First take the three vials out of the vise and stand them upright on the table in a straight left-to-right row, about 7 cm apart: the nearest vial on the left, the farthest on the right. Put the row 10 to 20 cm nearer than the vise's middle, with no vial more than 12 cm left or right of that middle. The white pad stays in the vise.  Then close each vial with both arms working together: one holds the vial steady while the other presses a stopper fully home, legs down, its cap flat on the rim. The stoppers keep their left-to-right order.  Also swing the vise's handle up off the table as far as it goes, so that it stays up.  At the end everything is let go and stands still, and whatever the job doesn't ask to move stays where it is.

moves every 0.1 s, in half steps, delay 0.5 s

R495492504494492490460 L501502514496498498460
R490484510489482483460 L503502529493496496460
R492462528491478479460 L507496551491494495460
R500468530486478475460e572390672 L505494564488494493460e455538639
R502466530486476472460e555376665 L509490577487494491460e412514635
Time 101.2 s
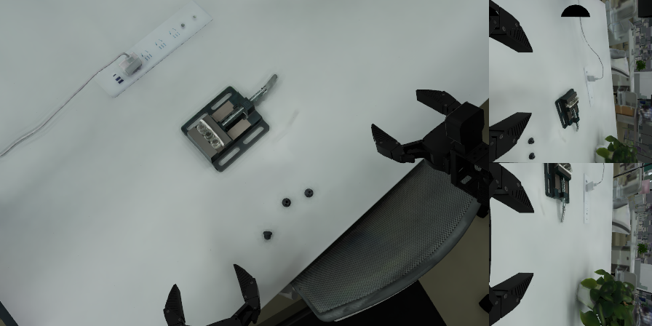C578 R570713330452558566580498560108e643706237 L480716253475556579595499530108e517705132

R504464531485476469468e536370649 L493498578481488492468e401498635
R508470532492486477481e523398601 L491498568483490493480e416492614
R502476526493488483493 L497496578480490491492e424484625
R492484511490482481500 L497500587478488490500e423474622
R493478517494486486500e500418555 L502502573481492492500e434470590
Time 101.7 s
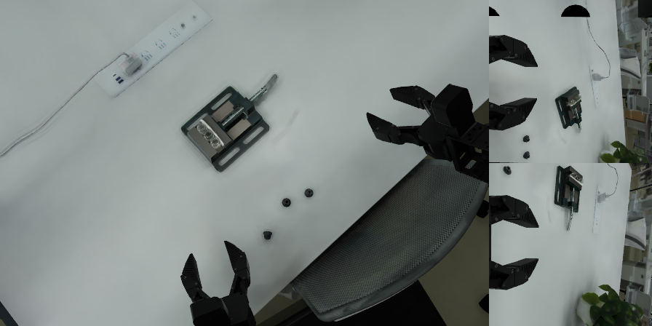C578 R565710330452572550567494574049e649694259 L483718263475564573594497534050e512711152

R497476519494486486500e501410548 L508504566483496493500
R496480516490482481500 L506506565481492492500
R499478520495488484500 L503504554485494494500e400430539
R498476521495488484500 L501506553485496499500
R495480513490482481500 L508506566483494493500
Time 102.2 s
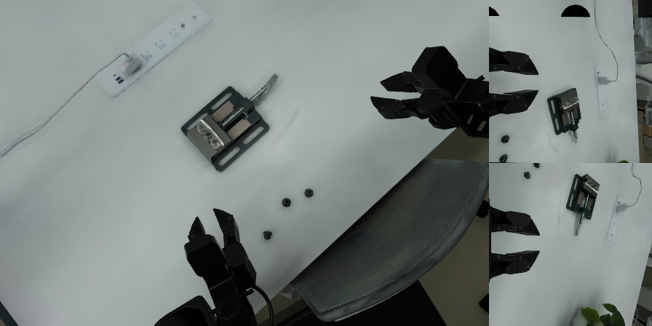C578 R565705334459584535553491584031e651669283 L483718281474577559590496544031e492706175

R499476520495488484500 L502502556486494497500e456432565
R498474521497488485500 L498500555486492497500e472434569
R492480514492482482500 L505504564483492493500
R494476515497486485500 L501500557487494495500
R494478515497488485500 L500502550488494496500e505448564
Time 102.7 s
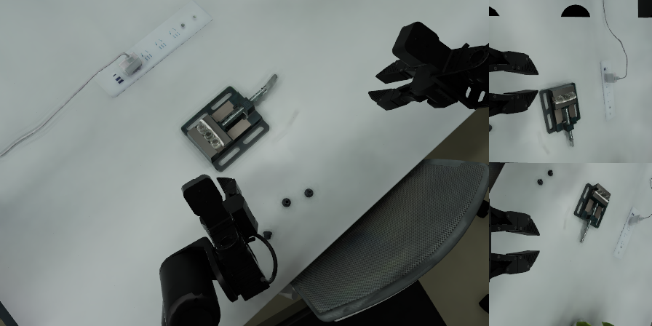C578 R563702336467592521540493591031e647651291 L485719294477585547587496549031e477693188

R496484512492486485500e462430503 L497504548487492495500e506444562
R492482511496486486500e464430499 L500500547488492498500
R500484516499492488500 L501502537490494497500
R501488512498492490500 L496508525e501464528
R498490508496492491500 L490510519e491466513
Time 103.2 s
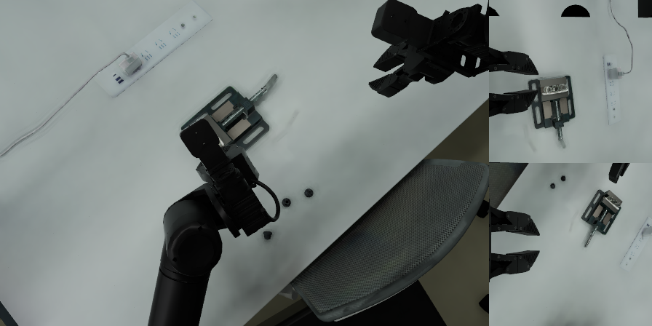C578 R562698339478597510527496596031e639631295 L486721309480592533583498556031e474678206

R498490508498494492500e472456492 L482510513
R498492508499494493500e475458491 L488510510
R502490510499496493500 L493510510
R500492509499496493500 L496508512e496480507
R496492507498494495500 L494508511e494476508
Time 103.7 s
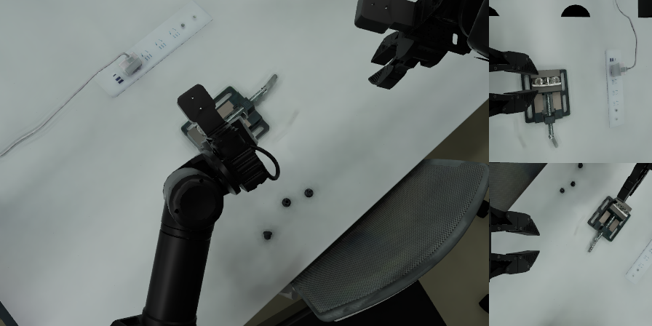C578 R561695340485599504518499598031e632621294 L486722316481594528581499558031e476670215

R497494505498496495500 L489504508
R500496504 L492502502
Re497488496
Re500488496
R501496503
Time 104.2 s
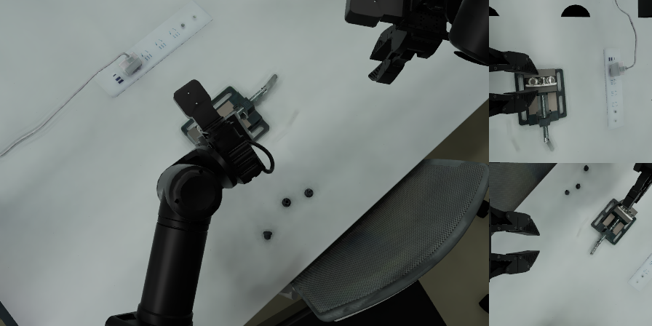C578 R560694341490600501513500599031e626614293 L484724319481594528581499558031e475666217

hold
hold
hold
hold
hold
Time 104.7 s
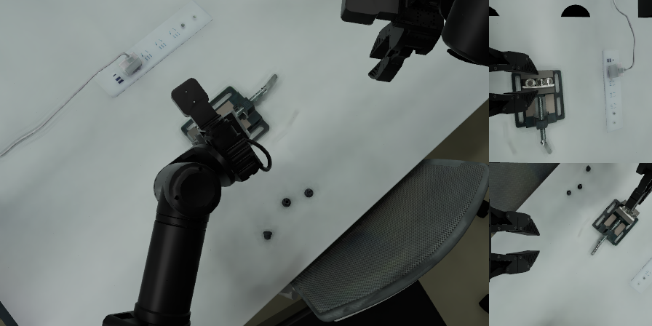C578 R561693342492600501513500599031e624612292 L483725319480594528581500559031e475665218

hold
L500510500
L502518501
L500524500
L501524498
L501522498
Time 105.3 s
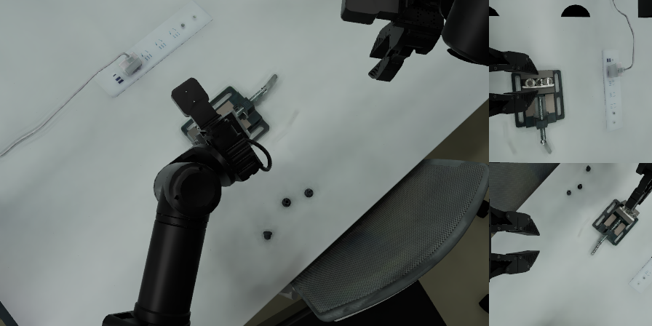C578 R561693342492600501513500599031e624612292 L483725319480594528581500558031e475665218

L501516498
L501516498e496492500
L500518500e496492500
L492516498
L494510499
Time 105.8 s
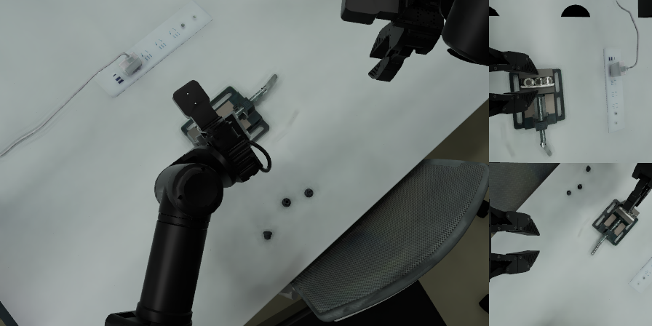C578 R561693342492600501513500599031e624612292 L483729320480594528581500558031e476666218

L496504498
L496502498
L498502499
L498504499
L496504498
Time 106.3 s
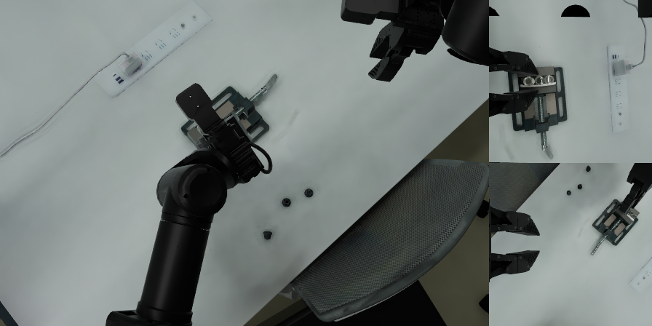C578 R561693342492600501513500599031e624612292 L484732320481594528581500558031e475665218

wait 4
L498500499500500500484
L500500500500500500484
L500500500500500500487
L502500501500500500495
hold
hold
hold
L499494502500500500507
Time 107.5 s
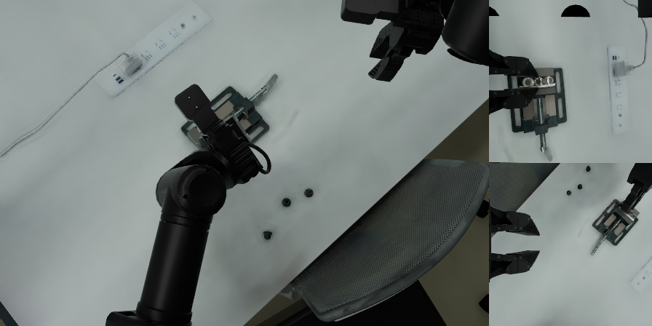C578 R561693342492600501513500599031e624612292 L483732320481594528581499558018e475665218

L497488505
L498476504
L499464502
L506444494
L511436483
L525460466
L535490451e465508459
L544514439e465510454
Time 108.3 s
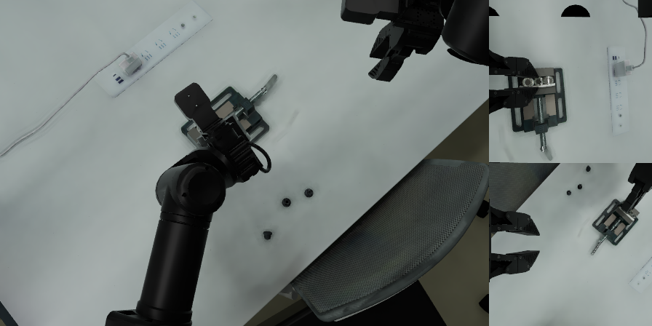C578 R561693342492600501513500599031e624612292 L483729319480594527581500558018e475665217

L540514438
L545512438
L545512438
L539522444e479504466
L533530452e480496474
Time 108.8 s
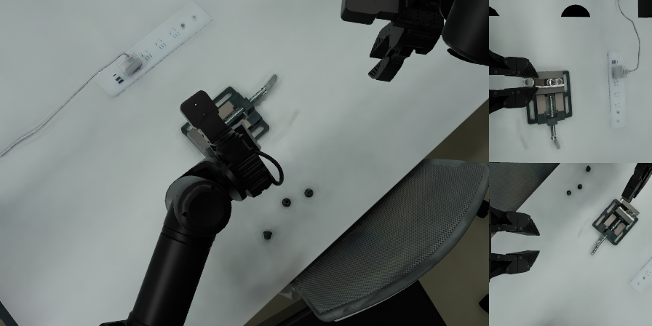C578 R561693342492600501513500599031e624612292 L489723310480594528581500559018e469666211

L526534460
L519520476
L508522489
L501526498e493486501
L499528497e493480505
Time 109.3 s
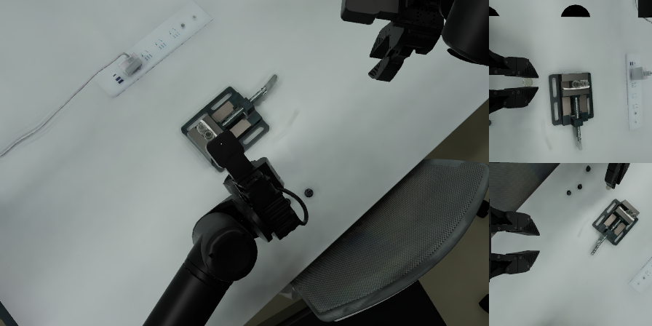C578 R561693342492600501513500599031e624612292 L498728296480594528581500559018e465669203

L495520497
L496514500
L497512501
L500514500
L502516501e496486507
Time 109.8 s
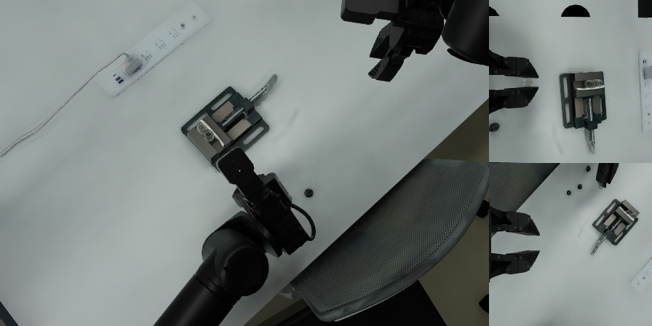C578 R561693342492600501513500599031e624612292 L501735292481594528581500558018e463669201

L502514501e495480509
L499504502
hold
hold
hold
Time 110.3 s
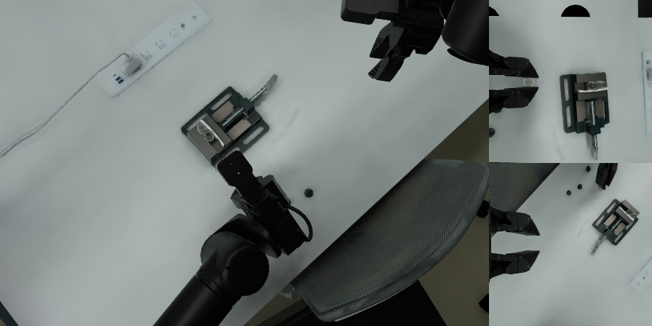C578 R561693342492600501513500599031e624612292 L501738292481594528581499559018e463668201

L503500499500500500514
L503500499500500500512
L502500501500502500510
hold
hold
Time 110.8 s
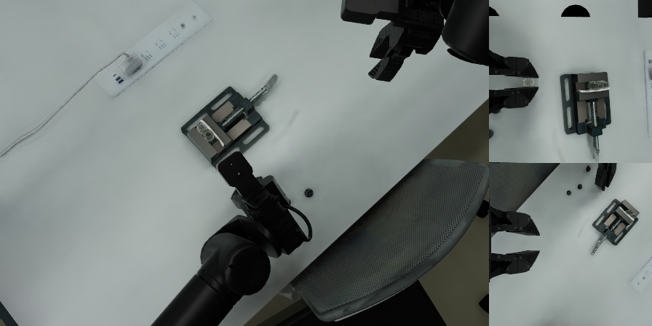C578 R561693342492600501513500599031e624612292 L500739293480594528581500558018e463666202

hold
hold
hold
L500484500
L500468500
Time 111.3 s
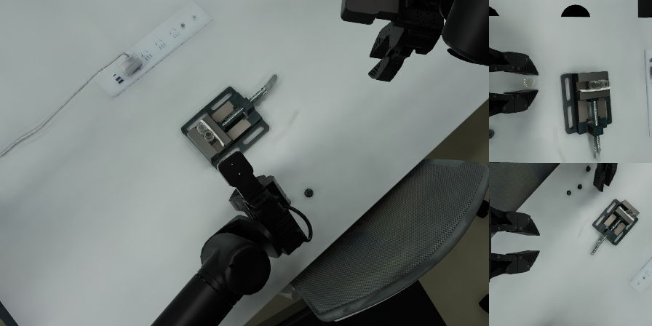C578 R561693342492600501513500599031e624612292 L501739292480594528581500558030e463665202

L482452525
L465448549
L454452564
L457464563e509458534
L456472561e512460536
L468480539
L469482538
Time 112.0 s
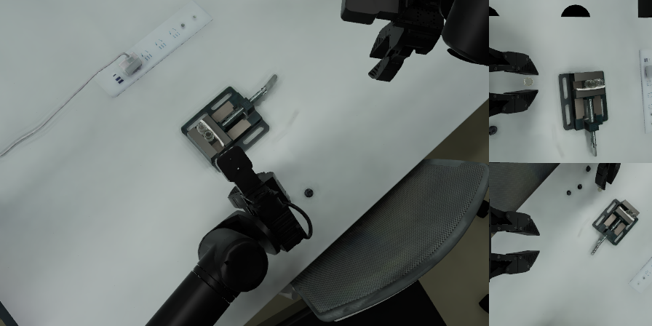C578 R561693342492600501513500599031e624612292 L498732296481594527582500557030e463662204

L469482545
L464476551
L468480542
L474496532
L478508524
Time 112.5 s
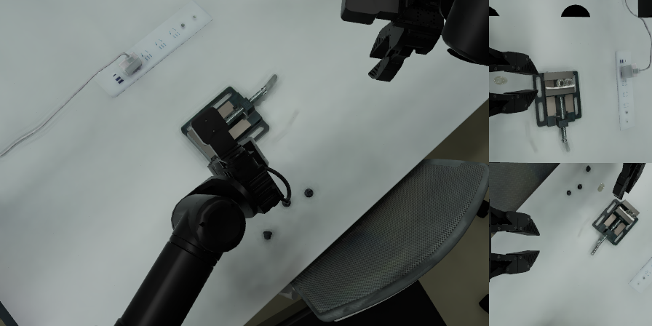C578 R561693342492600501513500599031e624612292 L490726309481594528582500557030e465654212

L481512519
L484508517
L486506513
L488506510
L490506510
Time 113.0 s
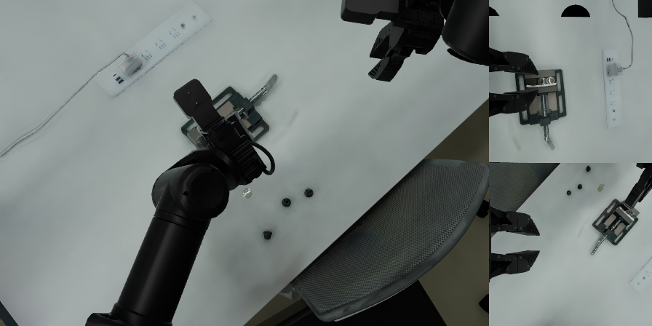C578 R561693342492600501513500599031e624612292 L484723319481594528582499558030e470651218

L492506511
L490504510
L493502505
L495500502
hold
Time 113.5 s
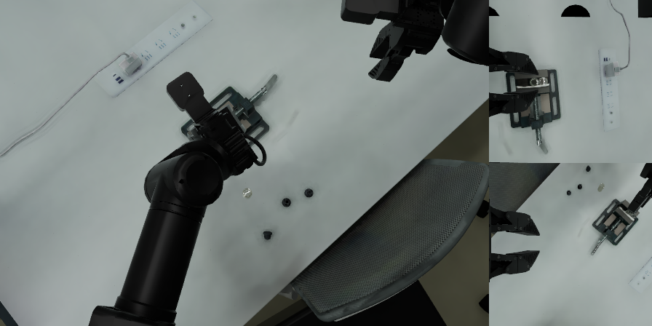C578 R561693342492600501513500599031e624612292 L481725322481594528582499558030e472650220

hold
L500512500
L500522500
L499526497
L499520497
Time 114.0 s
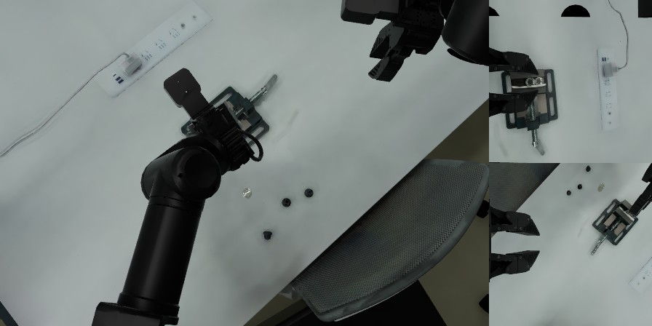C578 R561693342492600501513500599031e624612292 L480725323481594528581500558030e474650222

L498516499
L500516500
L499518497
L499518497
L499518497
L501512498
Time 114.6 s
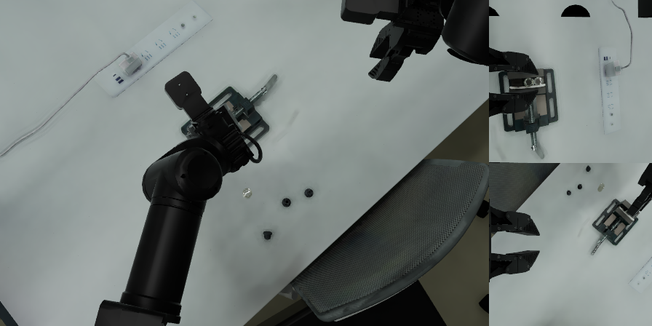C578 R561693342492600501513500599031e624612292 L480729324481594528582500558030e475652222

L501506498
hold
hold
hold
hold
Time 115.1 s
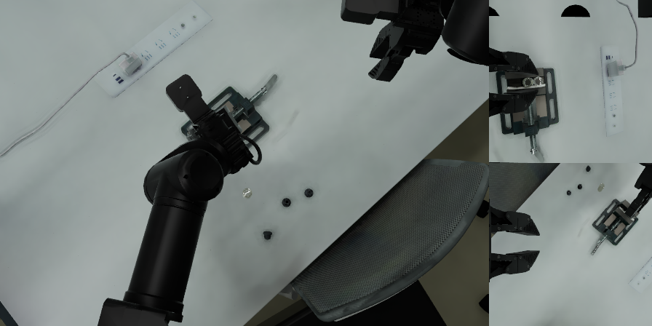C578 R561693342492600501513500599031e624612292 L480732324480594528582500558030e475653222

hold
hold
hold
L498500499500498500484
L498500499500500500484
L500500500500500500488
L500500500500500500495
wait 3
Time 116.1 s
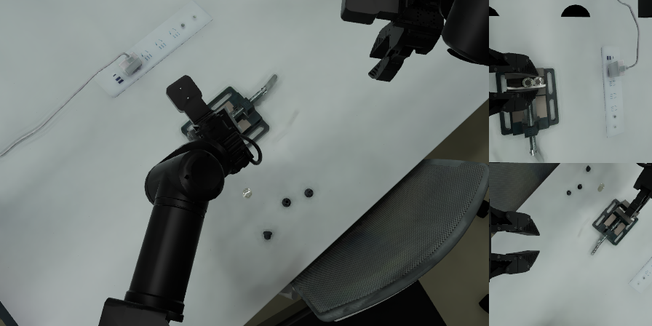C578 R561693342492600501513500599031e624612292 L480732324480594528581500558019e475653222

L498494504500500500507
L497488505
L498478504
L498466504
L505446498
L513438493
L536460483
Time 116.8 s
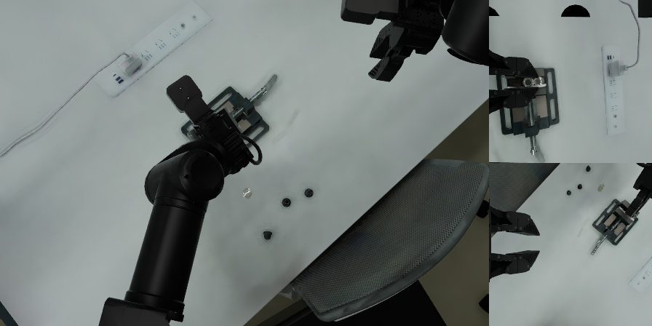C578 R561693342492600501513500599031e624612292 L480732323481594527582500558018e475652222

L557488474
L568508466
L566510465
L566508465
L566510465
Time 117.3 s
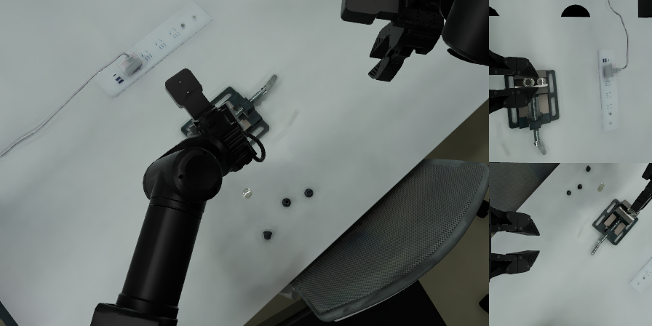C578 R561693342492600501513500599031e624612292 L483722321479594528581500559018e472651220

L566510465
L564510464
L564510466
L556524471
L546534477e506506506
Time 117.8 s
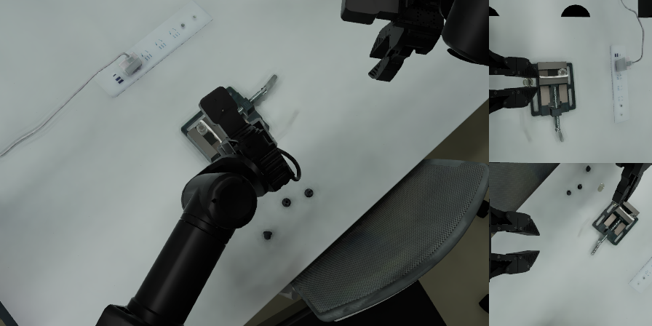C578 R561693342492600501513500599031e624612292 L498724313480594528581500558018e470654217

L539540478e507500508
L523524487
L512520495
L506522501
L505526498e503492506
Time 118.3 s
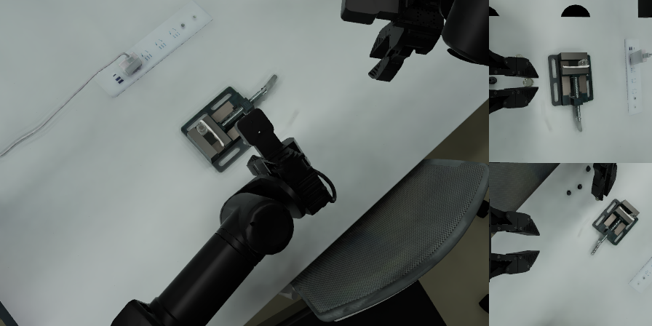C578 R561693342492600501513500599031e624612292 L511729306480594528581499559018e470659216

L503522499e502486508
L499514502
L501512503
L502512501
L502516501
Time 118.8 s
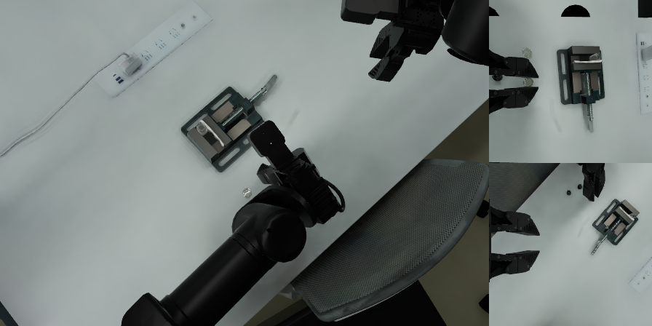C578 R561693342492600501513500599031e624612292 L514735304481594528581499558018e471659217

L503514499e503490506
L503508499e502488508
hold
hold
L504500502
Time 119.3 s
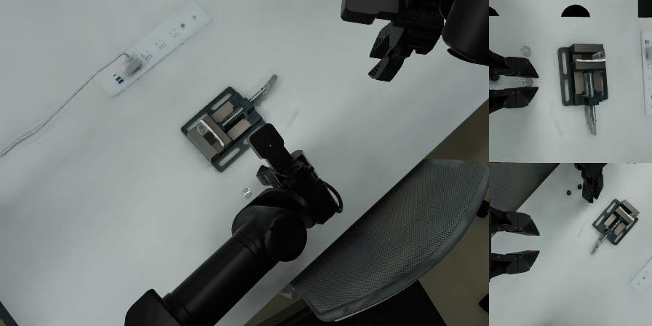C578 R561693342492600501513500599031e624612292 L514738304480594528581500558018e472658217

L504500502
hold
hold
hold
L500500500500500500514
L500500500500500500512
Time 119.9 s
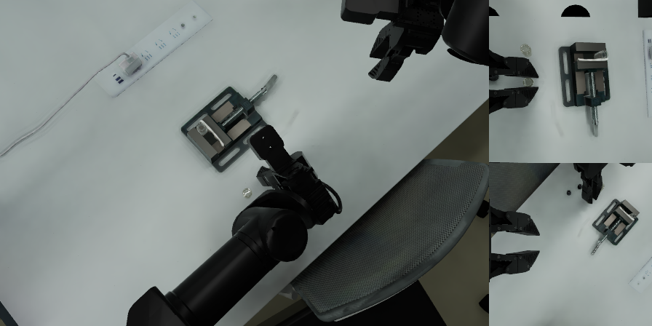C578 R561693342492600501513500599031e624612292 L514739304480594528581500558018e472657218

L500500500500500500510
hold
hold
hold
hold
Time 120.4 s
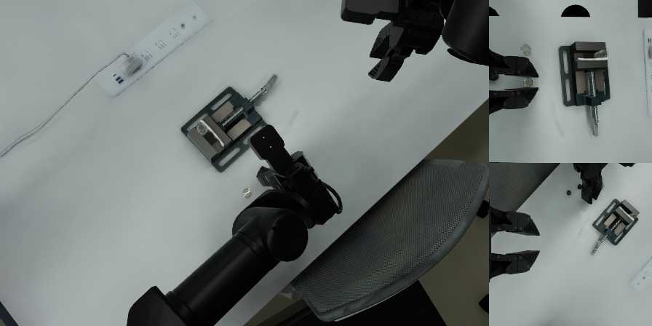C578 R561693342492600501513500599031e624612292 L514739304480594528581500558027e472657218

L500486500
L500472500
L480458512
L457452525
L438458535
L434468539
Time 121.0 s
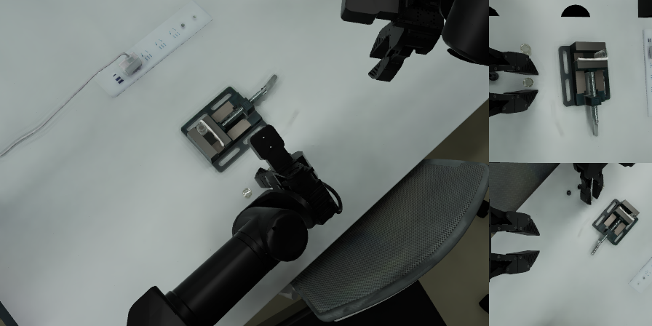C578 R561693342492600501513500599031e624612292 L514739304480594528582500558030e472656218

L431476536
L431476536
L431476536
L433476537
L436474536
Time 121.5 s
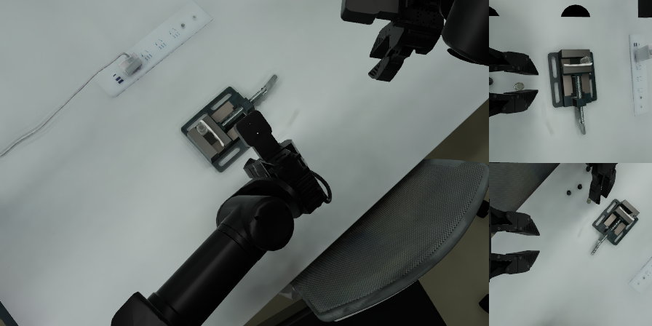C578 R561693342492600501513500599031e624612292 L504730310481594528582500557030e470650218

L441476534
L446480530
L459486521
L467500519
L477508517
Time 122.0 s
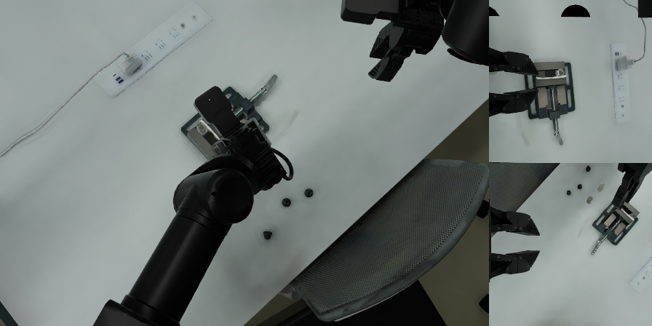C578 R561693342492600501513500599031e624612292 L489725318481594528582500557030e470646219

L481512515
L484510512
L486510509
L487510507
L487512507
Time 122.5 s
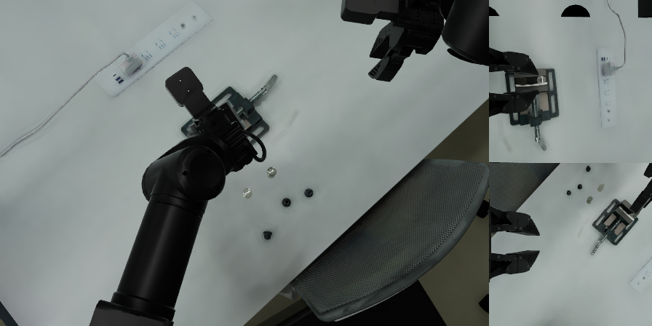C578 R561693342492600501513500599031e624612292 L480722324481594528582499558030e473644222

L489512508
L490510506
L495506502
L496504498
L499504497
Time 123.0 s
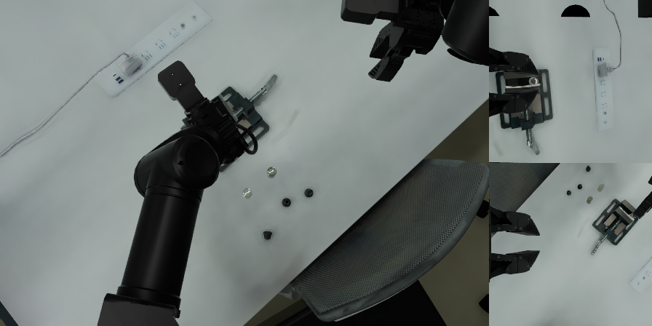C578 R561693342492600501513500599031e624612292 L477724327481594528582499558030e476644225

L499504497
L499504497
L499504497
hold
hold
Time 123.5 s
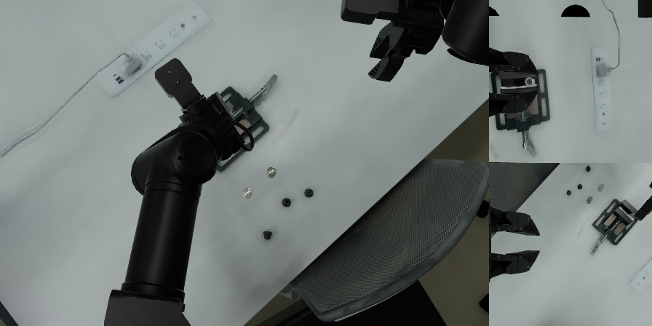C578 R561693342492600501513500599031e624612292 L476725328481594528581499558030e478644226

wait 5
L497510501
L497520501
L500524500
L504514500
L504510502
L503512504
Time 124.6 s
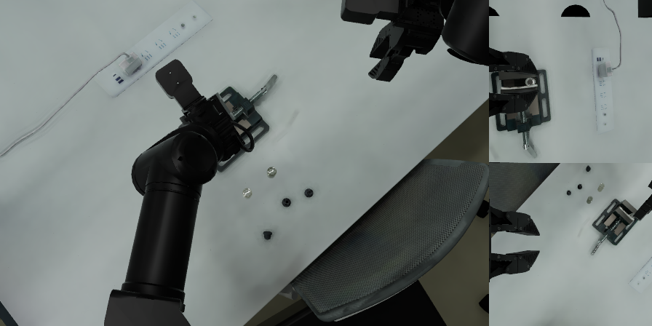C578 R561693342492600501513500599031e624612292 L476726327480594528581500558030e478645226

L504516502
L504516502
L504512502
L504506502
hold
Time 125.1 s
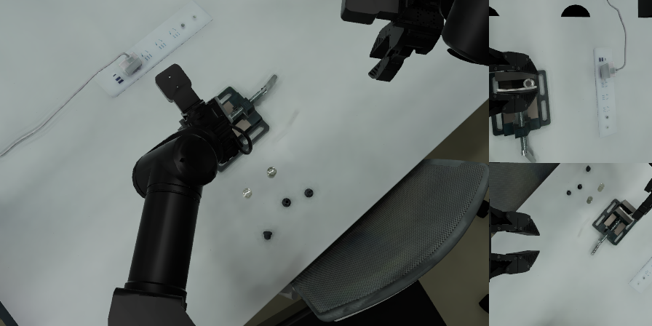C578 R561693342492600501513500599031e624612292 L476730327480594528581500558030e479647226

hold
L504500502
hold
hold
hold
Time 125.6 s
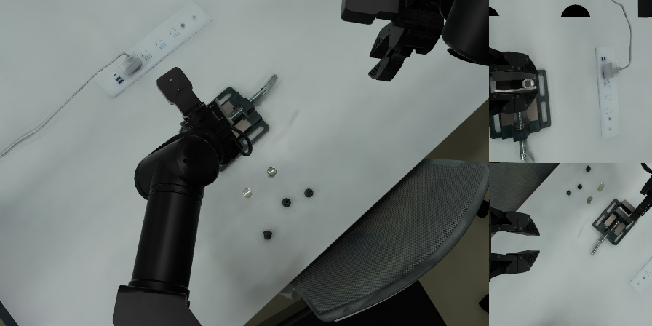C578 R561693342492600501513500599031e624612292 L476732327480594528581500558030e480648227

L500500500500500500484
L500500500500500500484
L500500500500500500488
L498500499500498500495
hold
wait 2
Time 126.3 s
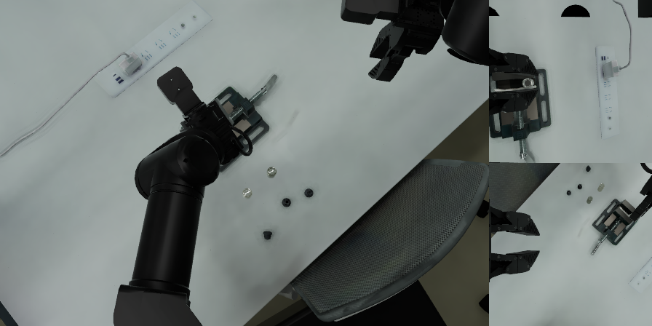C578 R561693342492600501513500599031e624612292 L476732328481594528582500558019e480648227

L499496502500500500507
L497490505
L498476504
L499464502
L507444499
L518436496
L544458494
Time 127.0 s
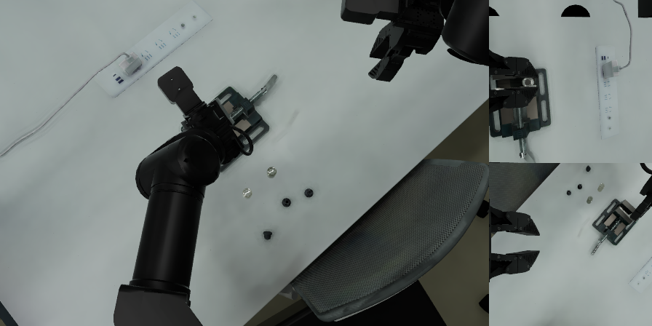C578 R561693342492600501513500599031e624612292 L476732327481594527581500558018e479647226

L567486493
L578504485e495526493
L577508482e498530495
L578506485
L578506485
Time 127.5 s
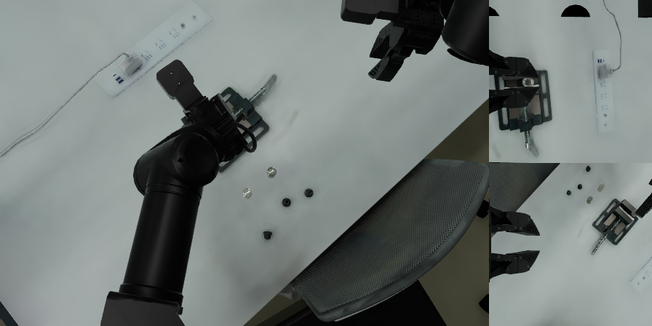C578 R561693342492600501513500599031e624612292 L479722326479594528581500559018e477645225

L578506485
L581506484
L578504485
L578504485
L578506485
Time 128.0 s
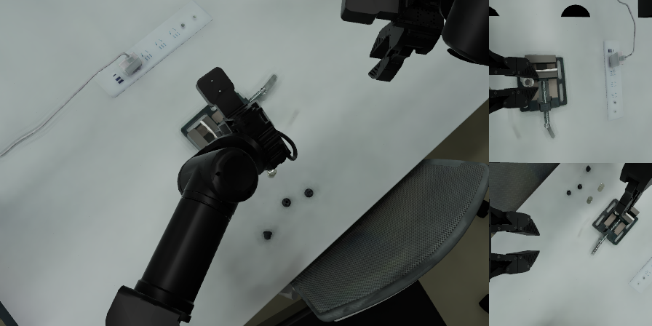C578 R561693342492600501513500599031e624612292 L496723322479594528581500559018e476648224

L576506484
L569520485
L558530488
L548534487e522504514
L529522493e514492512
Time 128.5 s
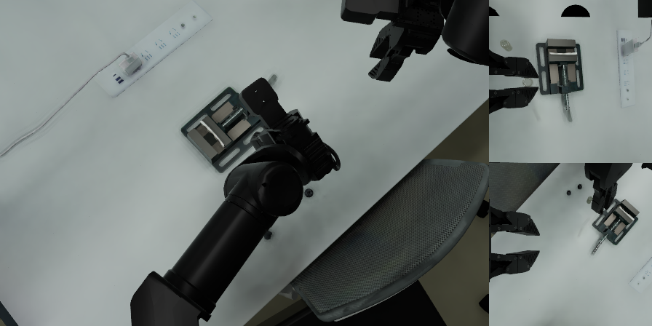C578 R561693342492600501513500599031e624612292 L514725318480594528581500559018e479652226

L512518499
L504520502
L502524501
L503522499
L502518501
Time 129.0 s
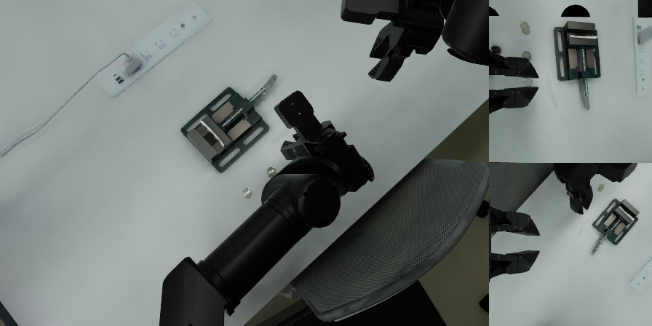C578 R561693342492600501513500599031e624612292 L527731315480594527581500558018e484655228

L504514502
L504514502
L504514502
L503514499e506496506
L504508500e504492505
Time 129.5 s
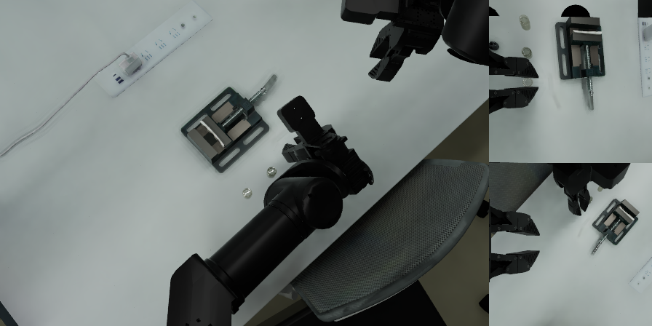C578 R561693342492600501513500599031e624612292 L527737315480594528581500558018e485656229

hold
hold
hold
hold
L503500499500500500515
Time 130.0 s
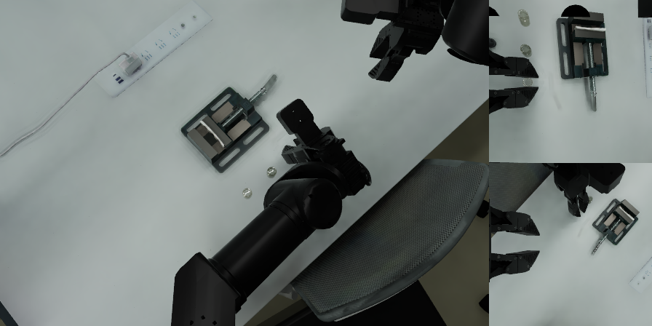C578 R561693342492600501513500599031e624612292 L527739315480594528581500559018e486657229

L500500500500500500515
L500498500500500500512
hold
hold
hold
hold
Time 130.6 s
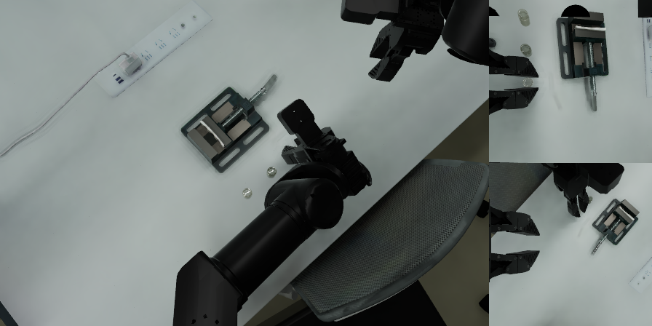C578 R561693342492600501513500599031e624612292 L527739315480594528581500558028e486656229

hold
L499484502
L499468502
L492464482495510497500
L484468462487518495500
L475478446482524495500
L474486438480528494500
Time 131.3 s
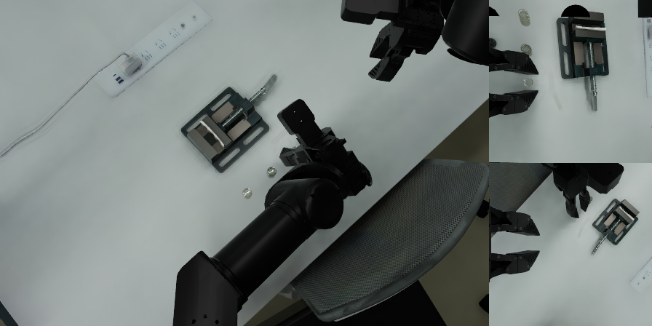C578 R561693342492600501513500599031e624612292 L527739315480594528581500558032e485655229

L471494435479530493500
L471494435478530495500
L470494434478528495500
L468496433478528495500
L465496434478528495500
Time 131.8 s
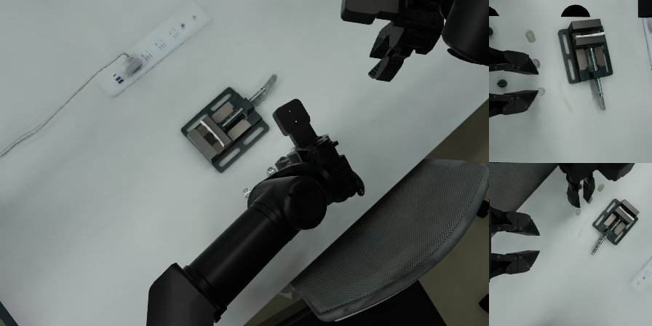C578 R561693342492600501513500599031e624612292 L524732304488598518590503543032e478650225

L469496436479528493500
L479498464488516496500
L480500469489512499500
L483500459486516497500
L480500460488516498500
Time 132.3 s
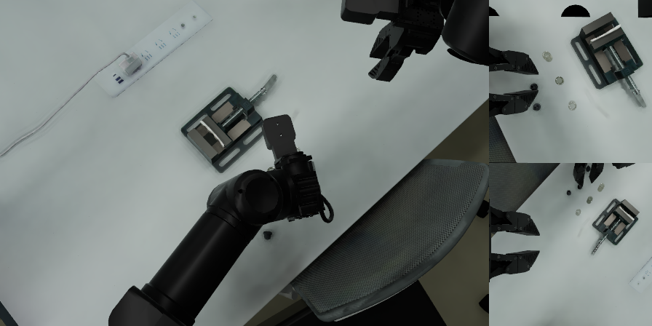C578 R561693342492600501513500599031e624612292 L518731286496600500599504515032e472645221

L488500476492510498500
L491510486495506497500
L493518492
L498522492497502501500
L500518491498502499500
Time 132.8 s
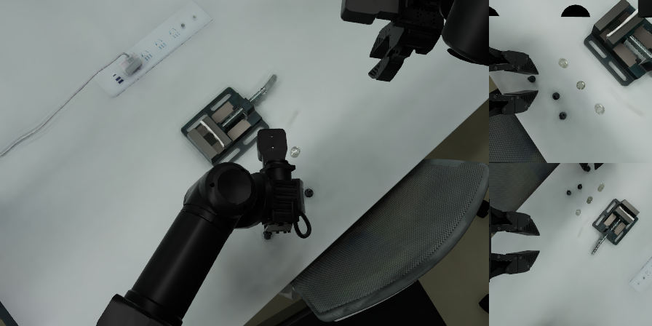C578 R561693342492600501513500599031e624612292 L514730276498599488600502499032e471643220

L499518493496502498500
L499518493
L498518495498502499500
L498514495
L499506497
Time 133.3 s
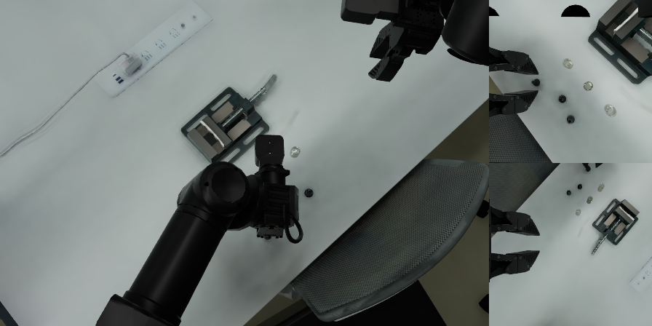C578 R561693342492600501513500599031e624612292 L512733273498599486600501495032e471644220

hold
hold
hold
L501512498
L503522499
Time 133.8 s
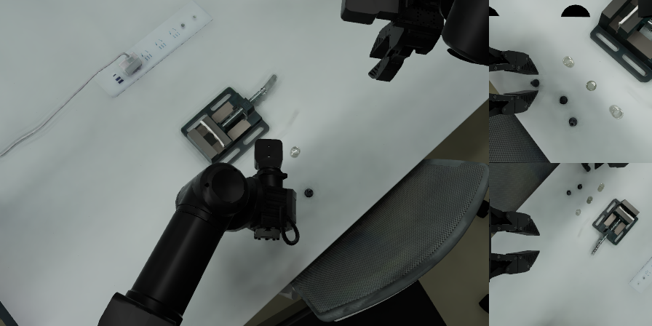C578 R561693342492600501513500599031e624612292 L512736272499599485600500494032e471646220

L501526498
L503524499
L502520501
L504516502
L502516501
L503516499
L503516499
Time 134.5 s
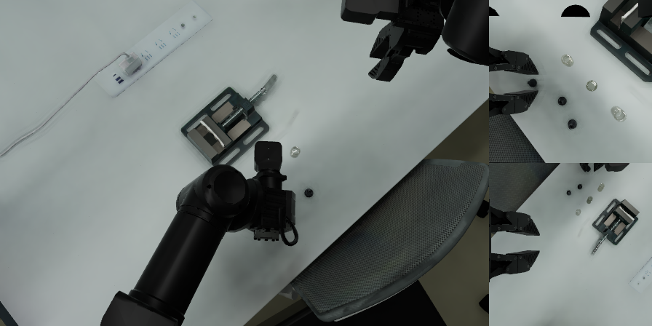C578 R561693342492600501513500599031e624612292 L512740272499599485600500494032e472648220

L502512501
L500506500
hold
hold
hold
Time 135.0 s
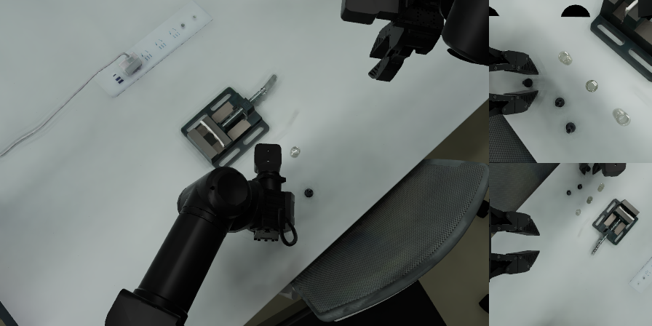C578 R561693342492600501513500599031e624612292 L512745272499599485600500494032e473651221

R500500500500500500505 L502502501500498500481
R500500500500500500506 L502502501500498500481
R500500500500500500505 L501500498499500502485
L498500499499500502494
hold
hold
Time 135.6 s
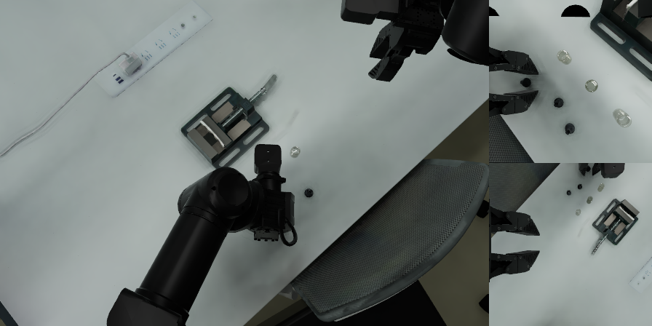C578 R561693342492600501513500599033e624612292 L512745272499599485600500495024e473651221

hold
hold
R490506493500496504500 L500486500
R483512484499492506500 L500470500
R476522473497490510500 L495456504505504498500
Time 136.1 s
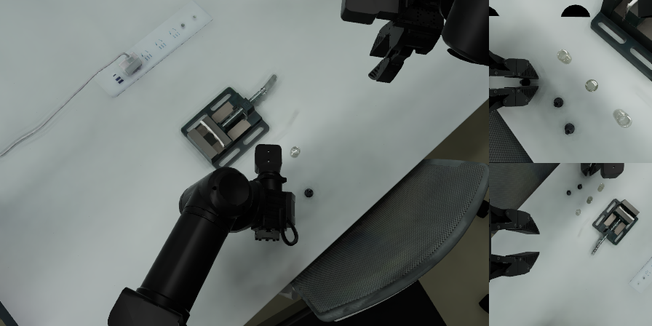C578 R560693342491600501513500599036e625613293 L513745272499599484600500495014e472650220

R469528470495488513500 L487452507509506496500
R462534461494484515500 L487464511519510490500
R459538458493482517500 L489478512528514486500
R455538453493482517500 L492488507529518484500
R456538456493484517500 L494488506529518484500
R455538453493482517500 L494488508529518484500
R458540455493482517500 L491488509529518484500
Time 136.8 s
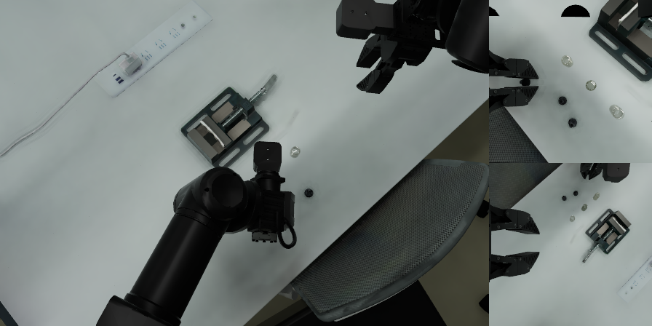C578 R553698336482598499503502600036e628616293 L511736274501600491600498490014e468648216

R458540455495482518500 L492488507527518483500
R457540457495482518500 L490488506526516485500
R457540457493482517500 L489488508528516486500
R458540455493482517500 L489490508530518486500
R458542455496482516500 L488492505528518486500
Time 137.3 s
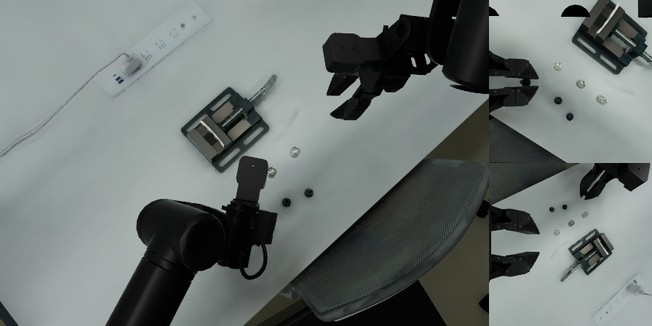C578 R539707324466594489484506599036e632624295 L507734277517597519595489471014e458653199

R458542455496482516500 L489492503528516486500
R456540454493482517500e493554501 L486496501528516486500
R456540454493482517500e489558499 L487498500526516485500
R455542453493484517500 L486500501525516486500
R455542453493482517500 L482500504525516486500
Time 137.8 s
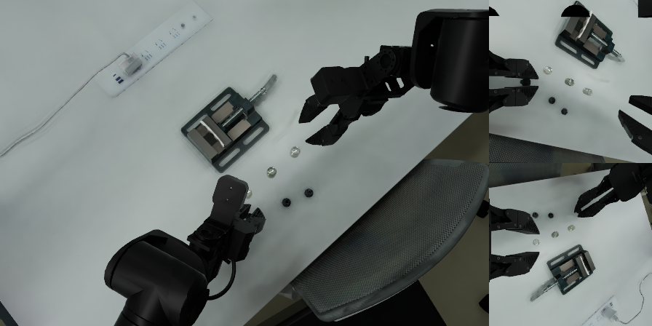C578 R528715315455587480469505595036e632632296 L503731280532587538588488455014e452656184

R456540454493482517500 L480500503526516485500
R459540458494484515500 L478502504525514486500
R475528471495490509500 L484506500513506493500
R480528478497492505500 L487506500512506495500
R480528482499492506500 L491498504515510492500e508526498
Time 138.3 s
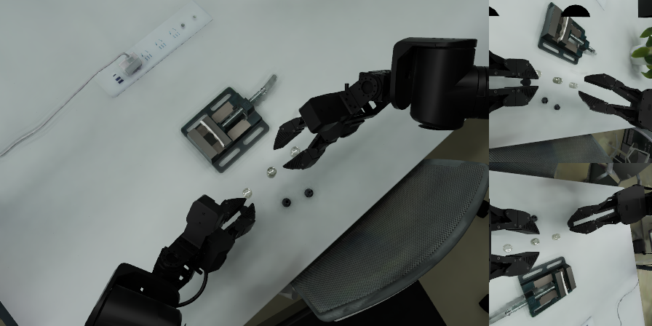C578 R516723304446578469453503588036e630643295 L501728283549569552578491438014e450658171

R480530478499492506500 L487504502514508491500e509528500
R488524484497494505500 L491500504511504492500
R494524490 L492506502508504498500
R497524496 L495512502505504498500
R500522496 L496512503504502497500
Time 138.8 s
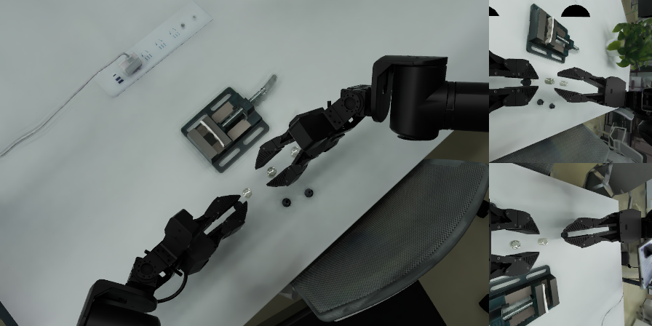C578 R508730296443572461443500582036e624651294 L497727284561554557570496429014e452662169

R500520496 L496512503504502497500
R499520497 L497510501504502497500
R497520496 L497512501504502497500
R499518497 L497510501
R502512496 L497508501
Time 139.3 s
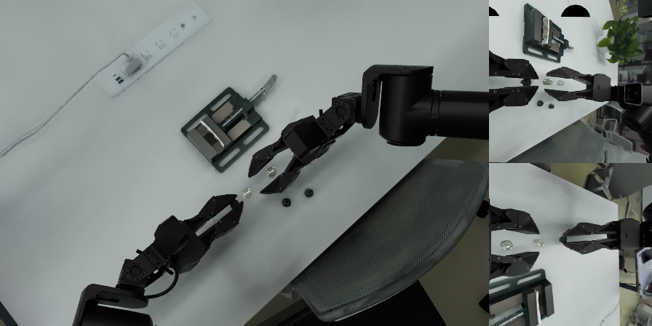C578 R506735295442570459441499581036e621655293 L496728285565549559568498426014e453666170

R501506498
R501504498
R501504498
R503504499
hold
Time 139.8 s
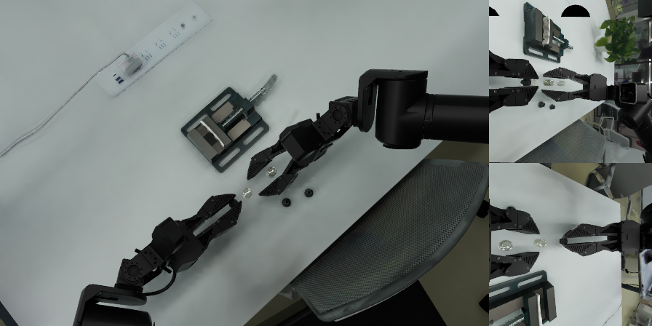C578 R506738294442570459441500581036e620657292 L495730285566546559567499425014e454668171

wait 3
R491508495 L508500506503500499500
R482514488 L514500512
R481518485 L520502518
R488518489 L519502519
R493516496 L517500518
R496512495 L514498516
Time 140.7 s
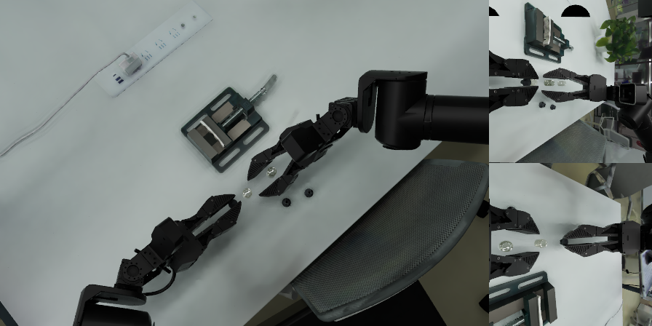C578 R506739294442570459442500581036e619658292 L496730285567545559566500425014e454668172

R497508496 L508500511
R499504497 L505504507
L505508507
L507510508
L508512506
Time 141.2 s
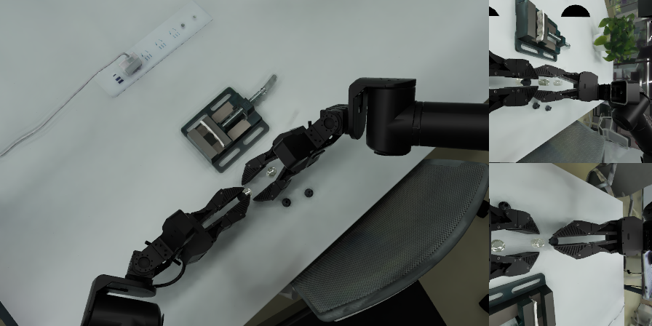C578 R503743292442570459441500581036e616660291 L501731290567545559566500425014e455670175

L504510505
L502506501
hold
hold
hold
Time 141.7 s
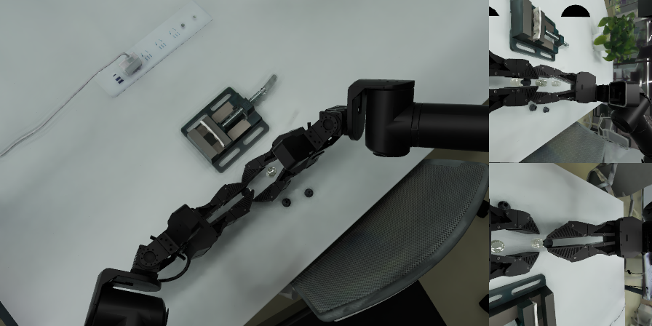C578 R503743292442570459442500581036e616660291 L502732291567545559566500425014e456671176

R499500502501502498476
R499500502501502498476
R498496499500500500481
R500498500500500500493
R499498502500500500493
R499498502500500500493
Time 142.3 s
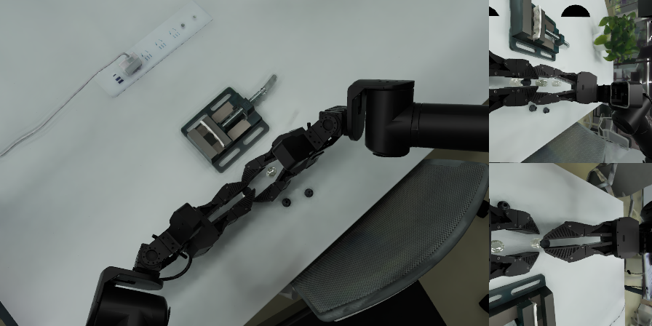C578 R503744292442571459442500581031e616660291 L503732292567545559566500425014e456671177

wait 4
L500504500
L500506500
L500508500
L504506502
L504506502
L502508501
L500506500
hold
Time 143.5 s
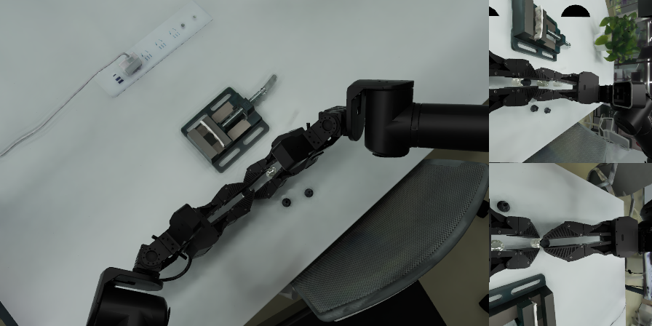C578 R502743292442571459442500581020e616660291 L502733292567545559567500425014e456672177

hold
hold
L502500501503500499514
L502500501503500499514
L500500500500500500511
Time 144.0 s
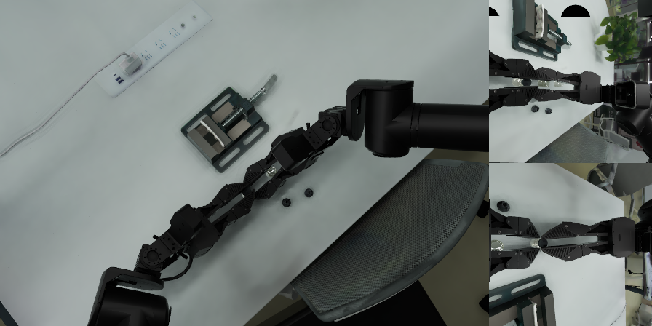C578 R502743292442571459442500581020e616660291 L502734292567545560567500425014e457672177

hold
L501496503
hold
hold
hold
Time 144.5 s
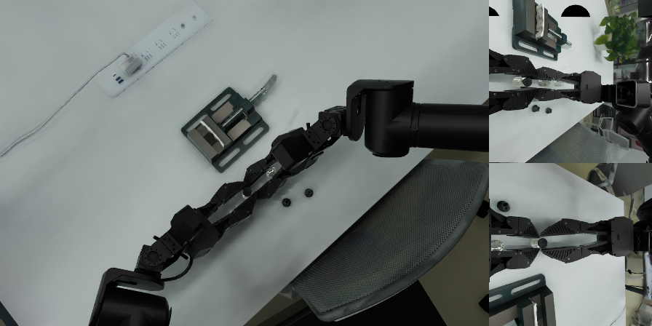C578 R502743292442571459442500581020e616660291 L503735291567545560567500425026e457673177

L499488502
L499478502
L497482501
L497492501
hold
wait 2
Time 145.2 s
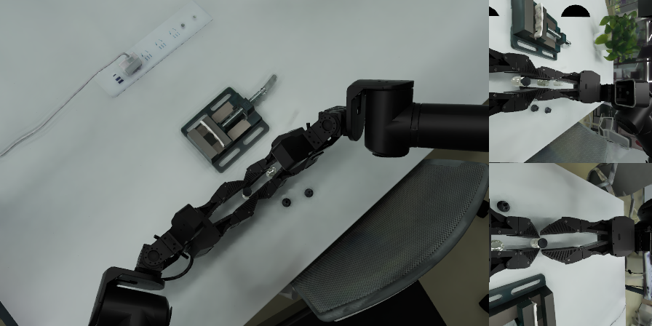C578 R502743292442571459442500581020e616660291 L503733292567545559566500425027e457672177

L498500499498500499480
L498500499498500499480
L498500499500500500485
hold
hold
hold
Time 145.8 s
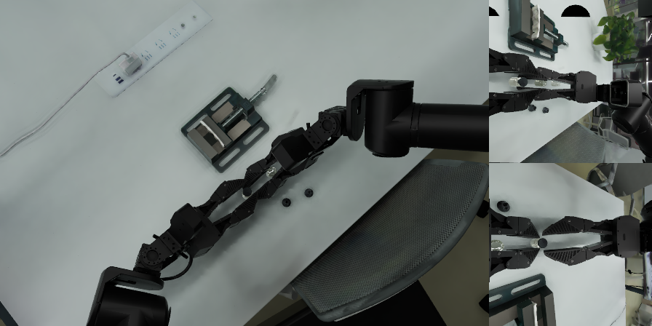C578 R502743292442571459442500581020e616660291 L503732292567545559566500425023e456671177

hold
hold
L500506500
L500510500
L501514498
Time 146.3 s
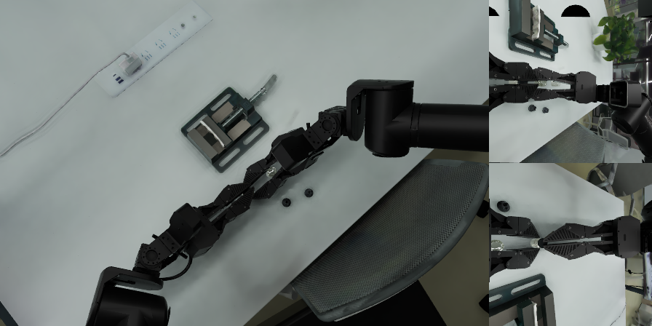C578 R502743292442571459442500581020e616660291 L503732292567545559566500425005e456671177

L504514497
L504514497
L504514497
L503520495
L499530493
L499526493
L499518493
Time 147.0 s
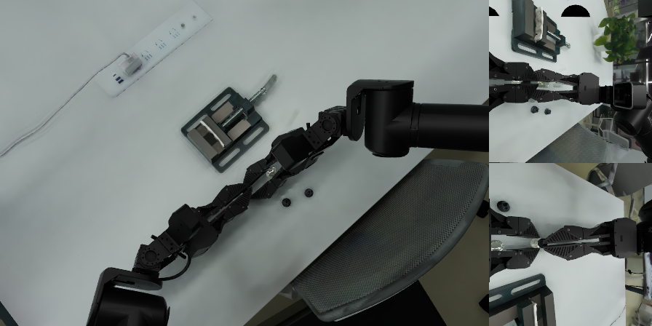C578 R503743292442571459442500581020e616660291 L502734292567544560567501426005e457672177

L499492493
L500470491
L500474496
L502484501
hold
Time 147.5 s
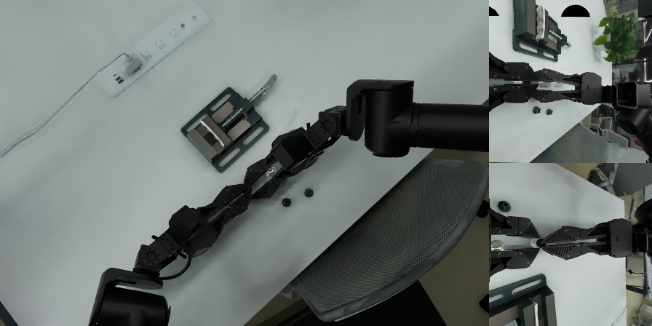C578 R503743292443571459442500581020e616660291 L502736292567543560566501425005e457673178

hold
hold
hold
hold
hold
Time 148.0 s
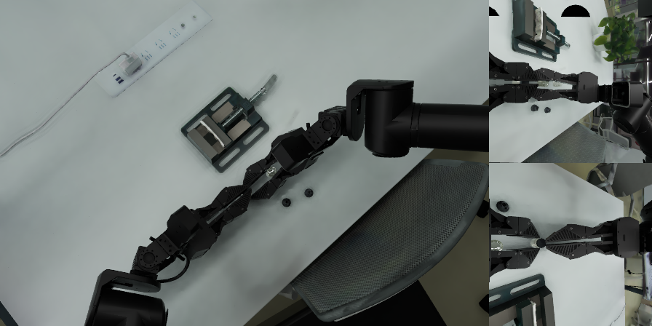C578 R502743292442571459442500581020e616660291 L502732291567545560566500425005e456671176

hold
L504508502
L506514506
L507520504
L505522498
L500528496
L498532495
L499526493
L499520493
L499520493
L499494493
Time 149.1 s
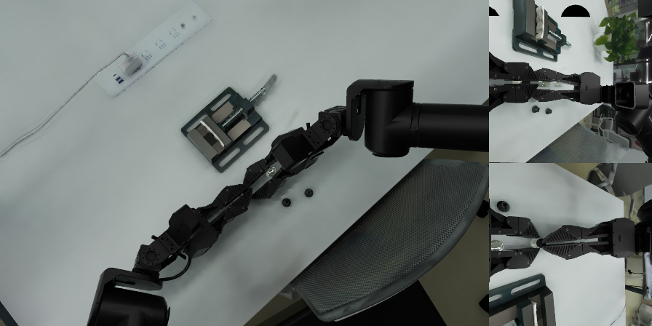C578 R503743292442571459442500581020e616660291 L502735292567544560566501425005e457673177

L499470493
L498472495
L501484503
hold
hold
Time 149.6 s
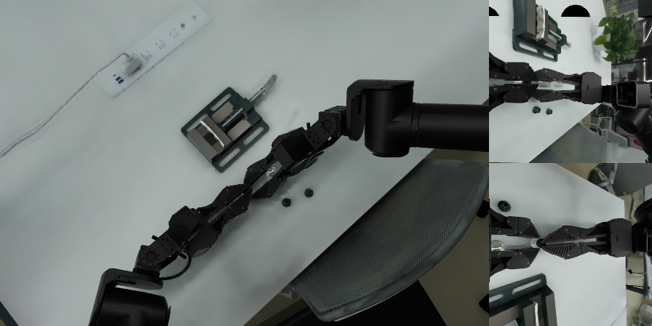C578 R503743292443571459442500581020e616660291 L502735292567544560567500425005e457673178

hold
R500502500500500500514 L500500500500500500528
R500502500500500500513 L500500500500500500528
R500502500500500500511 L500500500500500500521
L500500500500500500508
hold
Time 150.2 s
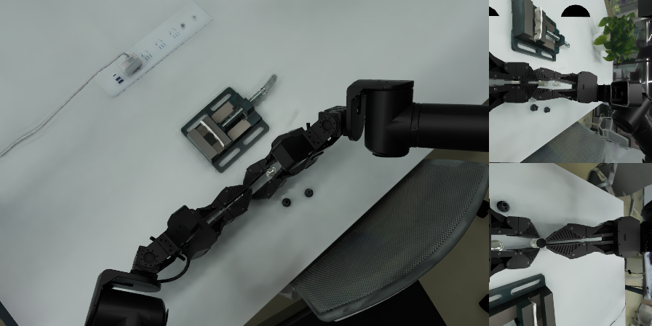C578 R502743292442571459442500581020e616660291 L502732291567545559566500425005e456671176

hold
hold
hold
R507488504 L490492493
R514474508 L482486483
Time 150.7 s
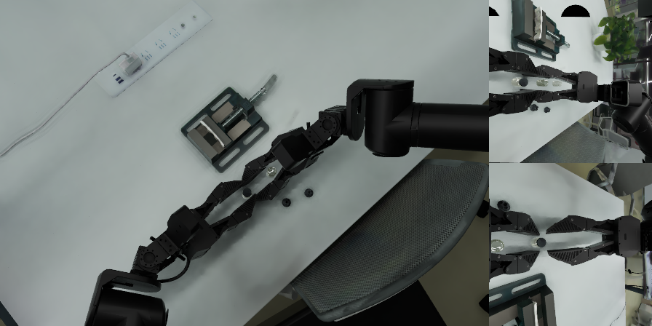C578 R502743292442571459442500581032e616659291 L502732291567545559566500425031e456671176

R524448515500504500500 L481468492496494491500
R529430518 L492452507492488482500
R532444508502518496500 L502442522491486475500
R533468497504532493500 L509442530492482473500
R539482478504536493500 L512444533490482472500
R539482478503536495500e563496497 L513444532488484471500
R540484476501534494500e553504494 L511442535489482474500
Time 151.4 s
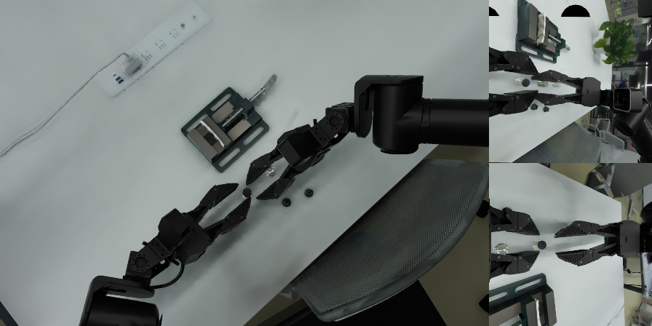C578 R507736293442571459443500582032e622656292 L499727290567542561570493429032e455669174

R539486473499536493500 L515442535489482474500
R524490481500520496500 L513464518495490484500e503508499
R520492484501516498500 L509470516496492486500e504510500
R523496492502522496500 L508470518493490483500
R525498484498522495500 L510464519494490481500
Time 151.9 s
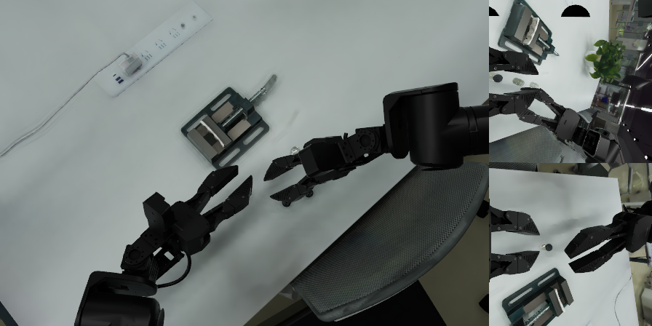C578 R515731291437576482473500596032e636651294 L500713298565532569576467444032e454668173

R512496490499512497500 L508480511497494489500
R504506493501504498500 L507486508498496492500
R501516498501504498500 L506484510496496491500
R499520493 L508484511496496491500
R500518496498504499500 L507484508498496492500
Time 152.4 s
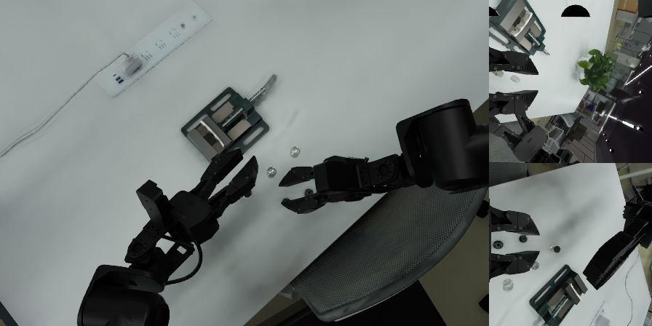C578 R521729287438578496494500600032e641652293 L502703304563526574574451454032e454668174

R499516497 L505484507498496495500
R500516496 L505486507498496495500
R500516496501502498500 L505486507498496492500
R499512497 L505490507498496495500
R500508496 L505496503
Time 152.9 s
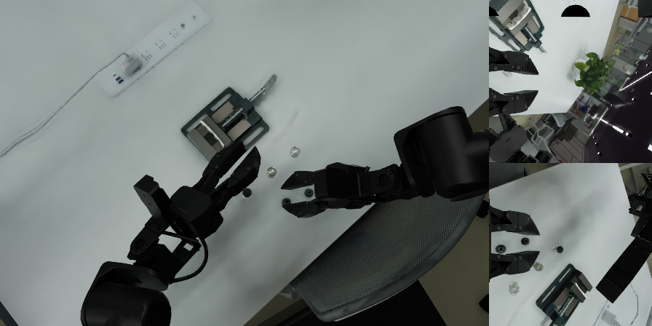C578 R521732287438578499497499600032e641654292 L503700306561524575572445459032e454668174

R501504498 L504498500
hold
hold
hold
hold
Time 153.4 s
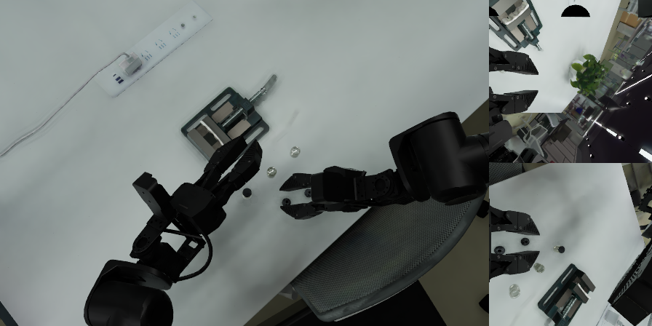C578 R520734286438579500499499600032e640656292 L504697308559523577571441462032e454668175

R501514498
R499522497
R500526496
R499516497
R498512499
R498512499
R498516499
R501516498
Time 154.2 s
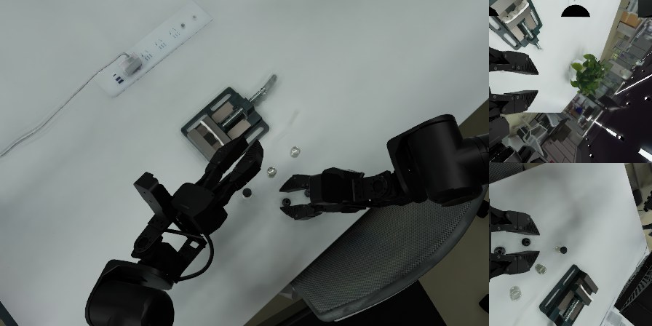C578 R520738286439579500499499600032e639657292 L504697308560522577571441462032e454668175

R498516499
R498510499
hold
hold
hold
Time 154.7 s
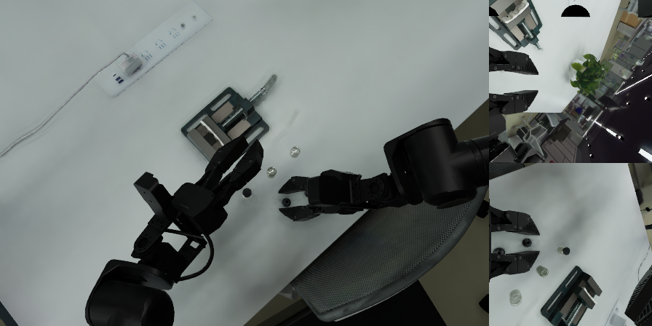C578 R520741286439579500499499600032e638658291 L504697308560522577571441462032e454668175

hold
R500500500498500499477
R500500500498500499477
R500498500500502500482
R500498500499502502494
hold
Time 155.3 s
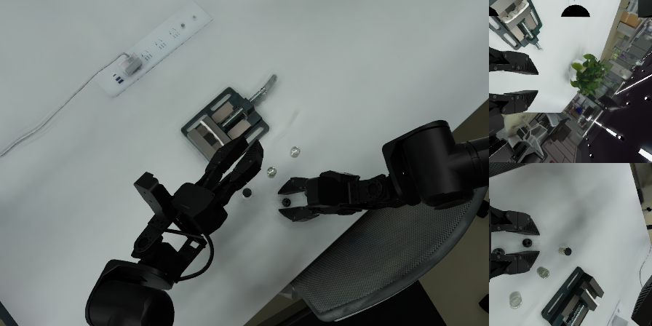C578 R520742286439579500499499600032e638659291 L504697308560522577571441462032e454668175

hold
hold
hold
R501484503 L502498501496494491500
R502470501 L505496503492490482500
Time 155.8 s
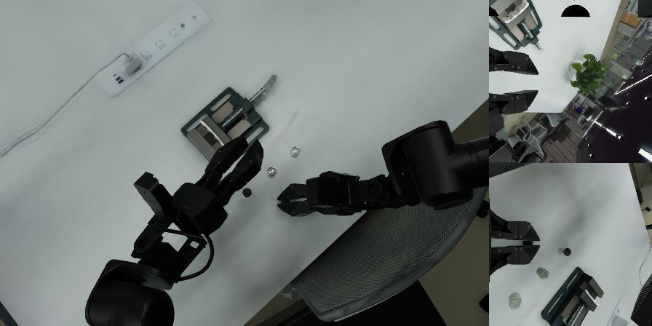C578 R520742285438579499499500600008e638659291 L504697308560522577571441462032e454668174

R499446506499502502500 L506498501491488479500
R500432513495504504500 L503498504492486480500
R501438523486512509500 L505498503491486479500
R506454528476518510500 L505498503491486479500
R508466532471522512500 L505496503492486480500
R510470532471522512500 L505498503491486479500
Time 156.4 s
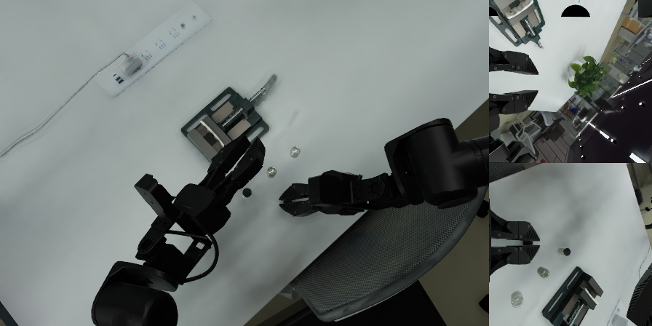C578 R521736285439579499501502600008e641657291 L505696309556519581566431471032e455670173

R512474533471522512500 L506498501492488477500
R512472533471522512500e533510486 L508494502492488477500
R512472533472522510500 L507496504491486479500
R511472531471522512500 L509494505492486480500
R510470532471522512500 L510496503491488479500
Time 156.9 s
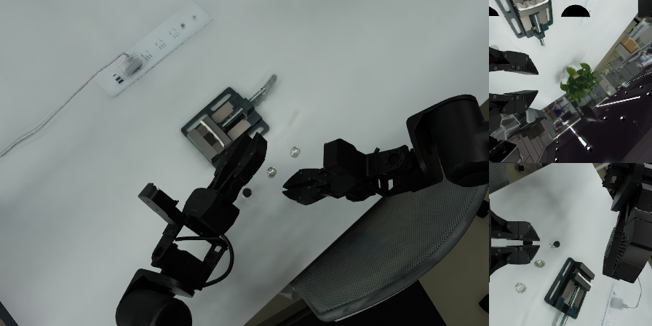C578 R522726291432573493513522597008e647654290 L505695310549516586556418484032e456673171

R513474534472522510500 L508496502492488477500
R512472533471522512500 L507494504493486478500e516528495
R512472533471522512500 L507496504491486479500e518530496
R512472533472522510500 L508494502492488477500
R512472533472522510500 L507492504493486478500
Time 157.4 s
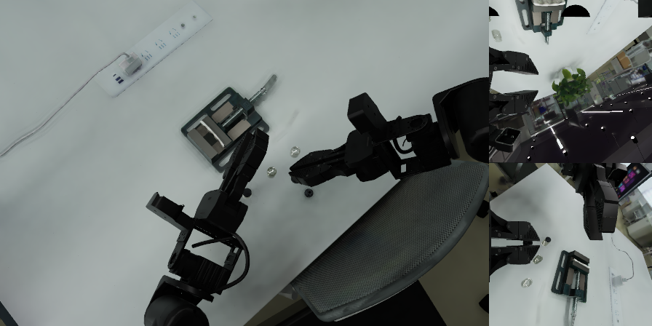C578 R525718299422562489528551581008e655655287 L507694311540514590538407498032e459677170

R512472533471522512500 L509496505491486479500
R512472533471522512500 L510496503491488479500
R513472532471522512500 L507494504493488478500
R513472532472522510500 L507496504492486477500
R513474532472522510500 L510496503491486479500
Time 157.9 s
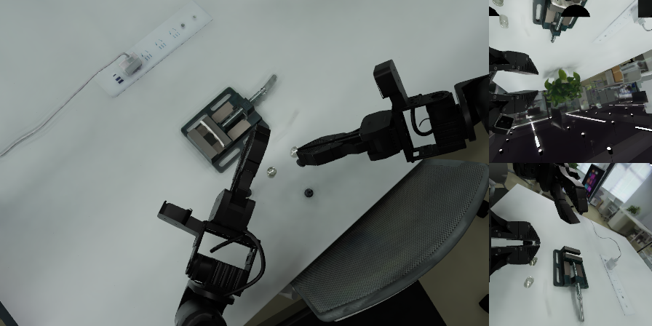C578 R527710306414551489536573559008e660655285 L508693312531515594519402509032e462683170

R512474533472522510500e518508487 L510492503493486478500
R513474534471522512500e518508487 L509494505492488477500
R512472533471524512500 L507496504492488477500
R513474532472522510500 L513490509493488483500e536532522
R513474527472520510500 L526492514494490486500e543534530
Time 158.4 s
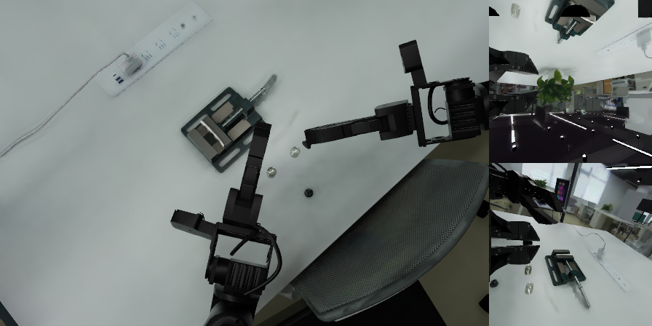C578 R529703313409540494536587534008e664654283 L509693313523517596500402518032e467688172

R511478526476518510500 L539490521498494490500
R509482521482516508500 L542494523
R506486514486512506500 L541498522
R505488512488508505500 L529498518
R503490511488508505500 L522500514
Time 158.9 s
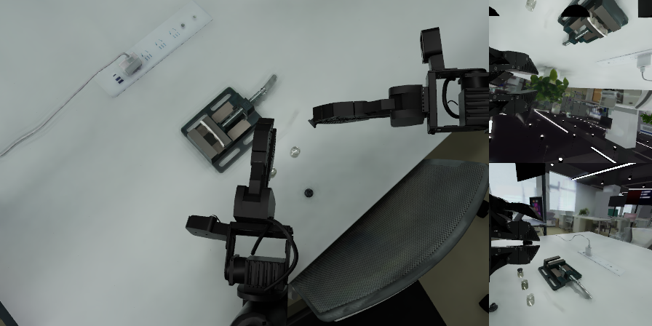C578 R532695321405531503531595503008e668655281 L512691315515521597481405523032e474694176

R505490512489508503500 L518500512
R504492509492506502500 L518500509
R504492509492506502500e504510493 L514498508
R502492508492506502500e504512493 L514498508
R502492505491506504500 L513498509
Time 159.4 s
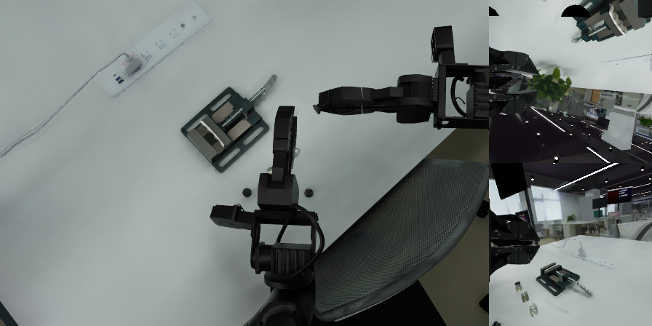C578 R534692325404526509525596487008e670654279 L521690320515520597479405523032e481698184

R500494504491506504500 L513500509
R501496503 L506500506
hold
hold
hold
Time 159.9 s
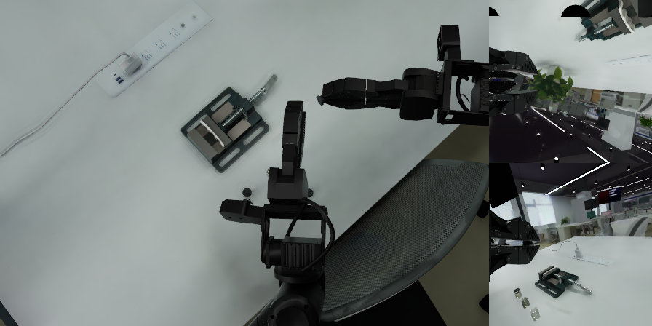C578 R535689327404524513521595479008e671655278 L524690322515520597479405523032e483699187

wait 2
L511500506
L518500509
L520500509
L514500508
L512500507
L514500508
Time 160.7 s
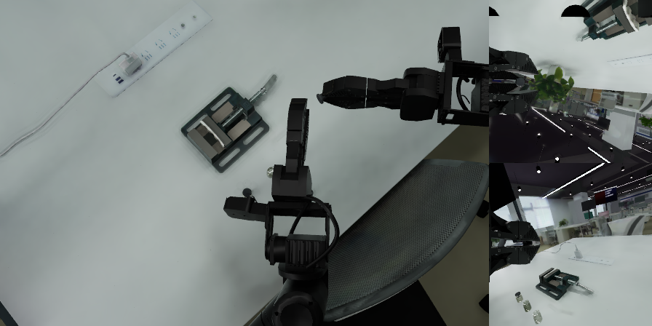C578 R535689328404524514520595476008e671655278 L525690323514520597479405523032e484699189

L514500508
L512500507
L507500504
hold
hold
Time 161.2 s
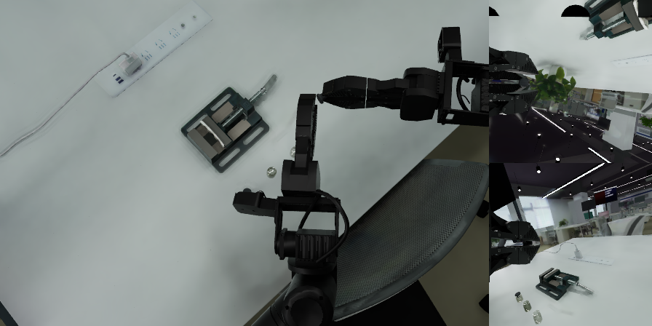C578 R535689328404524514520595476008e671655278 L530690325515520597479405523032e487699192

hold
L500500500500500500481
L500500500500500500481
L500500500500500500485
L500500500500502500494
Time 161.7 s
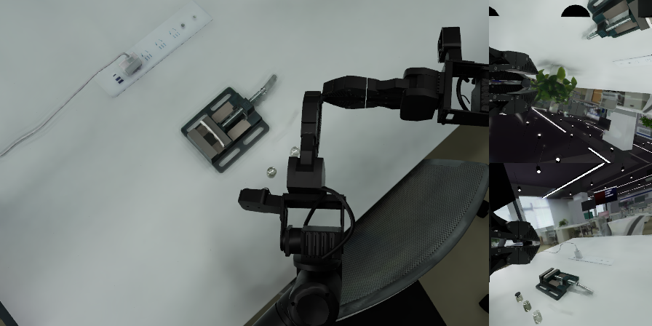C578 R535689328404524514520595476008e671655278 L531690326515520597479405523032e488700193

L500500500500502500495
L498500499500500500495
L498500499500500500505
hold
hold
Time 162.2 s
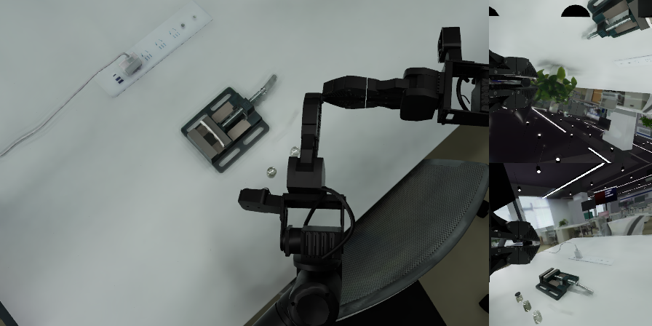C578 R535689328404524514520595476008e671655278 L531690326515520597479405523018e488700193

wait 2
R498500499500500500528
R498500499500500500528
R500500500500500500522
R500500500500500500508
hold
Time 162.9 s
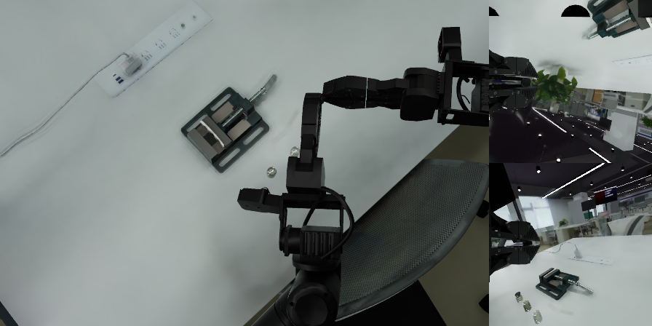C578 R535689328404524514520595476008e671655278 L531690326515521597479405523018e488699193

hold
hold
hold
R512500507 L489502494
R526498514 L479504489501500503500
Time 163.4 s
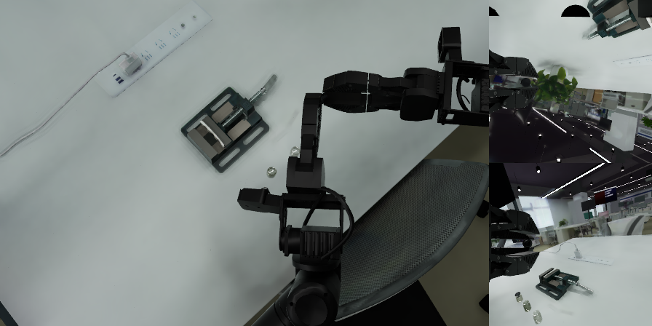C578 R535689328404524514520595476035e671655278 L531690326516521597479405523018e487699192

R527508517512492499500 L479512484504508514500
R519518508522484498500 L486518484507518524500
R503526499526480498500 L484524483507520529500
R491524491530476500500 L485524485509520530500
R486526488530476500500 L488524484509520530500
R488526489530476500500e466524513 L485526485509520530500
R486524488530476500500e466522513 L485524485509520530500
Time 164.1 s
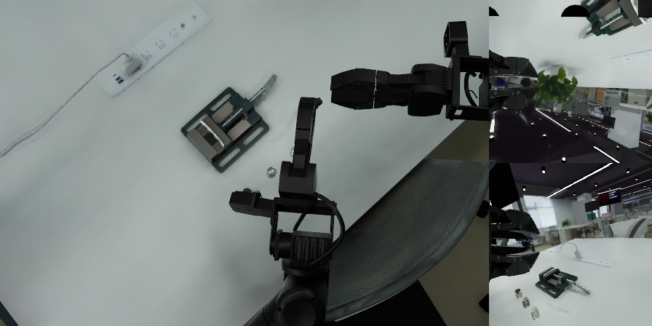C578 R539690329403523509521596485035e671655278 L528691323520519596489403521018e481697188

R485524490530476500500 L485526485507518529500e472476480
R486524488530476500500 L485526485507518529500e476478485
R486522488530476500500 L484524487509520530500
R487524486530476500500 L480524487509520530500
R485524485530476500500 L482524486509520530500
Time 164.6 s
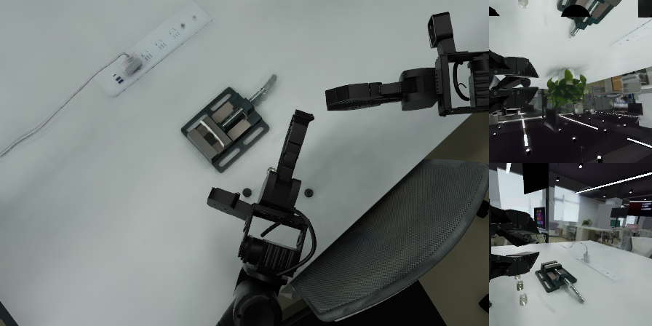C578 R536698325403523492521596519035e663659282 L525697318534517592521403511018e469689180

R484524487530476500500 L484526487509518530500
R485524485530474498500 L484526487509518530500
R485524485530474498500 L485526485507520529500
R485524485530476500500 L482524486507520529500
R485526485530476500500 L482522486509520530500
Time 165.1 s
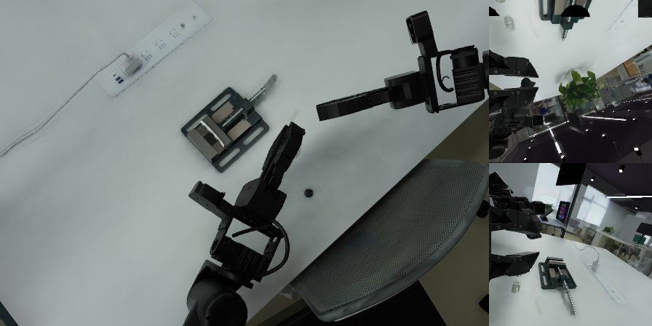C578 R533704321406527478513587548035e655661285 L522703314546520586546411496018e463682178

R487526486530476500500 L484524487509520530500
R485524485530476500500 L484524487510518528500
R487526486530474498500 L484524487510518528500e495490502
R485526485530474498500 L485526485507520529500
R485524485530476500500 L482520486507518529500
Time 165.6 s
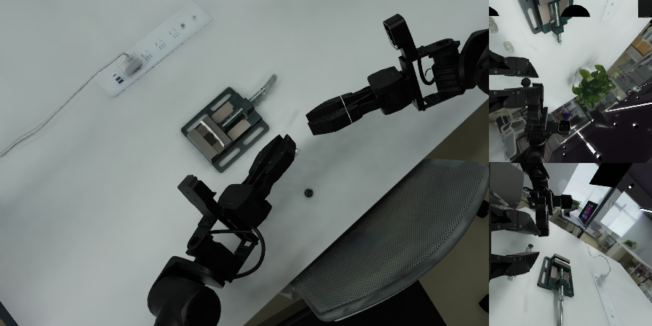C578 R530710318412534466502572569035e649661288 L520708310555525580563425480018e459677178

R486526484530476500500 L482518488510518528500
R488528484530474498500 L485524485510520528500
R486526484532474499500 L485526485509520530500
R485524485531474501500e479510500 L485522485509520530500
R487526482530474500500e480512499 L485522485508520527500
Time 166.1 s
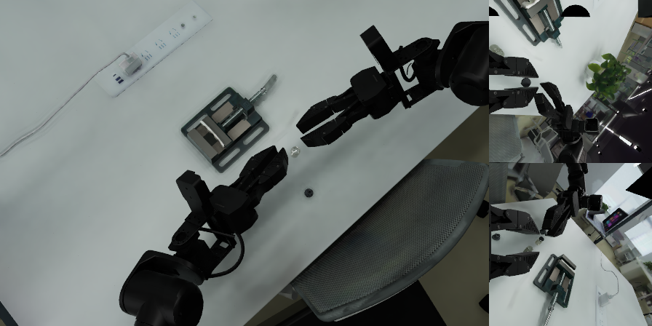C578 R527716314421545458484551584035e643661289 L517713306561534572575445462018e457673179

R484526483528476499500 L485522485508518527500
R487528482530476500500 L484524487509518530500
R486526484530474500500 L487522486509520530500
R488526484530474500500 L487520486510520528500
R489526487530474500500 L485520485510520528500e500500500
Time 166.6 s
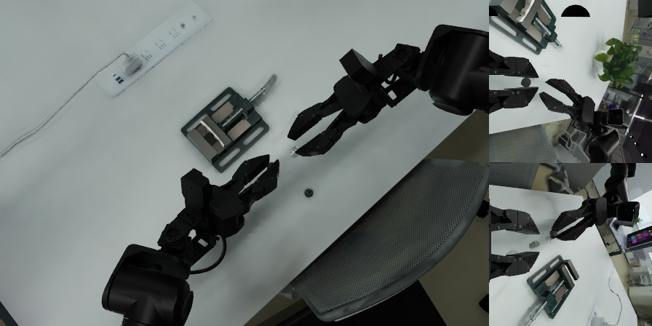C578 R524723311431557456464526590035e638661290 L514719302564544563577469444018e456669181

R492530489519484499500 L490520490506514519500e503506499
R492528494507494499500 L497516496503506506500
R495526497 L501516498503502504500
R497526496 L501516498501502503500
R498522495 L501512498501502503500
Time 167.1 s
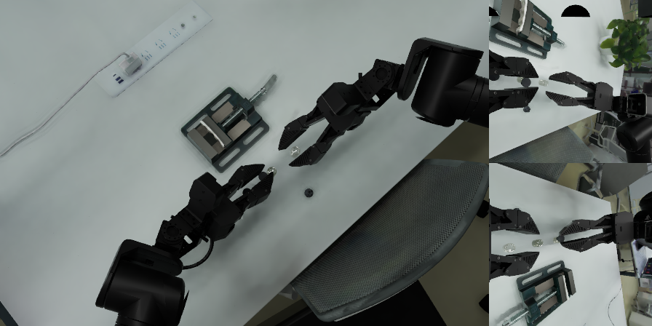C578 R521730307441569458445503583035e634663290 L510725298562556556570494429018e455667181

R499520497503498499500 L501512498501502503500
R499520497 L501512498501502503500
R497520496 L501514498501504503500
R499516497 L503510499
R501510498 L503506499
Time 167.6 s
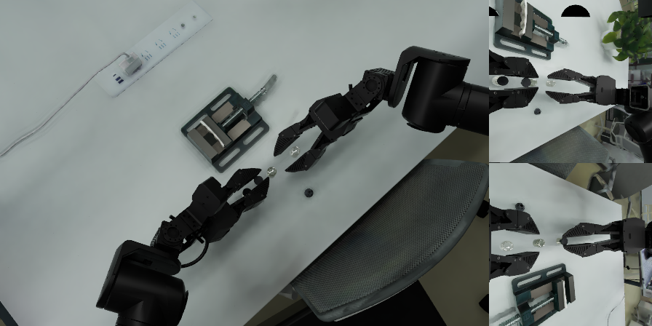C578 R520735306442570459443501582035e631664290 L509728297561557555568499426018e456668181

R501506498 L503504499
R501504498 L504504500
R501504498 L503504499
L503504499
hold
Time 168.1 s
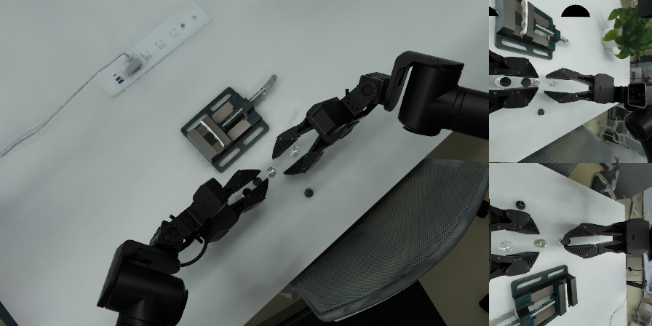C578 R519738305442570459442500581035e630665289 L509730297561558554566500425018e456669182

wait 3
R489508494 L508500506
R481514490 L516500513
R483518489 L521502520497500501500
R490516493 L520500522
R495514497 L518498521
R495512497 L512498516
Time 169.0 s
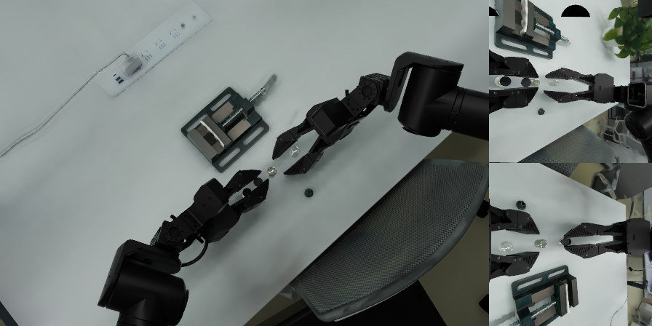C578 R519739305442571459442500582035e630666289 L509730297561558554566500425018e456669183

R498508499 L505500512
L503502511
L506506510
L509506509
L507508508499498502500
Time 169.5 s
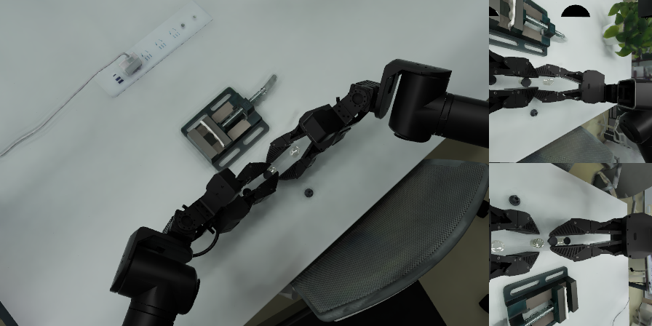C578 R516743303442571459442500581035e627667289 L515731301561559553566499425018e458670187

L503508506
L503504504
hold
hold
hold
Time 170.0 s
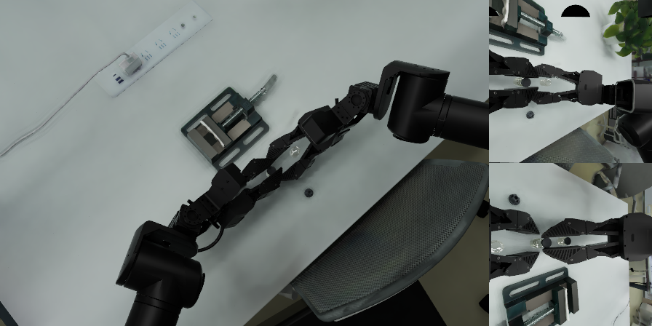C578 R516743303442571459442500581035e626668288 L516732303560559553566500425018e459671189

R500500500500500500477
R500500500500500500477
R500500500500500500482
R500500500500500500493
R500500500500500500493
R500500500500500500493
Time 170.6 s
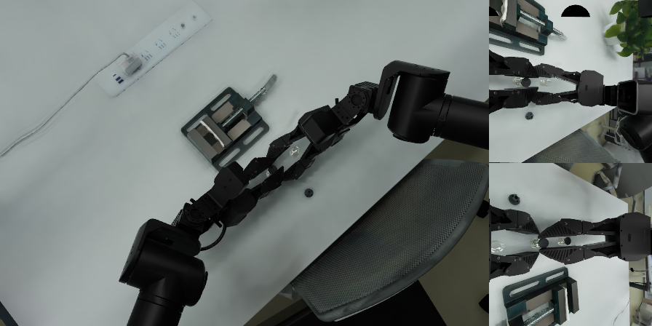C578 R516743303442571459442500581031e626668288 L517733304560559553567500425018e460671190

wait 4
L500502500
L500506500
L500506500
L501508498
L502508496
L502508496
L501506498
L501504498
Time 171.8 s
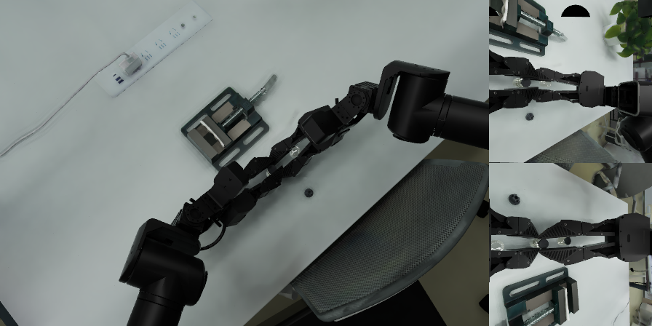C578 R516743303442571459442500581019e626668288 L516734304560559554567500426018e460672190

L501504498
L499504497
L499504497
L499504497
hold
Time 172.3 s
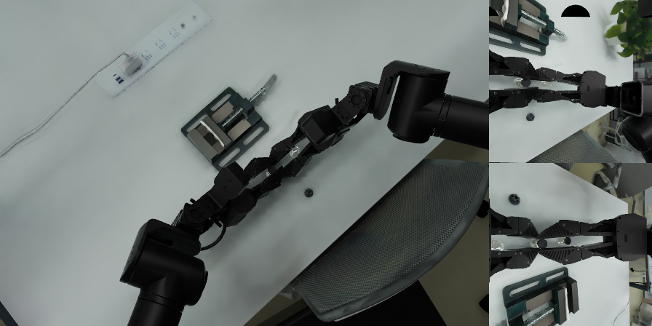C578 R516743303442571459442500581019e626668288 L517734304560559554567500426018e460672190

hold
hold
L500500500500500500514
L500500500500500500509
L500500500500500500507
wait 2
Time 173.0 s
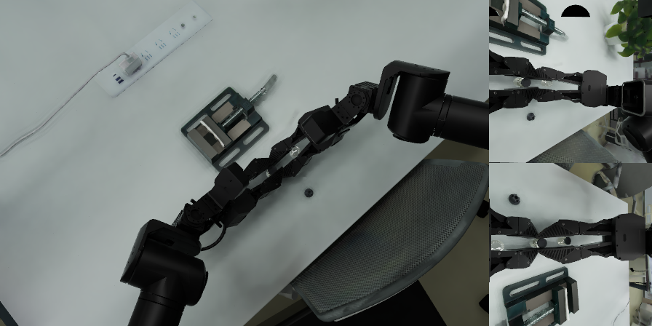C578 R516743303442571459442500581019e626668288 L517735304560559553567500425019e460672190

hold
L500488500
L498476499
L499476502
L498486504
L499494502
L499496502
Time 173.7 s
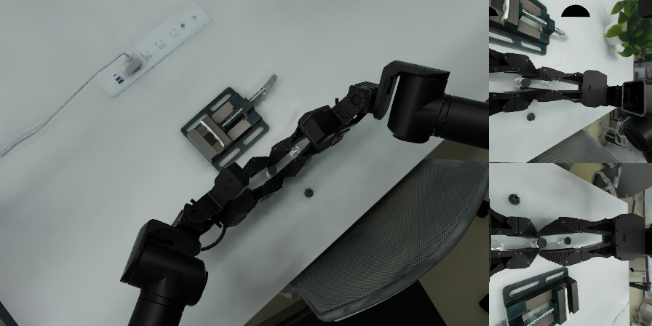C578 R516743303442571459442500581019e626668288 L517735303560560553567499425027e460672190

L501496503
L501496503
L501496503
L501496503
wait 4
L500500500500500500480
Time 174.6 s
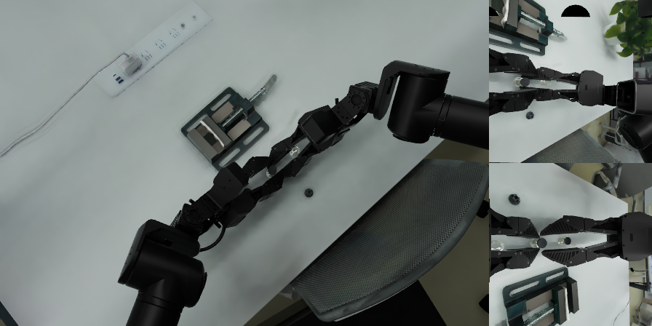C578 R516743303442571459442500581019e626668288 L516732303560560553567500425027e459671189

L500500500500500500480
L500500500500500500485
hold
hold
hold
hold
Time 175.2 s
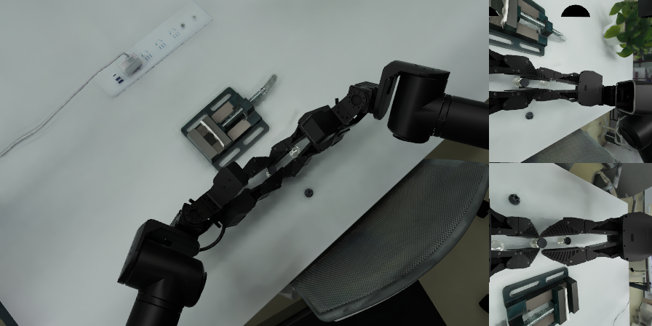C578 R516743303442571459442500581019e626668288 L516732303560560553567500425011e459671189

hold
L500504500
L500510500
L499514497
L498518495
L498518495
L500518496
L498526495
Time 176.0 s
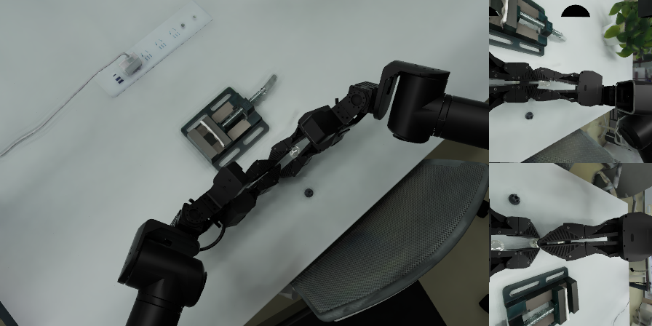C578 R516743303442571459442500581019e626668288 L516732304560559554567500426004e459671189

L496534491
L495532488
L493530487
L493504487494500503500
L493480487494500503500
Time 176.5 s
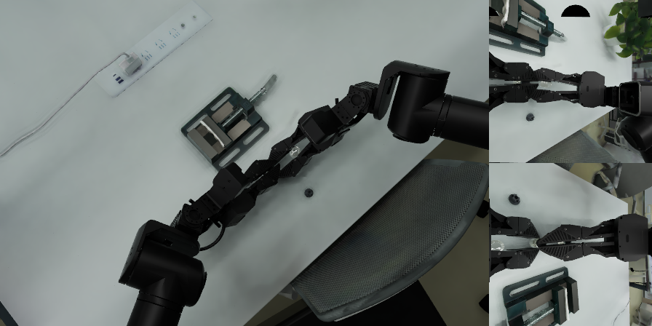C578 R516743303442571459442500581019e626668288 L516734304560558554567500425004e460672190

L494482490
L497492496
L497502496
L497504496
L497504496
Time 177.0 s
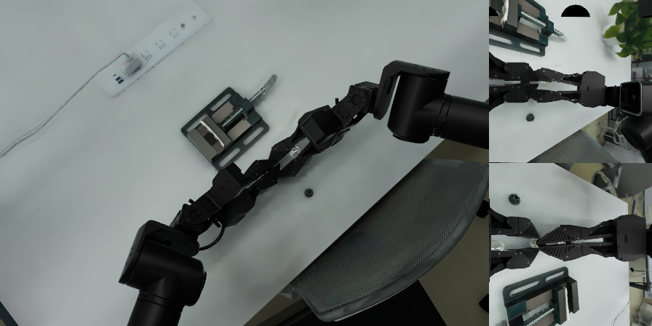C578 R516743303442571459442500581019e626668288 L516733303560560553567499425004e460672190

L497504496
L496504498
L499502497
hold
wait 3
L503506504
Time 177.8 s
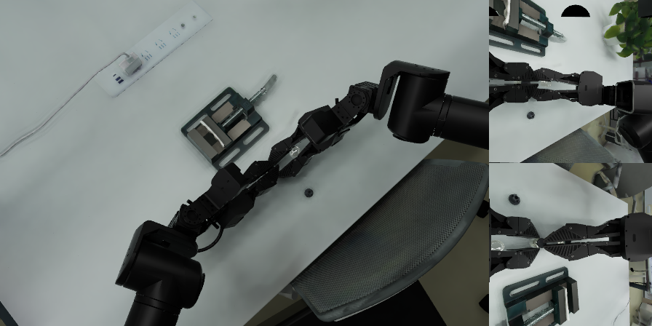C578 R516743303442571459442500581019e626668288 L516732303560560553566500425004e459671189

L508510506
L507512504
L504512502
L499512502
L500512500
L497524496
L494536494
L492534494
L497524494
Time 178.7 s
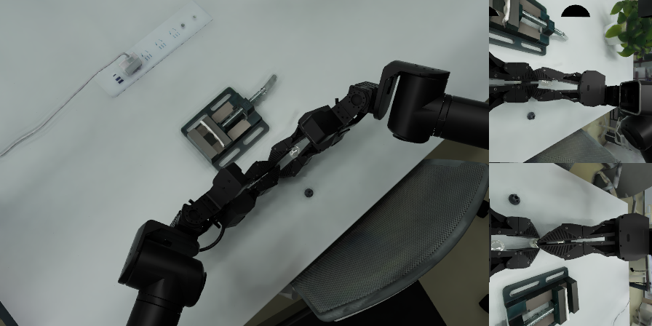C578 R516743303442571459442500581019e626668288 L516734303560559553566499425004e460672190

L495524493
L495498493
L495472493
L497474494
L500480504
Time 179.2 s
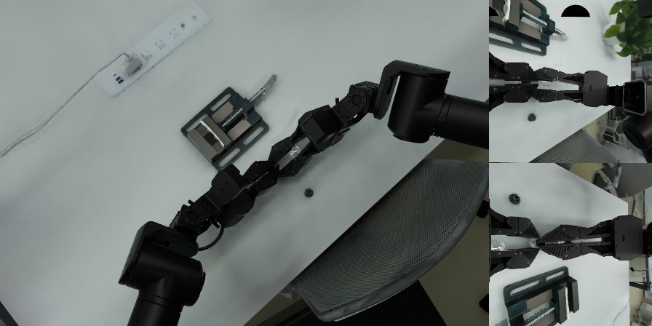C578 R516743303442571459442500582019e626668288 L516735304561558554566500425004e460672189

L500494504
L498496504
L498496504
L498496504
L498496504
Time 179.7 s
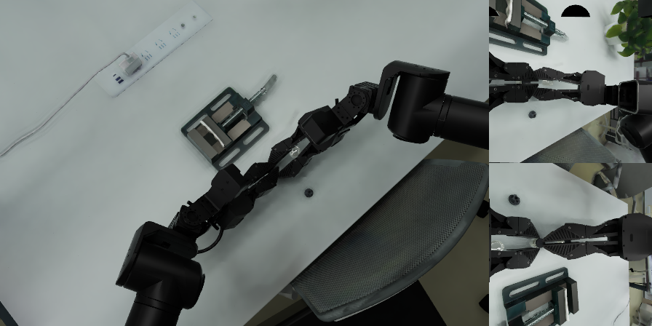C578 R516743303442571459442500581019e626668288 L516733302560560553566499425004e459671189

L499496502
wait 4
R499500502500500500514 L500500500500500500528
R499500502500500500514 L500500500500500500528
R500500500500500500511 L500500500500500500522
L500500500500500500509
hold
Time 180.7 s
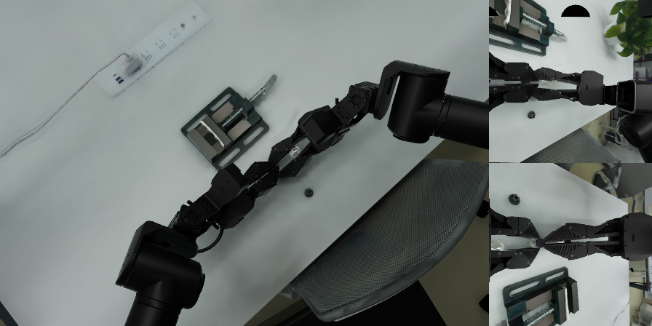C578 R516743303442571459442500581019e626668288 L516732302560560553566499425004e459670189

hold
hold
hold
R507486504 L490494493
R511474508 L482486483
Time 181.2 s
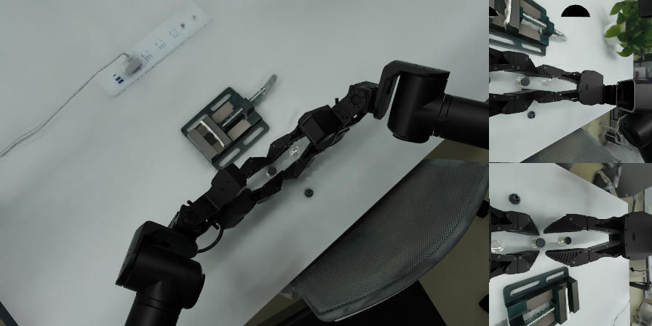C578 R516743303442571459442500582032e627667289 L516732302560560553566499425032e458670188

R521448516500502500500 L477468488498494492500
R527430517500504500500 L479454493496488482500
R531444501504520497500 L482448504494484477500
R532470483505534496500 L484450509491480475500
R537484461501534494500 L488448514490480472500
R538488459502534492500 L486448513492480473500
R538488459502534492500 L484450512492478473500
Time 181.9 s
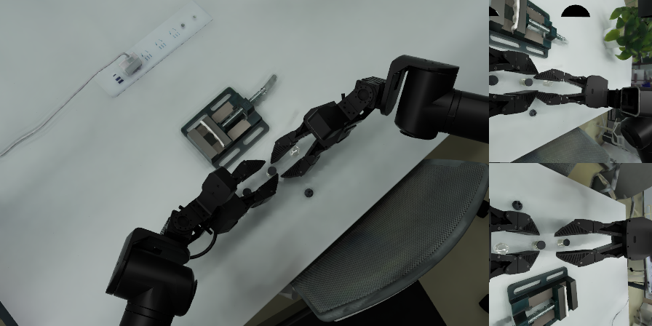C578 R520735304443571459443501582032e633665289 L512726300562557555569494428032e457668185

R538486459501534494500 L485450510490480472500
R535490464501534494500e537512481 L487454511492482473500e502510488
R529492468501528494500e526516482 L488460510493484478500e502512488
R521494473500522496500 L492470507494486481500
R512496486500510500500 L498484504498494492500
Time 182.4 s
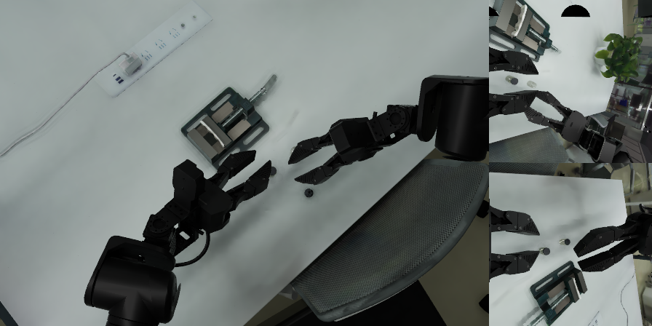C578 R528731299437576482473500596032e648661288 L508712304563546563577470444032e455667181

R504508493500504500500 L496490503497494494500
R501518498 L498486504496494491500
R497518494498504499500 L496484503498494492500
R496518495 L496490503498494492500
R497516494498504499500 L496490503498494492500
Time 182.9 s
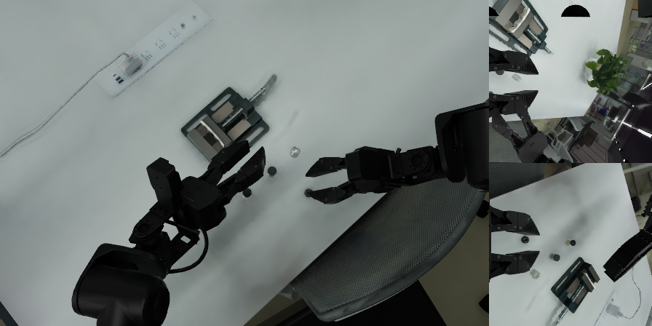C578 R534729292438578497495500600032e654663285 L505703306562538568577453456032e455668179

R497516496 L496490503497496494500
R497518494 L496490503497496494500
R497512496 L497494501
R499506497
hold
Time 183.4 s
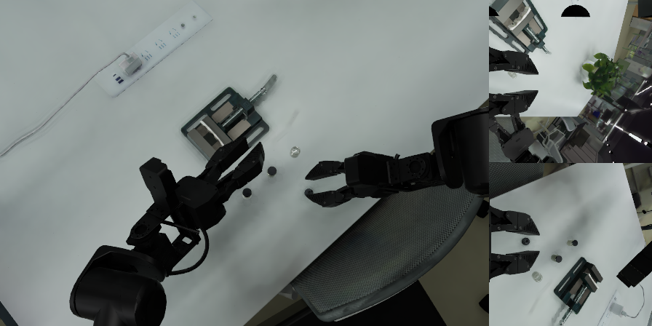C578 R533732292438578499498500600032e654664284 L504699307561535571575447461032e455668178

hold
hold
hold
hold
hold
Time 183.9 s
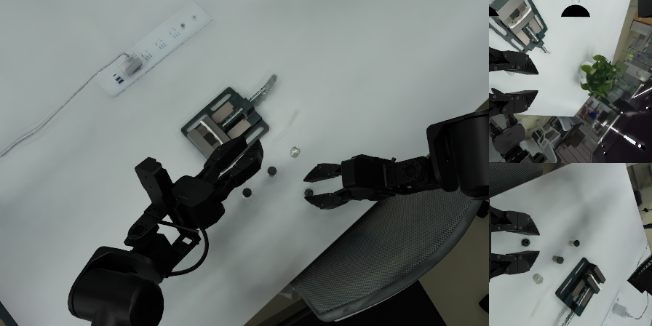C578 R533735291438579499498500600032e653666284 L504698307561535571574444463032e455668178

R500512500
R498522499500502500500
R500526496
R499516497
R500512500
R498512499
R499516497
R499516497
R501516498
R501510498
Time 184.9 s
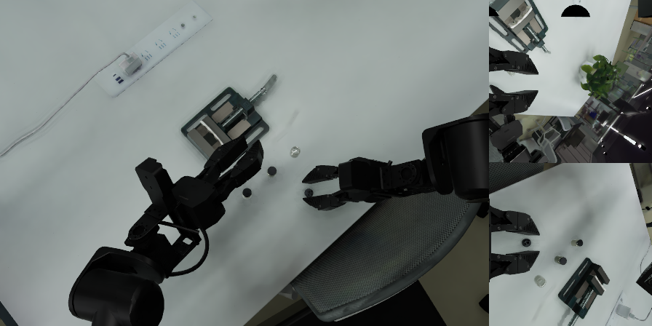C578 R533739291438579500499500600032e653667283 L504698307561535571574444463032e455668178

R501504498
hold
hold
R500500500500500500477
R500500500500500500477
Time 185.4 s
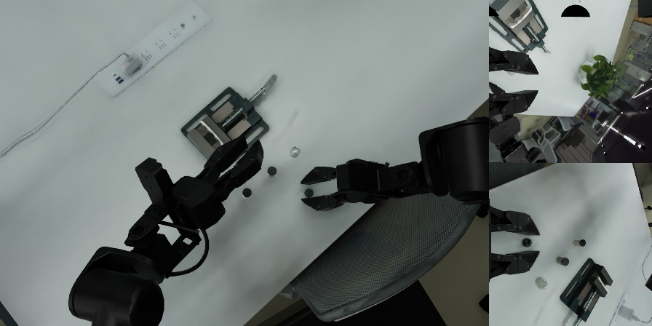C578 R533742291438579500499500600032e653668283 L504698307561535571574444463032e455668178

R500500500500500500482
R500500500500500500494
hold
hold
hold
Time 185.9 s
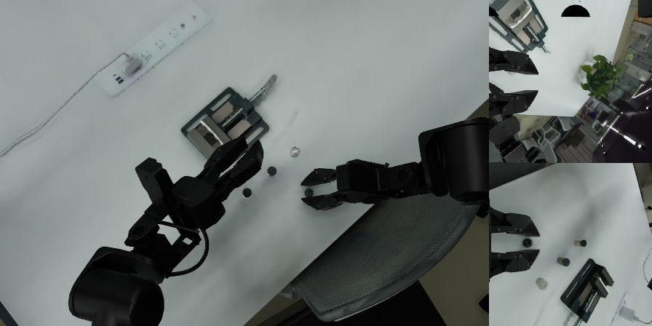C578 R533742291438579499499500600012e653669283 L504698307561535571574444463032e455668178

hold
R500484500 L503498504498492490500
R500468500 L504494505494486481500
R498444508499502502500 L505498503492484477500
R500432518496504503500 L504494505493484478500
R500440525487512507500 L505496503493484478500
R500454530478520511500 L507496504493486478500
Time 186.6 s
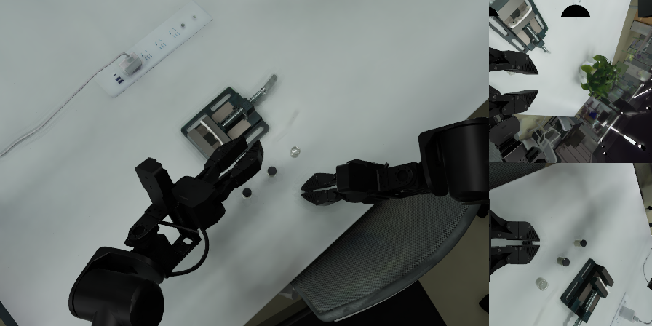C578 R533741290439579499499501600008e653667283 L504697308560533573573440467032e455669177

R504466534474524511500 L507498504493486478500
R505472532472524510500 L507496504493484478500
R504472534471524512500 L510496503493484478500
R507472533471522512500 L510494503493486478500
R507472533472522510500 L509494505493486478500
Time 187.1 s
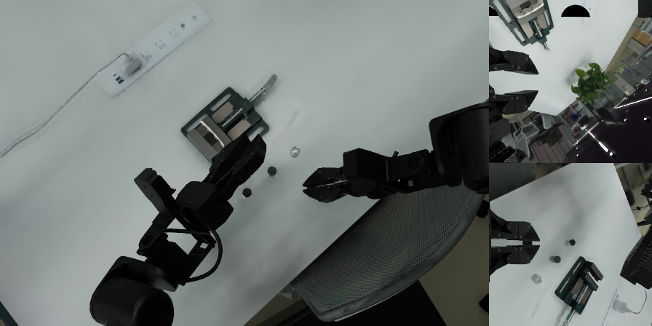C578 R532728293434575495508514599008e655665284 L505696309555526580563425482032e456672174

R505470532472522510500e512506490 L511494506493484478500
R505470532472524510500e512508490 L512494504494484477500
R505472532471524512500 L512494502494486477500
R505472532471522512500 L510494503492486477500
R508474532472522510500 L511492506492484477500e523534494
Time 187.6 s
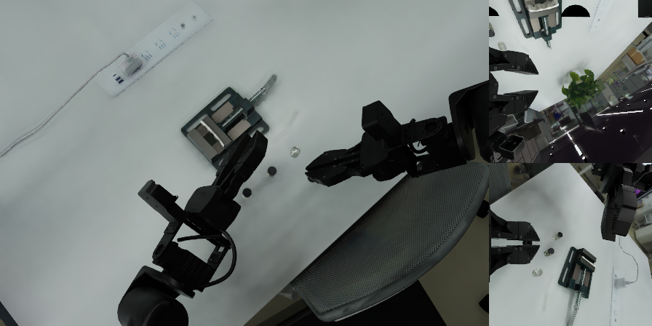C578 R532721299426567490522538590008e659664282 L506695310548522585551414494032e458676171

R505472532472522510500 L511492506494484477500e525536495
R506472531472522510500 L512494504494484477500
R505472532472522510500 L507494504493484478500
R506474531472522510500 L512490504494486477500
R506474531472524510500 L511492506494486477500
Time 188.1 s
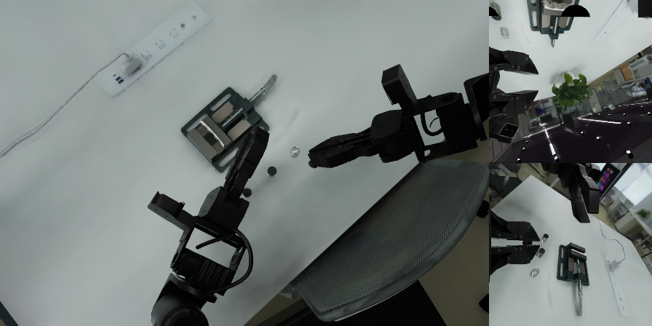C578 R533714305418556489532562571008e662665280 L507694312539520590533406507032e461681169

R506474531469522511500 L511494506494484477500
R506474531469522511500 L510494503494484477500
R507472533472522510500 L512494504494486477500
R507472529472522510500 L509492505493486478500
R507472529472522510500 L509492505493484478500
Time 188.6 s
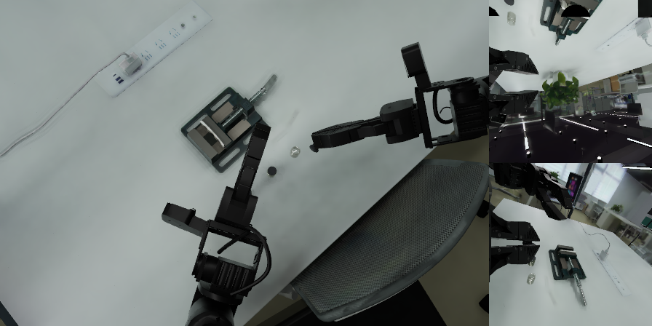C578 R533706312411545492537581546008e664665279 L508693313529519594511402516032e467689169

R506474526472522510500 L516490508495486479500e549538519
R504472527472522510500e509512487 L525490513496488482500e552536526
R504476522475518509500e507512488 L534490521498492487500
R502480517479514509500 L544492524
R502486513486510506500 L544494524
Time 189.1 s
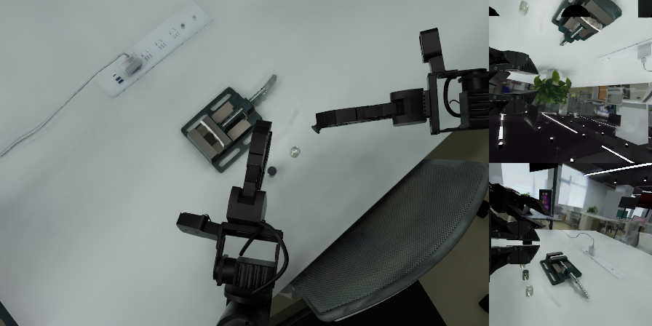C578 R534698319406534500533593515008e666666277 L509692314519520596489403523032e475696172

R502488508489508503500 L534496518
R502486508489508503500 L528494515
R502488508489508503500 L522496514
R502490508491506504500 L518496512
R502492508494506503500 L515498510
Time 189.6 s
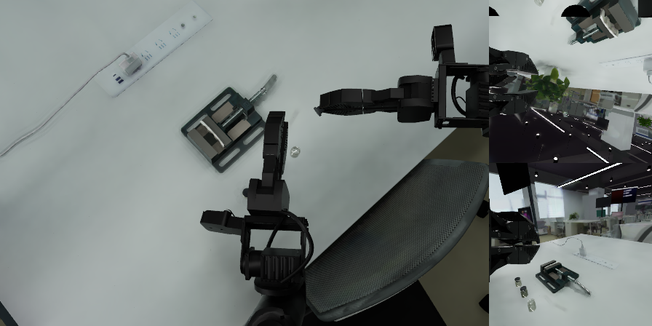C578 R534693324404527508527596491008e668667275 L517691318515521597479405524032e484702179

R502492508494506503500 L516496508
R502492505492504502500e499512493 L516496508
R503492506492504502500e498516492 L516496508
R502492505494504503500 L511498508
R501496503 L507498504
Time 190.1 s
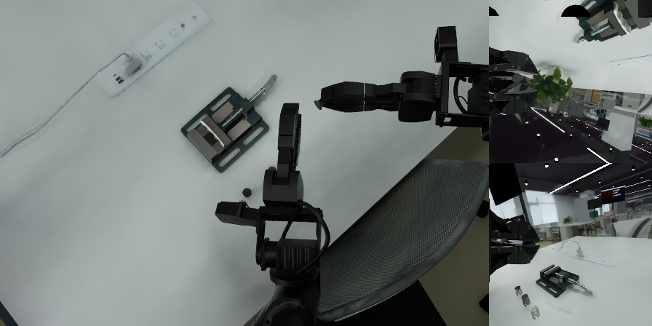C578 R534691327404525512523596482008e669668274 L522690321515521597479405524032e488703183

L504496502
L502496501
L504496502
L504496502
L502496501
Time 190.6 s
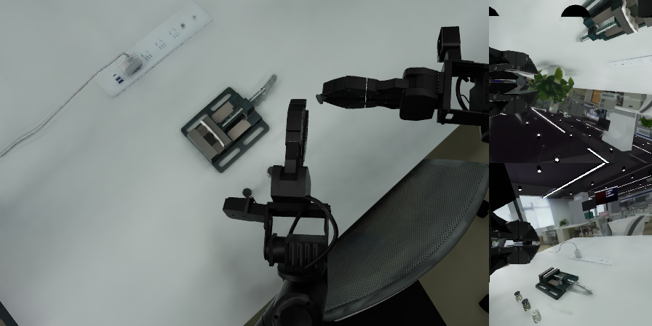C578 R535689328404524514520595476008e669669273 L525690322515521597479405524032e490703185

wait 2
L509500505
L516500508
L518502509
L513502509
L512502507
L514502508
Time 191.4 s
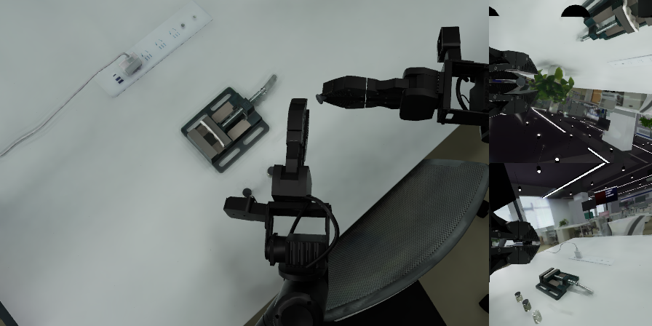C578 R535689328404524513520595476008e669670273 L526690323515521597479405523032e490703186

L514502508
L511502506
L505502503
hold
hold
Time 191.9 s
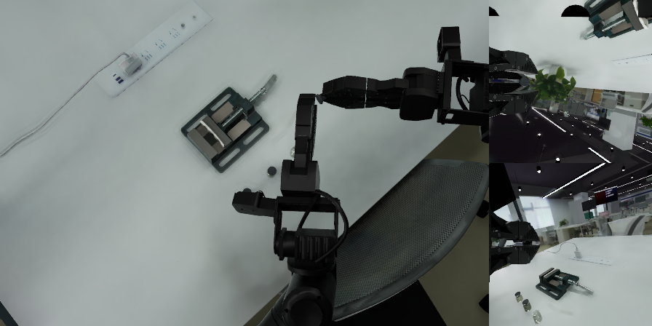C578 R535689328404524513520595476008e669670273 L529690325515520597479405523032e492704189

hold
L500502500499500502481
L500502500500500500481
L500500500500500500485
L500500500500500500494
L500500500500500500495
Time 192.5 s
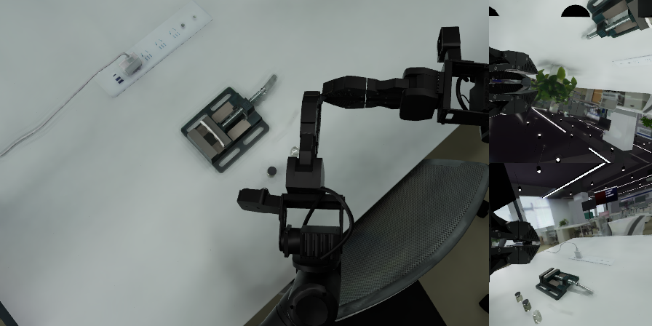C578 R535689328404524513520595476008e669670273 L531690326515521597479405523032e494704190

L500500500500500500495
L500500500500500500495
L500500500500500500505
hold
hold
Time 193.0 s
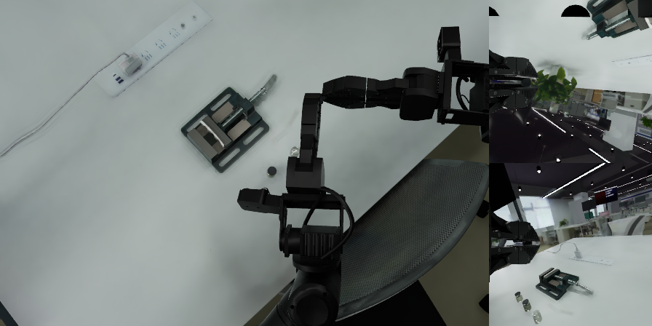C578 R535689328404524513520595476008e669670273 L531690326515521597479405524018e494704190

hold
R500500500500500500529
R500500500500500500529
R500500500500500500522
R500500500500500500508
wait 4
R514500508 L489502494501502503500
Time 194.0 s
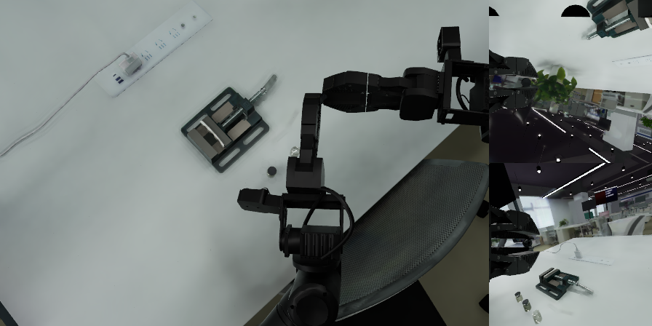C578 R535689328404524513520595476035e669669273 L531690326515521597479405524018e493704190

R528498515 L480504487
R531508519512494499500 L478512486504508514500
R524520510522486498500 L490516488508518523500
R512528504526480498500 L491524491509520530500
R500526500528476499500e465518515 L490522493509520530500
R496526498530476500500e459518517 L496524491509520530500
R496520500530478500500 L491524491509520530500
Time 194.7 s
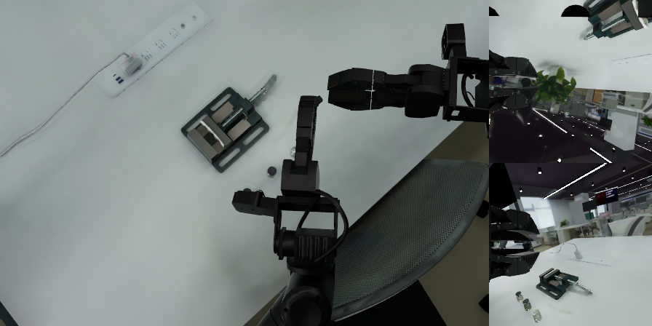C578 R538689329403522511520596480036e669669273 L529691324517520597484404522018e489702187

R496522500530478500500 L494524490507520529500
R495522497530476500500 L491524491509520530500
R496524495530476500500 L493522492509520530500
R495522497530476500500 L490526493507520529500e477478497
R496524495530476500500 L493522492509520530500e480480499
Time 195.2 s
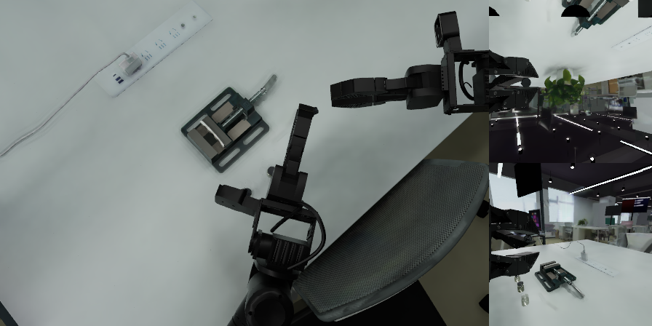C578 R539696327403523495522597513036e662670277 L528697321532518593515402513018e477696182

R494524494530476500500 L489522492510518528500
R495524493530476498500 L490522493510520528500
R495526493530474498500 L493524492507520529500
R495524493530474498500 L490522493509520530500
R495526493530476498500 L490522493509520530500
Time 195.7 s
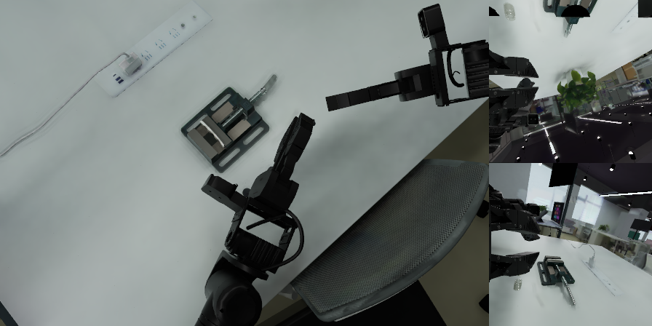C578 R538703326405525480515589542036e654669282 L527702319544519588541409499018e469689181

R495526493530476500500 L490524493509520530500
R496528491530474500500 L491522491510520528500
R496528491530476498500 L491522491508520527500
R496528491530476498500 L491524491507518529500
R496528491530474498500 L490522493509518530500
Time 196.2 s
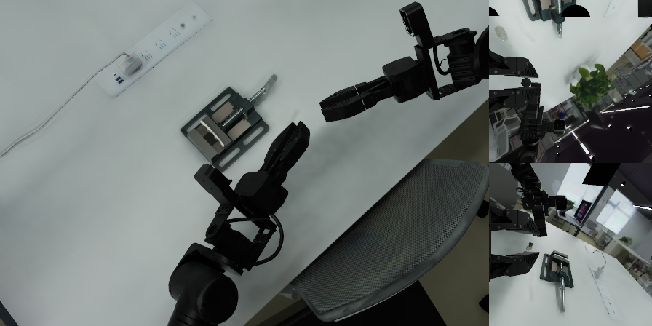C578 R537708324411532469505576565036e649667285 L526707317553524581560421484018e465684183

R496528491529474497500 L492522489509520530500
R498528492528476499500 L491522491507520529500
R497528494530476500500 L491520491508520527500
R498530492530476498500 L493520492510520528500
R496528491530474498500 L496522491510520528500
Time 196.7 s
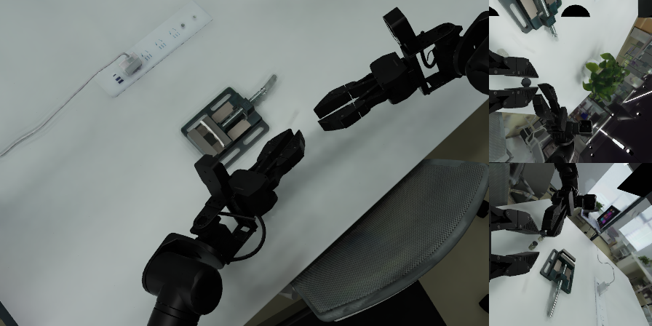C578 R536715322419543459488555583036e645666287 L526713314560532573573441466018e463679186

R496528491530474500500 L496522491508520527500
R498530492530476500500e486510497 L496522491507522529500
R499530493530476498500 L496520491509522530500e501494512
R497528489528474499500 L496518491510520528500e502496510
R497530489528474499500 L498518492509520525500
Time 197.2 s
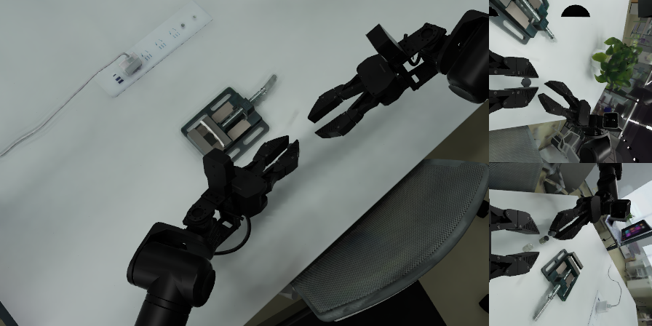C578 R535722320429555456468532589036e642666288 L524718312563542565578465448018e461674189

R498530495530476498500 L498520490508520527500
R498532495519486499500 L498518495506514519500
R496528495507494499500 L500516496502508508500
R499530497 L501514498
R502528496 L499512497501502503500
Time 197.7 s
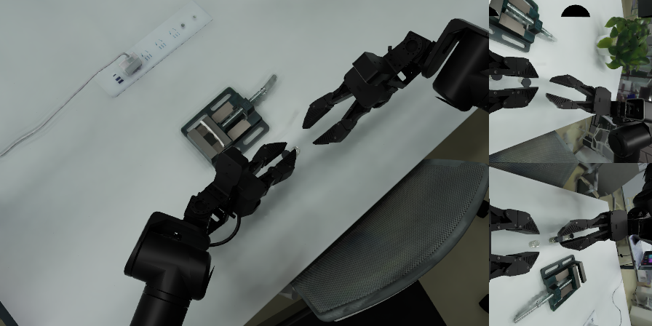C578 R534728318439566457448508585036e639667288 L523724309562554557572489431018e461672192

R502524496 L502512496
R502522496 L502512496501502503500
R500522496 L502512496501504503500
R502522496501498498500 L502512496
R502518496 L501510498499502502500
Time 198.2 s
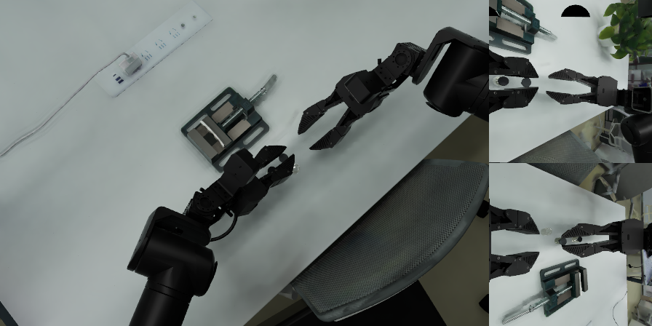C578 R533734317442570459443500582036e636669287 L522728309561558555568498427018e461671194

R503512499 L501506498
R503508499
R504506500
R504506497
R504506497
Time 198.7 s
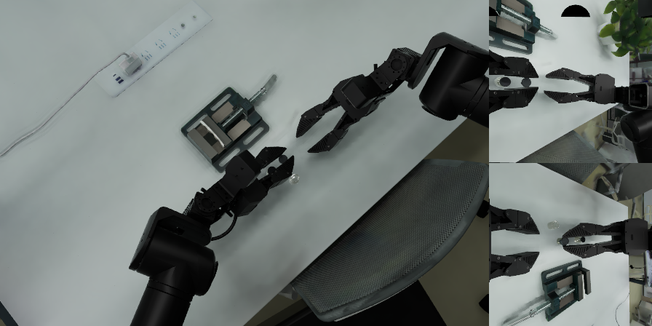C578 R532738317442571459442500581036e635670287 L522730308561558554567500425018e461671194

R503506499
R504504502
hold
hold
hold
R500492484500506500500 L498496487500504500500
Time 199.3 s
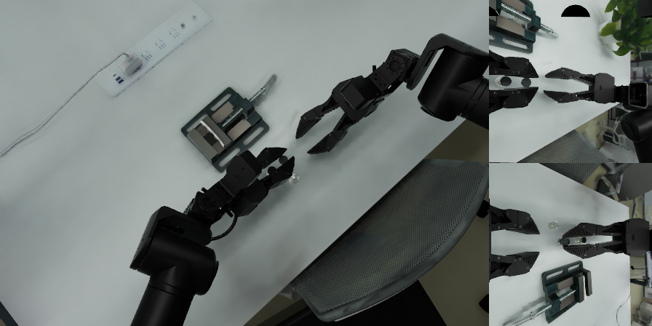C578 R533738317443571459442500581036e635670287 L522730308561559554566500425018e462671194

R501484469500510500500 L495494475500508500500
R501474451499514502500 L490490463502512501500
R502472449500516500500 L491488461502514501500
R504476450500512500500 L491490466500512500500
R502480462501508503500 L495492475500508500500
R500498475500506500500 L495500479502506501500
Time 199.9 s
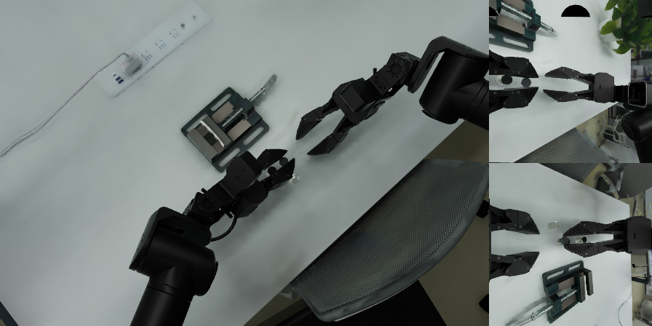C578 R532737314441571461445500584036e639670286 L522730306562559552564500423018e461671193

R500512484 L498504483502506501500
R498516487500504500500 L497508485500504500500
R497516489 L498508487498504499500
R498514490 L497510489
R498512492 L498508490500502500500
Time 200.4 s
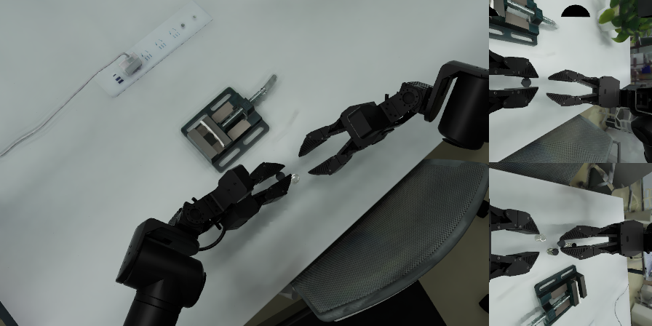C578 R532733304437571468454500589036e649669284 L520728298567559546557501418018e458669189

R496512491499502502500 L498508487500504500500
R496514491 L497508489
R498508495 L497506494
L499504497
hold
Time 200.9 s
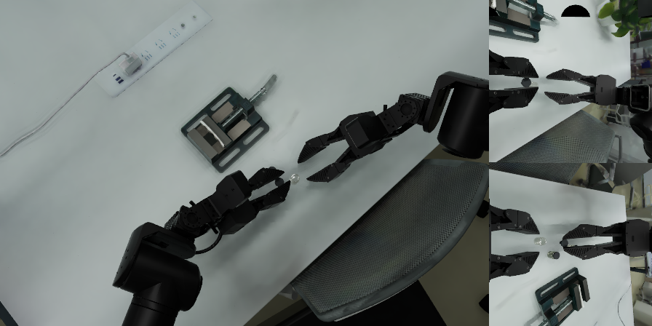C578 R532737302437571469456500590036e650670283 L520729296568559544554501416018e458669188

hold
hold
R490506497 L510502503
R480512491 L518502509
R483518489 L528502515
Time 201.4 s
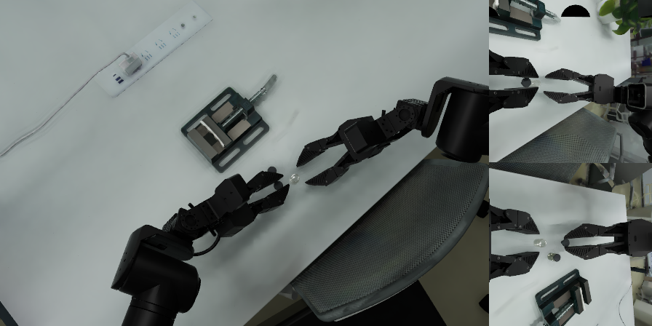C578 R532739301436571469456500590036e650671283 L520730294569559543553500415018e458669188

R492518494 L528502515
R496518498 L525502513
R496514498 L518500512
R497510496 L513500509
R499504497 L510502507
L510506507
L510508507
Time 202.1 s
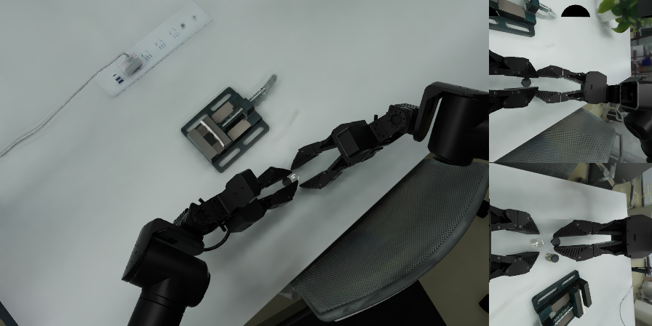C578 R528742299436570469456500590036e647673282 L526731297569559543552500415018e460670191

L510510507
L509508505
L505504503
hold
hold
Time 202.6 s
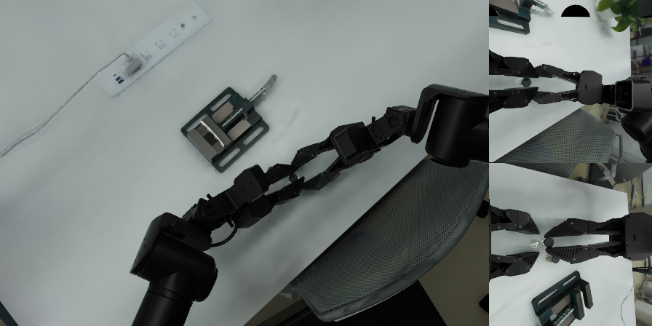C578 R528743299436570469456500590036e647674282 L528732299569559543553500415018e461671193

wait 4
R502500501500502500476
R502500501500502500476
R502500501500500500482
R499498502500500500493
R499498502500500500493
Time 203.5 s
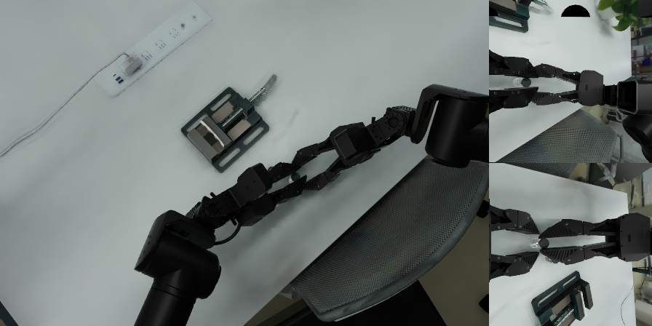C578 R528743299436570469456500590036e647674282 L529733299569559543553500415018e462672194

R499498502500500500493
hold
hold
hold
hold
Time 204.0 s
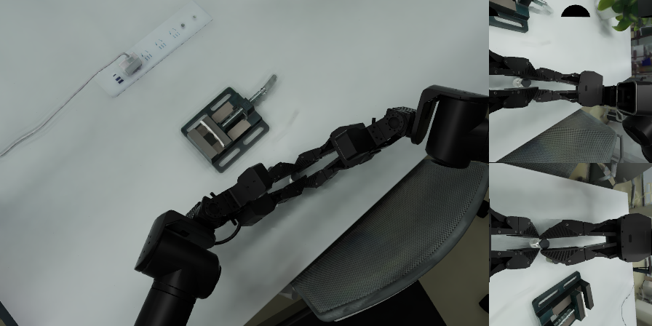C578 R528743299436571470457500590020e647674282 L529733299569559543553500415018e462672194

L502502501
L503502499
L503504499
L501504498
L500506500
L500506500
L500506500
L500506500
L500504500
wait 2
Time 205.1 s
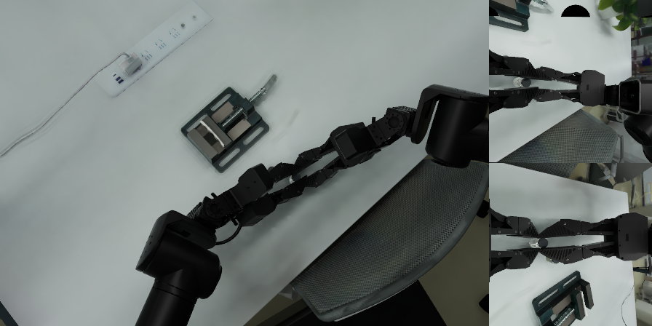C578 R528743299436571470457500590020e647674282 L529734299569559543553500415018e462672194

hold
L500502500499500502514
L500502500499500502509
L500498500500500500507
L499496502
hold
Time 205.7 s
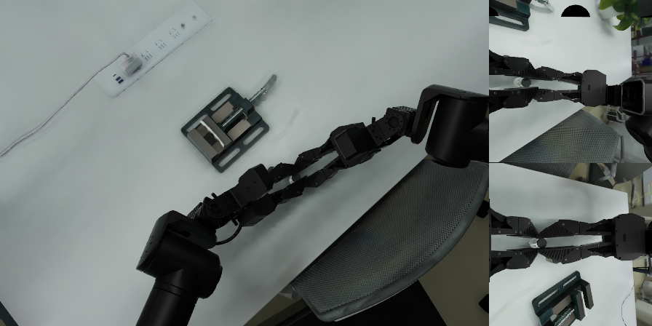C578 R528743299436571469457500590020e647674282 L529735299569559543553500415018e462673194

hold
hold
L499488502
L499476502
L497480501
L497492501
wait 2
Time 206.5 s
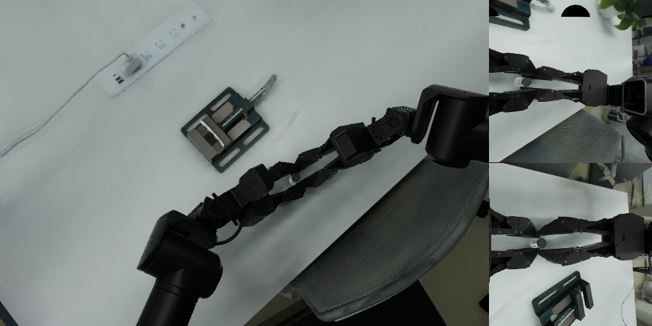C578 R528743299436571469457500590020e647674282 L530735299569559542553500415027e462673194

L498502499498500499480
L498502499498500499480
L498500499500500500485
hold
hold
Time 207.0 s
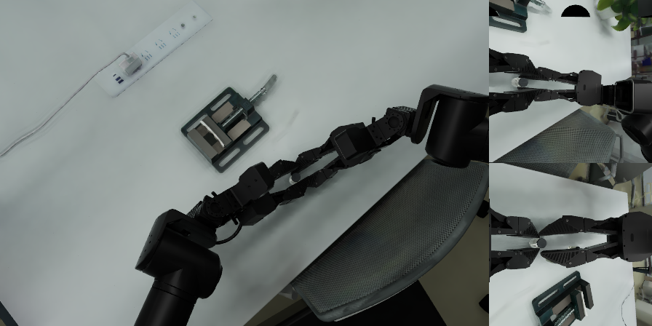C578 R528743299436571469457500590020e647674282 L530732299569559543553500415027e461672194

hold
hold
hold
L500506500
L498510499
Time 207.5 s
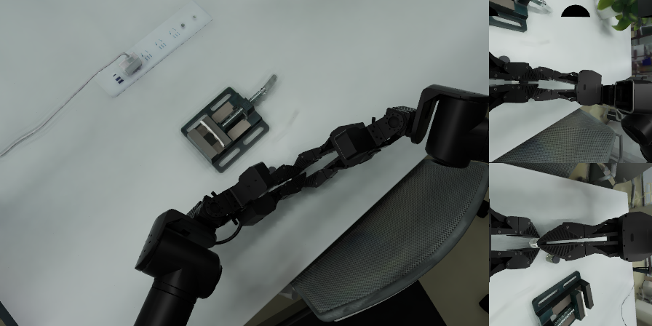C578 R528743299436571469457500590020e647674282 L530732299569559542552500415004e461672194

L499514497
L504516497
L504516497
L505516496
L499528493
L497540489
L497536489
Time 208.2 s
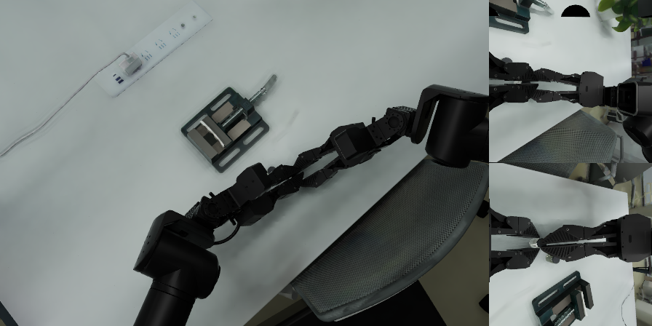C578 R528743299436571470457500590020e647674282 L529733300569559543553501415004e462672194

L498528490
L499526488494500503500
L499500488494500503500
L499474488494500503500
L499476493
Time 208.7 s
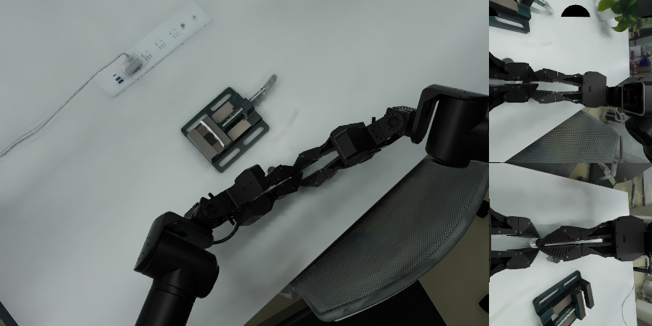C578 R528743299436571470457500590020e647674282 L528735300570557544552501415004e462673194

L502486501
hold
hold
hold
hold
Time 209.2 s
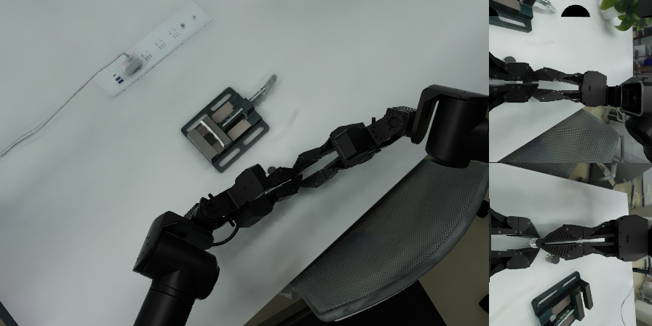C578 R528743299436571469456500590020e647674282 L528732299569559542553500415004e461672193

hold
L493494492500500500532
L482486486500500500532
R501490503 L460480477499494502525
R500478504 L445476471498490504510
R500480504 L458482480499492502500
R502484522 L460484481499490502500
R505486537 L450484471498484504500
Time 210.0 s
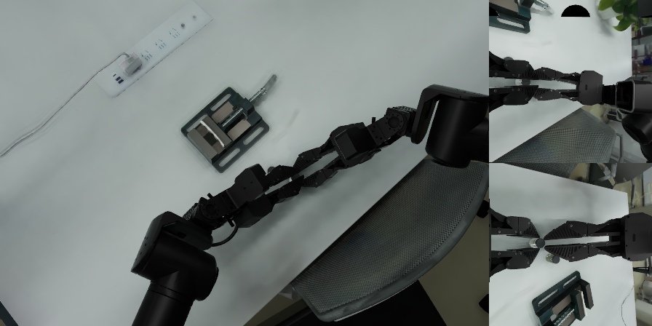C578 R528743299436571469457500590020e647673282 L527731297569559542552499415027e460670191

R503482545 L436484466496482507500
R502492547 L444482465497482505500
R503504549 L443480467497482505500e486482441
R502510551 L440482468495482504500
R501514532 L443484467495482504500
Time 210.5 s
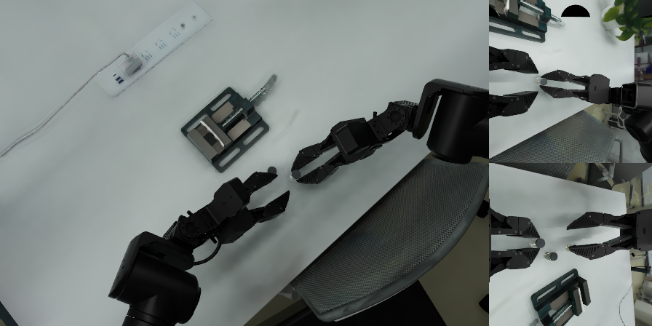C578 R529739302436571469457500590020e646672283 L514728291563562547561499421036e455666181

R500518516 L444486468497484505500
R502518505 L452488472497486505500
R504516502 L464490478498488504500
R504514497 L471490482499492502500
R503512495 L476492485499494502500
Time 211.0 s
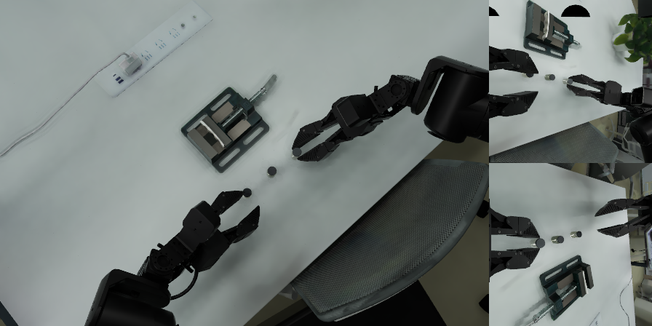C578 R529739314436570470457500590020e642672285 L499724282552567554573498432036e451660167

R503512495 L479496489499494502500
R502510496 L482496491499494502500
R504510497 L484496492
R505508496 L486496492499496502500
R505508496 L488496493499496502500
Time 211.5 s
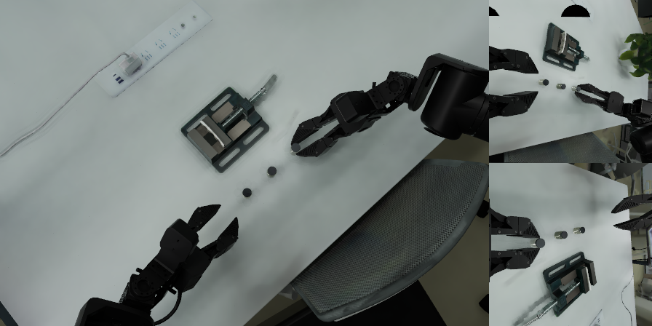C578 R529741315436570470457499590020e640672285 L490722276545569557579499439036e450655159

R503508495 L488494493499496502500
R503508495 L488494496
R502506496 L493494501
R501504498 L497496501
L497498501
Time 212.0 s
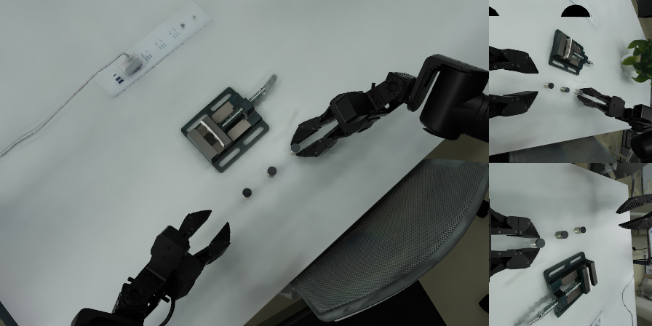C578 R529742315436570470457499590020e640673284 L486721274542570557581499442036e450653156

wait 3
R500500500500500500531
R500500500500500500531
R500500500500500500525
R500500500500500500510
hold
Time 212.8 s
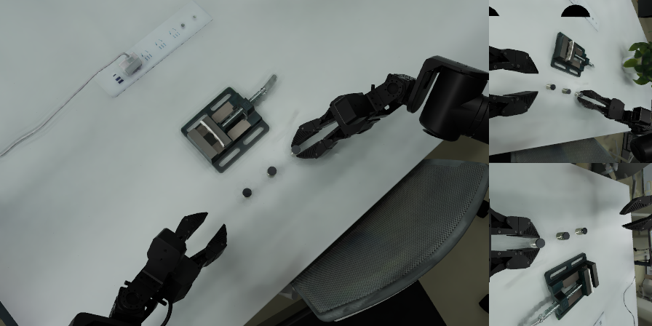C578 R529743314436571470457500590022e640673284 L485720274541571558582499443036e450652155

hold
hold
hold
R507486504
R514474508
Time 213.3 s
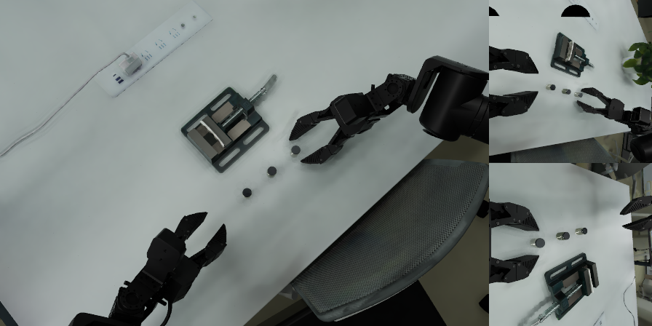C578 R529743314436571470457500590050e641672284 L485720274541571558582499443036e450652155

R520448518503502499500
R520430526506502501500
R503444533521502502500
R489474537534502500500
R480488530539502498500
R481490531538502500500
R481490531538500500500
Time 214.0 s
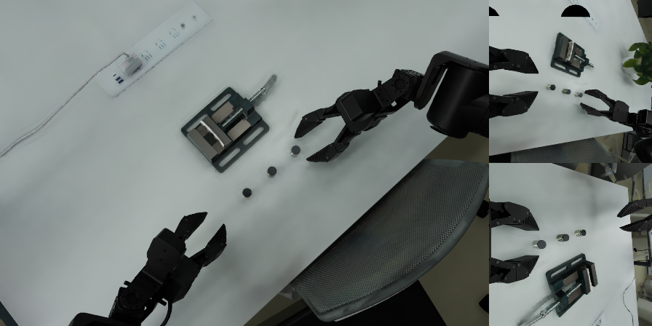C578 R532736316437571470457499590050e644670285 L485720274541571558582499443036e450652155

R482492534539502498500
R479490532538502500500
R477490531537502499500
R475492530537502499500
R474490527538500500500
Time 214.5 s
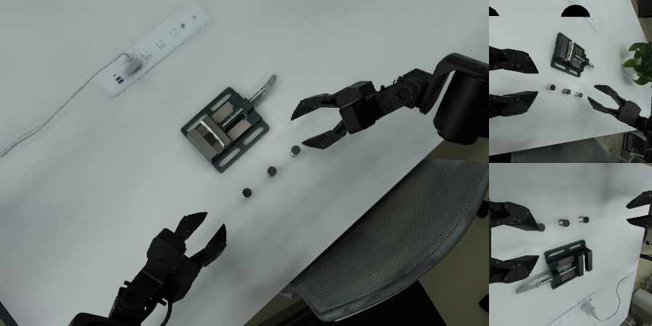C578 R528732325436577497459470586050e646667286 L485720274541571558582499443036e450652155

R476492528538500500500
R476494528539502498500
R476494528538502497500
R475492525537500499500
R476492528538500500500e474522493
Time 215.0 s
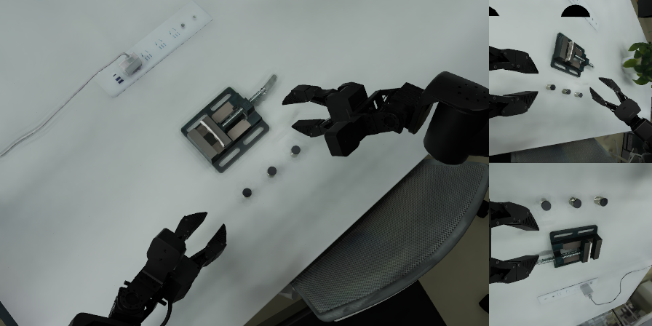C578 R523731334437574525460442571050e644668286 L485720274541571558582499443036e450652155

R478498529538502500500e471524491
R482516517521502500500
R487524511505500498500
R490514515503500499500
R491510513
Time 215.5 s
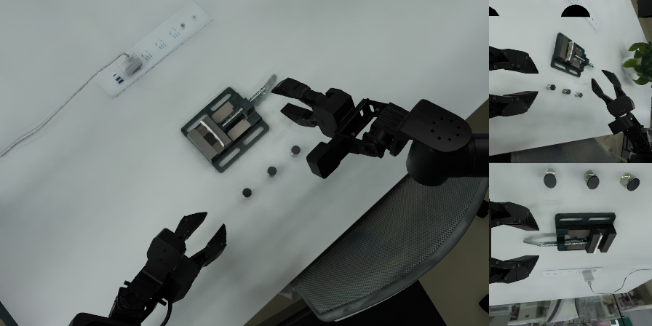C578 R517728343438560550460421546050e639671286 L485720274541571558582499443036e450652155

R493508510504500500500
R493506510
R493508510
R491508509
R496504507
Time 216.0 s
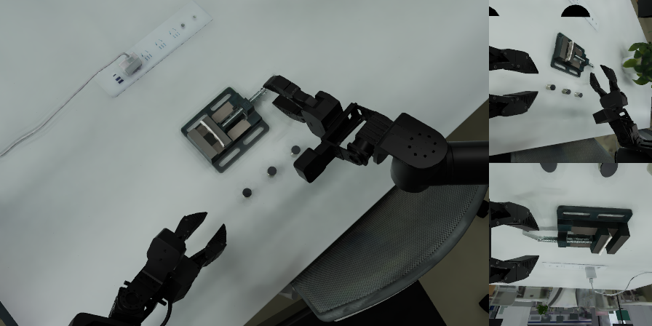C578 R514732346439556556460417539050e634674285 L485720274541571558582499443036e450652155

hold
hold
hold
hold
R490506510
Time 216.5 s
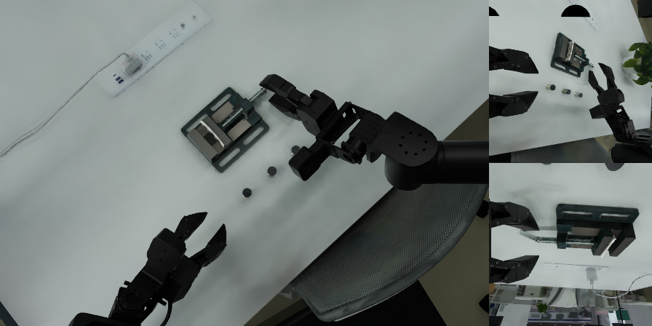C578 R512734348439555557460416537050e631675284 L485720274541571558582499443036e450652155

R482514520
R476516524
R476518524
R481514519
R486510513
R496500512
R501494512
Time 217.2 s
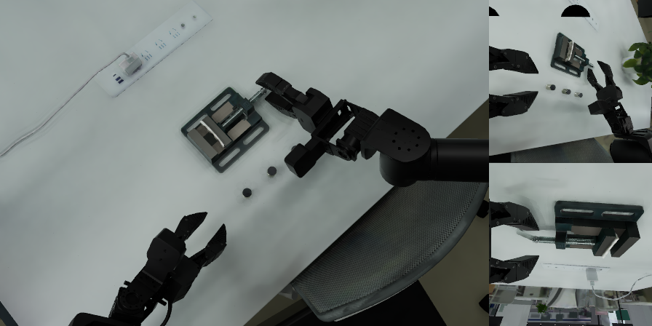C578 R510737351439555557460416538050e627675284 L485720274541571558582499443036e450652155

R510492515
R520492518
R526486516
R523480512
R516490520
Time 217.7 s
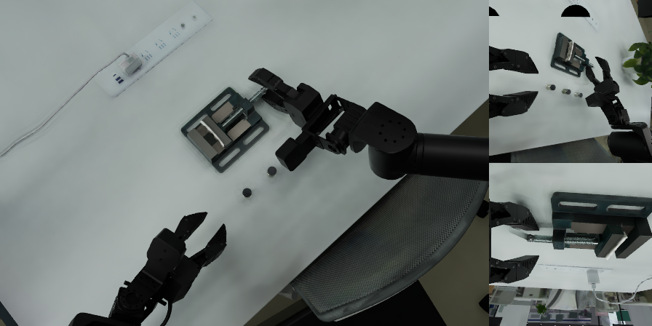C578 R507739353439555557460416537050e623676284 L485720274541571558582499443036e450652155

R513506527
R508506527
R500500518
R502478508503500504500
R514460503504500505500
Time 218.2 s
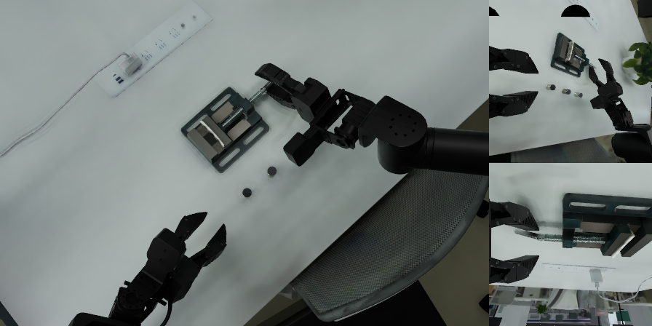C578 R511738356438555556460417538050e626674285 L485720274541571558582499443036e450652155

R515450497506500506500
R514452491508500506500
R507458488509500509500
R499462486509500509500
R492470485506500506500
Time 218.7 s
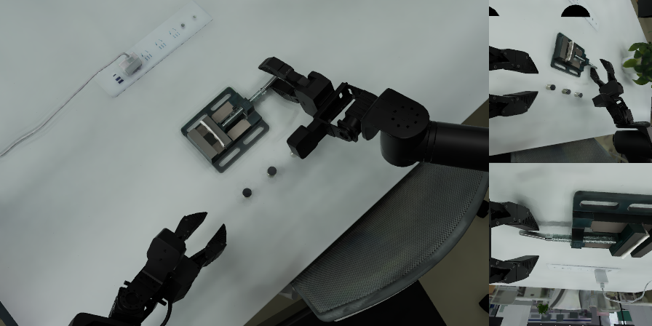C578 R513736359438554557461416537051e628674285 L485720274541571558582499443036e450652155

R488476484504500505500
R485482485
R482488483
R484492487
R491494491
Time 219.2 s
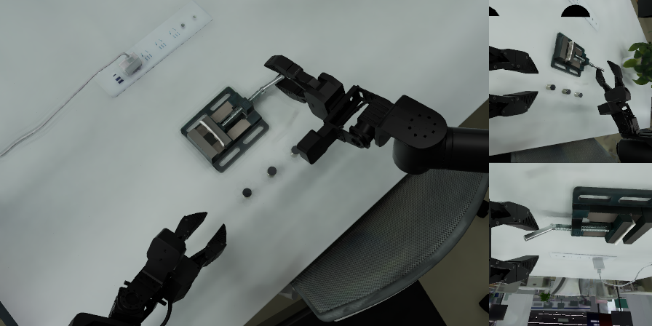C578 R514727355435547560466412532051e633673285 L485720274541571558582499443036e450652155

R500494496
R510492503
R525480509
R538472514
R544450510
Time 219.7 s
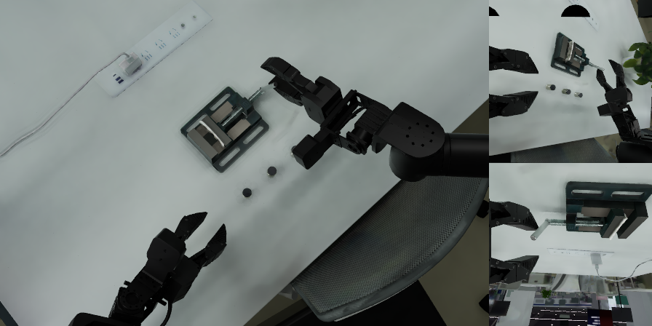C578 R513725354436546562466411531051e634673285 L485720274541571558582499443036e450652155

R542434502
R524450502
R507478504
hold
hold
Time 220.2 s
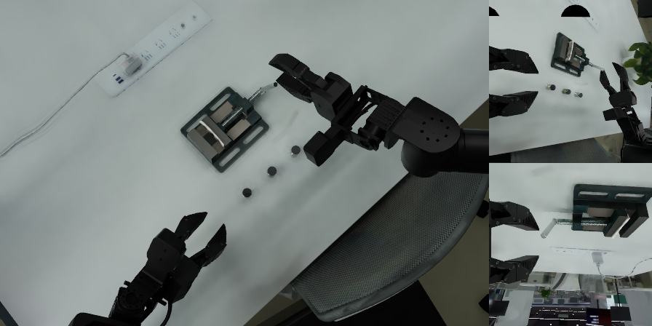C578 R519721355435546560466411531051e639671286 L485720274541571558582499443036e450652155

hold
hold
hold
hold
hold
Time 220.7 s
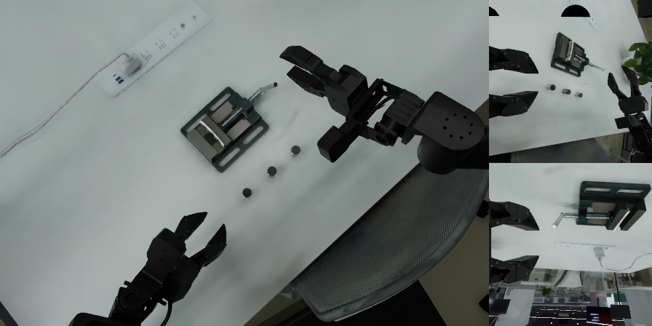C578 R522715355435546561467411531051e644668286 L485720274541571558582499443036e450652155

hold
hold
hold
hold
hold
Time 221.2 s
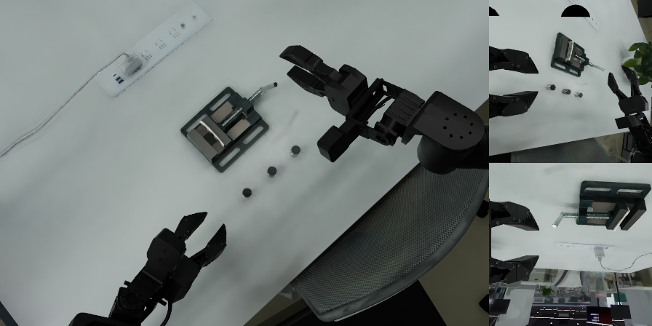C578 R522715355435546561467411531051e644668286 L485720274541571558582499443036e450652155

hold
hold
hold
hold
hold
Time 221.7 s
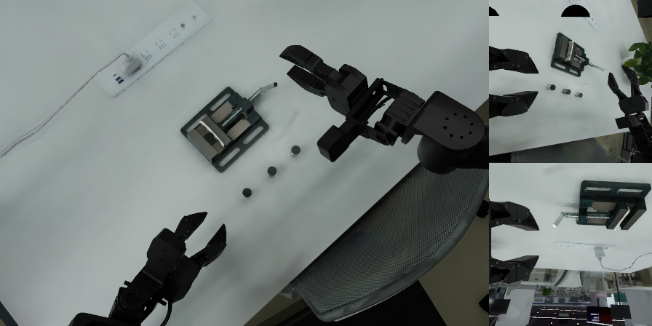C578 R522714355435546561467411531051e644668286 L485720274541571558582499443036e450652155

done
